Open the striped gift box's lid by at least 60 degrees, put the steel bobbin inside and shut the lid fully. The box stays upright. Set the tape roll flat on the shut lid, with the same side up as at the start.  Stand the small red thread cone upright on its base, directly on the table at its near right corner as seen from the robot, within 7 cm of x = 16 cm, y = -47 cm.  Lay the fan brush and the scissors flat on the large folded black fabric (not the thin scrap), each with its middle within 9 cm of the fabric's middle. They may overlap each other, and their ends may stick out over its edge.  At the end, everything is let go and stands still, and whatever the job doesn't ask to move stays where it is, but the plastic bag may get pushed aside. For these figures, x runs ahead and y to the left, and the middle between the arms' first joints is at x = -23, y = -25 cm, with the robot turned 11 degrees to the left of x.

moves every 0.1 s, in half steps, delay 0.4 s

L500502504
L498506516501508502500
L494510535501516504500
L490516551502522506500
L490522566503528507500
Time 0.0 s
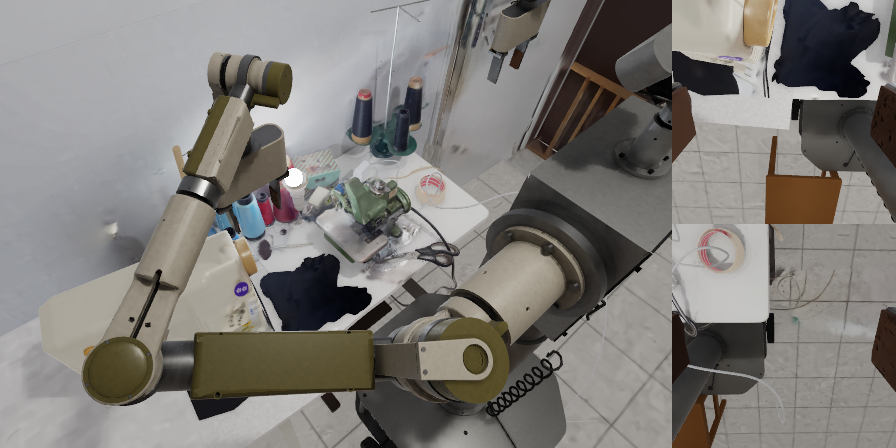C553 R607660492502600501577498564084 L462659371499600501577500564084

L490528582504532509500
L493534595504538511500
L497538605505544513500
L501544614503550514500
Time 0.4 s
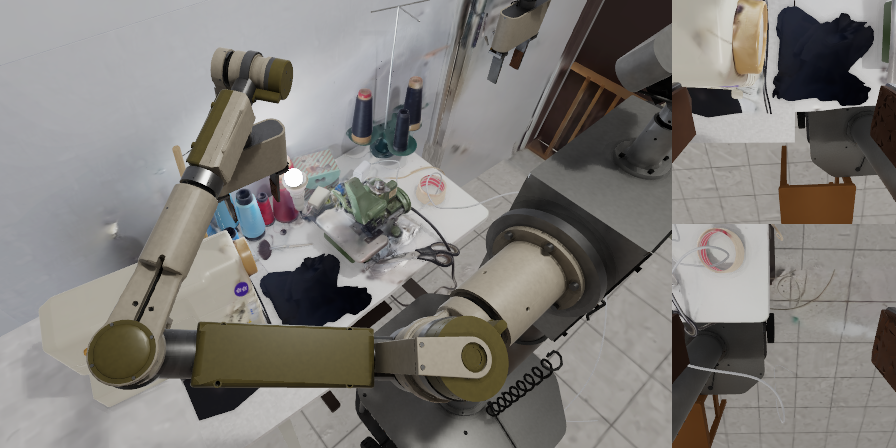C553 R607660492502600501576498564084 L460660380497600504585501553084

L507550620502552516500
L515556623502556516500
L525558626503558518500
L534562627504558520500
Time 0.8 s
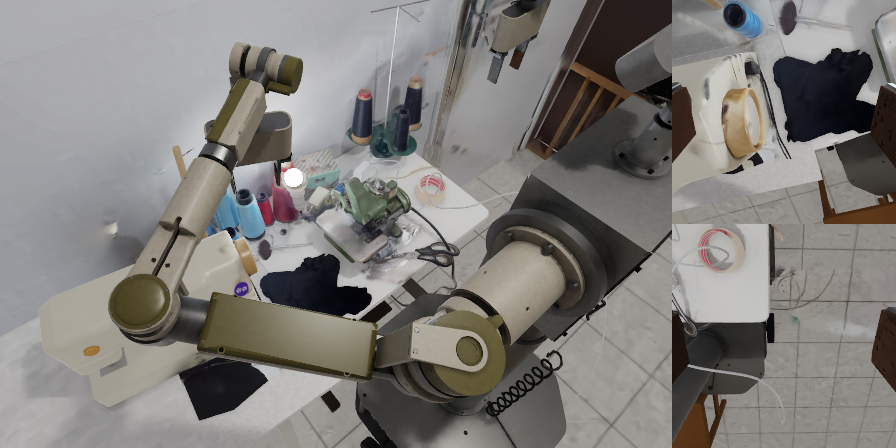C553 R607660492502600501576498564084 L457667401490599511597507525084

L544564625502560521500
L552564619502560521500
L561562614502560521500
L566560605500558522500
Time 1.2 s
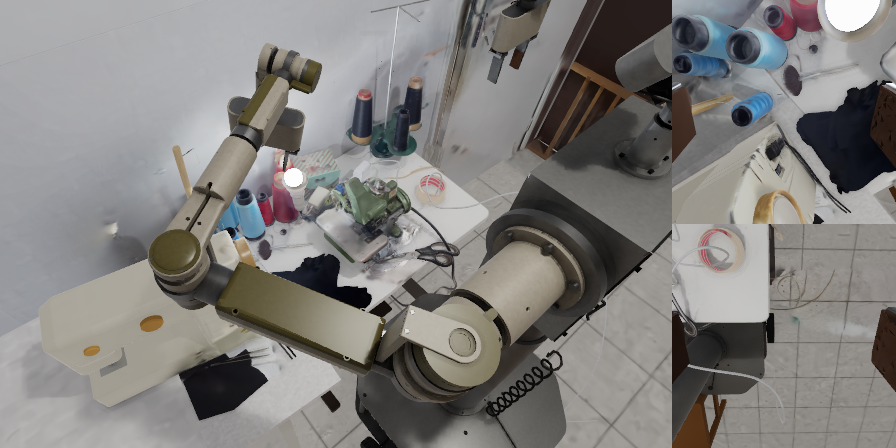C553 R607660492502600501576498564084 L459678432482596522595523478084

L571558596500554522500
L576554586502550521500
L576548575501546519500
L571544564500540517500
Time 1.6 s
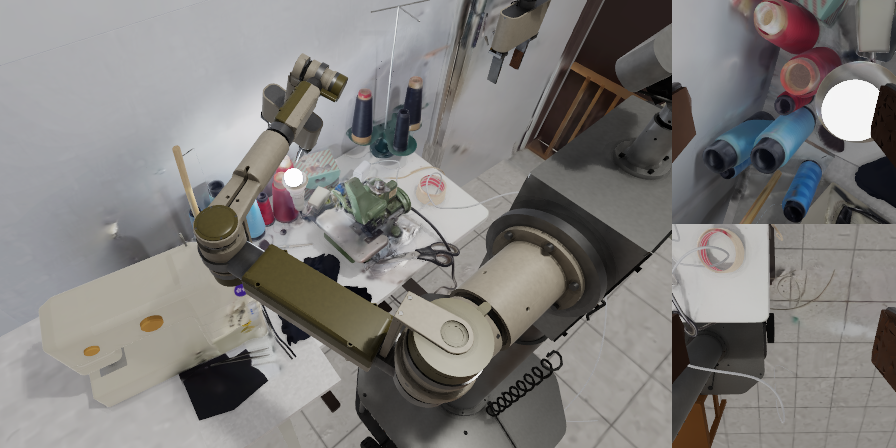C553 R607660492502600501576498564084 L468689453479592531575536444084

L565536554502534514500
L555528540500528511500
L543522528499520509500
L529514514500512504500
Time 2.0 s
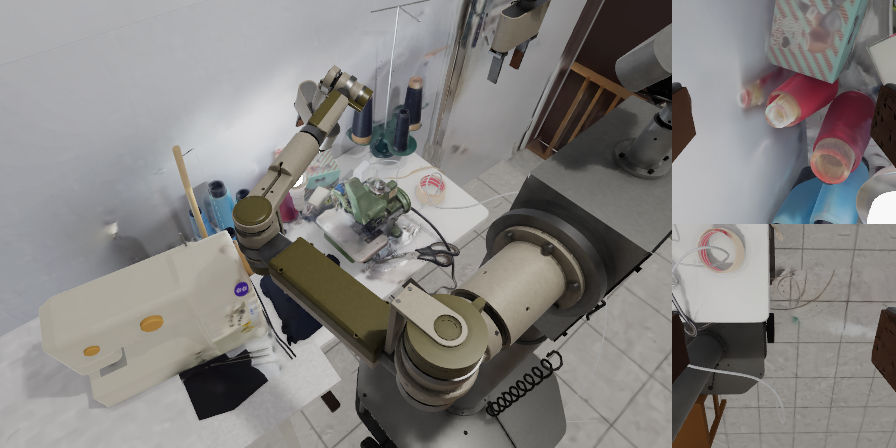C553 R607660492502600501576498564084 L481698471477588541544547423084

L517508504
L508504499
L506504500
L506504500
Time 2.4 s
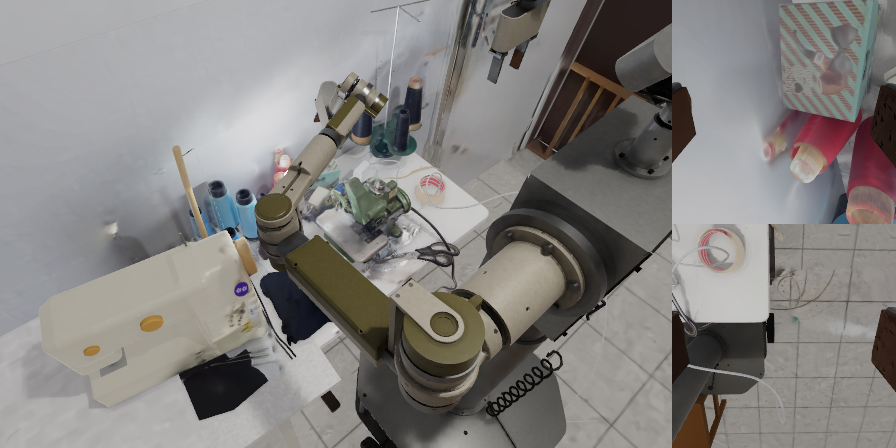C553 R607660492502600501576498564084 L490703479478586545525550417084

L508504499
L508504499
L504502499
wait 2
L485540506
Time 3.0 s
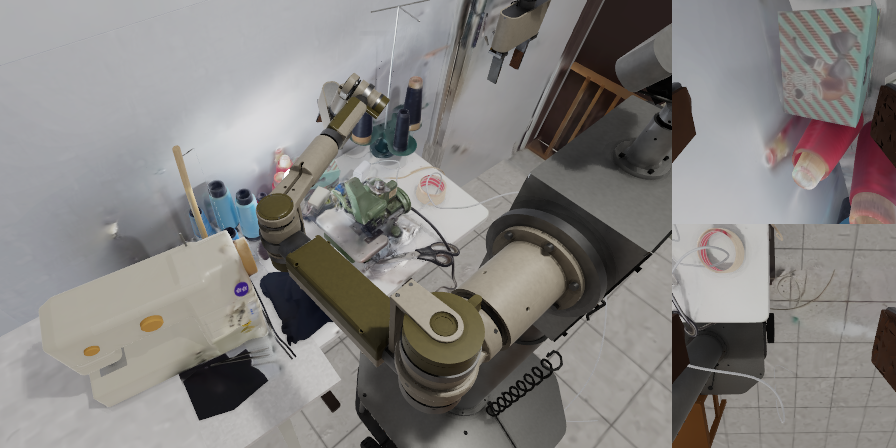C553 R607660492502600501576498564084 L490703480479586546524550417084

L445628509
L422700493
L437678478498502501500
L474586483
L493518494
hold
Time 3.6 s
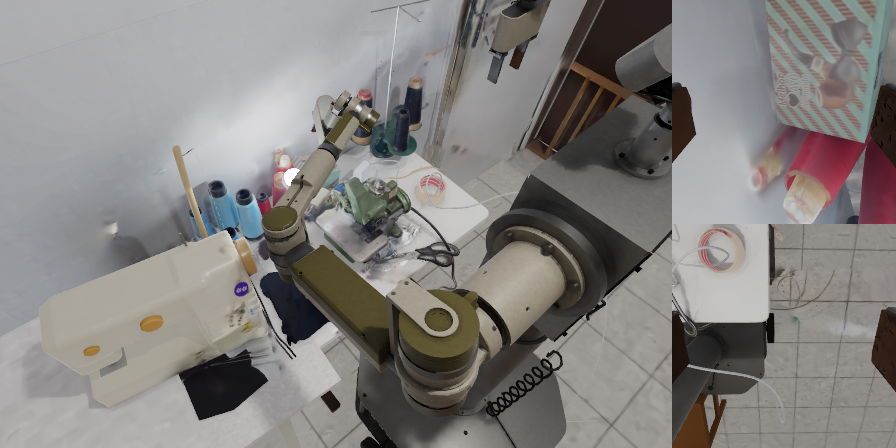C553 R607660492502600501576498564084 L481726481479586547523551417084

hold
hold
hold
L501504502
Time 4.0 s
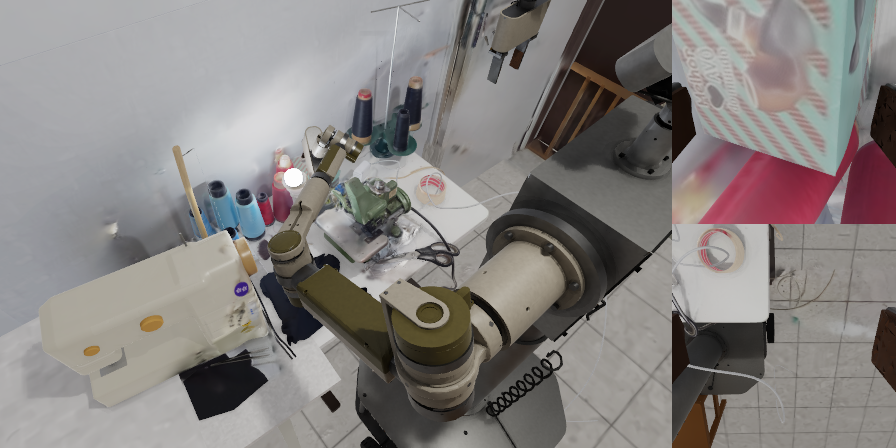C553 R607660492502600501576498564084 L477738479479586546523550416084

L501508504499498498500
L501508504
L500506504
L500506504
L501506504
L500502504
L497500503
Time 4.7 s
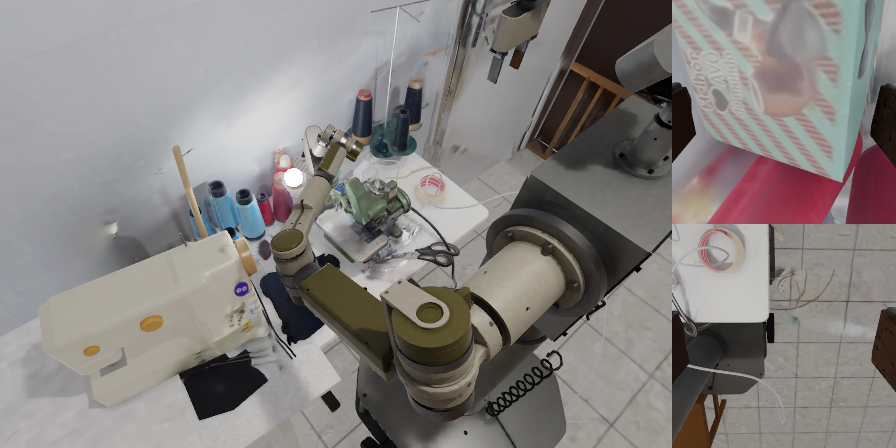C553 R607660492502600501576498564084 L477738480479586546523550417084

L497500503
L497500503
L497500503
L497498503
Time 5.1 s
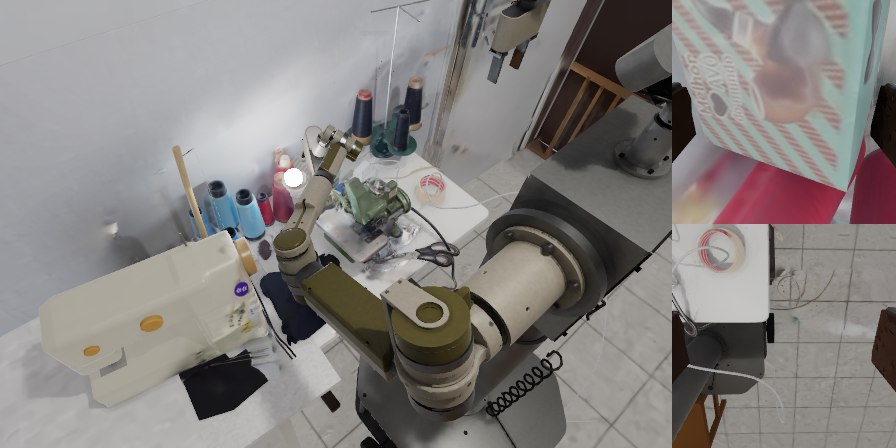C553 R607660492502600501576498564084 L477739481479586546523550416084

L497498503
L498498505
L498498505
L497498503
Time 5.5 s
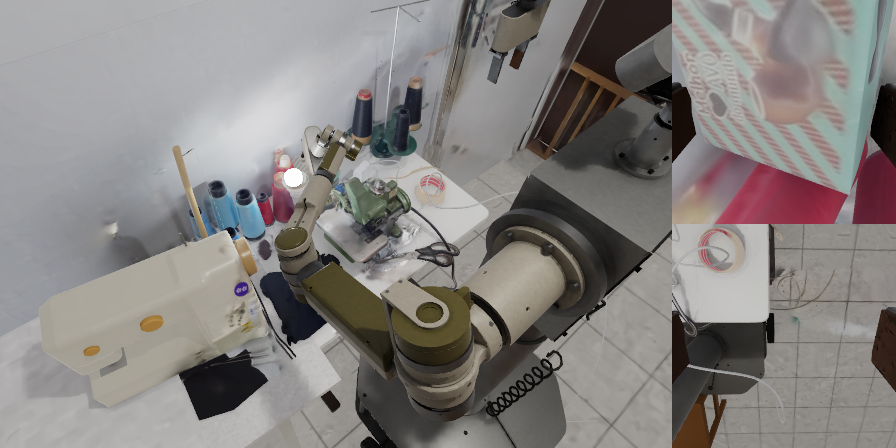C553 R607660492502600501576498564084 L477739481479587546523550416084

L497498503
L497498503
hold
hold
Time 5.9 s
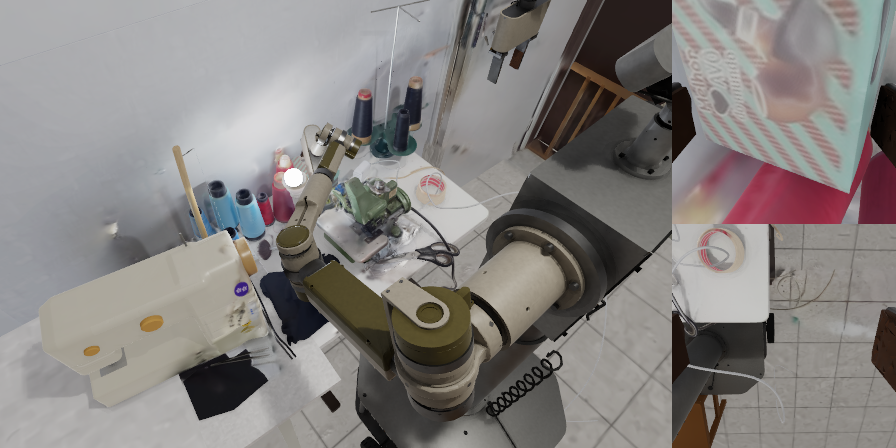C553 R607660492502600501576498564084 L476739482479587545524549416084

hold
hold
hold
L499492503
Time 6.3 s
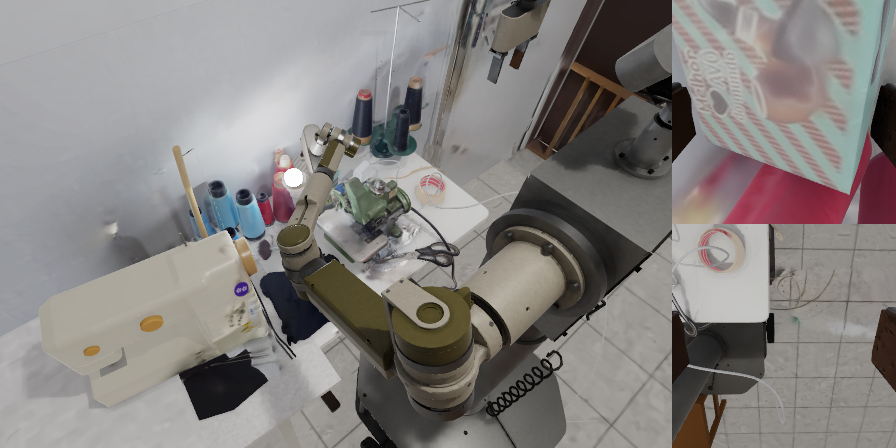C553 R607660492502600501576498564084 L476739482480587545524549416084

L497484503
L496474501
L496464501
L494460502
L493460505
L495460509
L496460510
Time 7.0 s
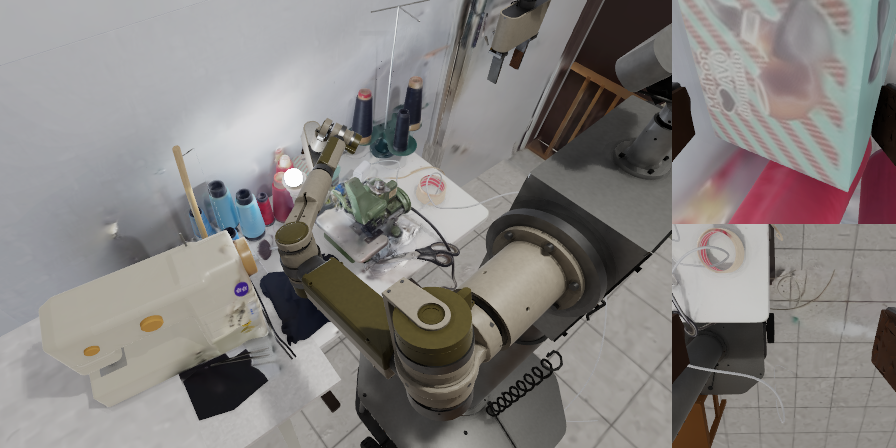C553 R607660492502600501576498564084 L477736482480587545525549416085

L494462511
L493464514
L499468496
L506470478
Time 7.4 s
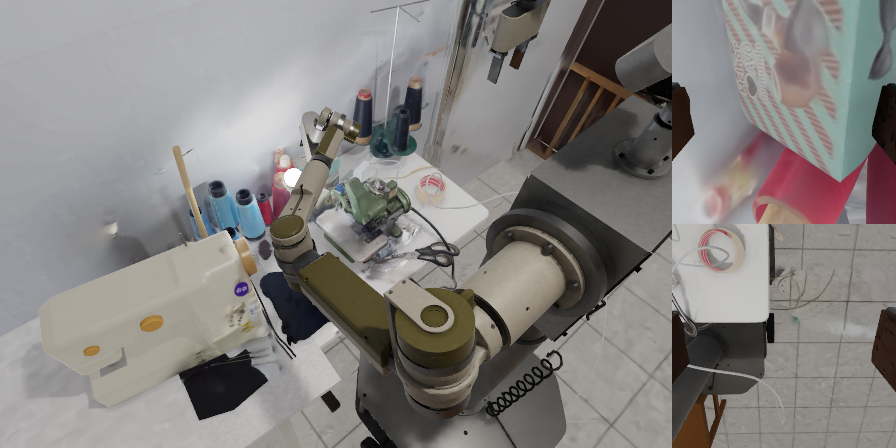C553 R607660492502600501576498564084 L477728483480587545525548416086

L501484482
L498496494
hold
hold
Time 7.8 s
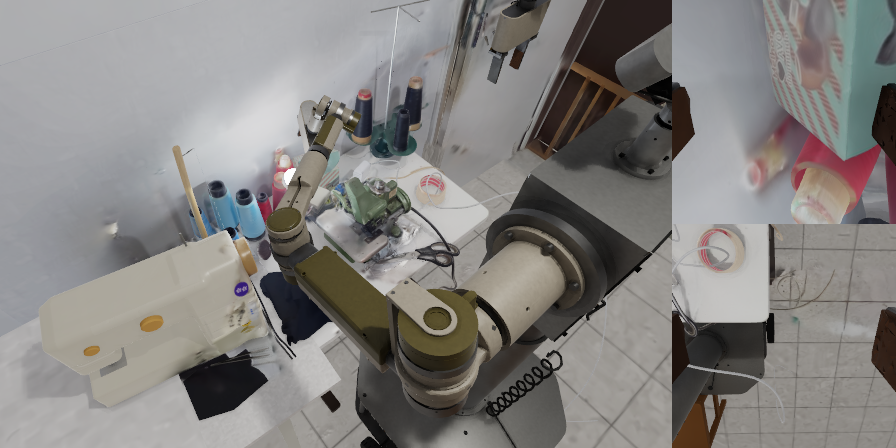C553 R607660492502600501576497564084 L476720484479586546523550417085

hold
L507510495502498499500
L512520493503496497500
L513524490505494496500
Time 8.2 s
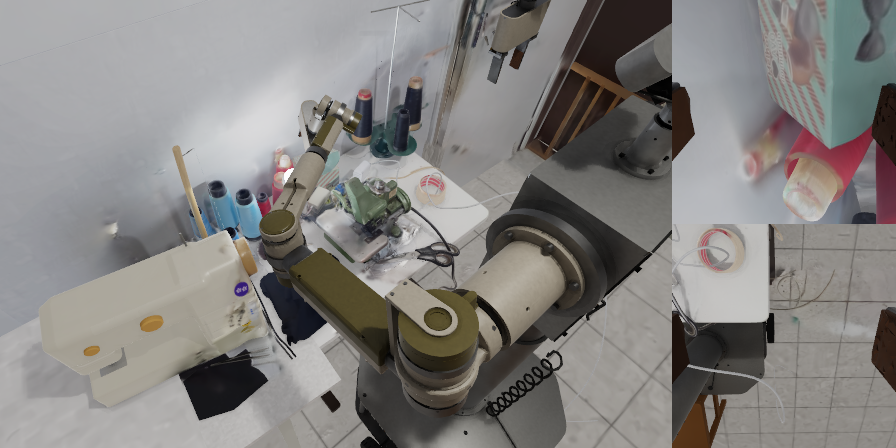C553 R607660492502600501576497564084 L476719482480586546523550416085

L513522488504494494500
L514524488502496495500
L510516492
L510516494504498499500
L512520493507500501500
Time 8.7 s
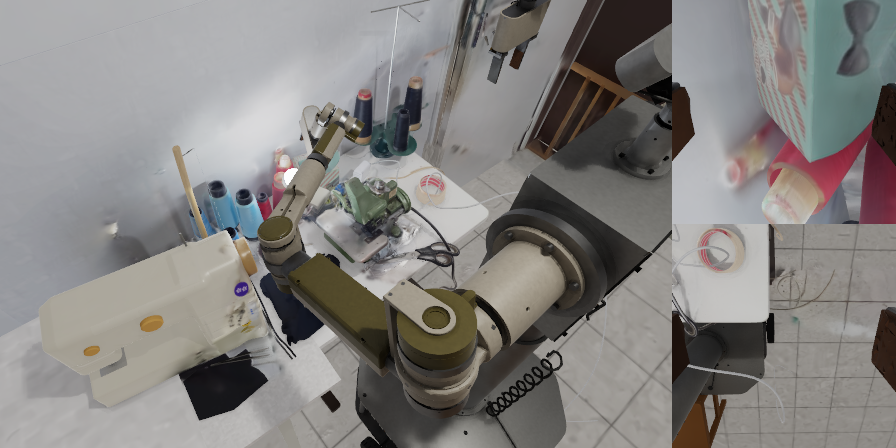C553 R607660492502600501576497564084 L478723480480586547528551419085

L514524488
L514524488505500502500
L512518493
L505518502
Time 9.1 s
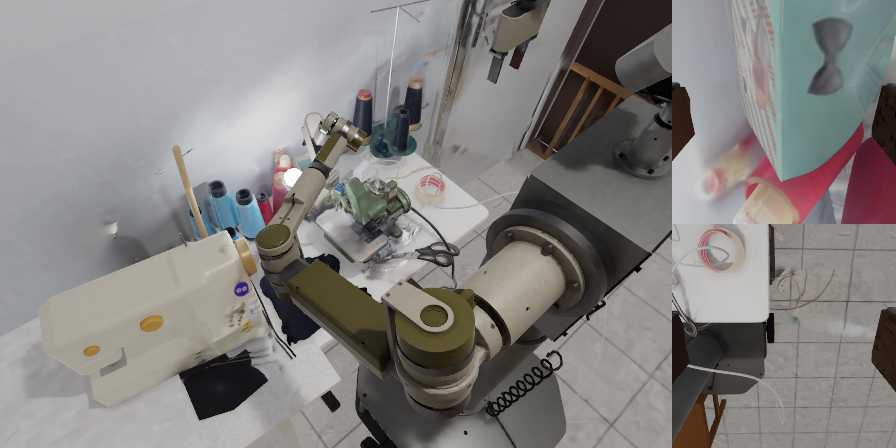C553 R607660492502600501576497564084 L481726479480584550530554421085

L500520515503500501500
L497520520
L499522518
L499514513
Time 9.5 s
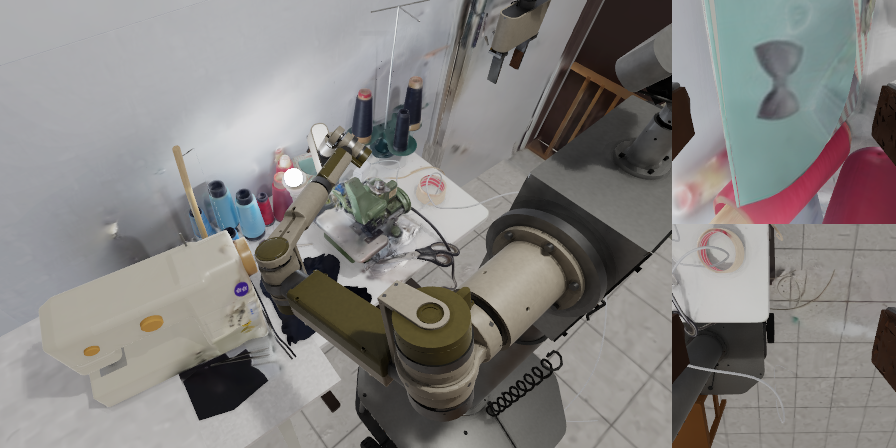C553 R607660492502600501576497564084 L483731477479583552530556422085

L499482509505500502495
L494452507510500503495
L493450503510500504493
L492452501511500506494
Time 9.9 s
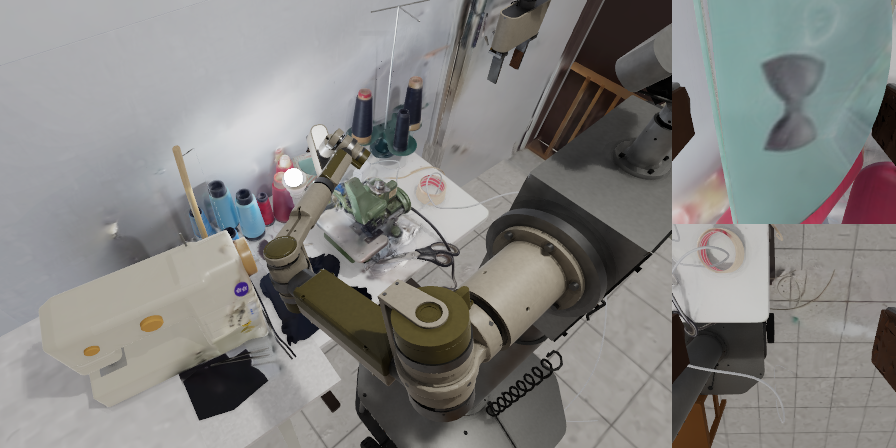C553 R607660492502600501576497564084 L482734481478582553529557423085

L494456502513502506492
L491458504513500506493
L490462508510500504493
L490466513510500503495
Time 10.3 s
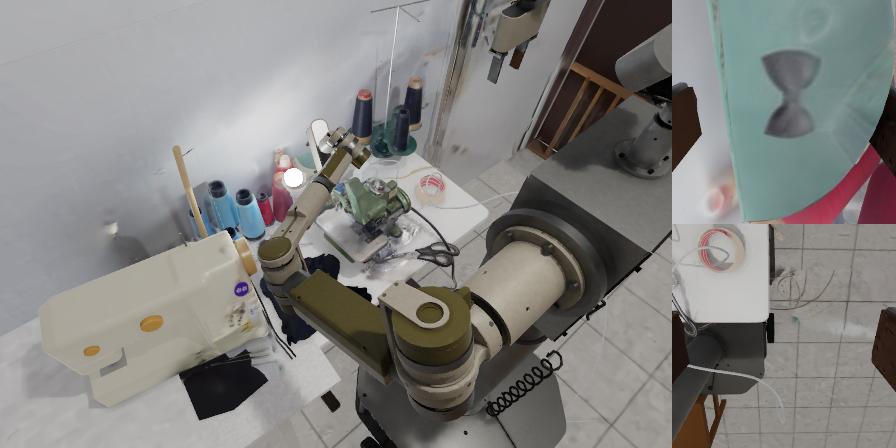C553 R607660492502600501576497564084 L482726482477578558528563427078

L488470518505500502493
L489474520501500502494
L489472526
L489472530
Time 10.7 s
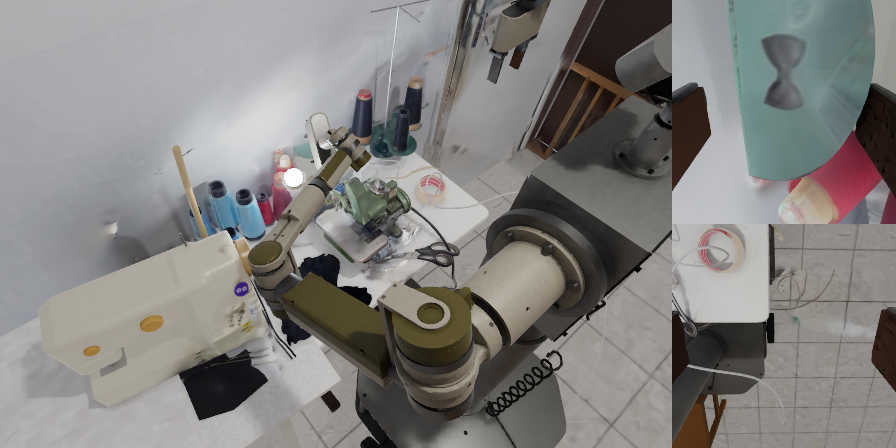C553 R607660492502600501576497564084 L480717484474571565525570433068

L499472503
L512470471
L520448447
L523428435
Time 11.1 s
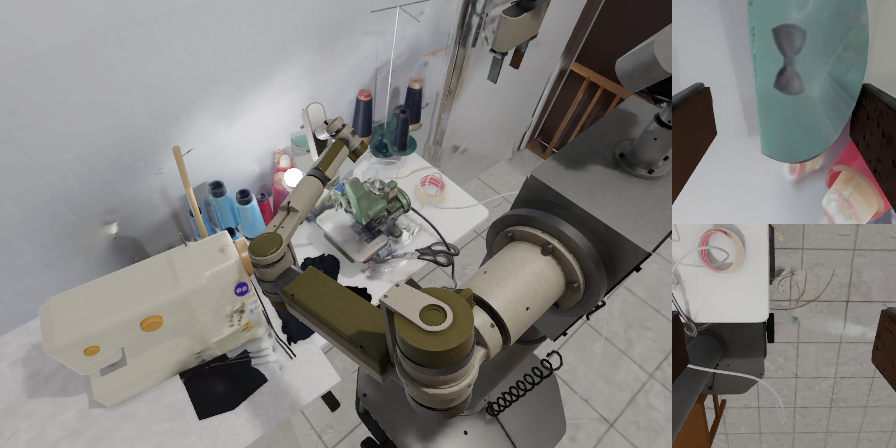C553 R607660492502600501576497564084 L477712488473571566525571434064

L508410445490502496500
L494400457479500491500
L491430482487500494500
L497476499
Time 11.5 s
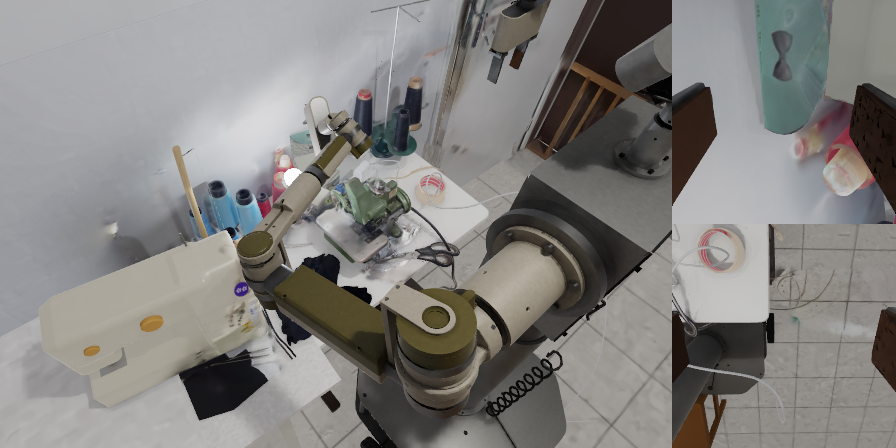C553 R607660492502600501576497564084 L481703481474571566525571434063

hold
hold
hold
L488504487497498499500
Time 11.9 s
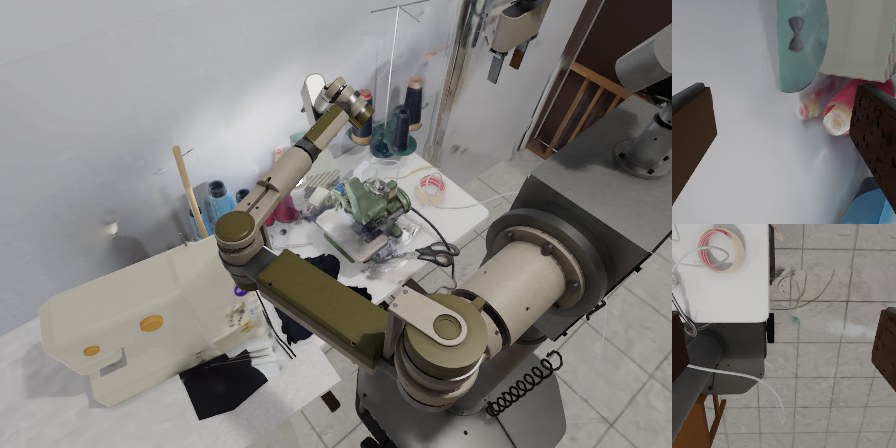C553 R607660492502600501576497564084 L480688474477577559527563427063

L462510453488494498500
L429516410478492494500
L413518375471490488500
L412516346467490483500
L427510333467492481500
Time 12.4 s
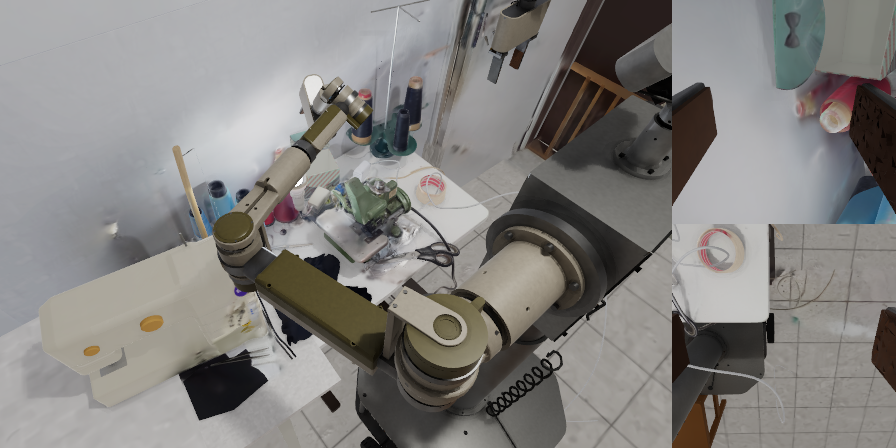C553 R607660492502600501576497564084 L478689472477579557529561426063

L446502334470494478500
L468496351474498478500
L482492385482498481500
L492492432489498489500
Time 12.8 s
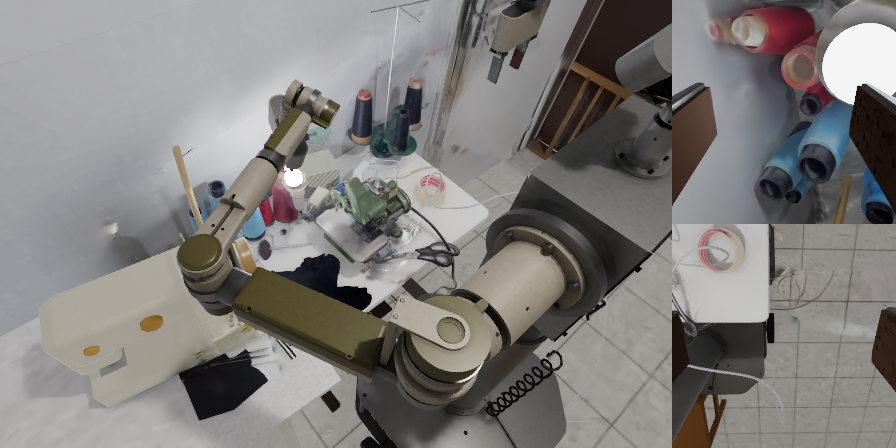C553 R607660492502600501576497564084 L461693439484593533539536415063

L495496472
L499498496
hold
hold
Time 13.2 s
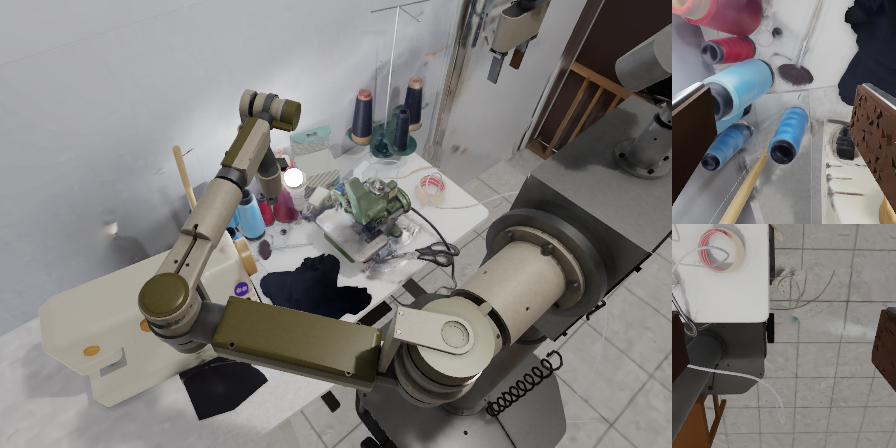C553 R607660492502600501576497564084 L457693416496598519544519412063

hold
L498516505500504500500
L490556523496510500500
L484612541491514499500
L487660548488520498500
L496694538484526498500
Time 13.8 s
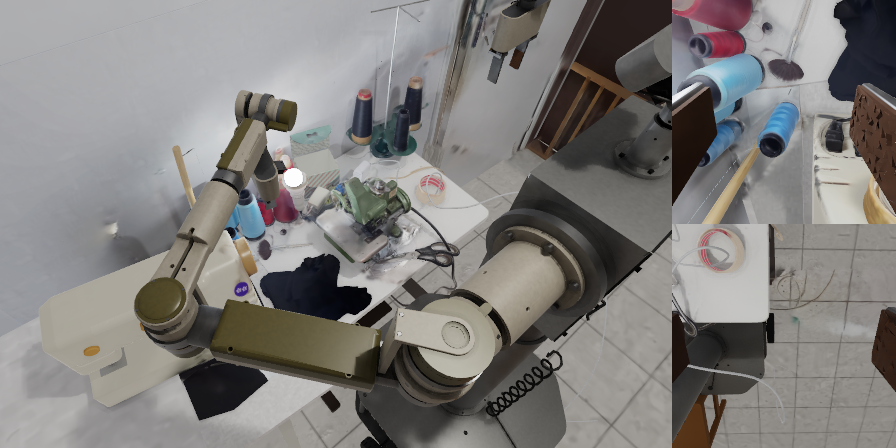C553 R607660492502600501576497564084 L457693414497598518543518412063

L509708522482526499500
L521696504483524500500
L526660490485522500500
L523600488491514499500
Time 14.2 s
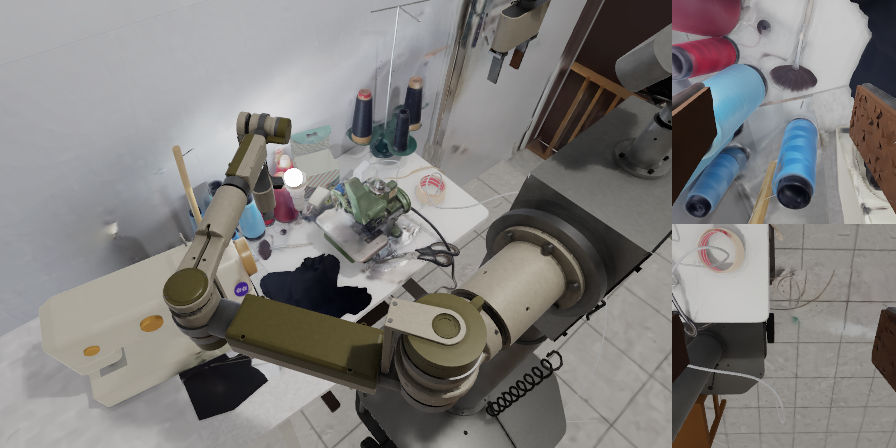C553 R607660492502600501576497564084 L453718422499599512531512406063

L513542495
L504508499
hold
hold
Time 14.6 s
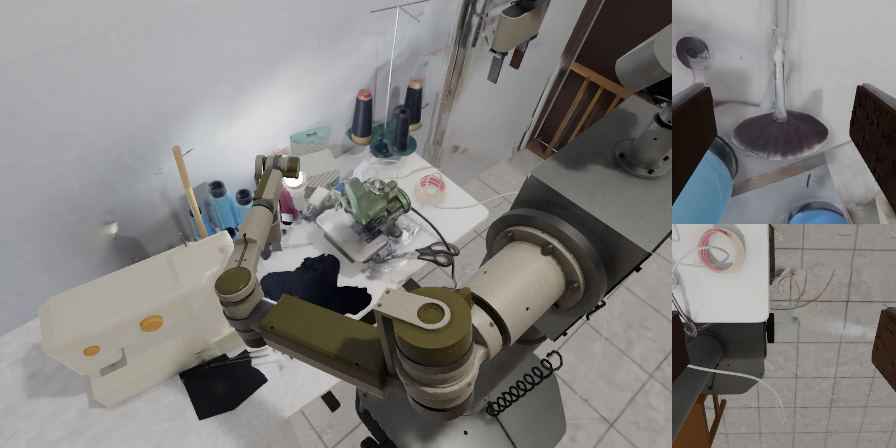C553 R607660492502600501576497564084 L456754422500600501515501401063

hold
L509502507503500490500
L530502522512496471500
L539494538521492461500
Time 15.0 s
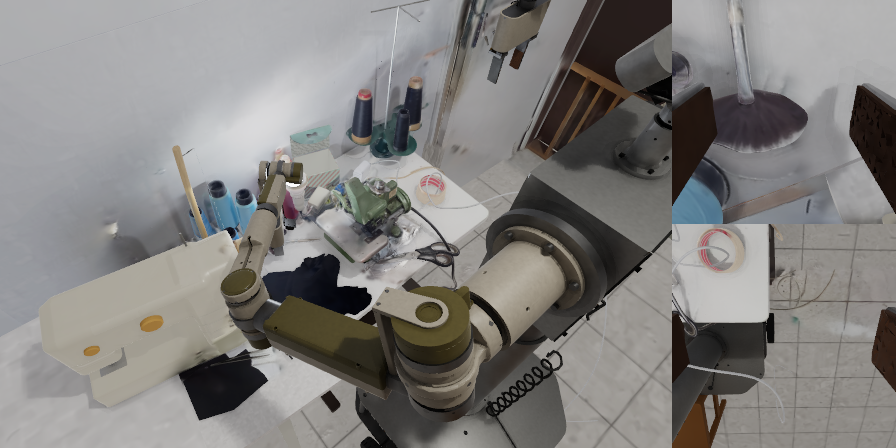C553 R607660492502600501576497564084 L457757422500600500513500401063

L529490534517494472500
L509492516508496488500
hold
hold
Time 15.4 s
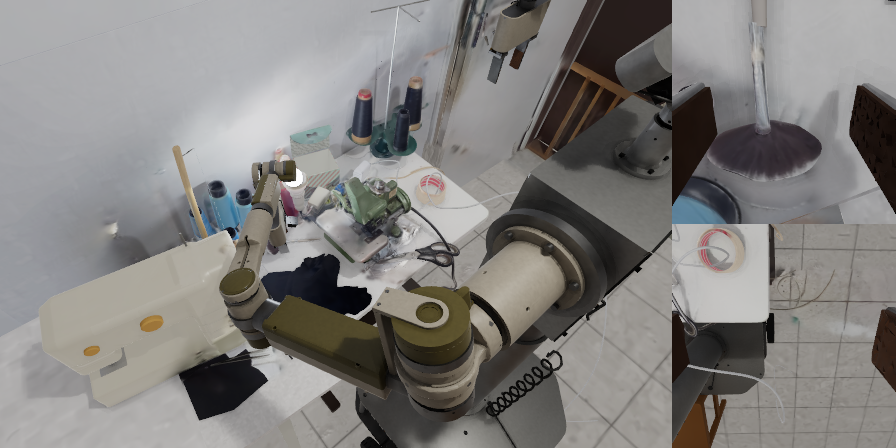C553 R607660492502600501577497564084 L463757427517598509516506401063

hold
hold
L500512500498500501473
L503524501498502501473
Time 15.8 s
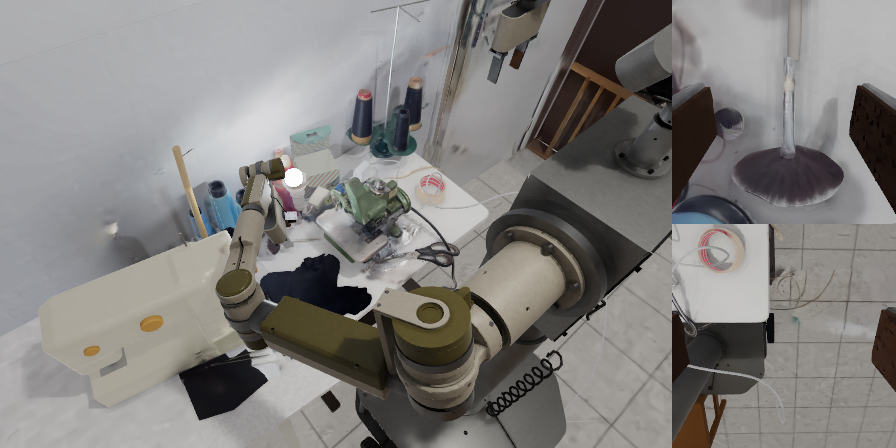C553 R607660492502600501577497564084 L463756429522597513518509402063

L505524502500502500490
L504524500500500500485
L502524499500500500486
L502518499500500500495
L500510500
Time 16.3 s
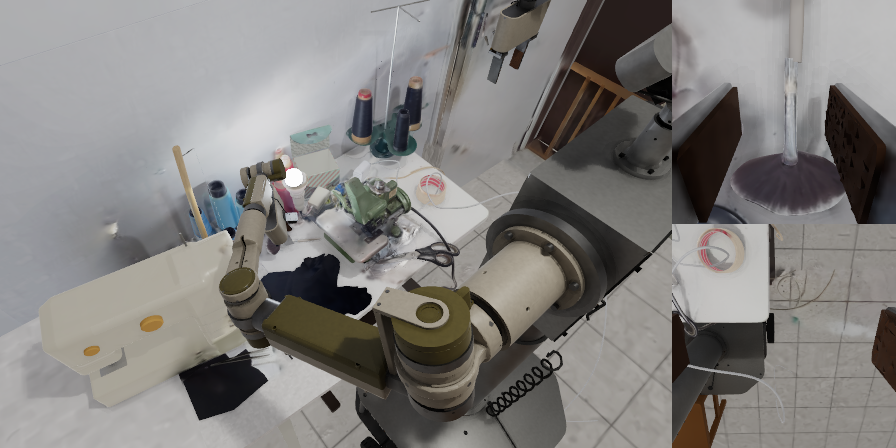C553 R607660492502600501577497564084 L464759429522597512517509402039

L500504500500500500474
L500500500500500500474
L500500500500500500493
L502500499500500500493
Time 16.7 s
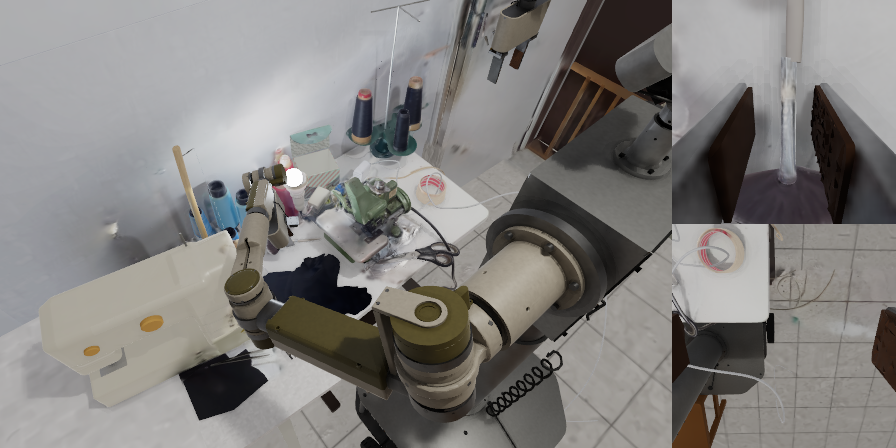C553 R607660492502600501577497564084 L464763429522597512517509402026

L500500500500500500493
L488486487
L481470475
L495458450500492500493
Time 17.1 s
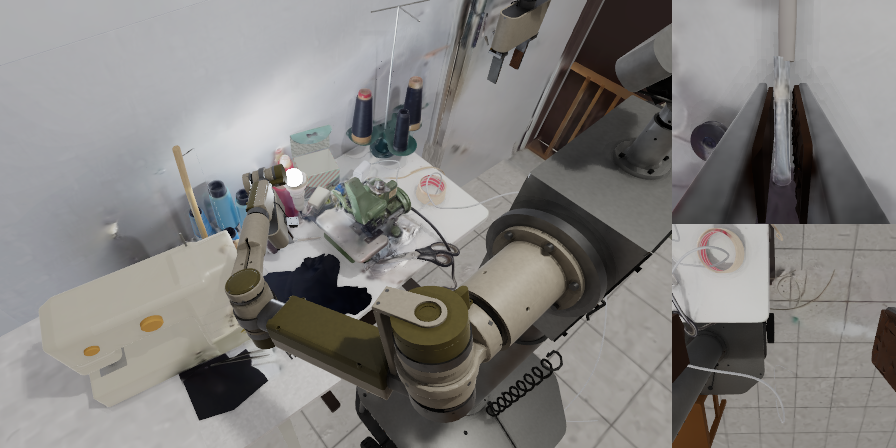C553 R607660492502600501577497564084 L464763429522597512517509402008

L517452431500484500493
L524450419500482500493
L522448420500482500493
L511470452500490500493
L498492486
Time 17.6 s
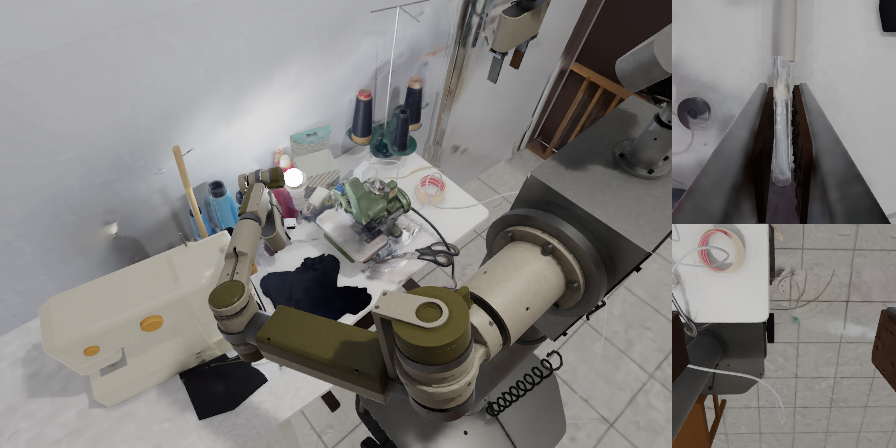C553 R607660492502600501577497564084 L464757422522597513522508403008

hold
hold
hold
L505506491
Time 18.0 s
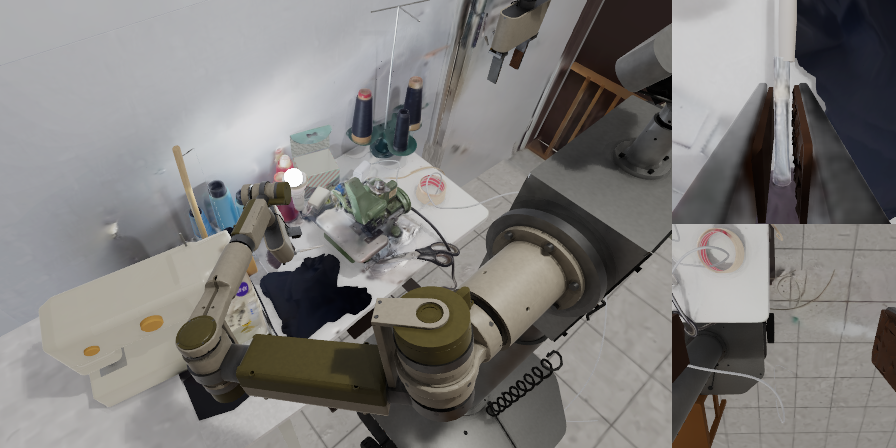C553 R607660492502600501577497564084 L468749410521597515531508405008

L510512483
L513516478
L513516478
L513516478
L507510486
L507510484
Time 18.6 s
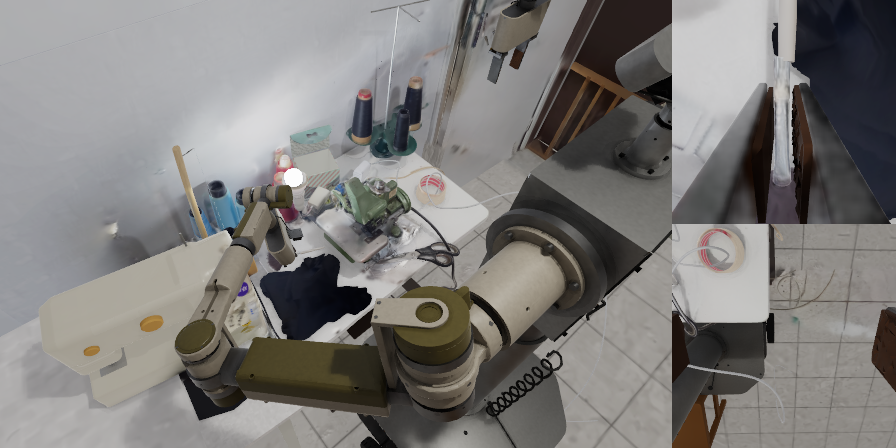C553 R607660492502600501577497564084 L469750408520597515531508405008

L510512481503500501493
L511516478
L510516477
L513516478
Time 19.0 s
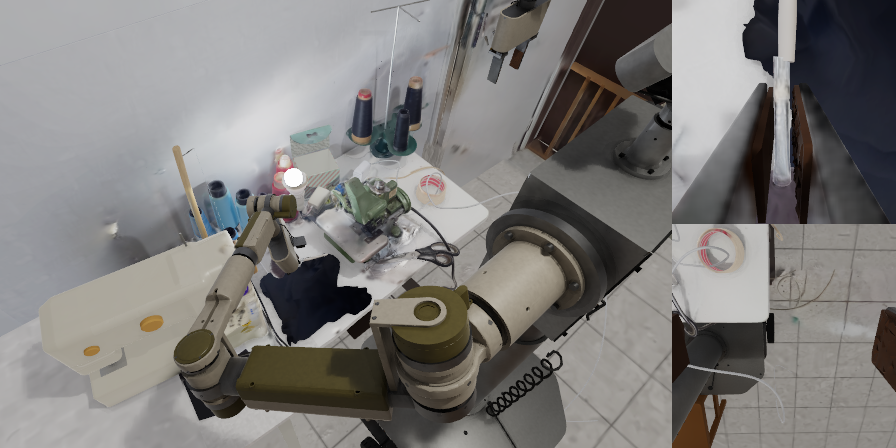C553 R607660492502600501577497564084 L471753404520597515531508405008

L507510486
L507510486
L510514481
L513516478
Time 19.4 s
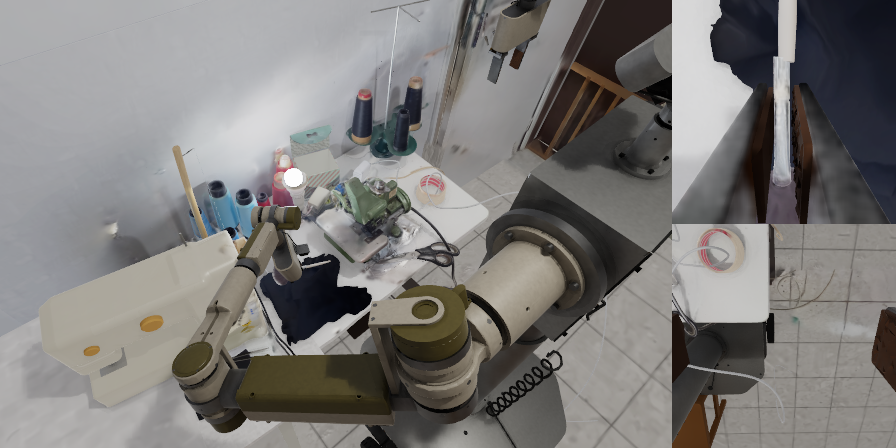C553 R607660492502600501577497564084 L473756400520597516531510405008

L510512483
L505508491
L501506497
L500502500500500500526
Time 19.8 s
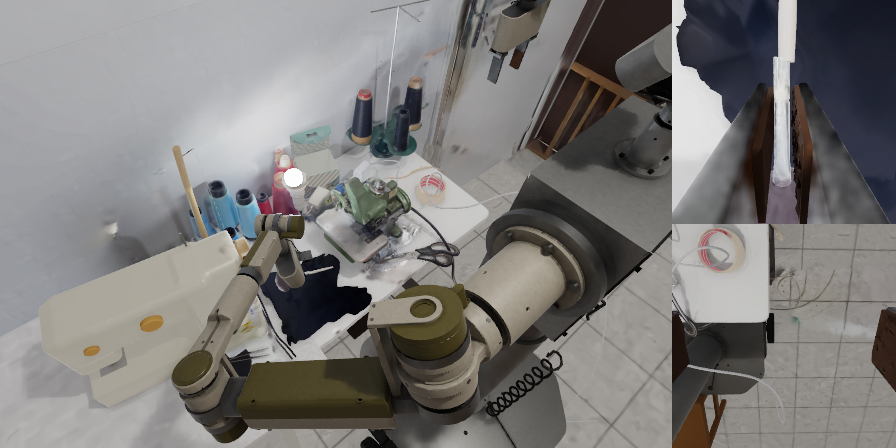C553 R607660492502600501577497564084 L475759396520597516531510405008

L500500500500500500526
L500500500500500500512
hold
hold
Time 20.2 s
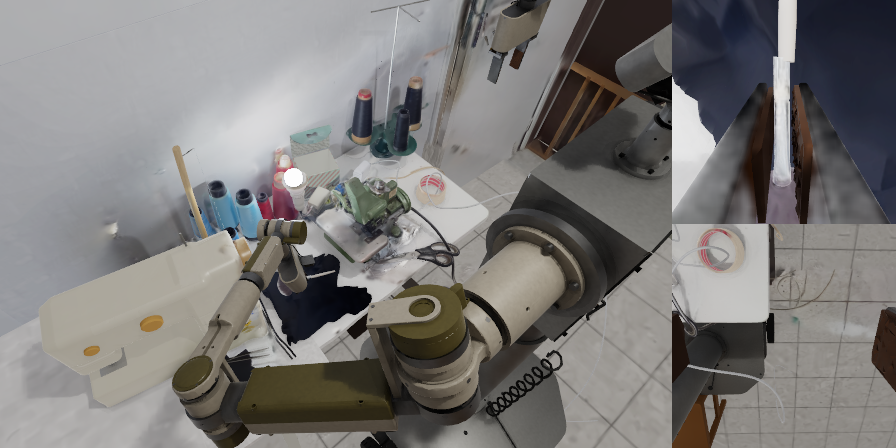C553 R607660492502600501577497564084 L476760395520597516531509405014

hold
L500482500
L500464500
L489440520
L477424539
L486452529
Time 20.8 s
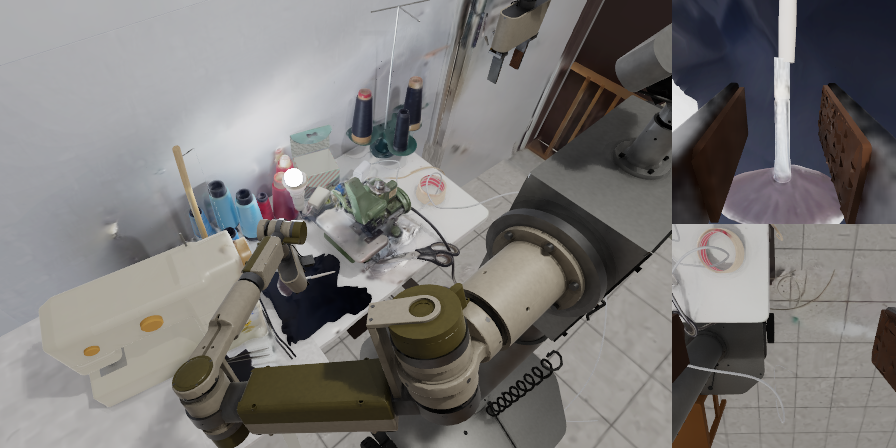C553 R607660492502600501577497564084 L476759395520597516531510405033

L496486510
hold
hold
L498502501
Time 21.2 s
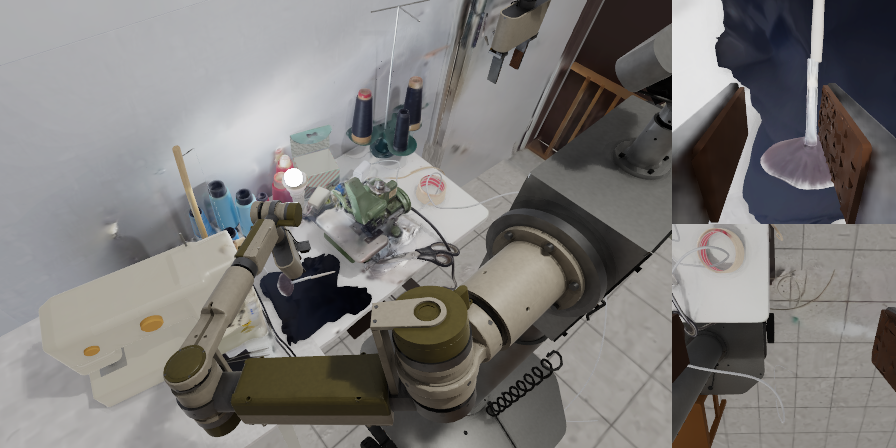C553 R607660492502600501577497564084 L474748399520597517531510405033

L495504504500494500500
L491506510501488502500
L487510516503484503500
L484512519503478503500
L480514521503474503500
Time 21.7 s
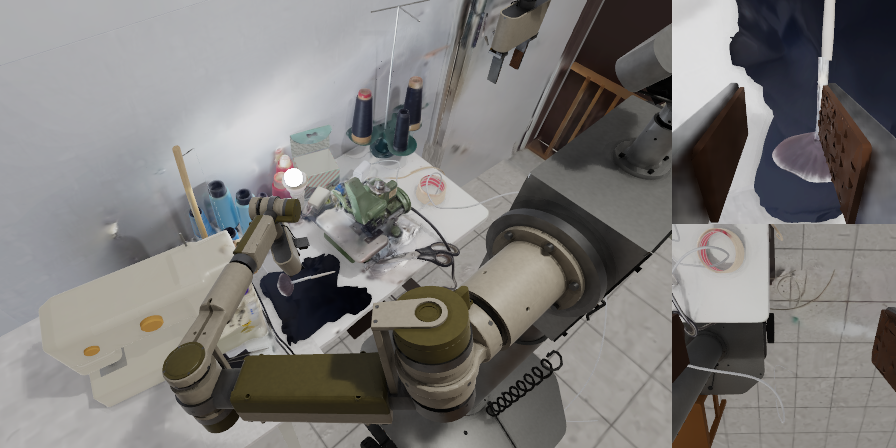C553 R607660492502600501577497564084 L473747400520597517532510406033

L478516526505470502500
L477518529507468501500
L474518532507466501500
L474516532509464501500
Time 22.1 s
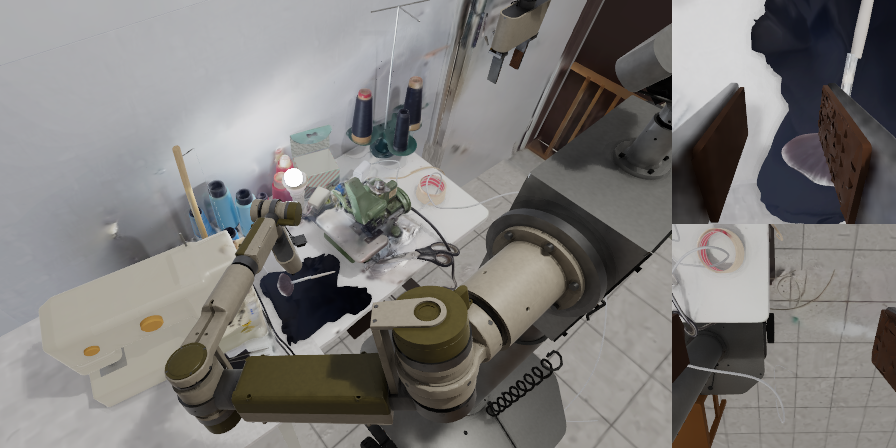C553 R607660492502600501577497564084 L470749403515597521545512412033

L476516536511462500500
L477516535512462497500
L480514536514462497500
L481514533513462495500
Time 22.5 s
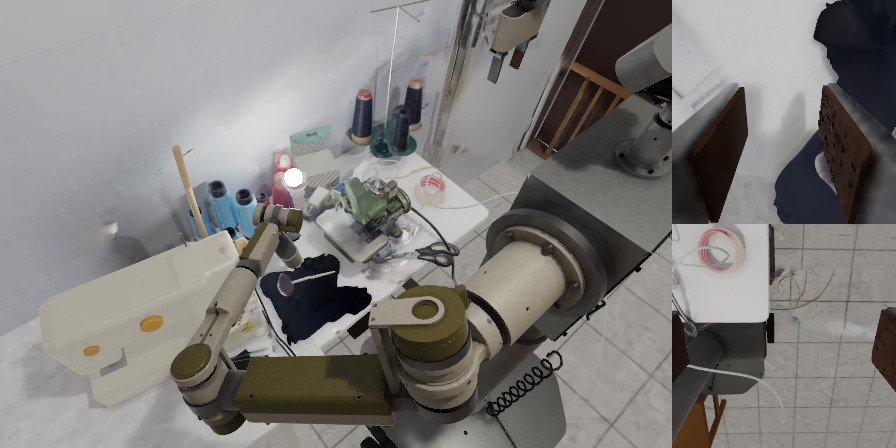C553 R607660492502600501577497564084 L464753411506595531569518430033

L486512534514464492500
L488510535516464491500
L490508534516466491500
L495508530515468490500
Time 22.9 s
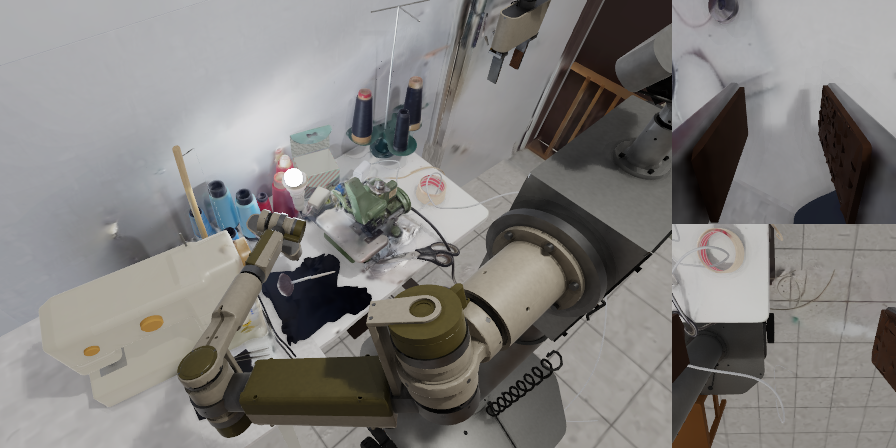C553 R607660492502600501577497564084 L460755418499592539585521452033

L499508529517472489500
L500508528516474487500
L503506523514476488500
L504504522513480488500
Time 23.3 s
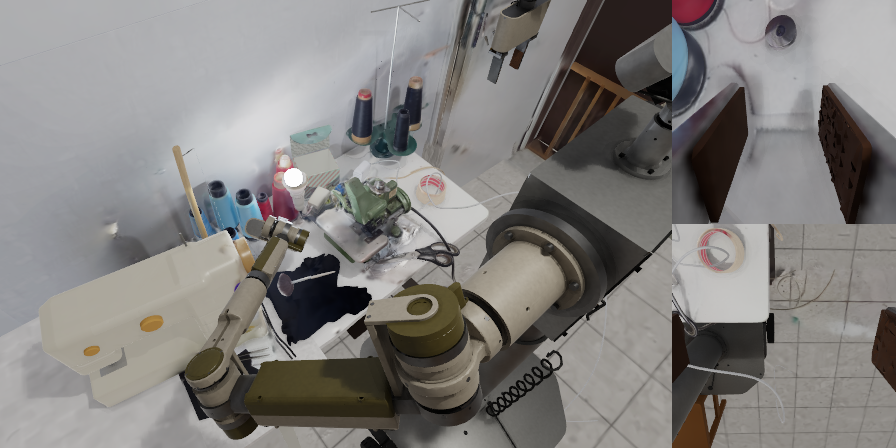C553 R607660492502600501577497564084 L457757427493586550597518483033

L507504519511482489500
L507504517511484489500
L507504512509488490500
L506504509505492491500
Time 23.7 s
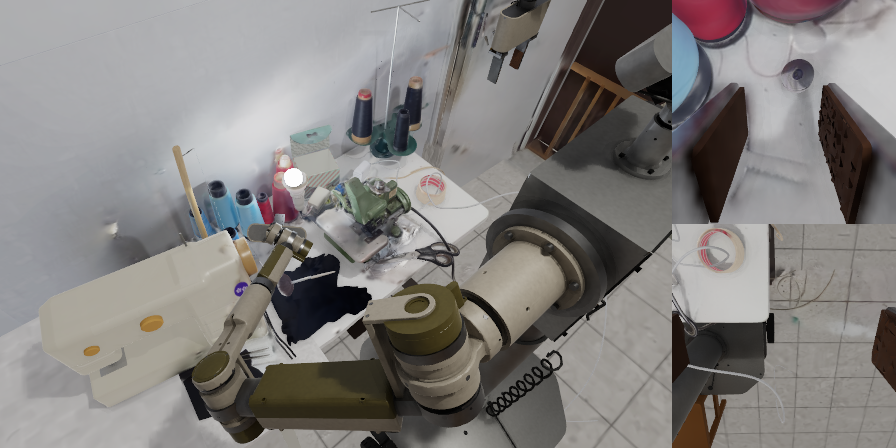C553 R607660492502600501577497564084 L457758432491581558599511501033

L505502507504494494500
L501502504503496497500
hold
hold
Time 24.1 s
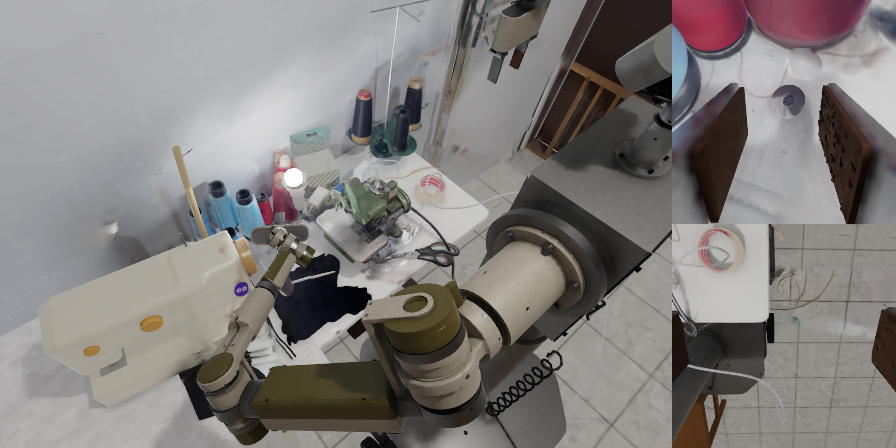C553 R607660492502600501577497564084 L459758435491577563599502512033

hold
hold
hold
L500506506
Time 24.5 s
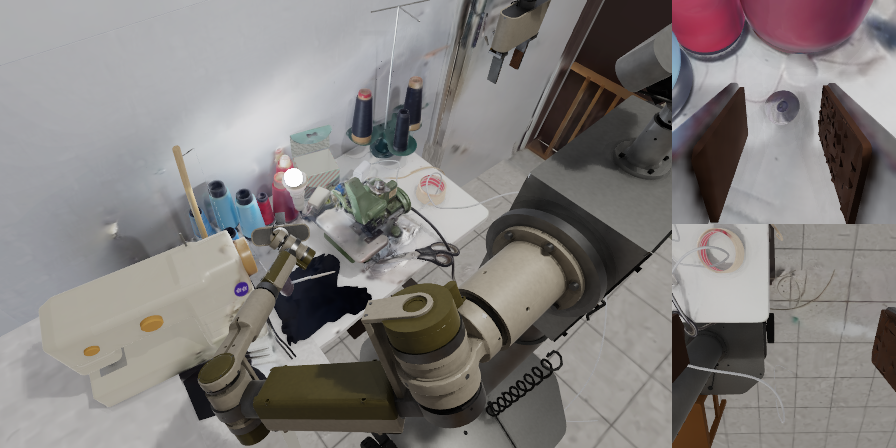C553 R607660492502600501577497564084 L459758436491577564599500514033

L499512513
L499516518
L497516520
L499510513
L500506506
L499504503500500500467
L500502500500500500467
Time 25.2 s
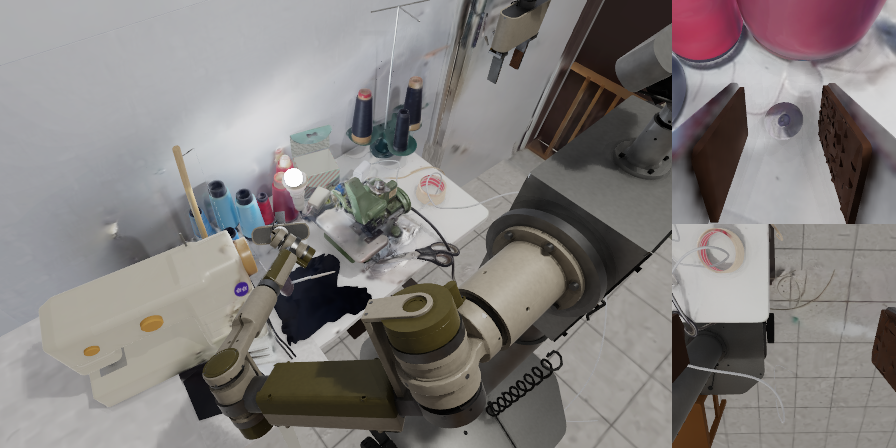C553 R607660492502600501577497564084 L458761439490576564599501514033

L500500500500500500483
L500500500500500500483
L500500500500500500483
L510472470504502500490
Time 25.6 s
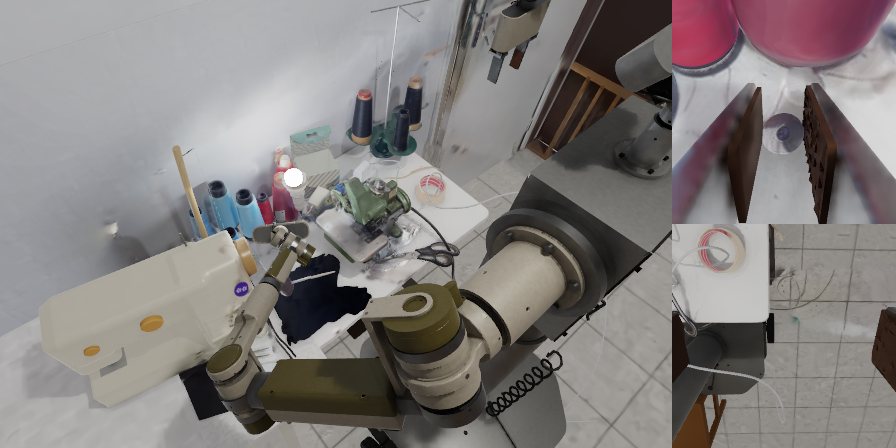C553 R607660492502600501577497564084 L458762440490576564599501514018

L520444442507504501490
L516428442501500502490
L517418457496496500490
L512406476488490498490
L505404485481484497490
L503398497486482497490
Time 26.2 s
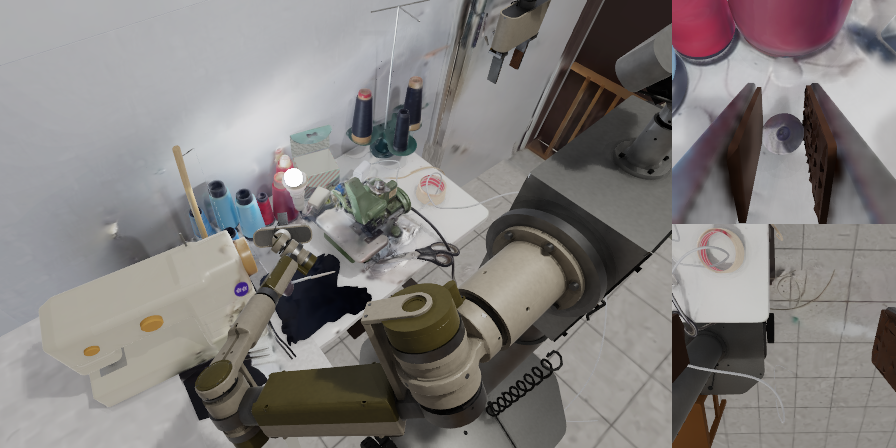C553 R607660492502600501577497564084 L461755433491575566599500513018

L505394502490482497490
L503396503490482497490
L502396506490484497490
L507398512492484497490
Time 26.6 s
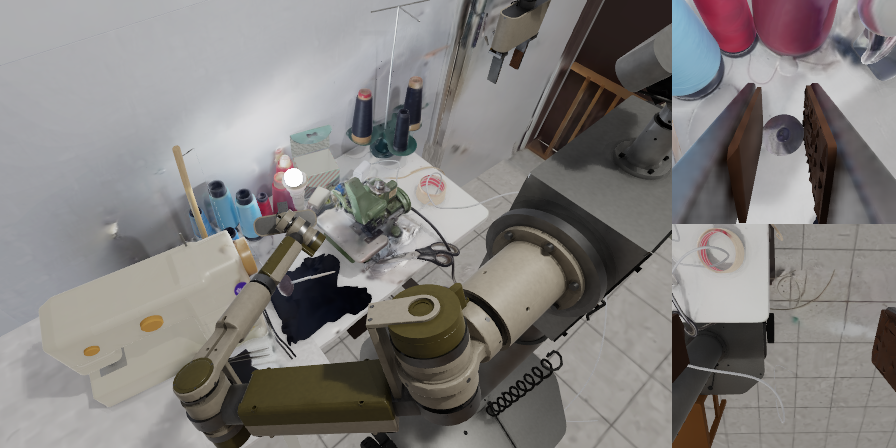C553 R607660492502600501577497564084 L463736427487581556597500522018

L510400515495482498490
L520404529497484499490
L527412541500486500490
L535420555501492502490
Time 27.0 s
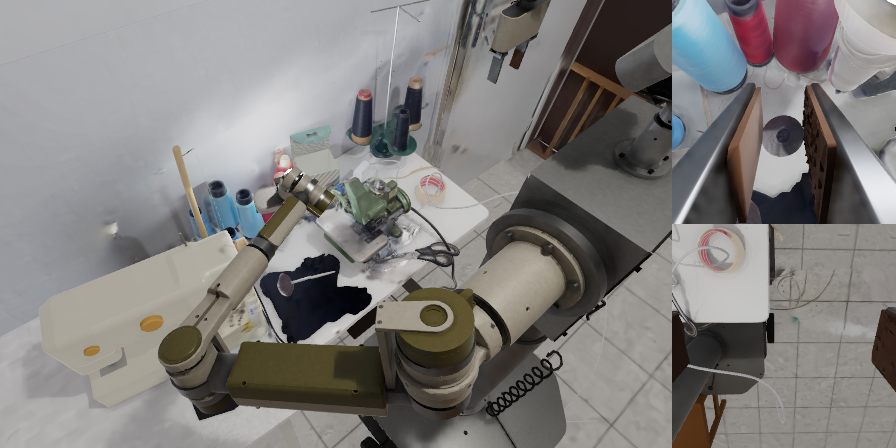C553 R607660492502600501577497564084 L464715427482586547593500536018

L542430563
L547436568
L545440570
L528466543
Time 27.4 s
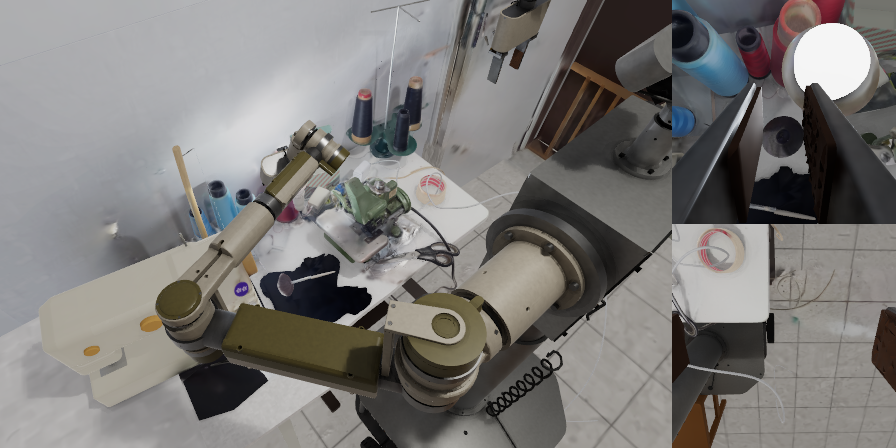C553 R607660492502600501577497564084 L470694435477587543588500547018

L512490513
hold
hold
L498508512502498499490
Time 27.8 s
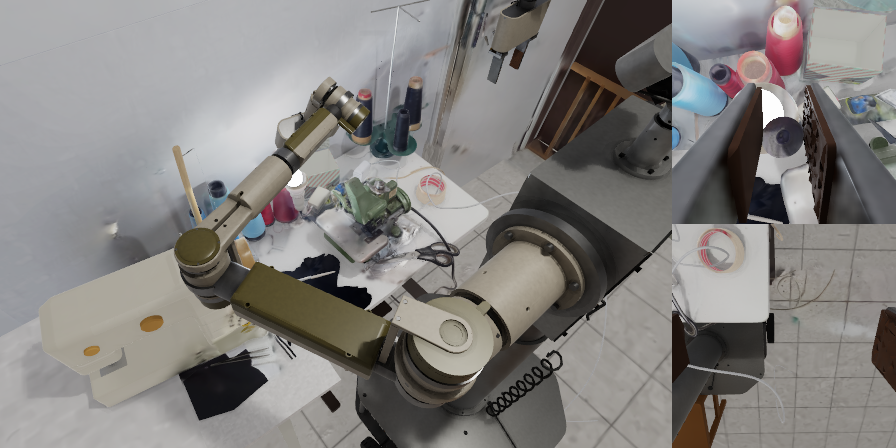C553 R607660492502600501577497564084 L477684446477587543588500547018

L500534543504500499490
L505568576506502500490
L512600599506502500490
L520628604507504501490
L532642597506506504490
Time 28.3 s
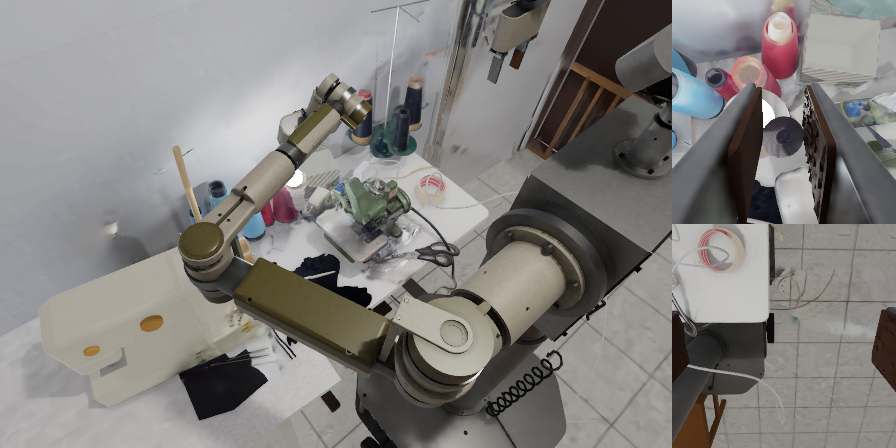C553 R607660492502600501577497564084 L477685449477587544588500547018

L543646580504506505490
L545634559503506503490
L543608537501508504490
L530568520
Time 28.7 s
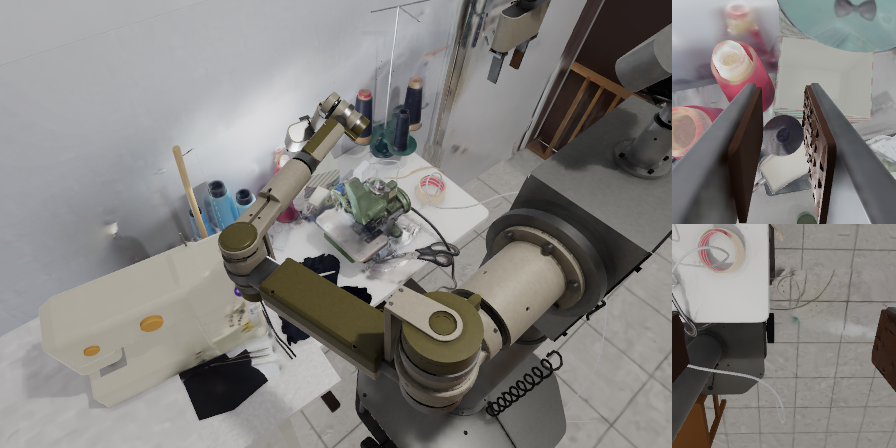C553 R607660492502600501577497564084 L479706470477584549589498545018

L515528505
L504506500
hold
hold
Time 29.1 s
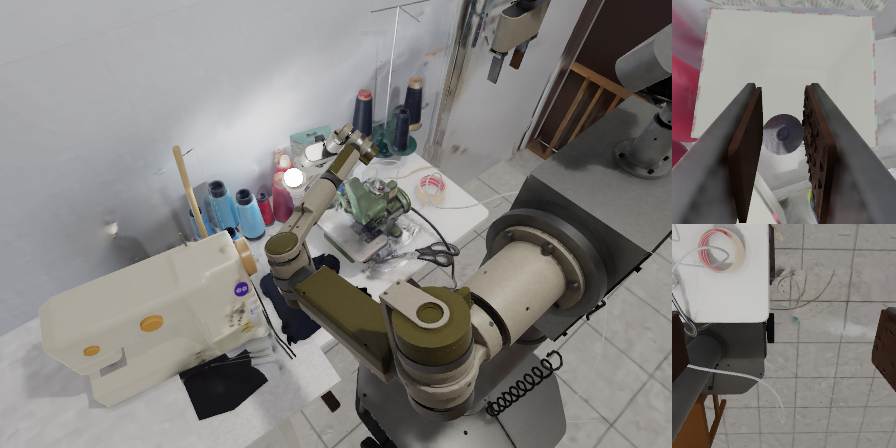C553 R607660492502600501577497564084 L487731481477582552591500541018

hold
L498510505500502500490
L496520510500506500490
L494524513503506501490
L494526513503506501490
L496526510500506500490
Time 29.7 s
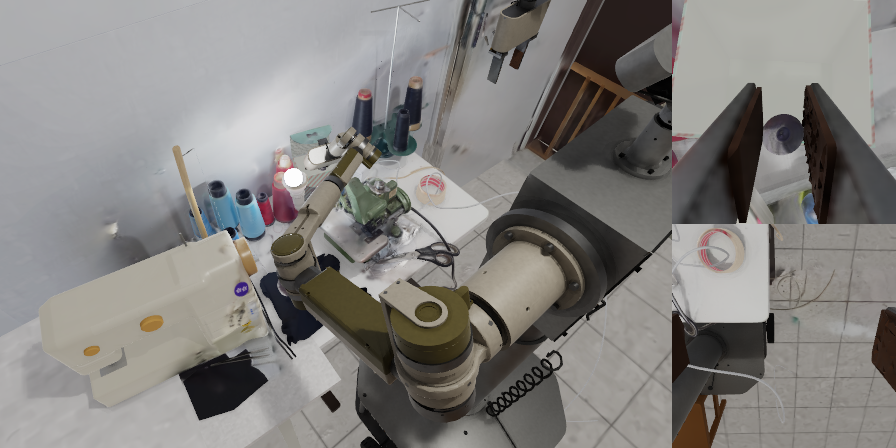C553 R607660492502600501577497564084 L488733482477582552591500540018

L496526510500506500490
L497518510
L496518512
L496520517
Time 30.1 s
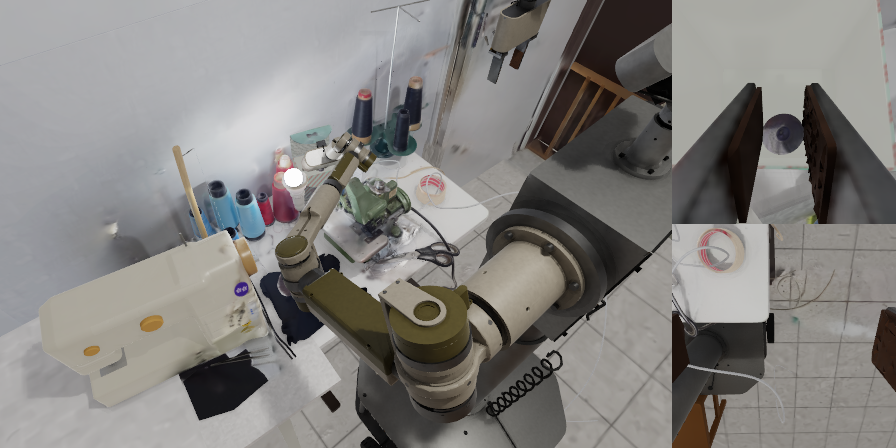C553 R607660492502600501577497564084 L486738485479581555593500536018

L496520517497502499490
L496520517
L496518517
L497522514497500499490
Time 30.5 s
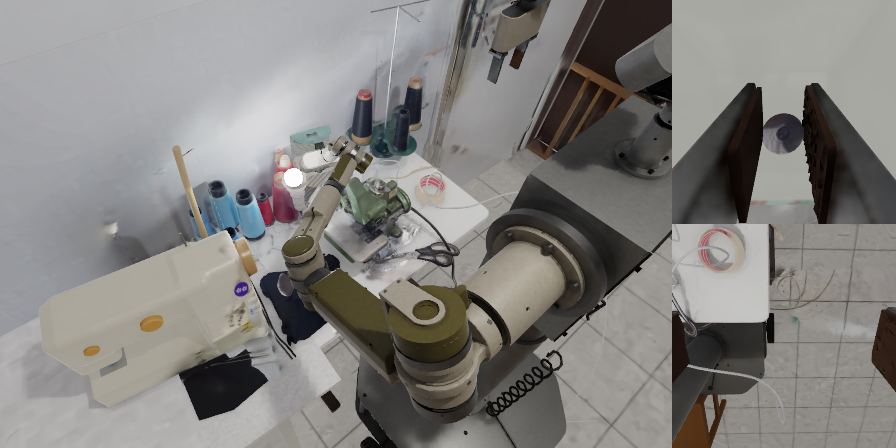C553 R607660492502600501577497564084 L485742487479581555594501534018

L497524514
L498524516
L498518512497500499490
L501520508
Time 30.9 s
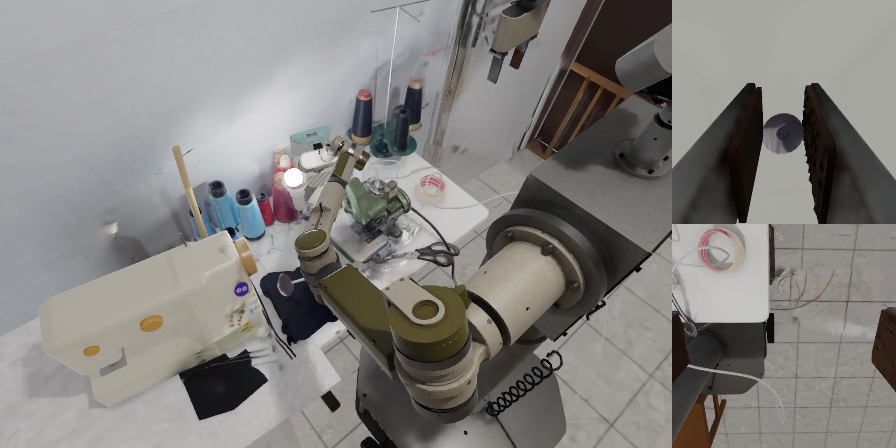C553 R607660492502600501577497564084 L483746491480582554594501533018

L501524508496500500490
L501516504
L506506504
L501502502502500499515
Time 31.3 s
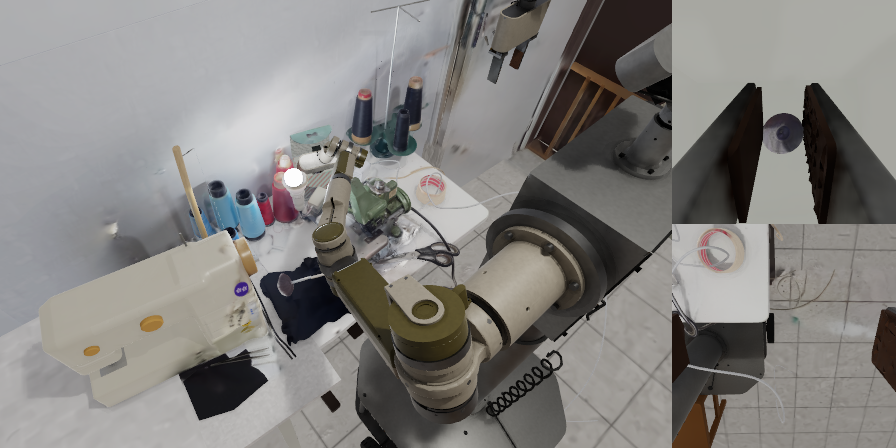C553 R607660492502600501577497564084 L482751493481583553594501533018

L500500500500498500515
L500500500500500500507
hold
hold
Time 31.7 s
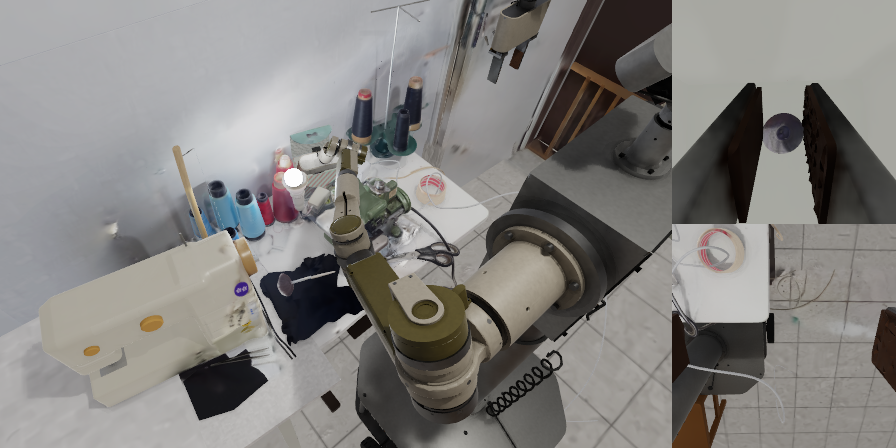C553 R607660492502600501577497564084 L482754494481584552594501533021

hold
L504476490503500501500
L509452479505500502500
L504440462505500502500
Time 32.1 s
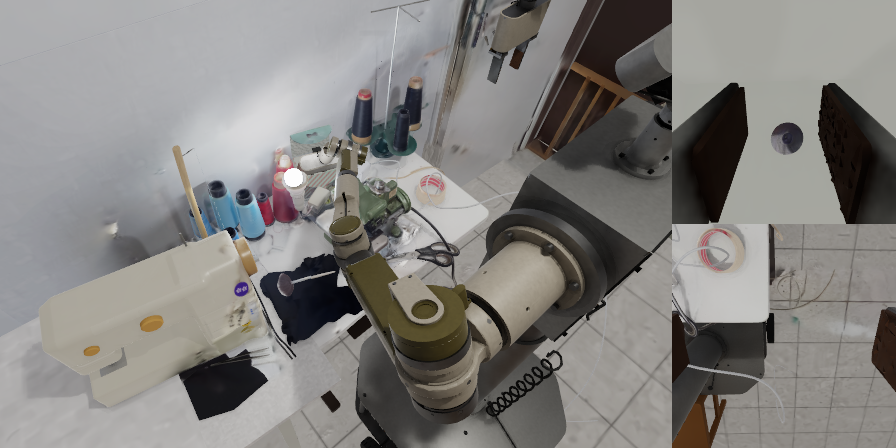C553 R607660492502600501577497564084 L483754494481584552594500533033

L508436451507500501500
L515426451501492502500
L518420454493484499500
L530412467490492496500
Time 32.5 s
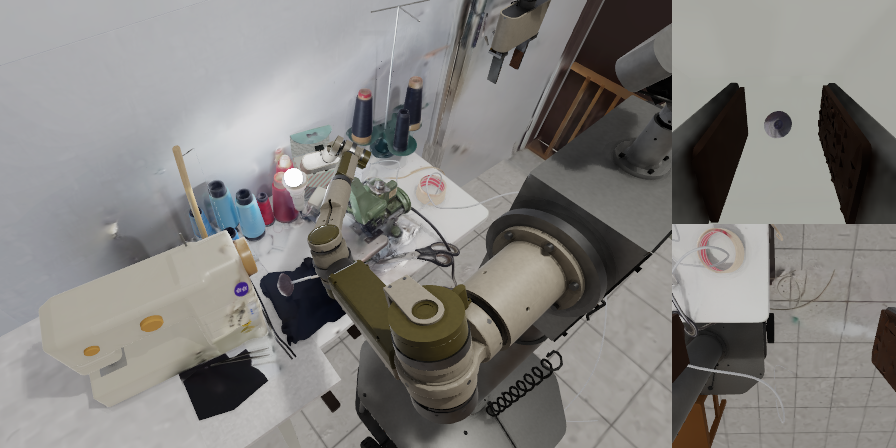C553 R607660492502600501577497564084 L485748491481582553594500534033

L531412470486500493500
L517448484492502497500
L504484499
hold
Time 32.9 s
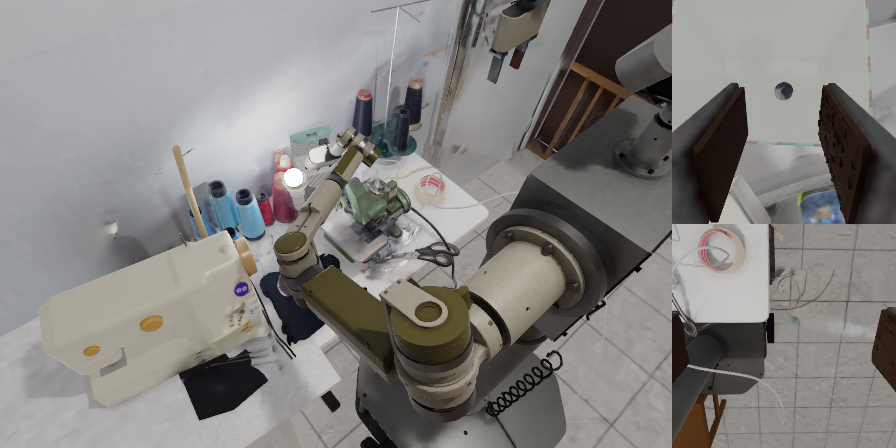C553 R607660492502600501577497564084 L489732481478584550592500540033

hold
hold
L490468508499498498500
L481436518
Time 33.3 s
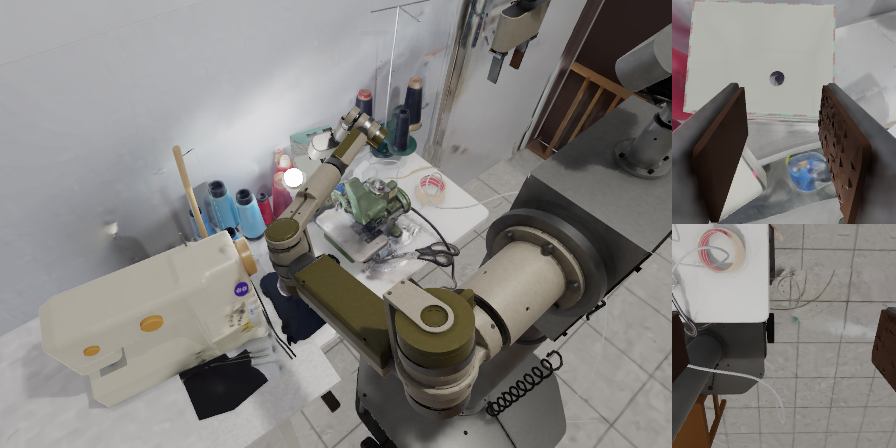C553 R607660492502600501577497564084 L492723478480586547592500539033

L473430535
L470440542
L476464538
L486488529
L488500524
L486500523
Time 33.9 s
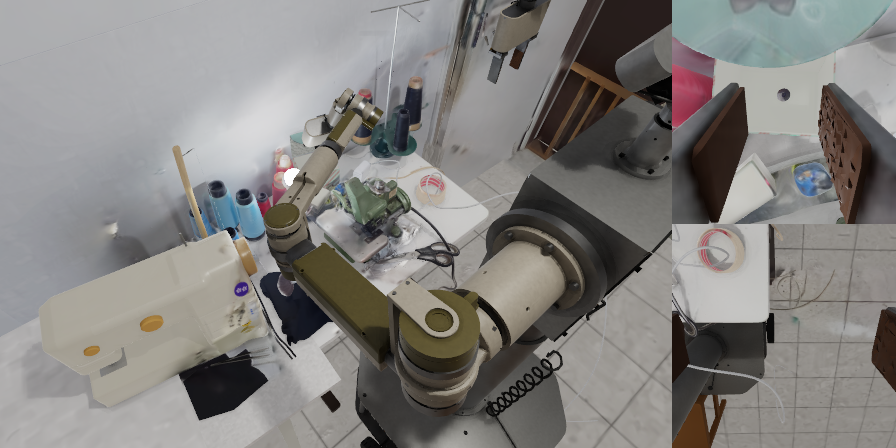C553 R607660492502600501577497564084 L488713483480587545592500540033

L491500516
L497512510
L500524504
L501520502
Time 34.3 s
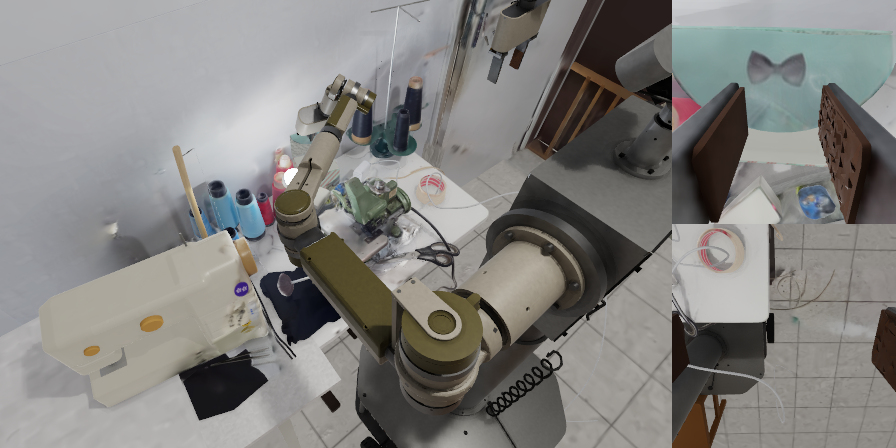C553 R607660492502600501577497564084 L484710489480587545592500540033

L505516491
L509514484
L508518477
L508518477
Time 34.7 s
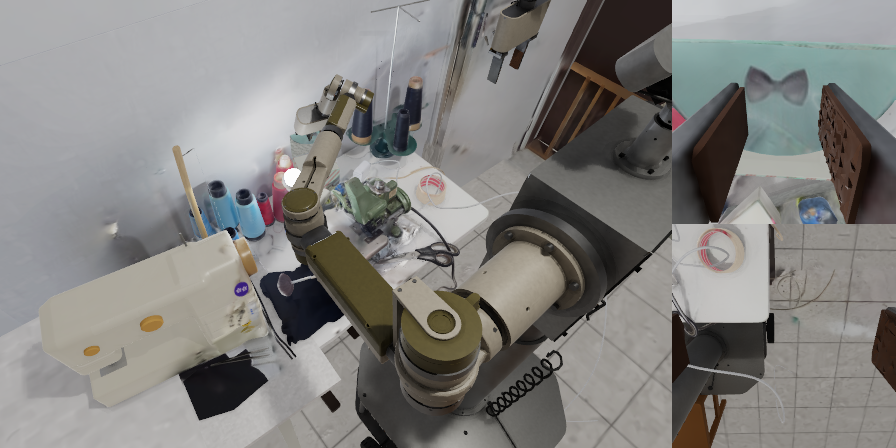C553 R607660492502600501577497564084 L483712491480587546591500540033

L505514481
L506516483
L505520481
L507522480
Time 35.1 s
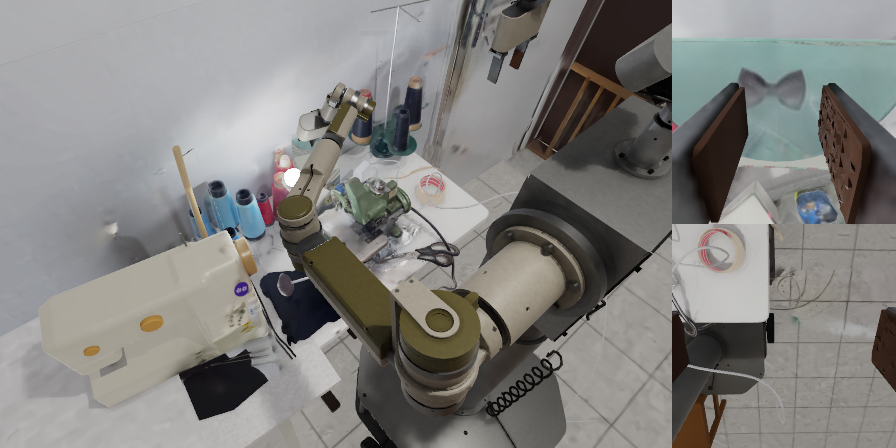C553 R607660492502600501577497564084 L485715488480587546592500540033

L504518483
L507518484
L508520482
L510522481
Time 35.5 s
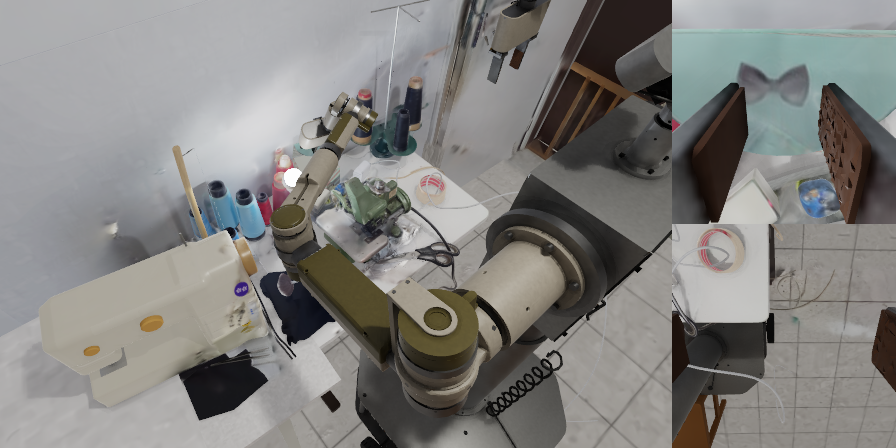C553 R607660492502600501577497564084 L486720483480587546592500540033

L508522482
L508520482
L508520482
L506516487
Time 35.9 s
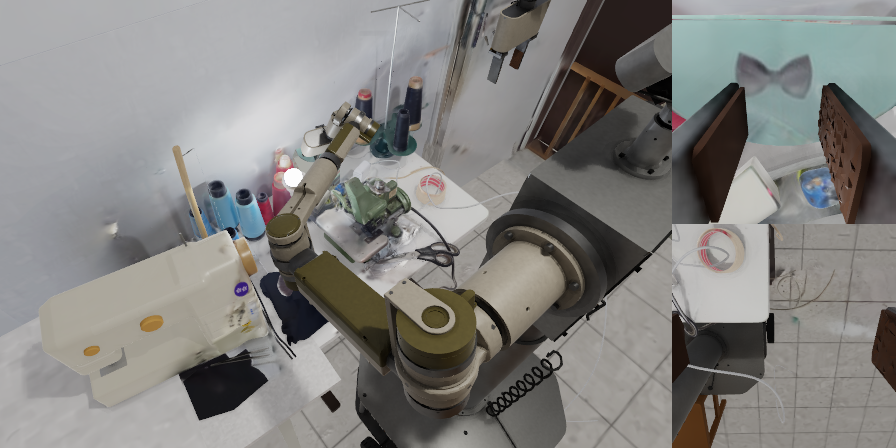C553 R607660492502600501577497564084 L488723480480587546592500540033

L496486510
L488458529
L484444536
L485446538
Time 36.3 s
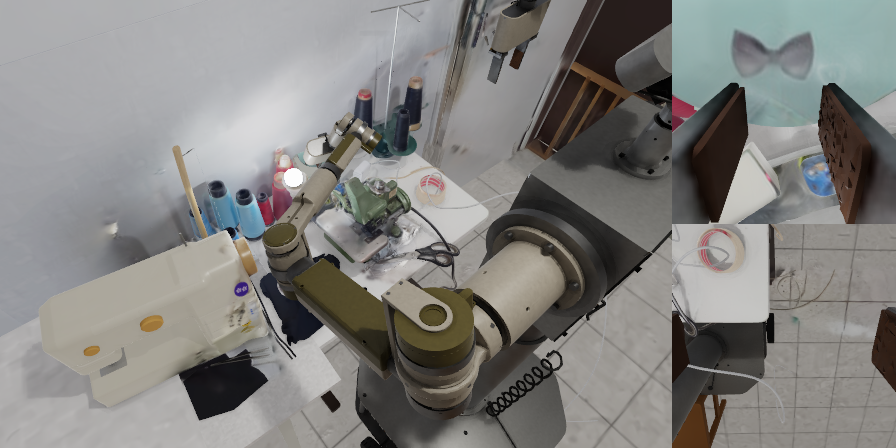C553 R607660492502600501577497564084 L489727477480587546592500540033

L487462533
L492478527
L492484523
L494484524
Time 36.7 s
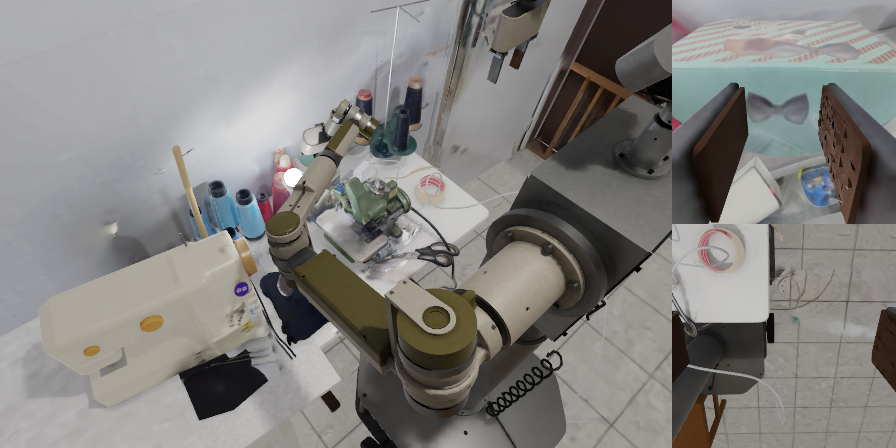C553 R607660492502600501577497564084 L487720482480587546592500540033

L493484525
L494486524
L494490517
L497504514
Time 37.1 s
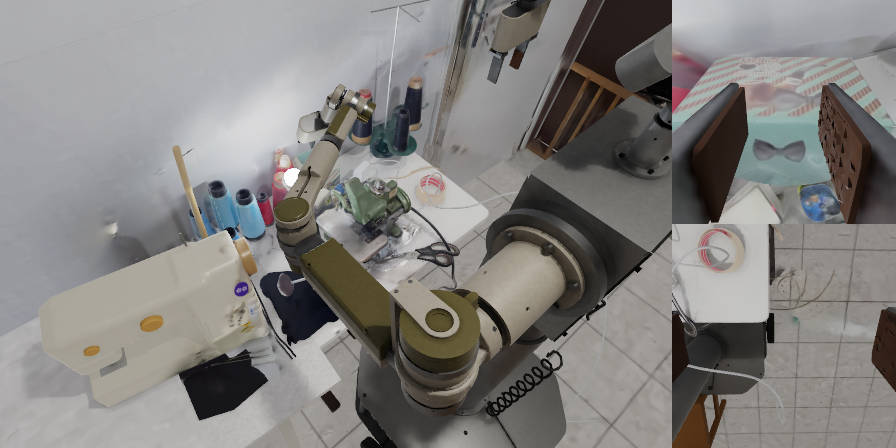C553 R607660492502600501577497564084 L484715487480587545591500540033

L497518514
L496522512
L501524502
L505526491
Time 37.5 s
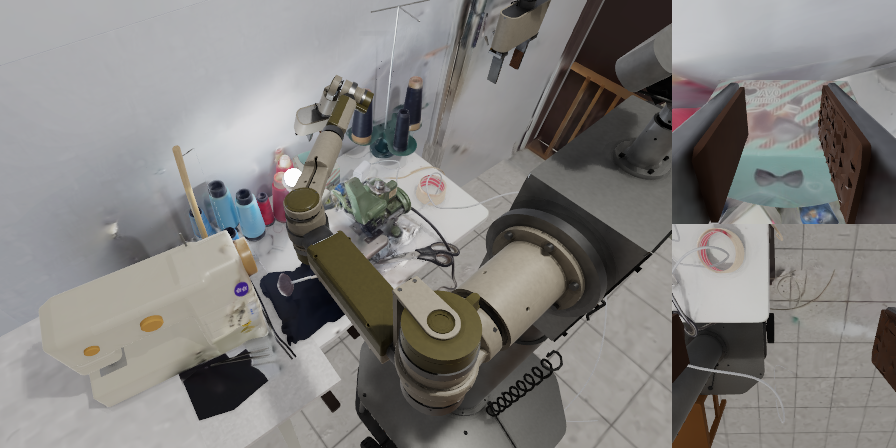C553 R607660492502600501577497564084 L482713491480587545591500540033

L507526486
L504522488
L505520485
L506520483
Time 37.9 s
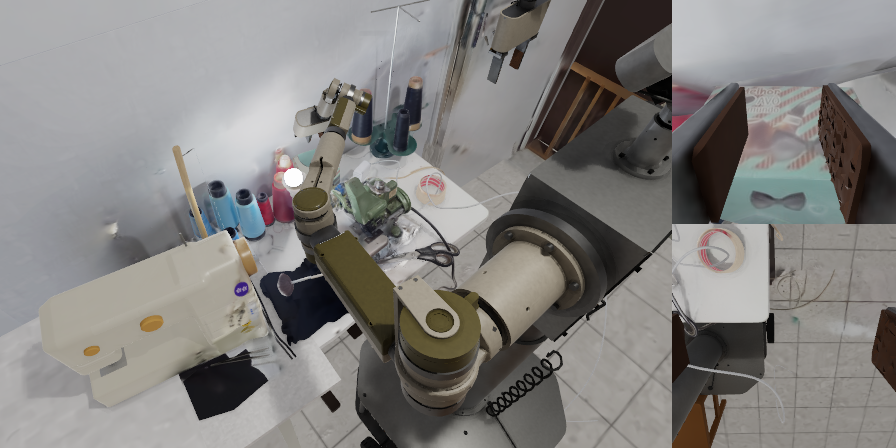C553 R607660492502600501577497564084 L483718493480587546591500540033

L507520480
L507518480
L507520480
L504514488
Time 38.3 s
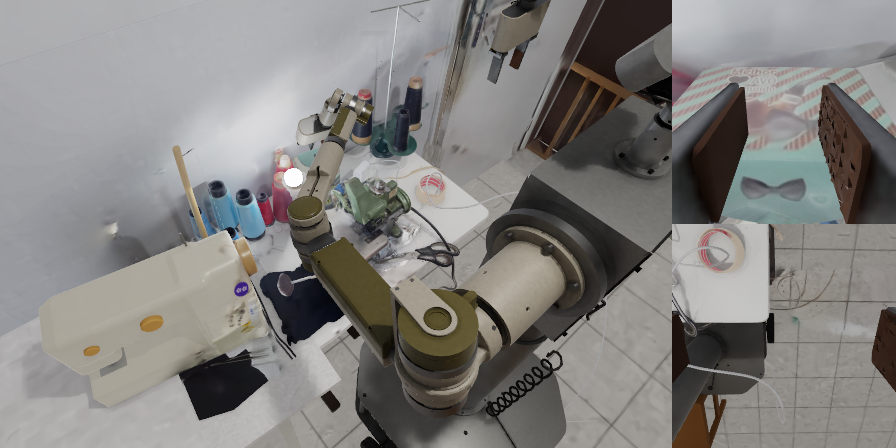C553 R607660492502600501577497564084 L484721490480587546591500540033

L503516490
L504522490
L506528487
L506526487
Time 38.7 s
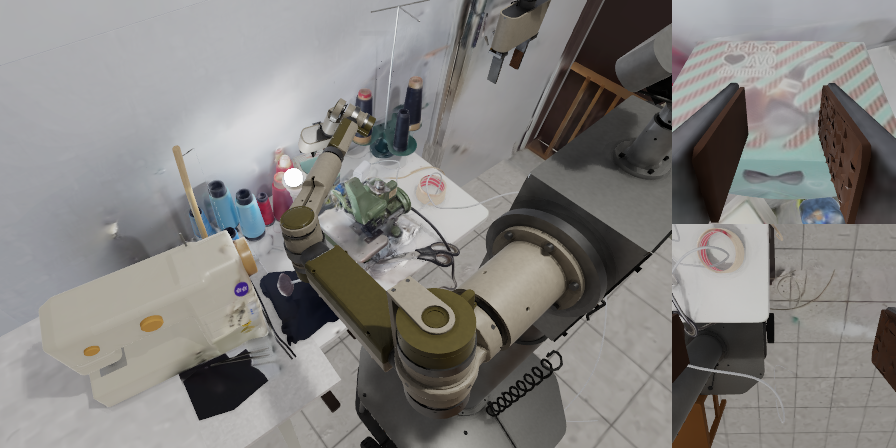C553 R607660492502600501577497564084 L485725487480587546592500540033

L503518490
L500520496
L500526496
L502528495
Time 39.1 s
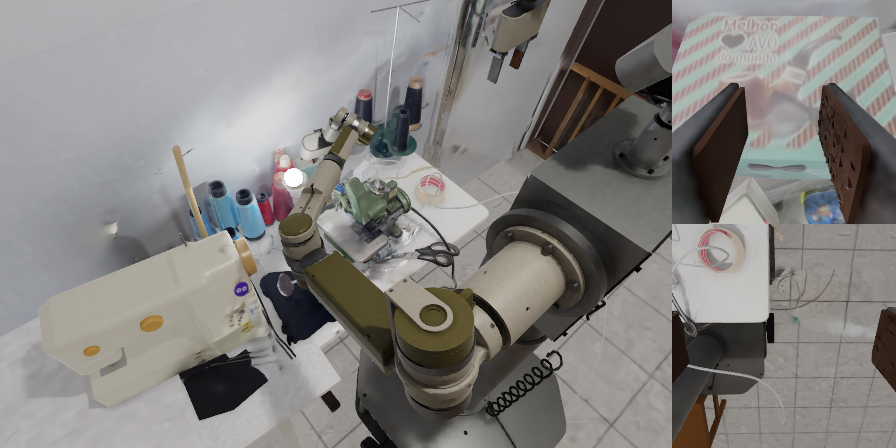C553 R607660492502600501577497564084 L486730484480587545591500540033

L503518497
L501514497
L500514500
L503470490499504498500
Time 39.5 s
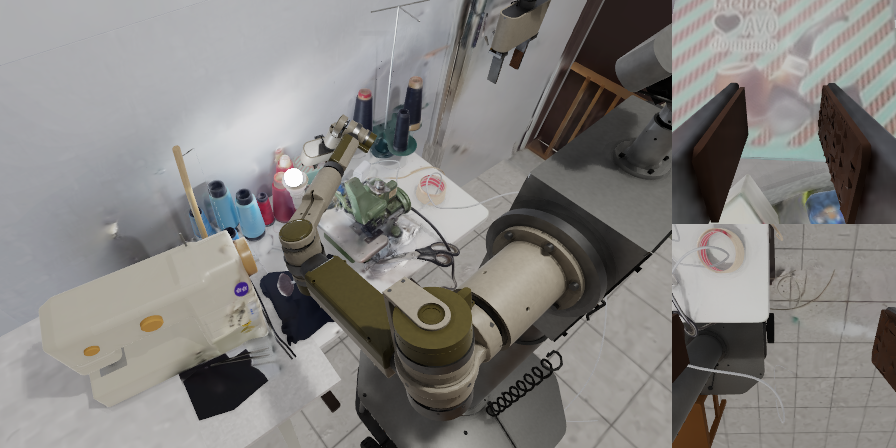C553 R607660492502600501577497564084 L486734483480587546592500540033

L507426480497510499500
L496414478496520500513
L492420480493528499513
L475428480493530499505
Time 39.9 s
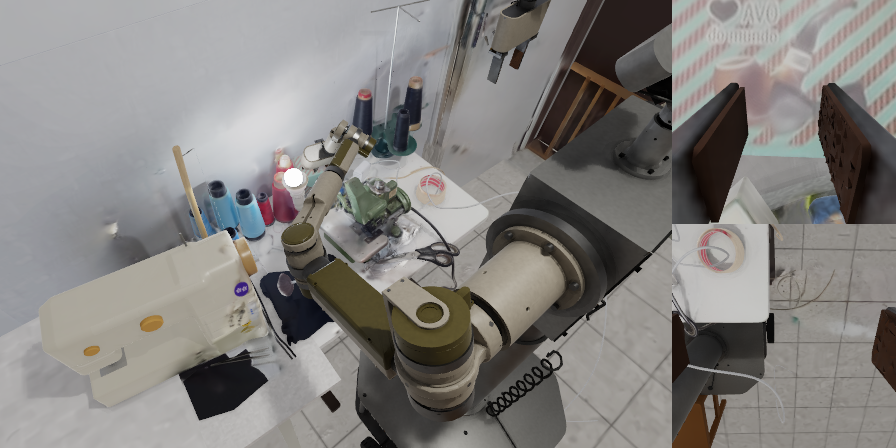C553 R607660492502600501577497564084 L487736482481587545592499540033

L466436479491530499500
L457440479491530499500
L457442483491530499500
L454444482491530499500
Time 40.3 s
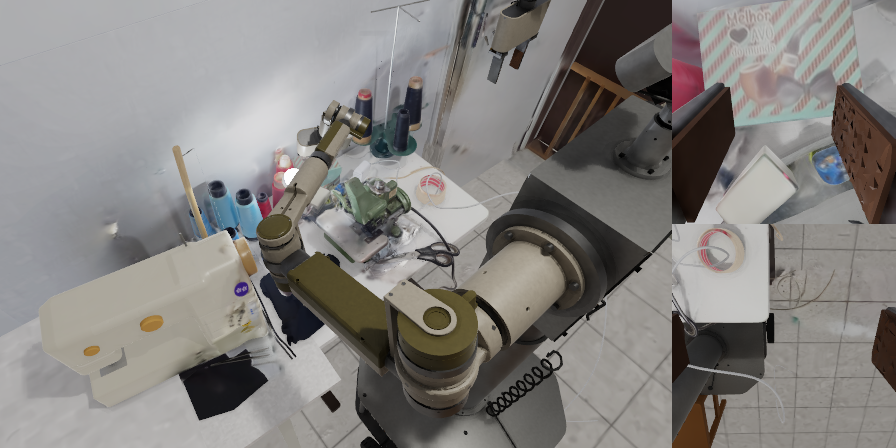C553 R607660492502600501577497564084 L487720478489589544597500523046

L458446482493530499500
L453444480491530499500
L455444479492530501500
L475468491496516500500
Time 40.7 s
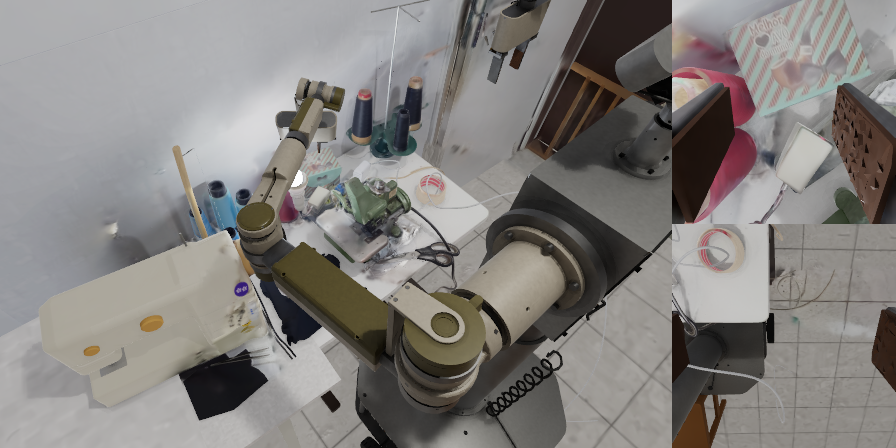C553 R607660492502600501577497564084 L479708473500592539600501499046

L494490500
hold
hold
hold
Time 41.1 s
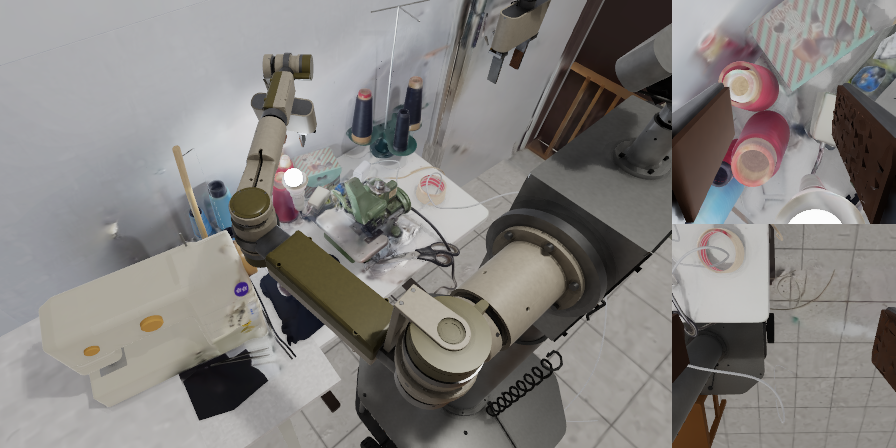C553 R607660492502600501577497564084 L469697469507594532597500477046

R497506503
R486528512501498504500
R471556525505498507500
R461582533506496509500
R455604538506492510500
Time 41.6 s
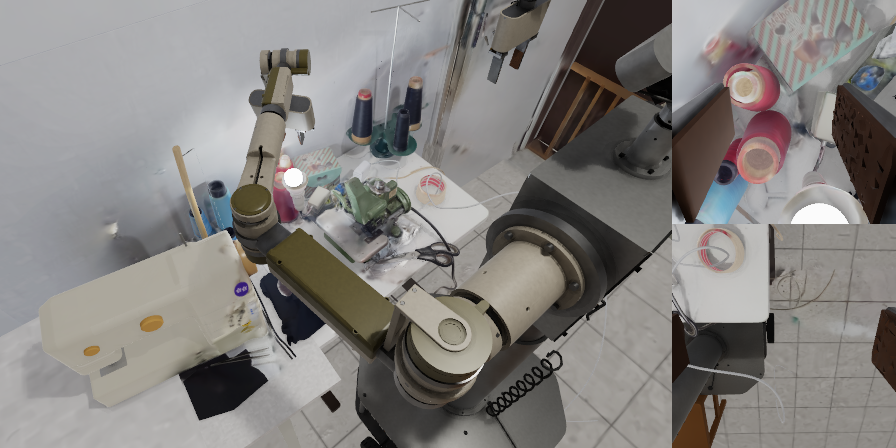C553 R607660492502600501577497564084 L469697469508594532597500477046

R453622538510490513500
R453634534510486515500
R455644527512482513500
R459648516512478514500
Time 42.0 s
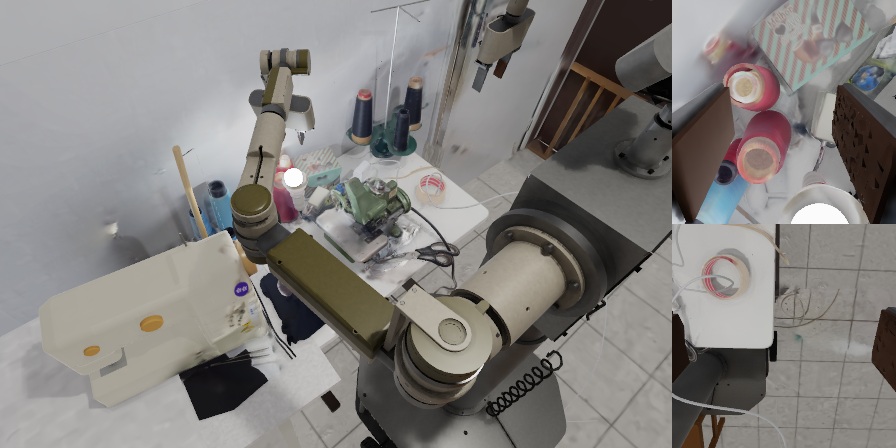C553 R599673498496600505575500566084 L469697469508594532597500477046

R463648500512474514500
R472642483512474513500
R476632467510472513500
R483618453510470513500
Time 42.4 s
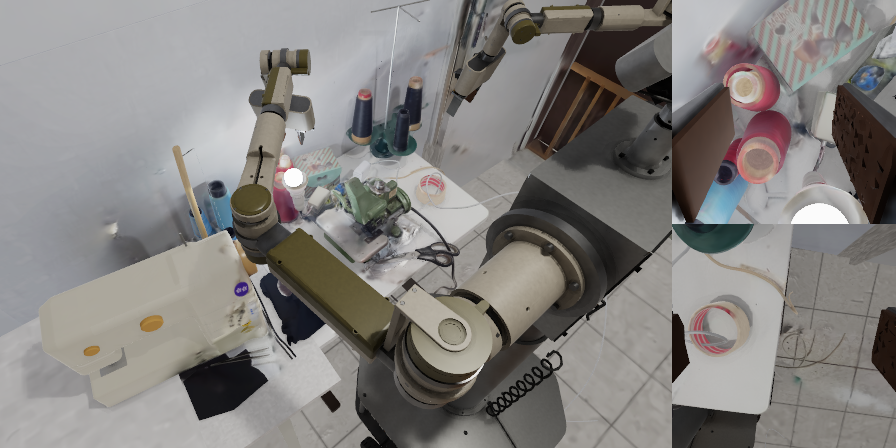C553 R588701506482597514566502575084 L469697469508594532597500477046

R490604444507470512500
R493586440505472513500
R497566443504478509500
R501548454502484506500
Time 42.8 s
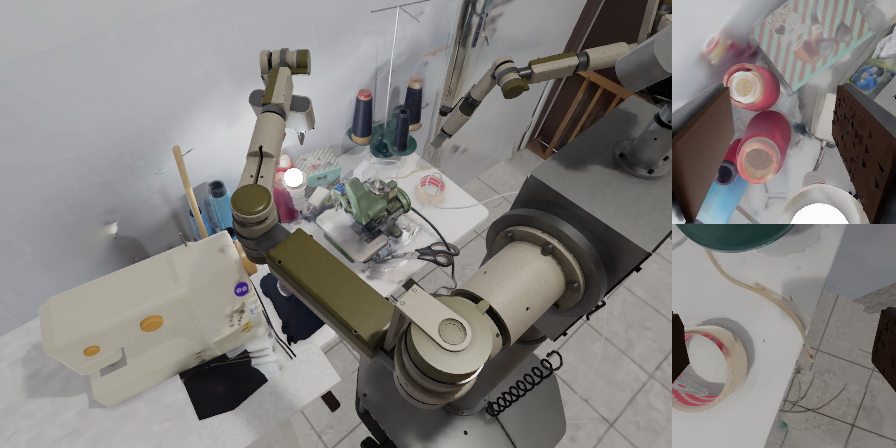C553 R580731501466592518546500589084 L469697469508594532597500477046

R500528472501490504500
R502512488
R501502497
hold
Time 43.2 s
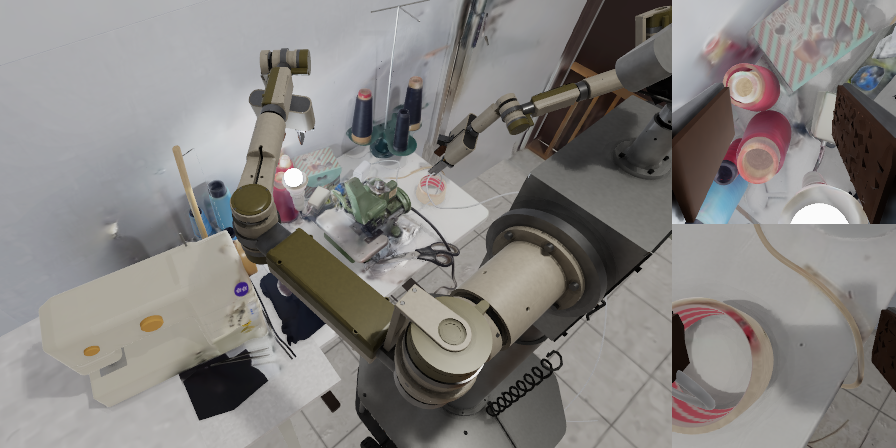C553 R578744491456589514532500595084 L469697469508594532597500477046

hold
hold
R501512497500500500466
R503524497500500500466
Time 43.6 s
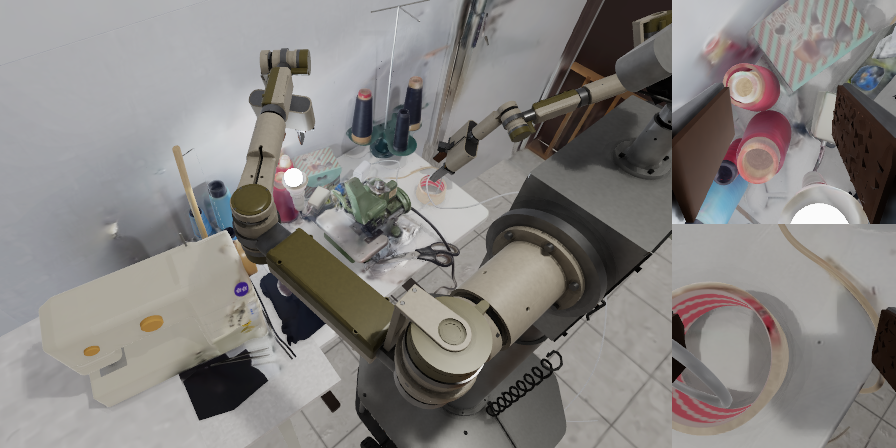C553 R578746489455588513529500596084 L469697469508594532597500477046

R505530496500500500486
R502524495
R503526497498500501482
R502528499500500500483
R502526499499500498493
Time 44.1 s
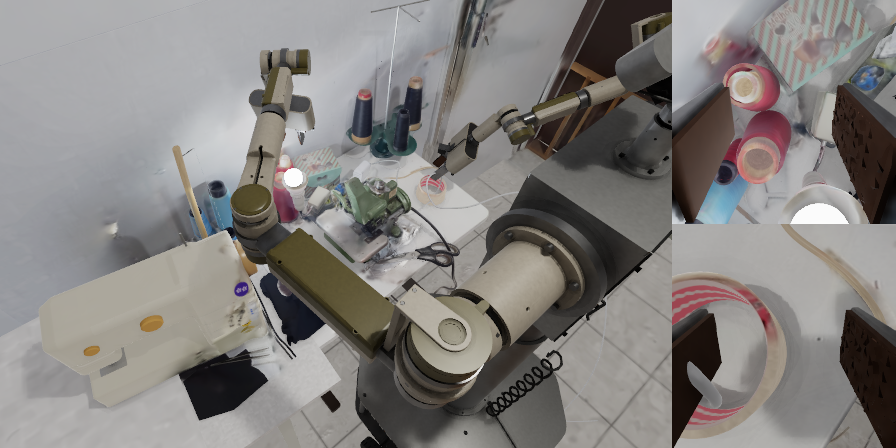C553 R579749489455588514529500596053 L469697469508594532597500477046

R499516498
R500510500
R500506500500500500465
R500502500500500500465
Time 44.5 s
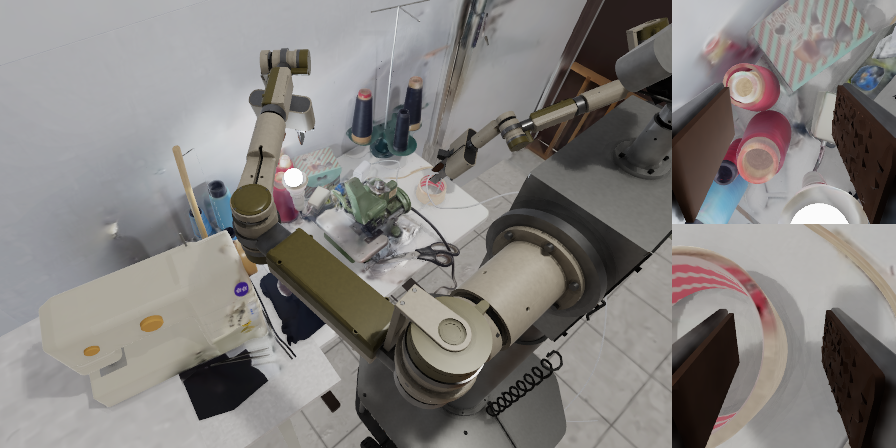C553 R579755488455588514529500596036 L469697469508594532597500477046

R500500500500500500486
R500500500500500500492
R500500500500500500492
R500500500500500500492
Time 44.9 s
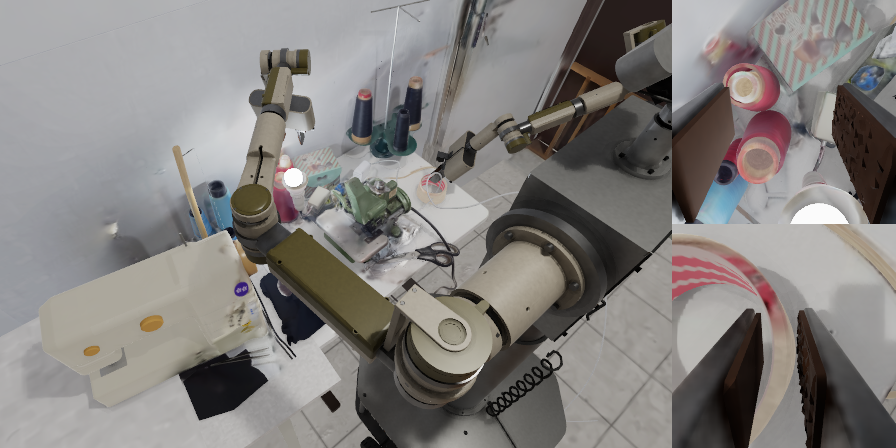C553 R579756488455588513529500596012 L469697469508594532597500477046

R500458500
R500416500
R475406503
R456414503501504502492
R435424500
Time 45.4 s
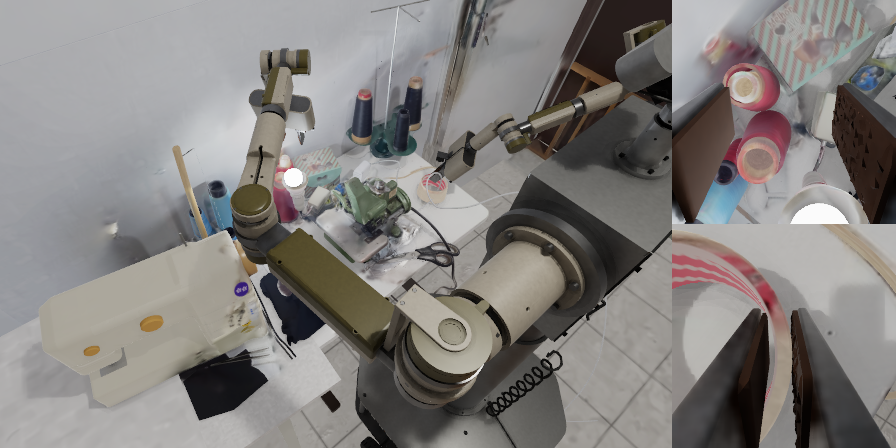C553 R579755488455588513529501596009 L469697469508594532597500477046

R419432498501504502492
R413436498501506502492
R413436498501506502492
R415438502500508500492
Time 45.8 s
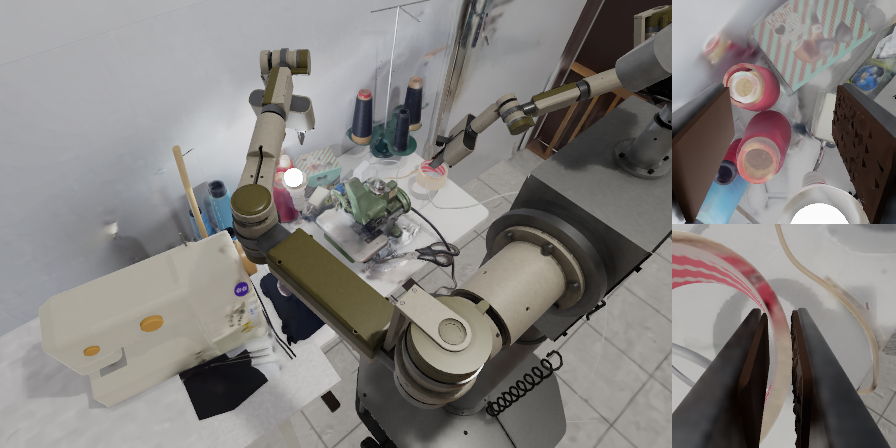C553 R572736488456589514530501595009 L469697469508594532597500477046

R413438503502510499492
R411440503503512501492
R411440503501512502492
R411440503501512502492
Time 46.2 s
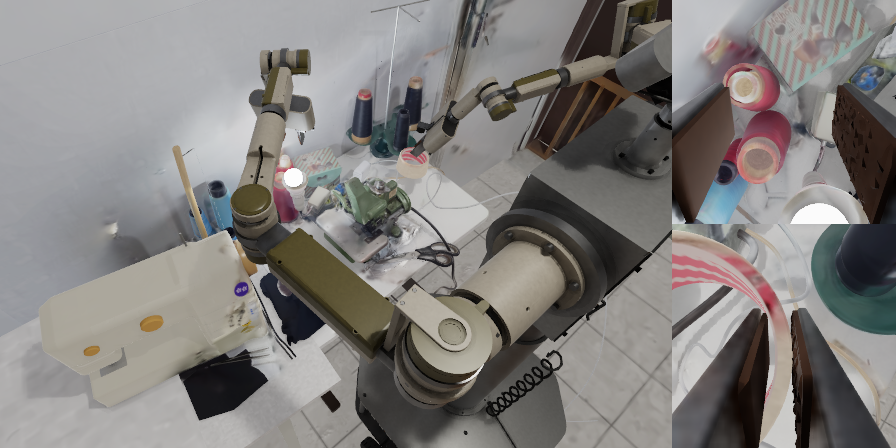C553 R555724488457589516536501593009 L469697469508594532597500477046

R411440503501512502492
R448464499
R484488498
hold
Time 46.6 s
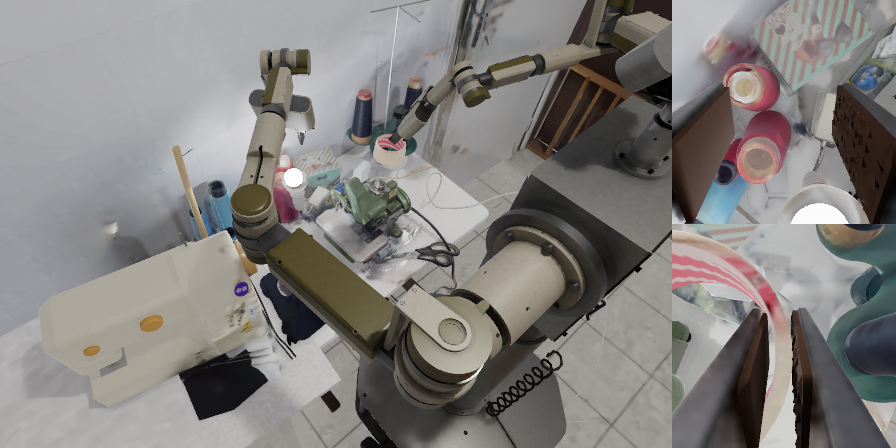C553 R539713490458588521544500590009 L469697469508594532597500477046

hold
R494500502
R480506508
R459514516501504497492
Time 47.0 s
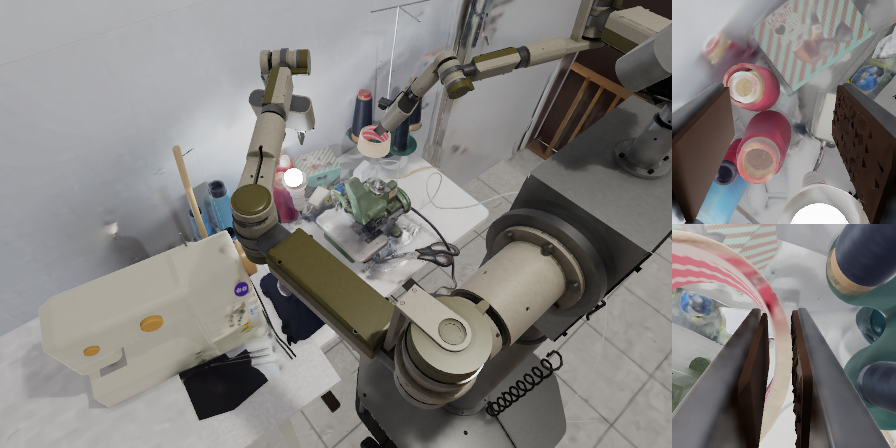C553 R530707489458588522547500588009 L469697469508594532597500477046

R440522518
R427526516502504499492
R421530519502506499492
R417534514502506499492
R419534509504506499492
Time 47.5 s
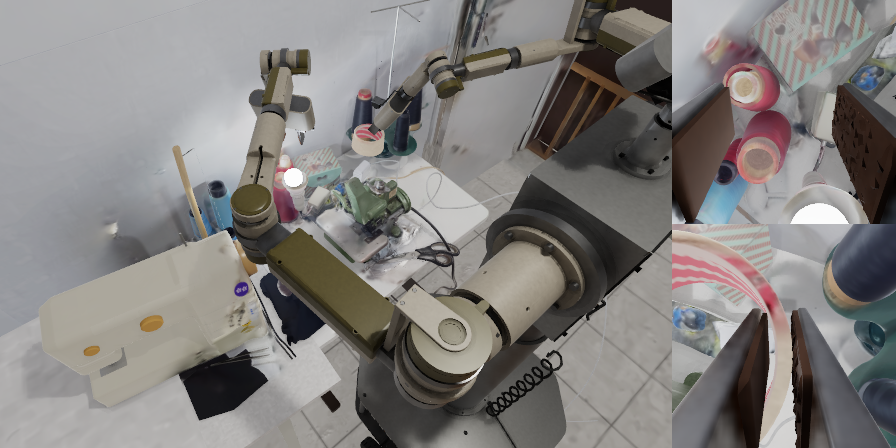C553 R524709493459588524549499587009 L469697469508594532597500477046

R425534502504506499492
R432534497503506497492
R443530493503504497492
R452524489502504499492
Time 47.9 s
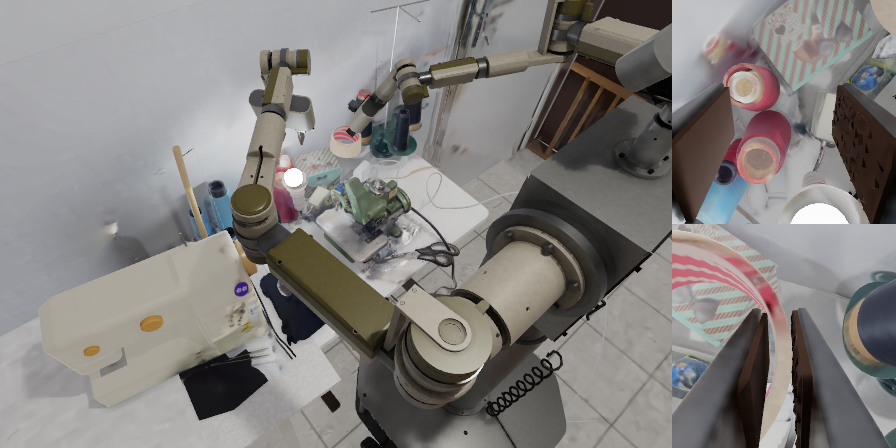C553 R506716498462588528554497584009 L469697469508594532597500477046

R466522490502504499492
R475516491
R486510493501502497492
R494504496
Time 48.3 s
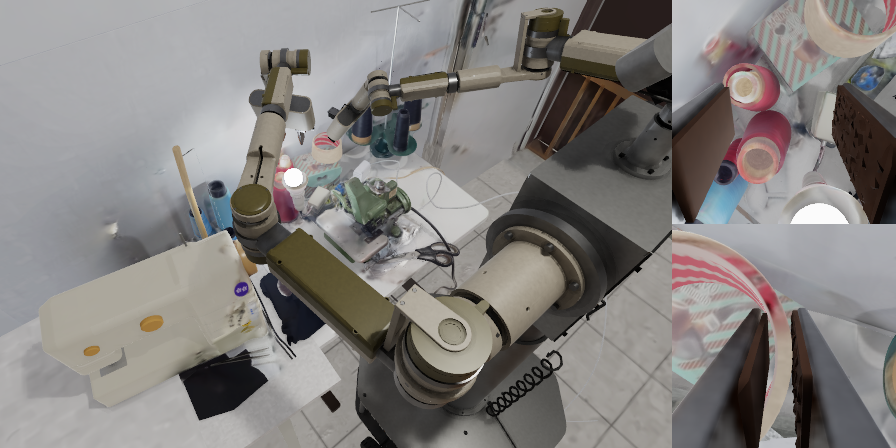C553 R495722498464588531557495582009 L469697469508594532597500477046

hold
hold
hold
hold
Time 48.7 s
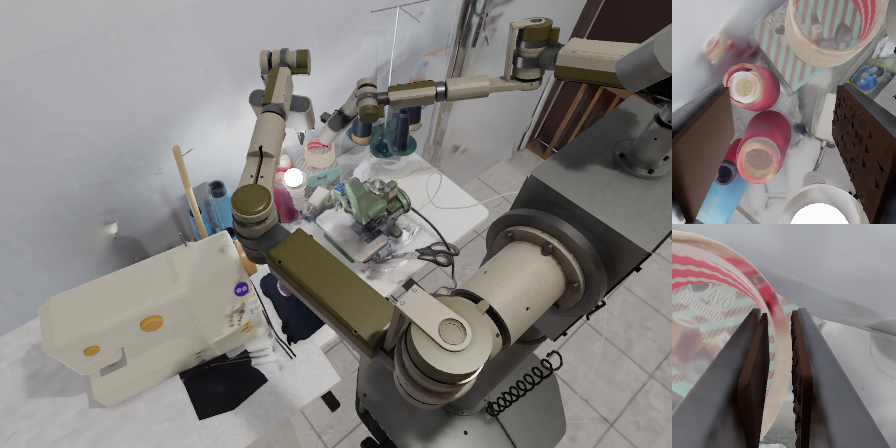C553 R491725497465588532559493581009 L469697469508594532597500477046

R501510502
R503520501501500502492
R502524499
R499524496
R500516500
R500508500
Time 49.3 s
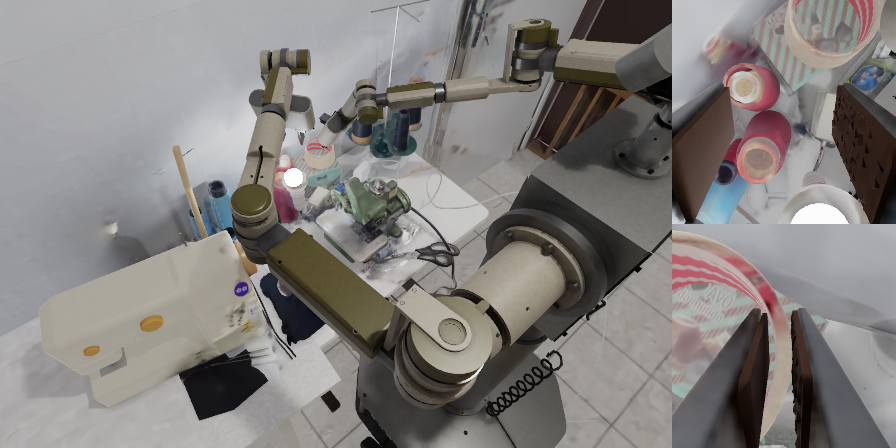C553 R490726497465588533558493581009 L469697469508594532597500477046

R500502500500498500524
R500500500500498500524
R500500500500500500511
hold
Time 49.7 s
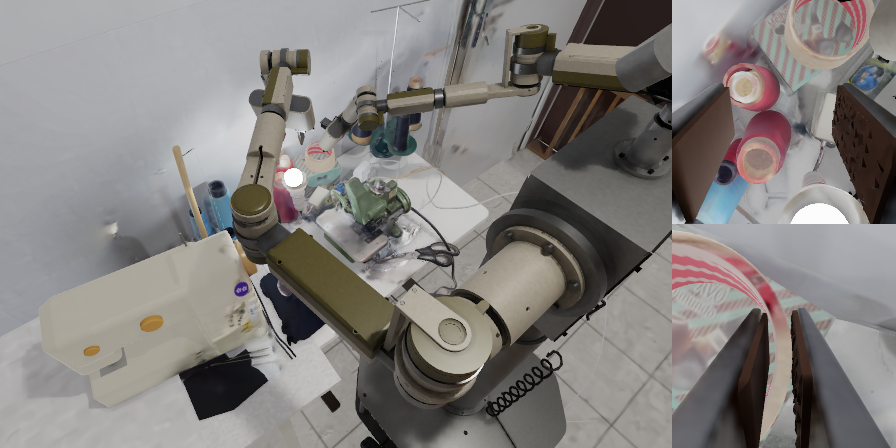C553 R491730497465588533559493581009 L469697469508594532597500477046

hold
hold
R500472500
R500444500
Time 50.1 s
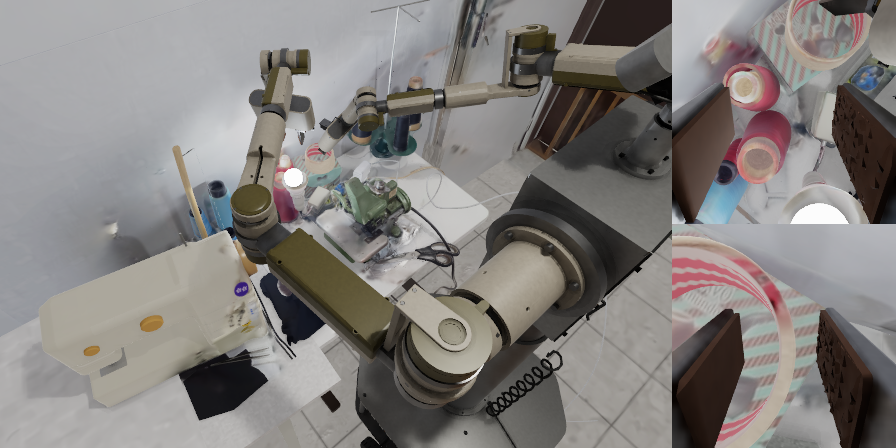C553 R490730496465588532558493581032 L469697469508594532597500477046

R511418489
R525404477
R537404468
R544410459
R527448476
R507484497
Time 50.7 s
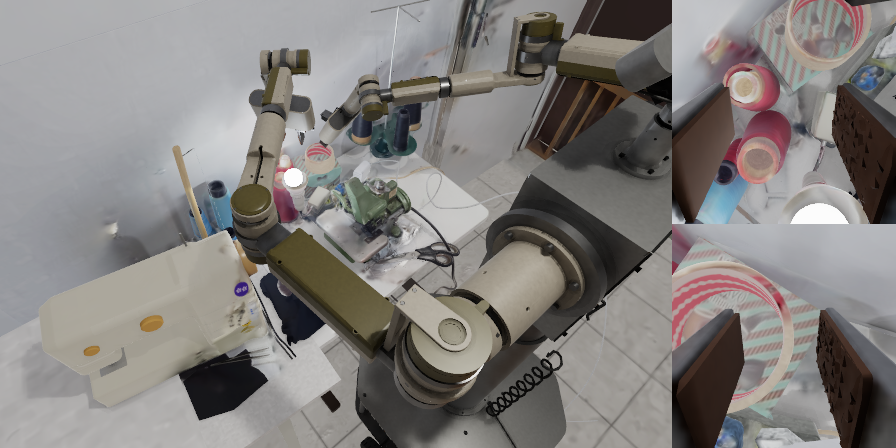C553 R492718493465588532558493581032 L469697469508594532597500477046

hold
hold
hold
R509496507497502499500
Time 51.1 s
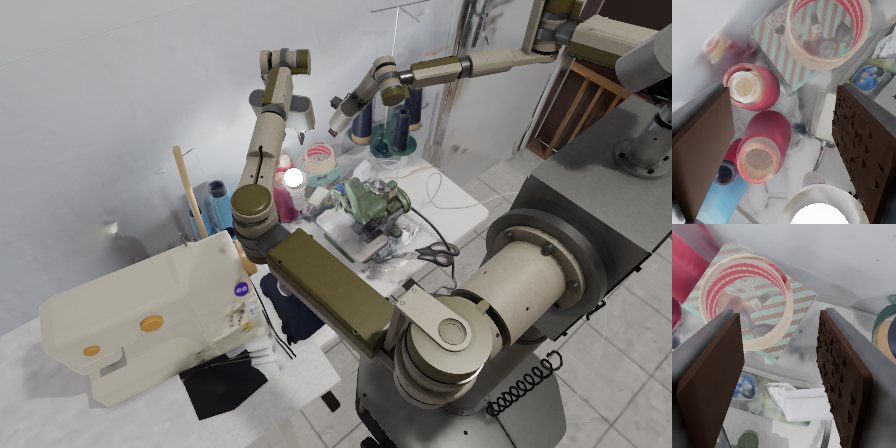C553 R499704487465588532558493581032 L469697469508594532597500477046

R536482524496506495500
R573464548493510492500
R608444564490514491500
R641428571488518487500
R667416562485520484500
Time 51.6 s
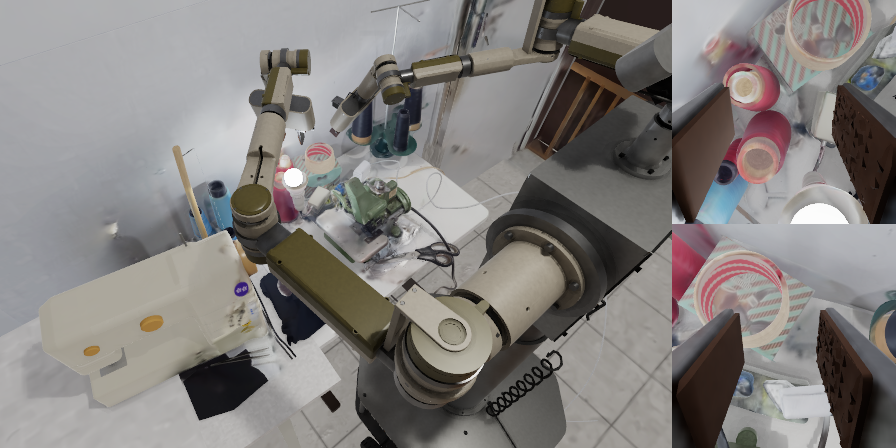C553 R502703489467589531559493580032 L469697469508594532597500477046

R687406548483520485500
R701402529481518486500
R706406508481516484500
R703414485481512486500
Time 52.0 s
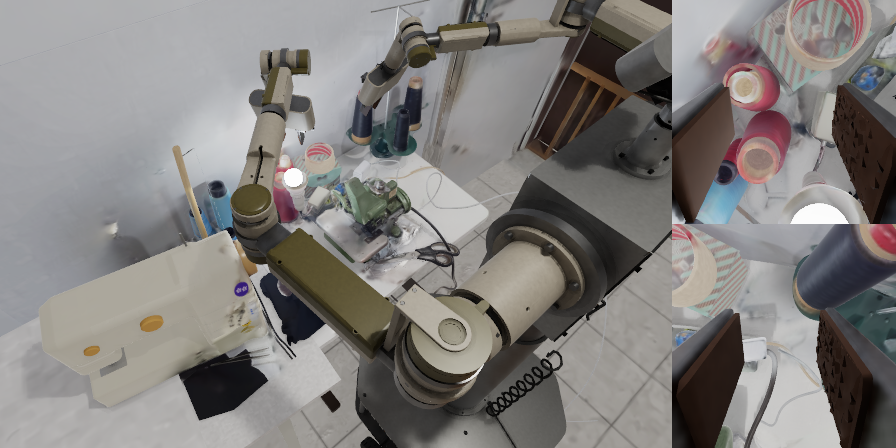C553 R526692500478594527566494575032 L469697469508594532597500477046

R688424470482508488500
R669438460483508490500
R634454459486506493500
R603468467491502493500
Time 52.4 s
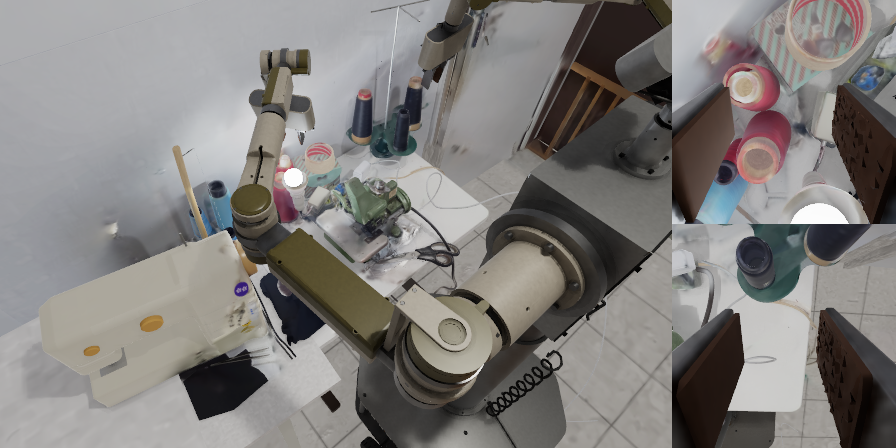C553 R569673502493599514574495567032 L469697469508594532597500477046

R561482480495500498500
R522492491
R504498499
hold
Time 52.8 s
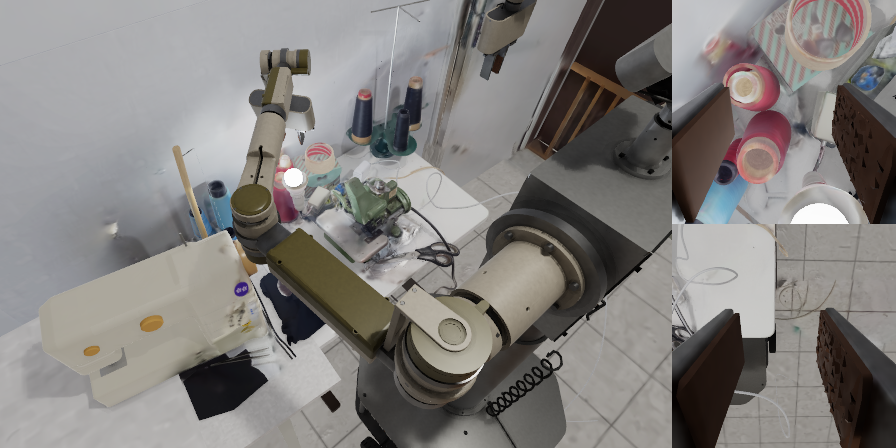C553 R604661493502600502576497565032 L469697469508594532597500477046

hold
hold
L497504497
L486514491500506500500
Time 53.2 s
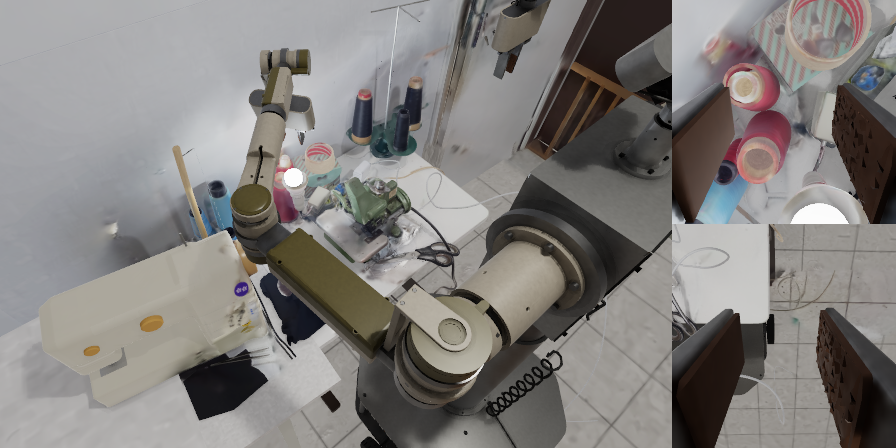C553 R607660492502600501576498564032 L469697469508594532597500477046

L469528482500514500500
L457540474499518498500
L448550467501520497500
L444554462501522497500
L442558457502522499500
L443556456502522499500
L448554456502522499500
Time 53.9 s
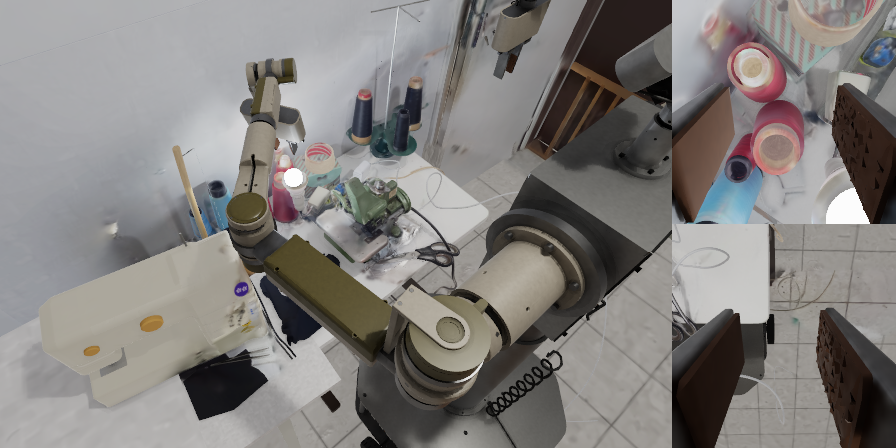C553 R607660492502600501576498564032 L463703464512594531593500465046

L455546462504518499500
L464534469502512499500
L477520481
L493508494
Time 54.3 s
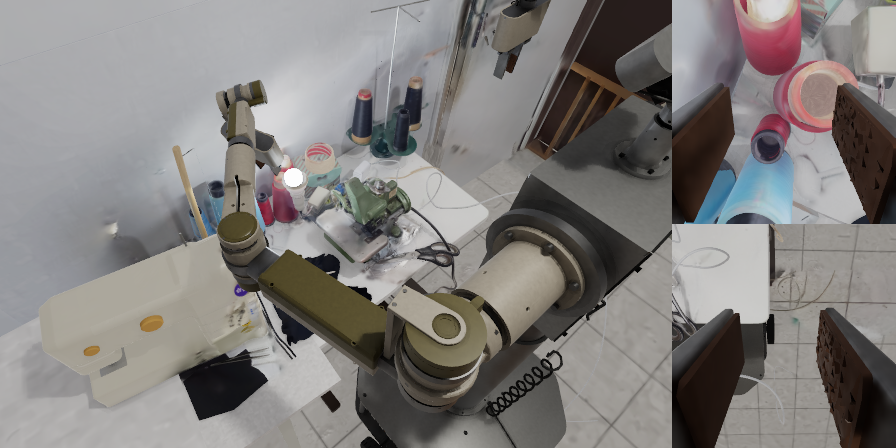C553 R607660492502600501576498564032 L451715456518594530585500448046

hold
hold
hold
hold
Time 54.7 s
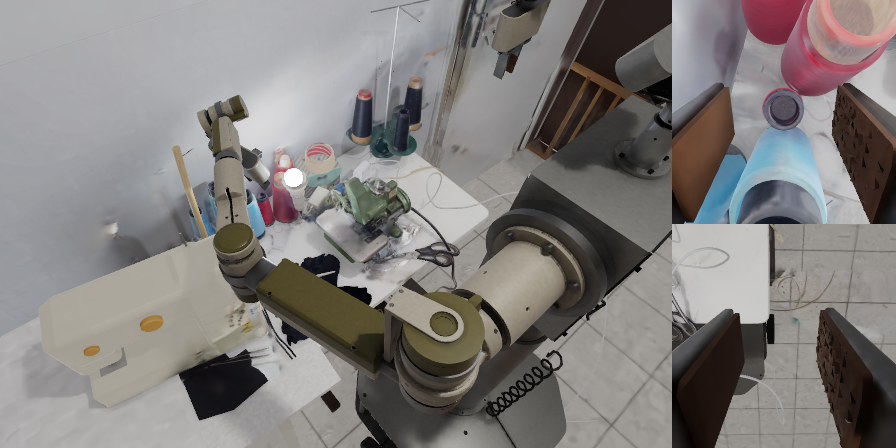C553 R607660492502600501576498564032 L445721451520594529582501442046

L501512502502502499500
L501524502
L501528502
L501528504
L501528504
L503518501
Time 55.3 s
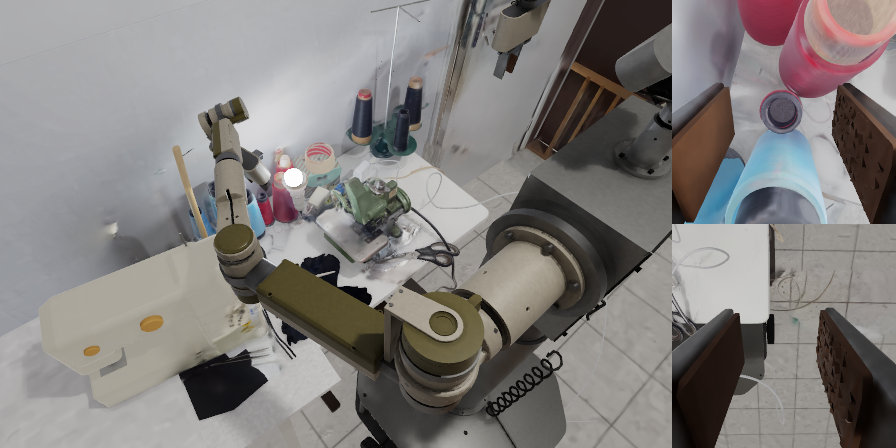C553 R607660492502600501576498564032 L445723451521593530581501441046

L503518501
L500524500
L500528500
L500528500
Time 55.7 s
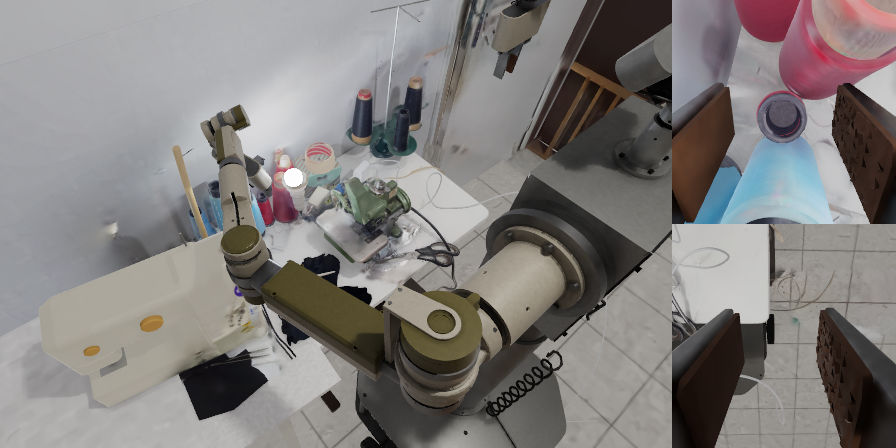C553 R607660492502600501576498564032 L445728451521593530581500441046

L502524499
L502516499
L500512500
L500506500500500500472
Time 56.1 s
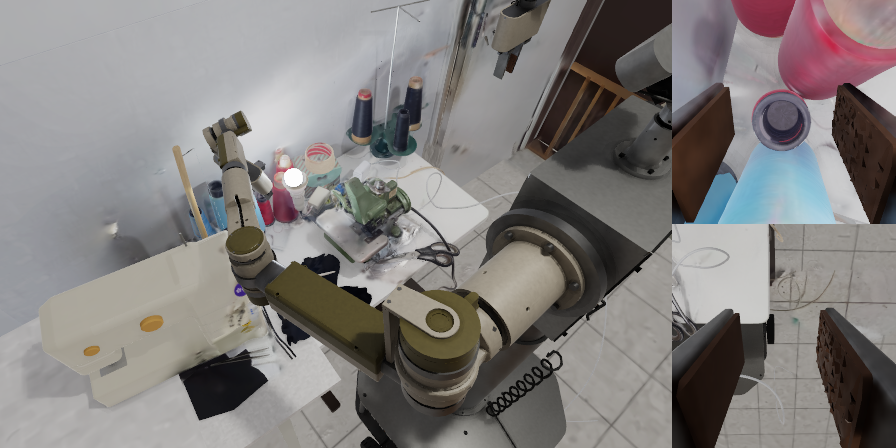C553 R607660492502600501576498564032 L445733451521593530581500441046

L501502502500500500472
L500500500500500500486
L500500500500500500487
L500500500500500500487
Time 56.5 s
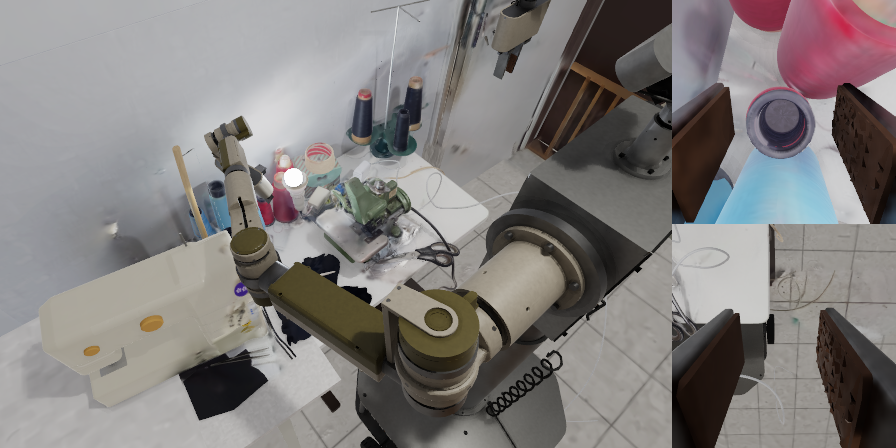C553 R607660492502600501576498564032 L445736451521593530581500441040

L500456500
L500410500
L494392502
L496392501
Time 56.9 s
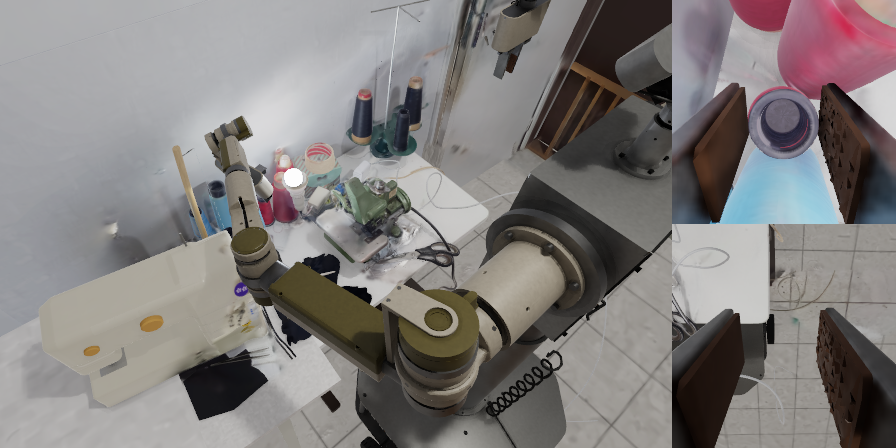C553 R607660492502600501576498564032 L445736451521593530581500441033

L498392501
L496392500
L499394503
L504394505
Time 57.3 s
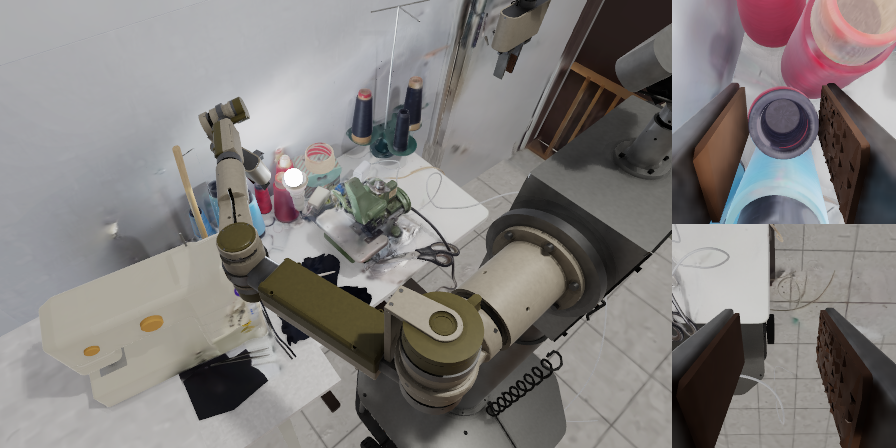C553 R607660492502600501576498564032 L446720451521593529581500441033

L522400513
L537406522
L526446516
L507484506
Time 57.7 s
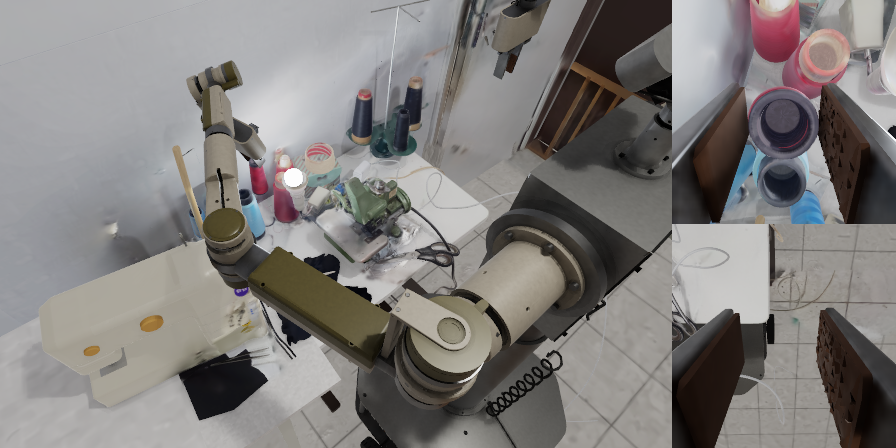C553 R607660492502600501576498564032 L446697451521593530581500441033

hold
hold
hold
L516502509
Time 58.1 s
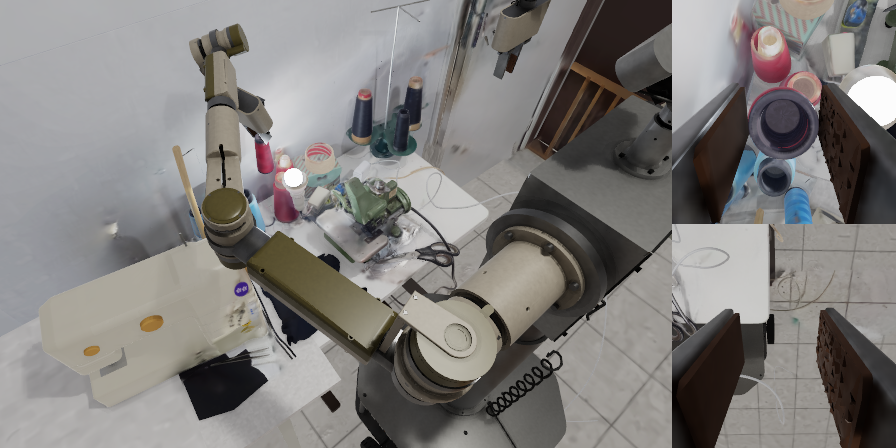C553 R607660492502600501576498564032 L452682455521593530581501441033

L560508532
L621514559499502503490
L680520577497504503490
L727524581497506503490
L762526572501508502490
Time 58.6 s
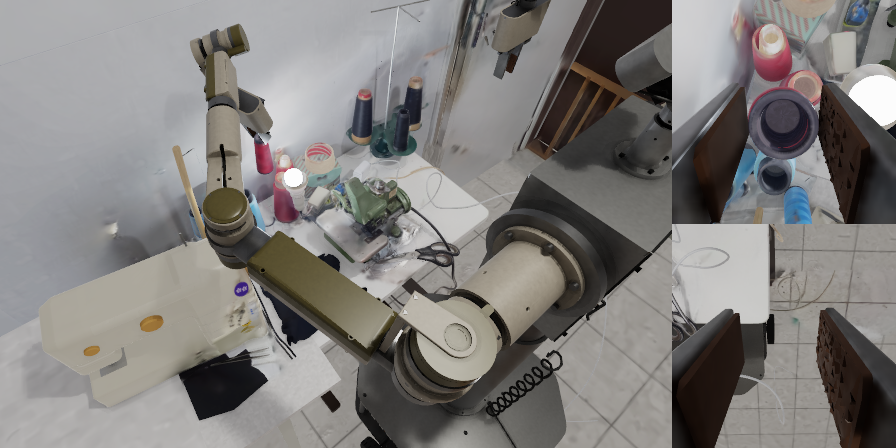C553 R607660492502600501576498564032 L455683457520593530582501442033

L783524554503508501490
L788520529504508499490
L775516508503508497490
L735512490502508495490
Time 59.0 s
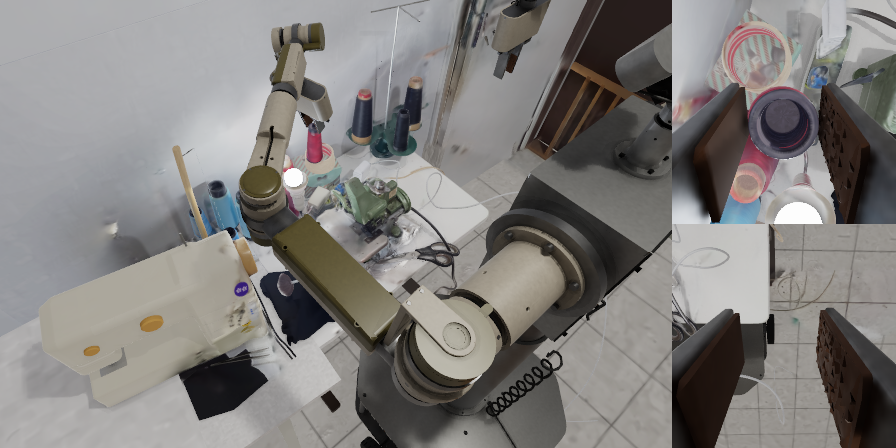C553 R607660492502600501576498564032 L492687471519594529581501441033

L683508483504508494490
L610504484503506497490
L542500492
L506500500
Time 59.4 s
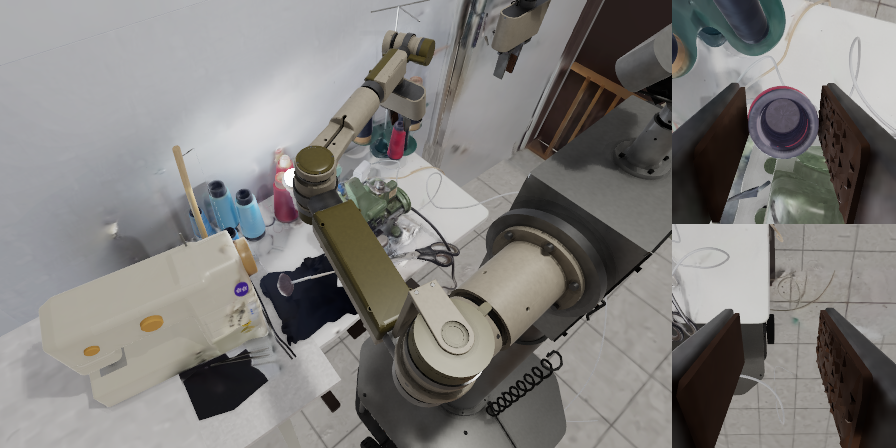C553 R607660492502600501576498564032 L556691477523593530578500438033

hold
hold
hold
hold
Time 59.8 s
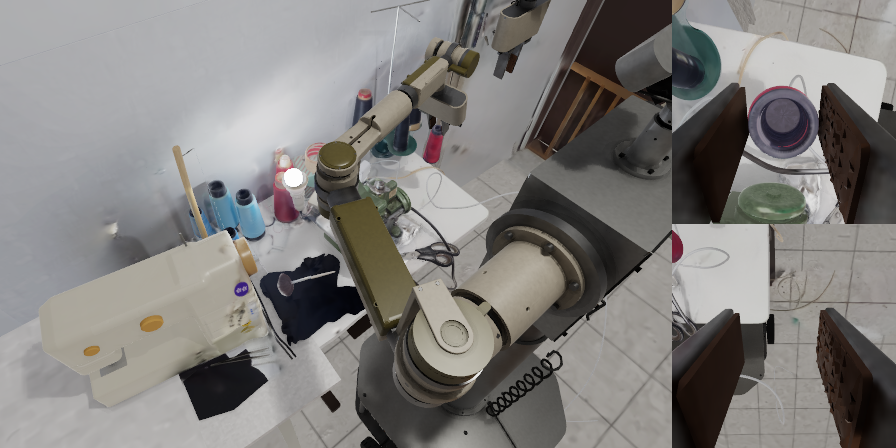C553 R607660492502600501576498564032 L570692474525592530576500436033

L505512496
L516546487497500503490
L534586471
L556614458496504501490
L573622447
L588614441499504498490
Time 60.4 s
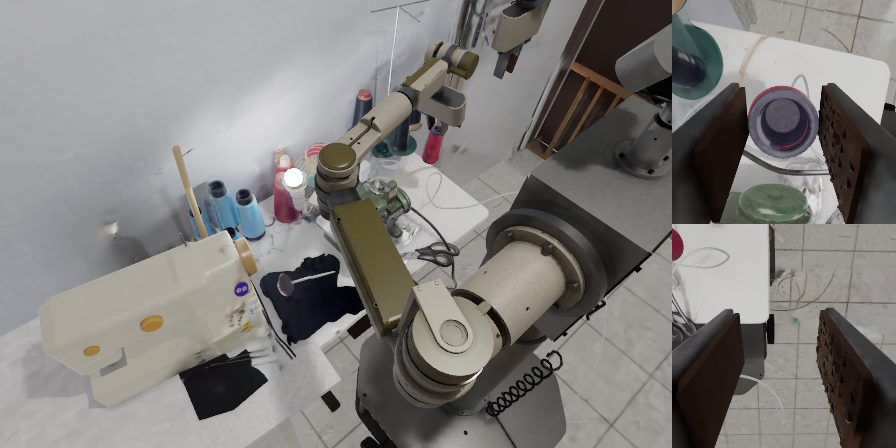C553 R607660492502600501576498564032 L570694475524592531577501436033

L596596440503504497490
L590572445502502495490
L576548454502502495490
L547526472
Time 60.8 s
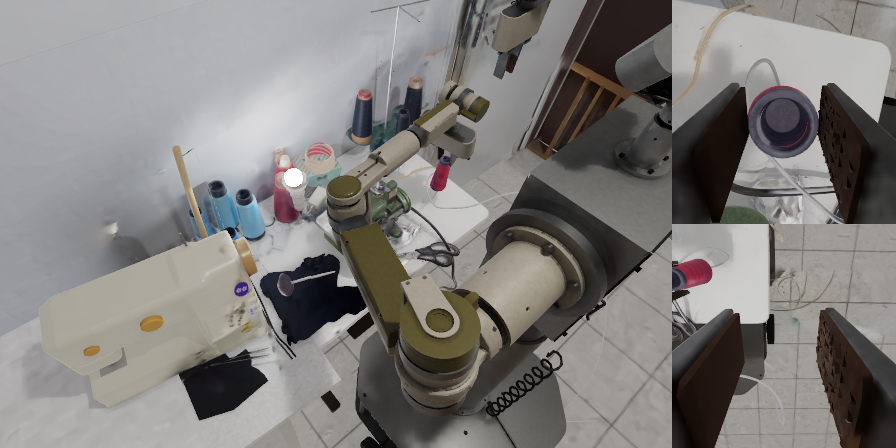C553 R607660492502600501576498564032 L583720464523593529576501435032

L521510487
L506502498
hold
hold
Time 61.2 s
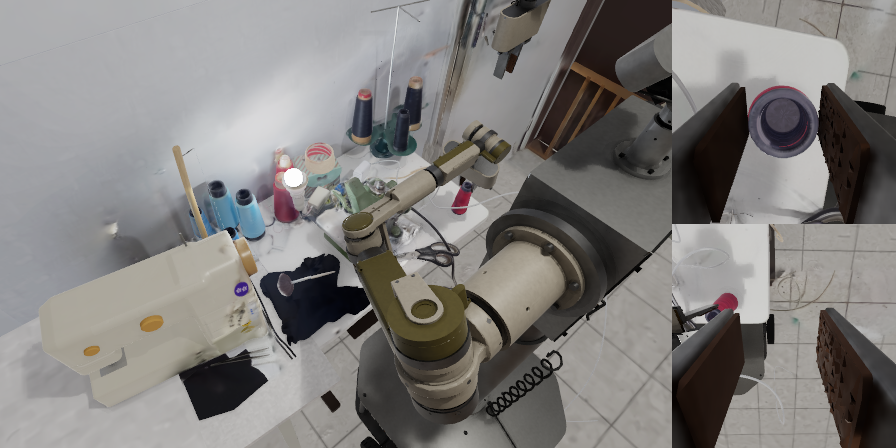C553 R607660492502600501576498564032 L598731456526592530575500434032

hold
L498512501501500497490
L498524501
L499520498
L500514500
L500516500
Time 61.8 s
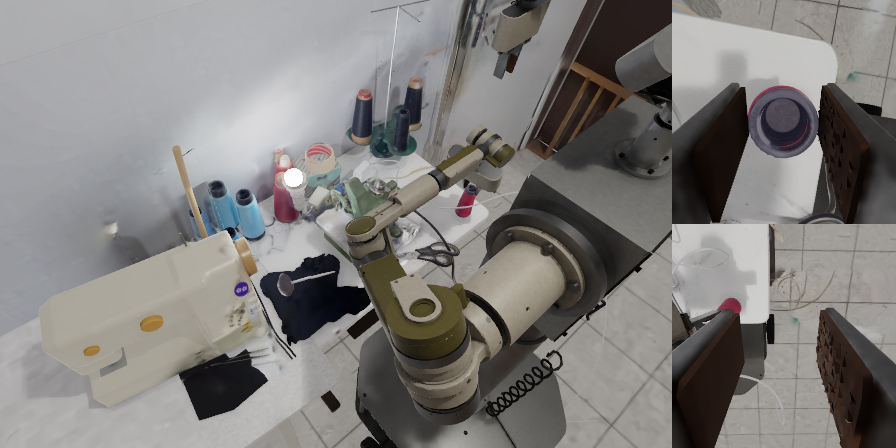C553 R607660492502600501576498564032 L599732455527591530575500434032

L500512500
L502506499
L500502500500502500527
L500502500500502500527
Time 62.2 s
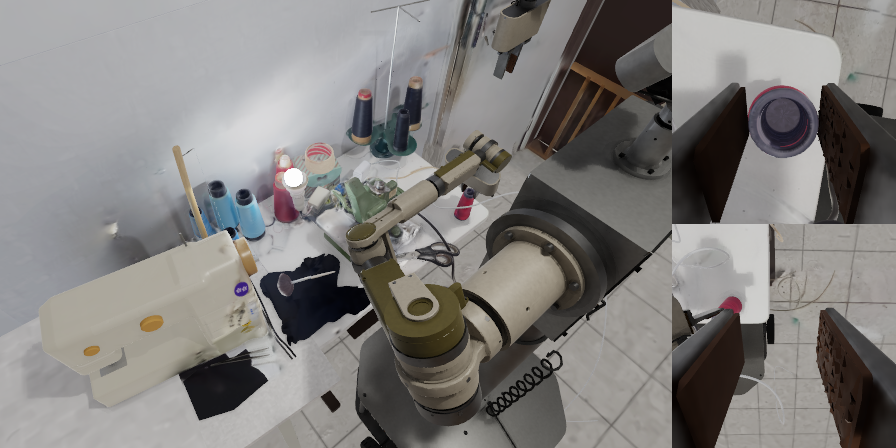C553 R607660492502600501576498564032 L599736455527591530575500434032

L498502501500500500512
hold
hold
hold
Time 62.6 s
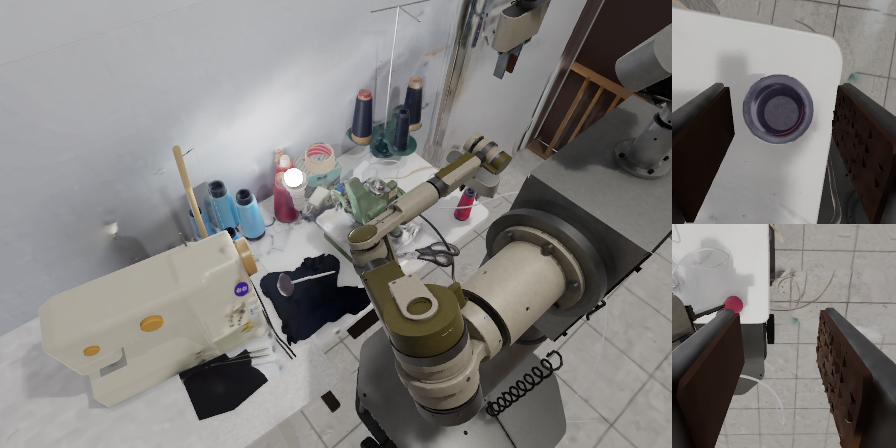C553 R607660492502600501576498564032 L599737455527591531574500433059

L499470496
L496440495
L482430466498508505500
L472432436495516509500
L470430426493518509500
L468430425493518509500
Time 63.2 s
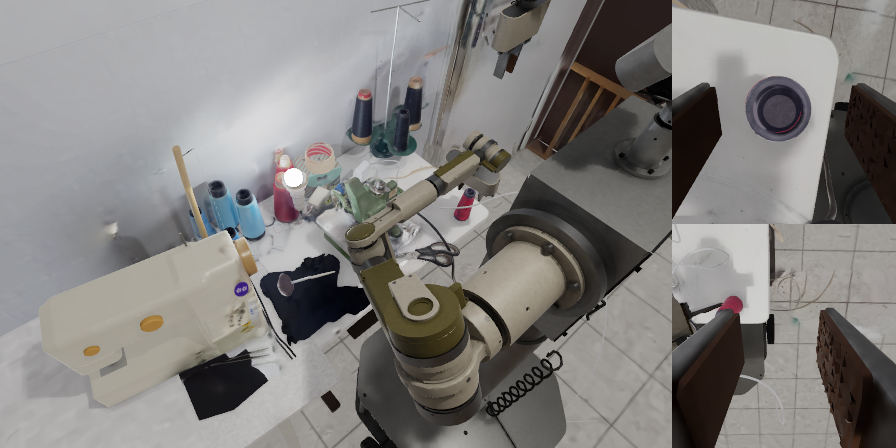C553 R607660492502600501576498564032 L599731455528591531574500433059

L468432425494518511500
L466432425494518511500
L468430427493518509500
L468430427493518509500
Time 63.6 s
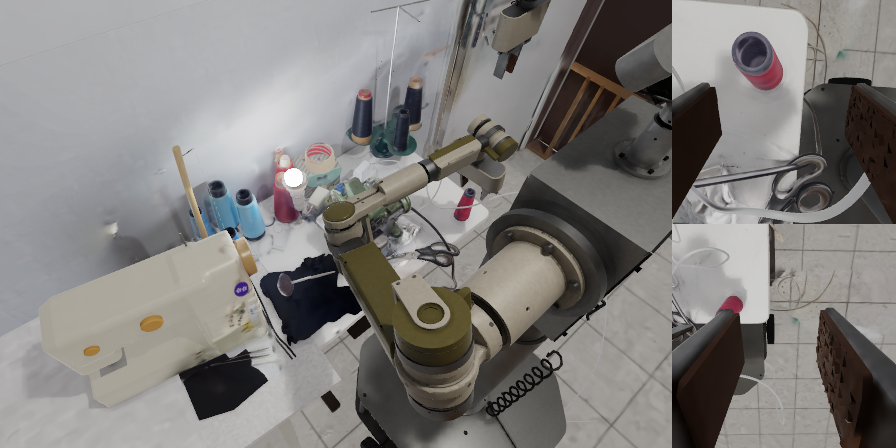C553 R607660492502600501576498564032 L595718441526594523567500425059

L479460459497512508500
L491490493
hold
hold
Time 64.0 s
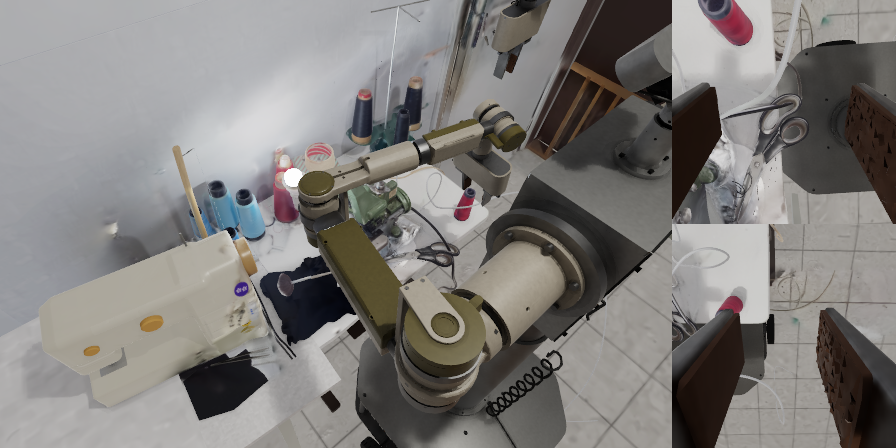C553 R607660492502600501576498564032 L588702422521597513554499416059

hold
L498506505
L489522515501506502500
L474548526501514504500
L463574530503520507500
L454598525500522511500
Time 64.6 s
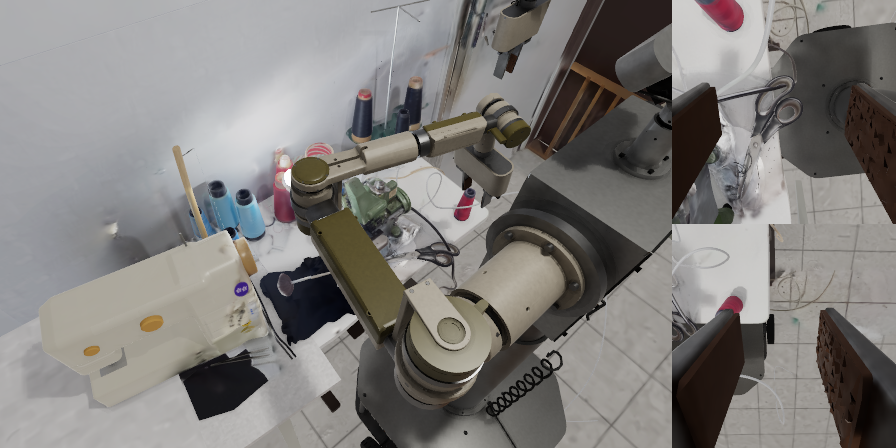C553 R607660492502600501576498564032 L587700421520597512553500415059

L448618515496524512500
L445632498493526514500
L446638479489528515500
L454632460486526514500
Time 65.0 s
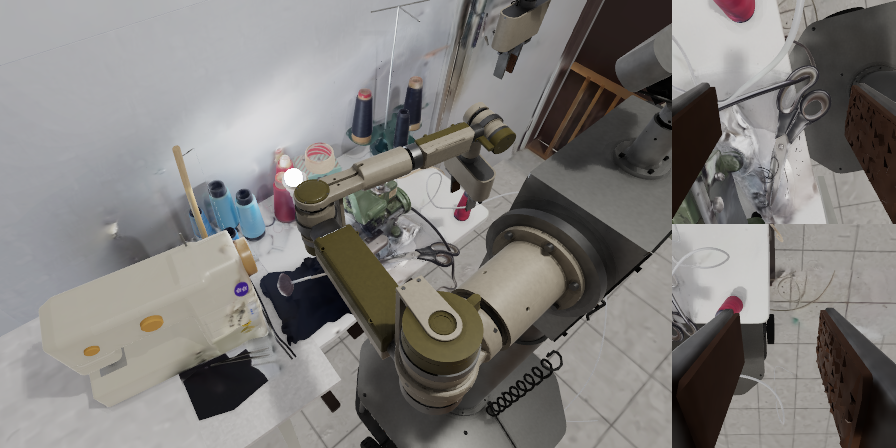C553 R607660492502600501576498564032 L579715427515598512539505408059

L462616453487522512500
L474588457489518509500
L485554469491510506500
L496520489
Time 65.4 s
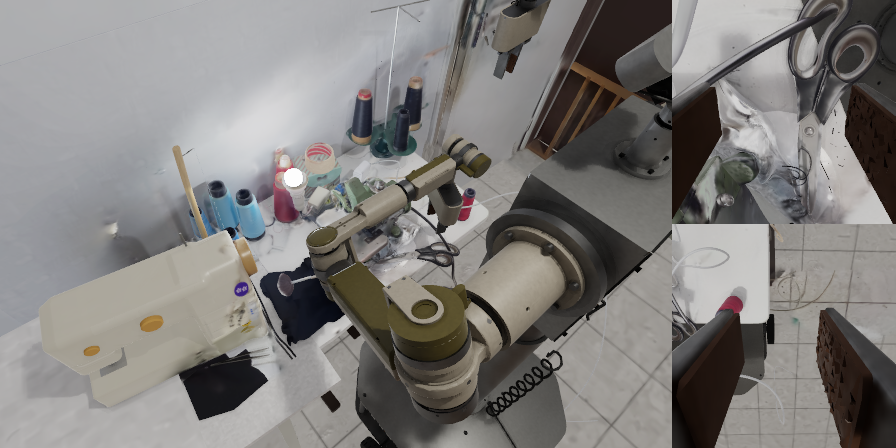C553 R607660492502600501576498564032 L568739426507600505520503402059

L499504498
hold
hold
hold
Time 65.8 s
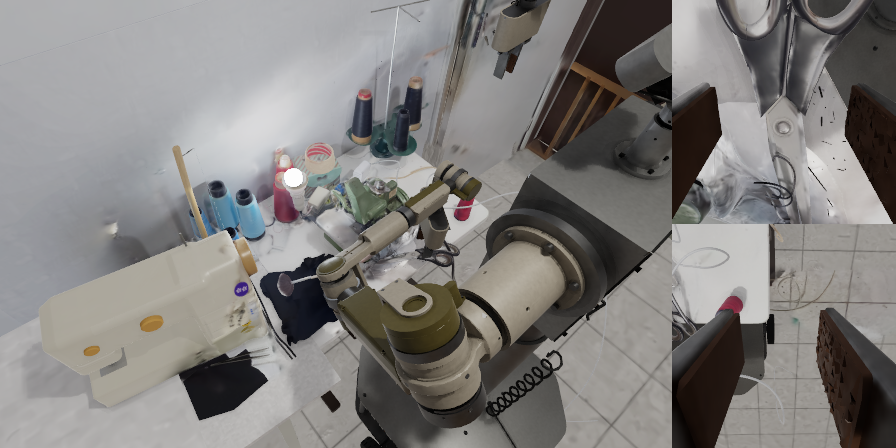C553 R607660492502600501576498564032 L563755418501600497510497401059

L501512497500502500500
L501524497501504502500
L502530495
L503518497
L502518499
L500524500
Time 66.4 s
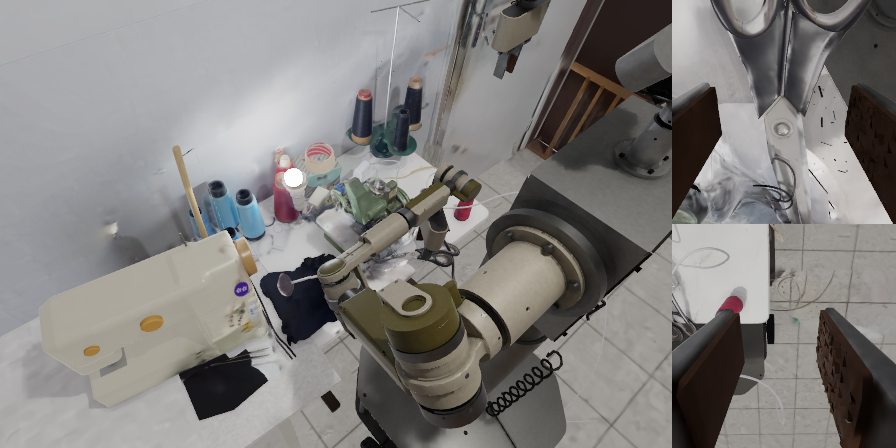C553 R607660492502600501576498564032 L563757418500600497509497400059

L499518498
L499510498
L500508500
L500504500500502500471
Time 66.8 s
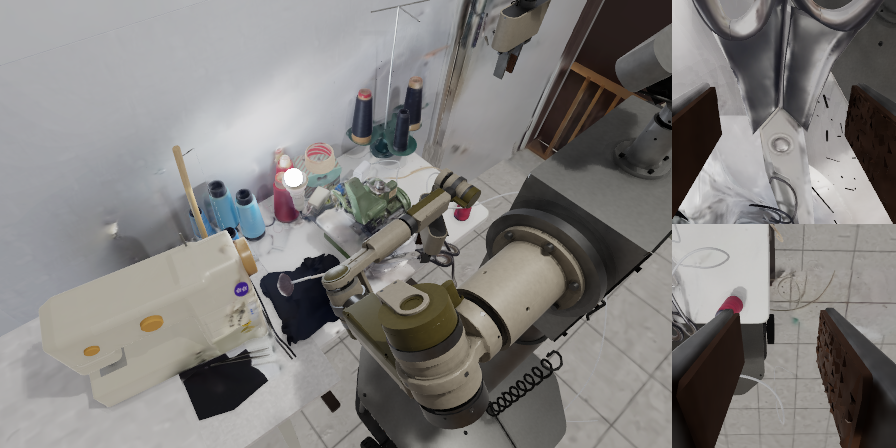C553 R607660492502600501576498564032 L563762418500600497508497400059

L500502500500502500471
L500500500500500500483
L500500500500500500483
L500500500500500500483
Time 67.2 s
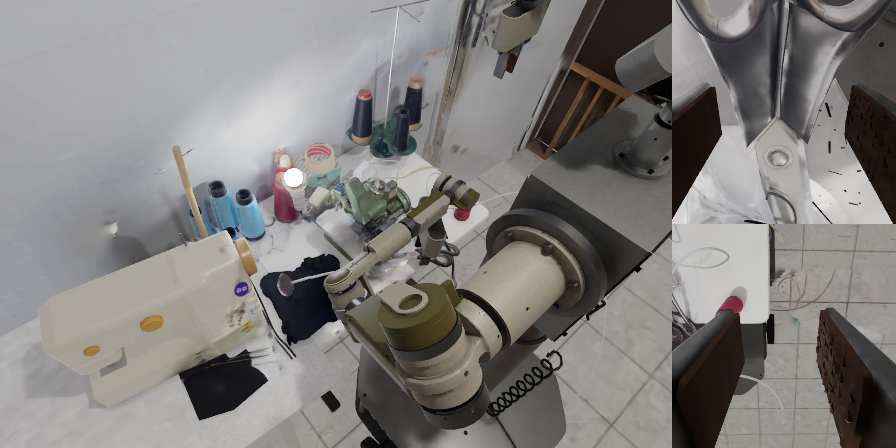C553 R607660492502600501576498564032 L563764418500600497508497400053

L499476498501492502490
L496452495501486504490
L493450494502480506490
L492458490503474507490
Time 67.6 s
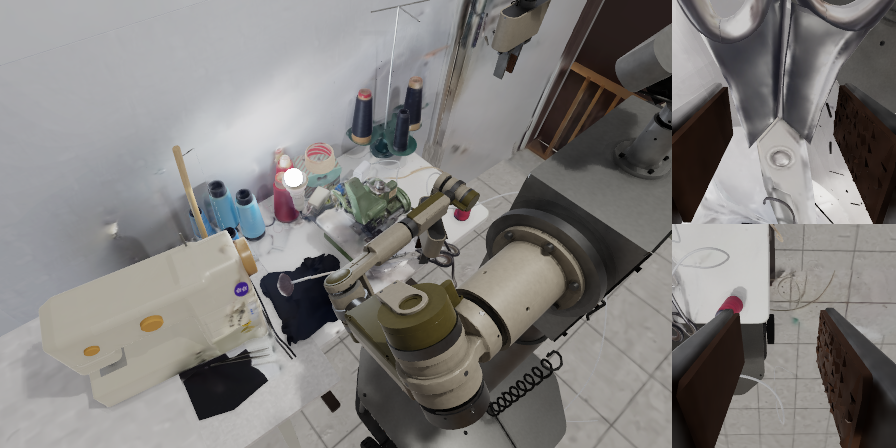C553 R607660492502600501576498564032 L563764418500600497507497400048

L493458477502478506490
L491454463501484504490
L488452453501488502490
L489450446501490502490
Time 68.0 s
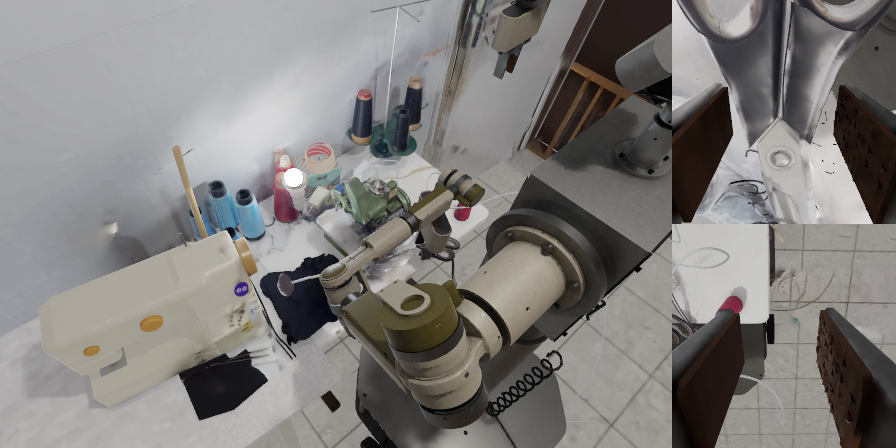C553 R607660492502600501576498564032 L562756416497600498521499402048

L488450442499490503490
L488450442498490501490
L492472469
L495494493
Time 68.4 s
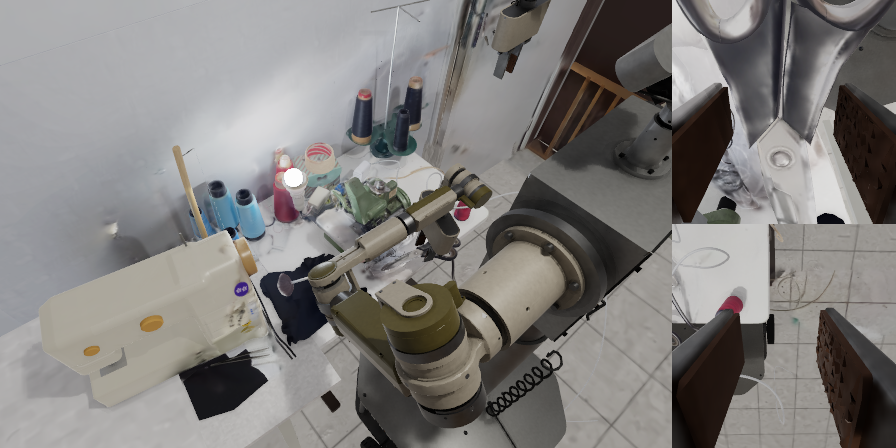C553 R607660492502600501576498564032 L560746408494600499533500405048

hold
hold
L479504491499500503490
L422518467497496510490
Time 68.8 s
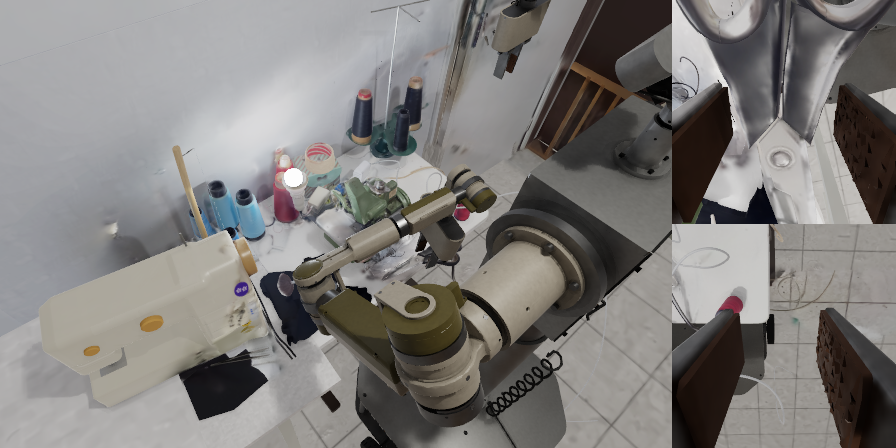C553 R607660492502600501576498564032 L559738399494600497538500407048

L359528434492490518490
L324530405488486524490
L322524390488488524490
L352514396489490520490
L406506428493492514490
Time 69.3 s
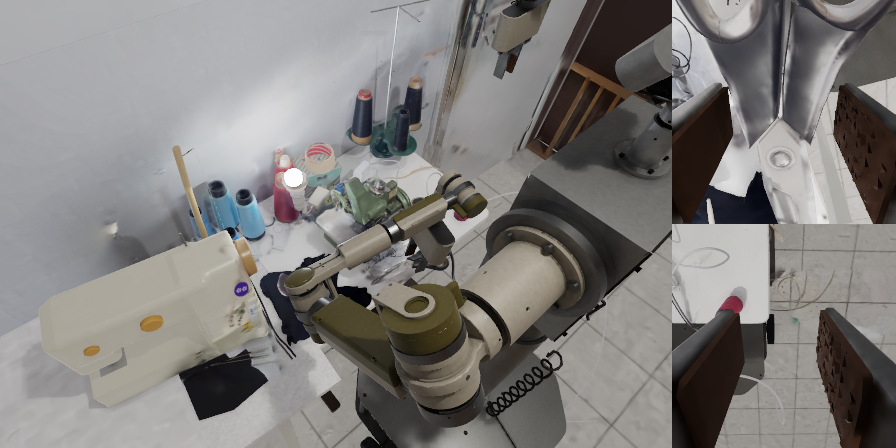C553 R607660492502600501576498564032 L547740394489599495540500408048

L464502469498496505490
L494500491
hold
hold
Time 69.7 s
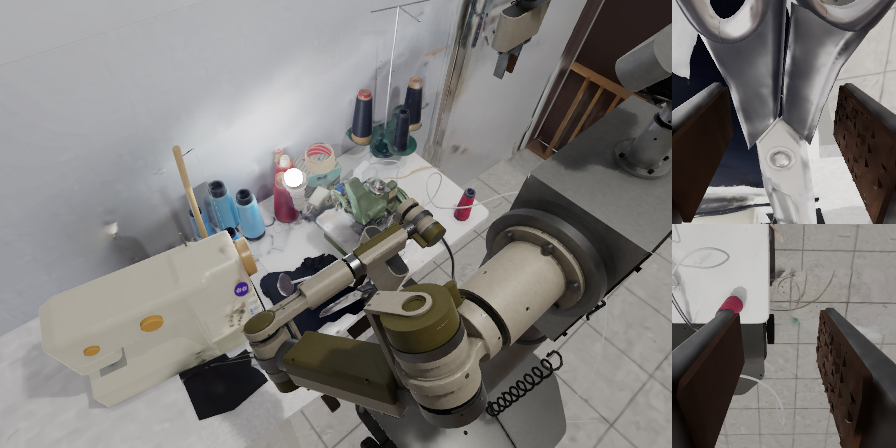C553 R607660492502600501576498564032 L513744372473595485547500412048

hold
L494506502499500498490
L483518507498504490490
L468532511500506483490
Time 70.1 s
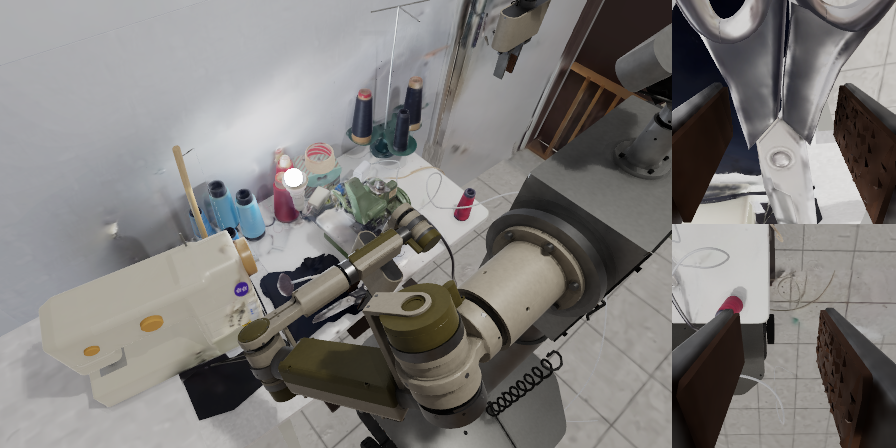C553 R607660492502600501576498564032 L512744371473595485547500412048

L450538514502506478490
L437536519506506476490
L429528526510502477490
L429518528513502480490
L436508524514500486490
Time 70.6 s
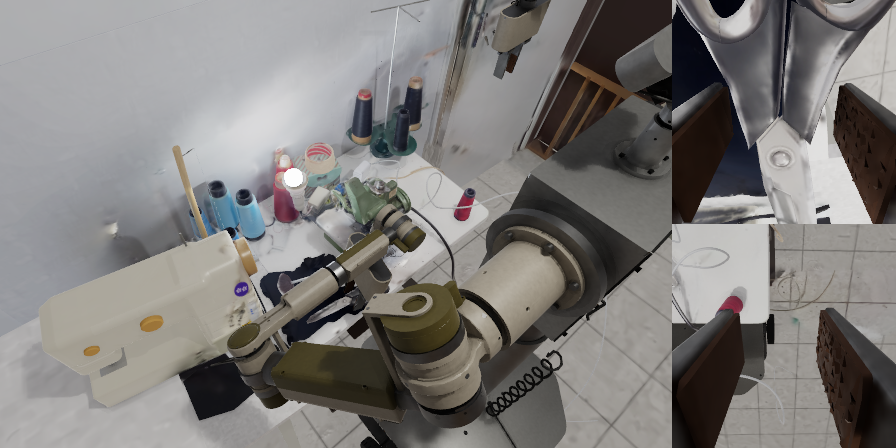C553 R607660492502600501576498564032 L509749373482597486543495410048

L458504513510500492490
L480500504
L496500501
hold
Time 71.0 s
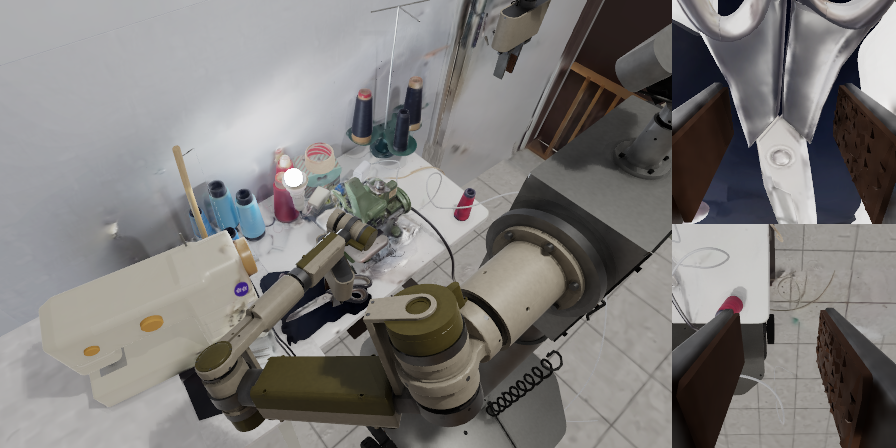C553 R607660492502600501576498564032 L496755379498600495539496408047

hold
hold
hold
L500510504
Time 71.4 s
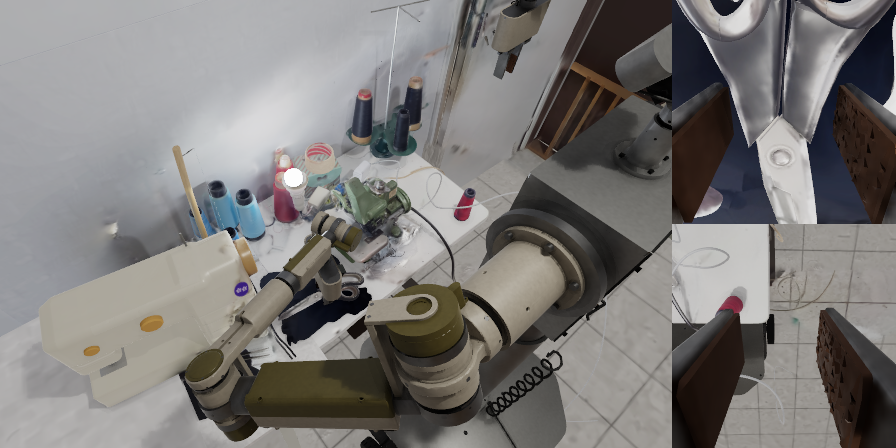C553 R607660492502600501576498564032 L492755380501600498539498408047

L497522510
L499520509498498501490
L500518506
L502520506
L501514502
L500506500
L500502500500500500517
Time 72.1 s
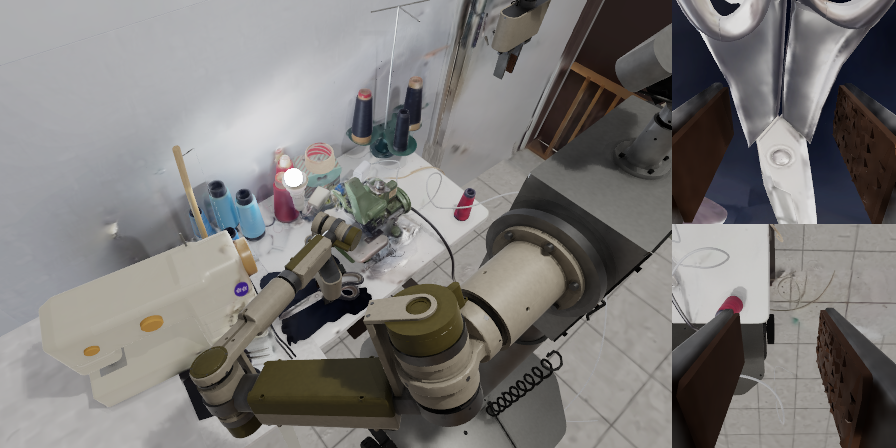C553 R607660492502600501576498564032 L492759382501600497540497408047

L500500500500500500517
L500500500500500500507
hold
hold
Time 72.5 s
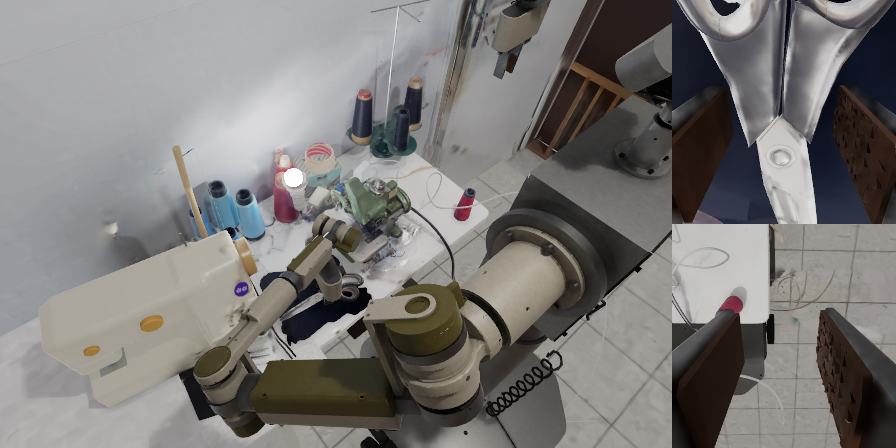C553 R607660492502600501576498564032 L492760382501600497540497408052

hold
L496470500
L491440499
L474414504503500501500
L462398507505500502500
L455394516
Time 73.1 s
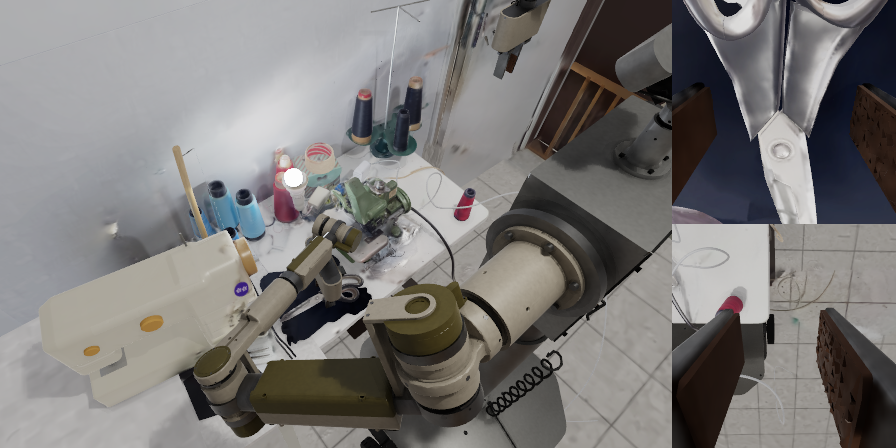C553 R607660492502600501576498564032 L492759382501600497540497408064

L453396523
L455396529
L458396530
L478438520
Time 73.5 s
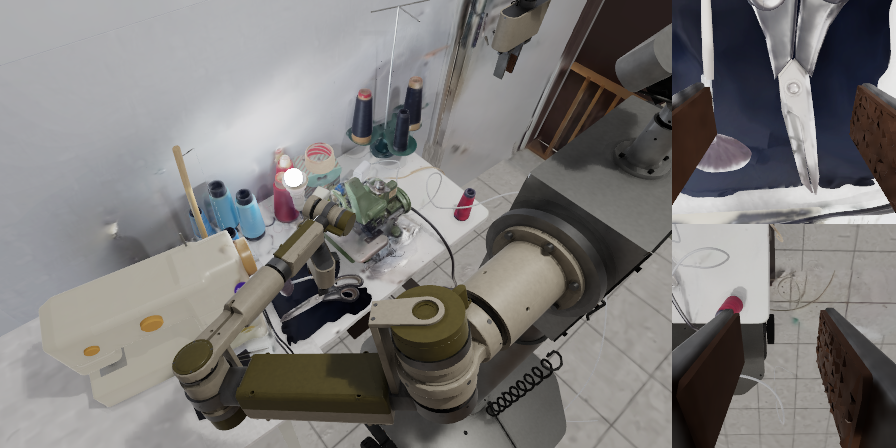C553 R607660492502600501576498564032 L486739384500600499540499408064

L492482507
hold
hold
hold
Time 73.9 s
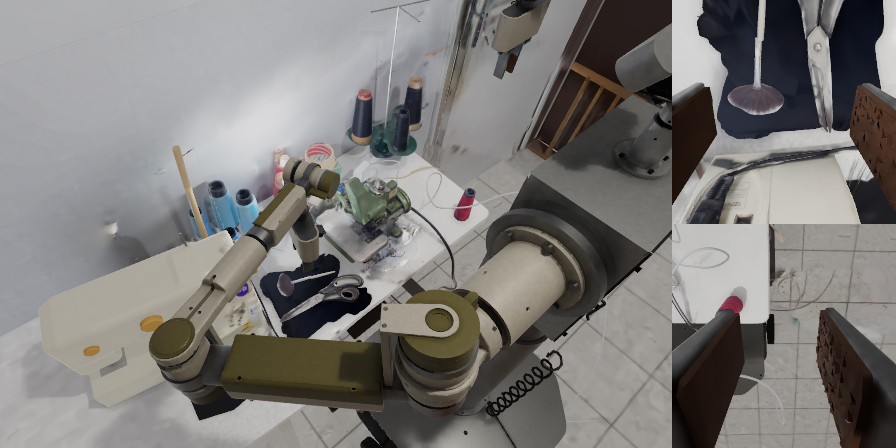C553 R607660492502600501576498564032 L478720389500600500540500408064

hold
hold
hold
hold
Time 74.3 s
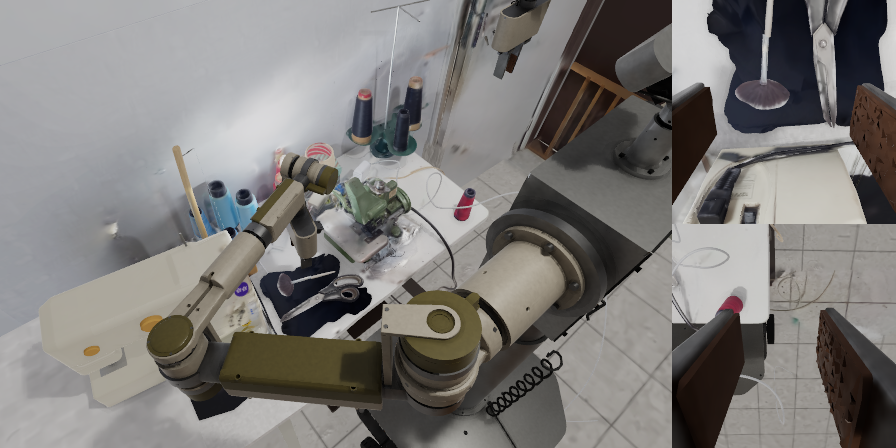C553 R607660492502600501576498564032 L478720389500600500540500408064

hold
hold
hold
hold
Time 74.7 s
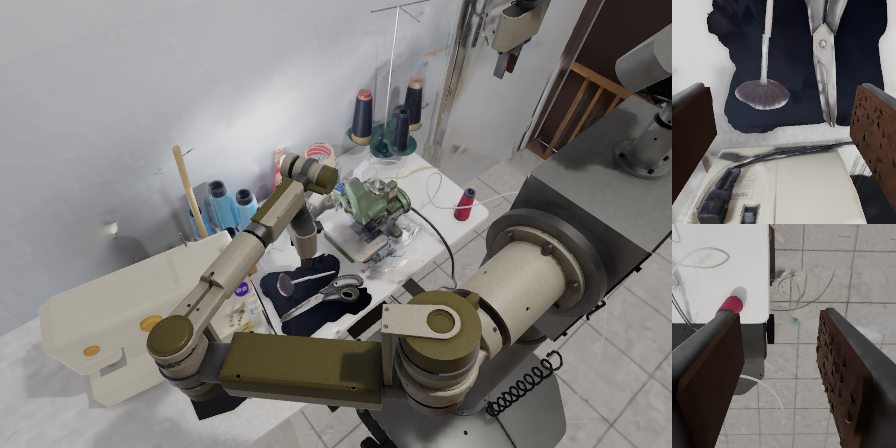C553 R607660492502600501576498564032 L478720389500600500540500408064

hold
hold
hold
hold
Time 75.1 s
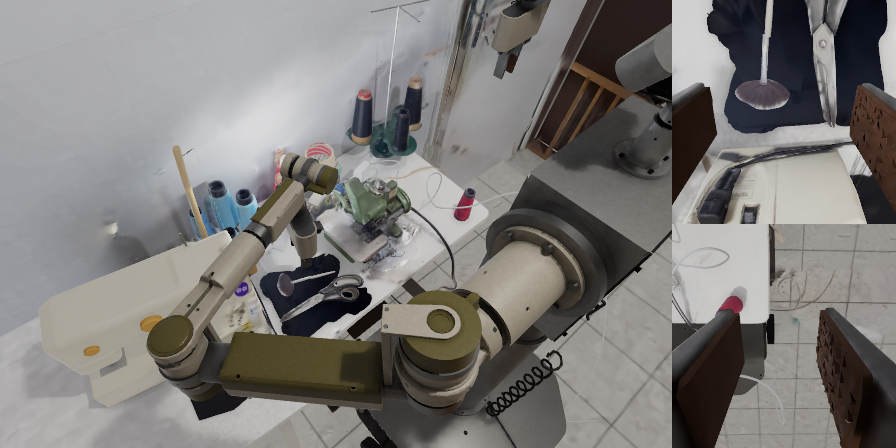C553 R607660492502600501576498564032 L478720389500600500540500408064

done
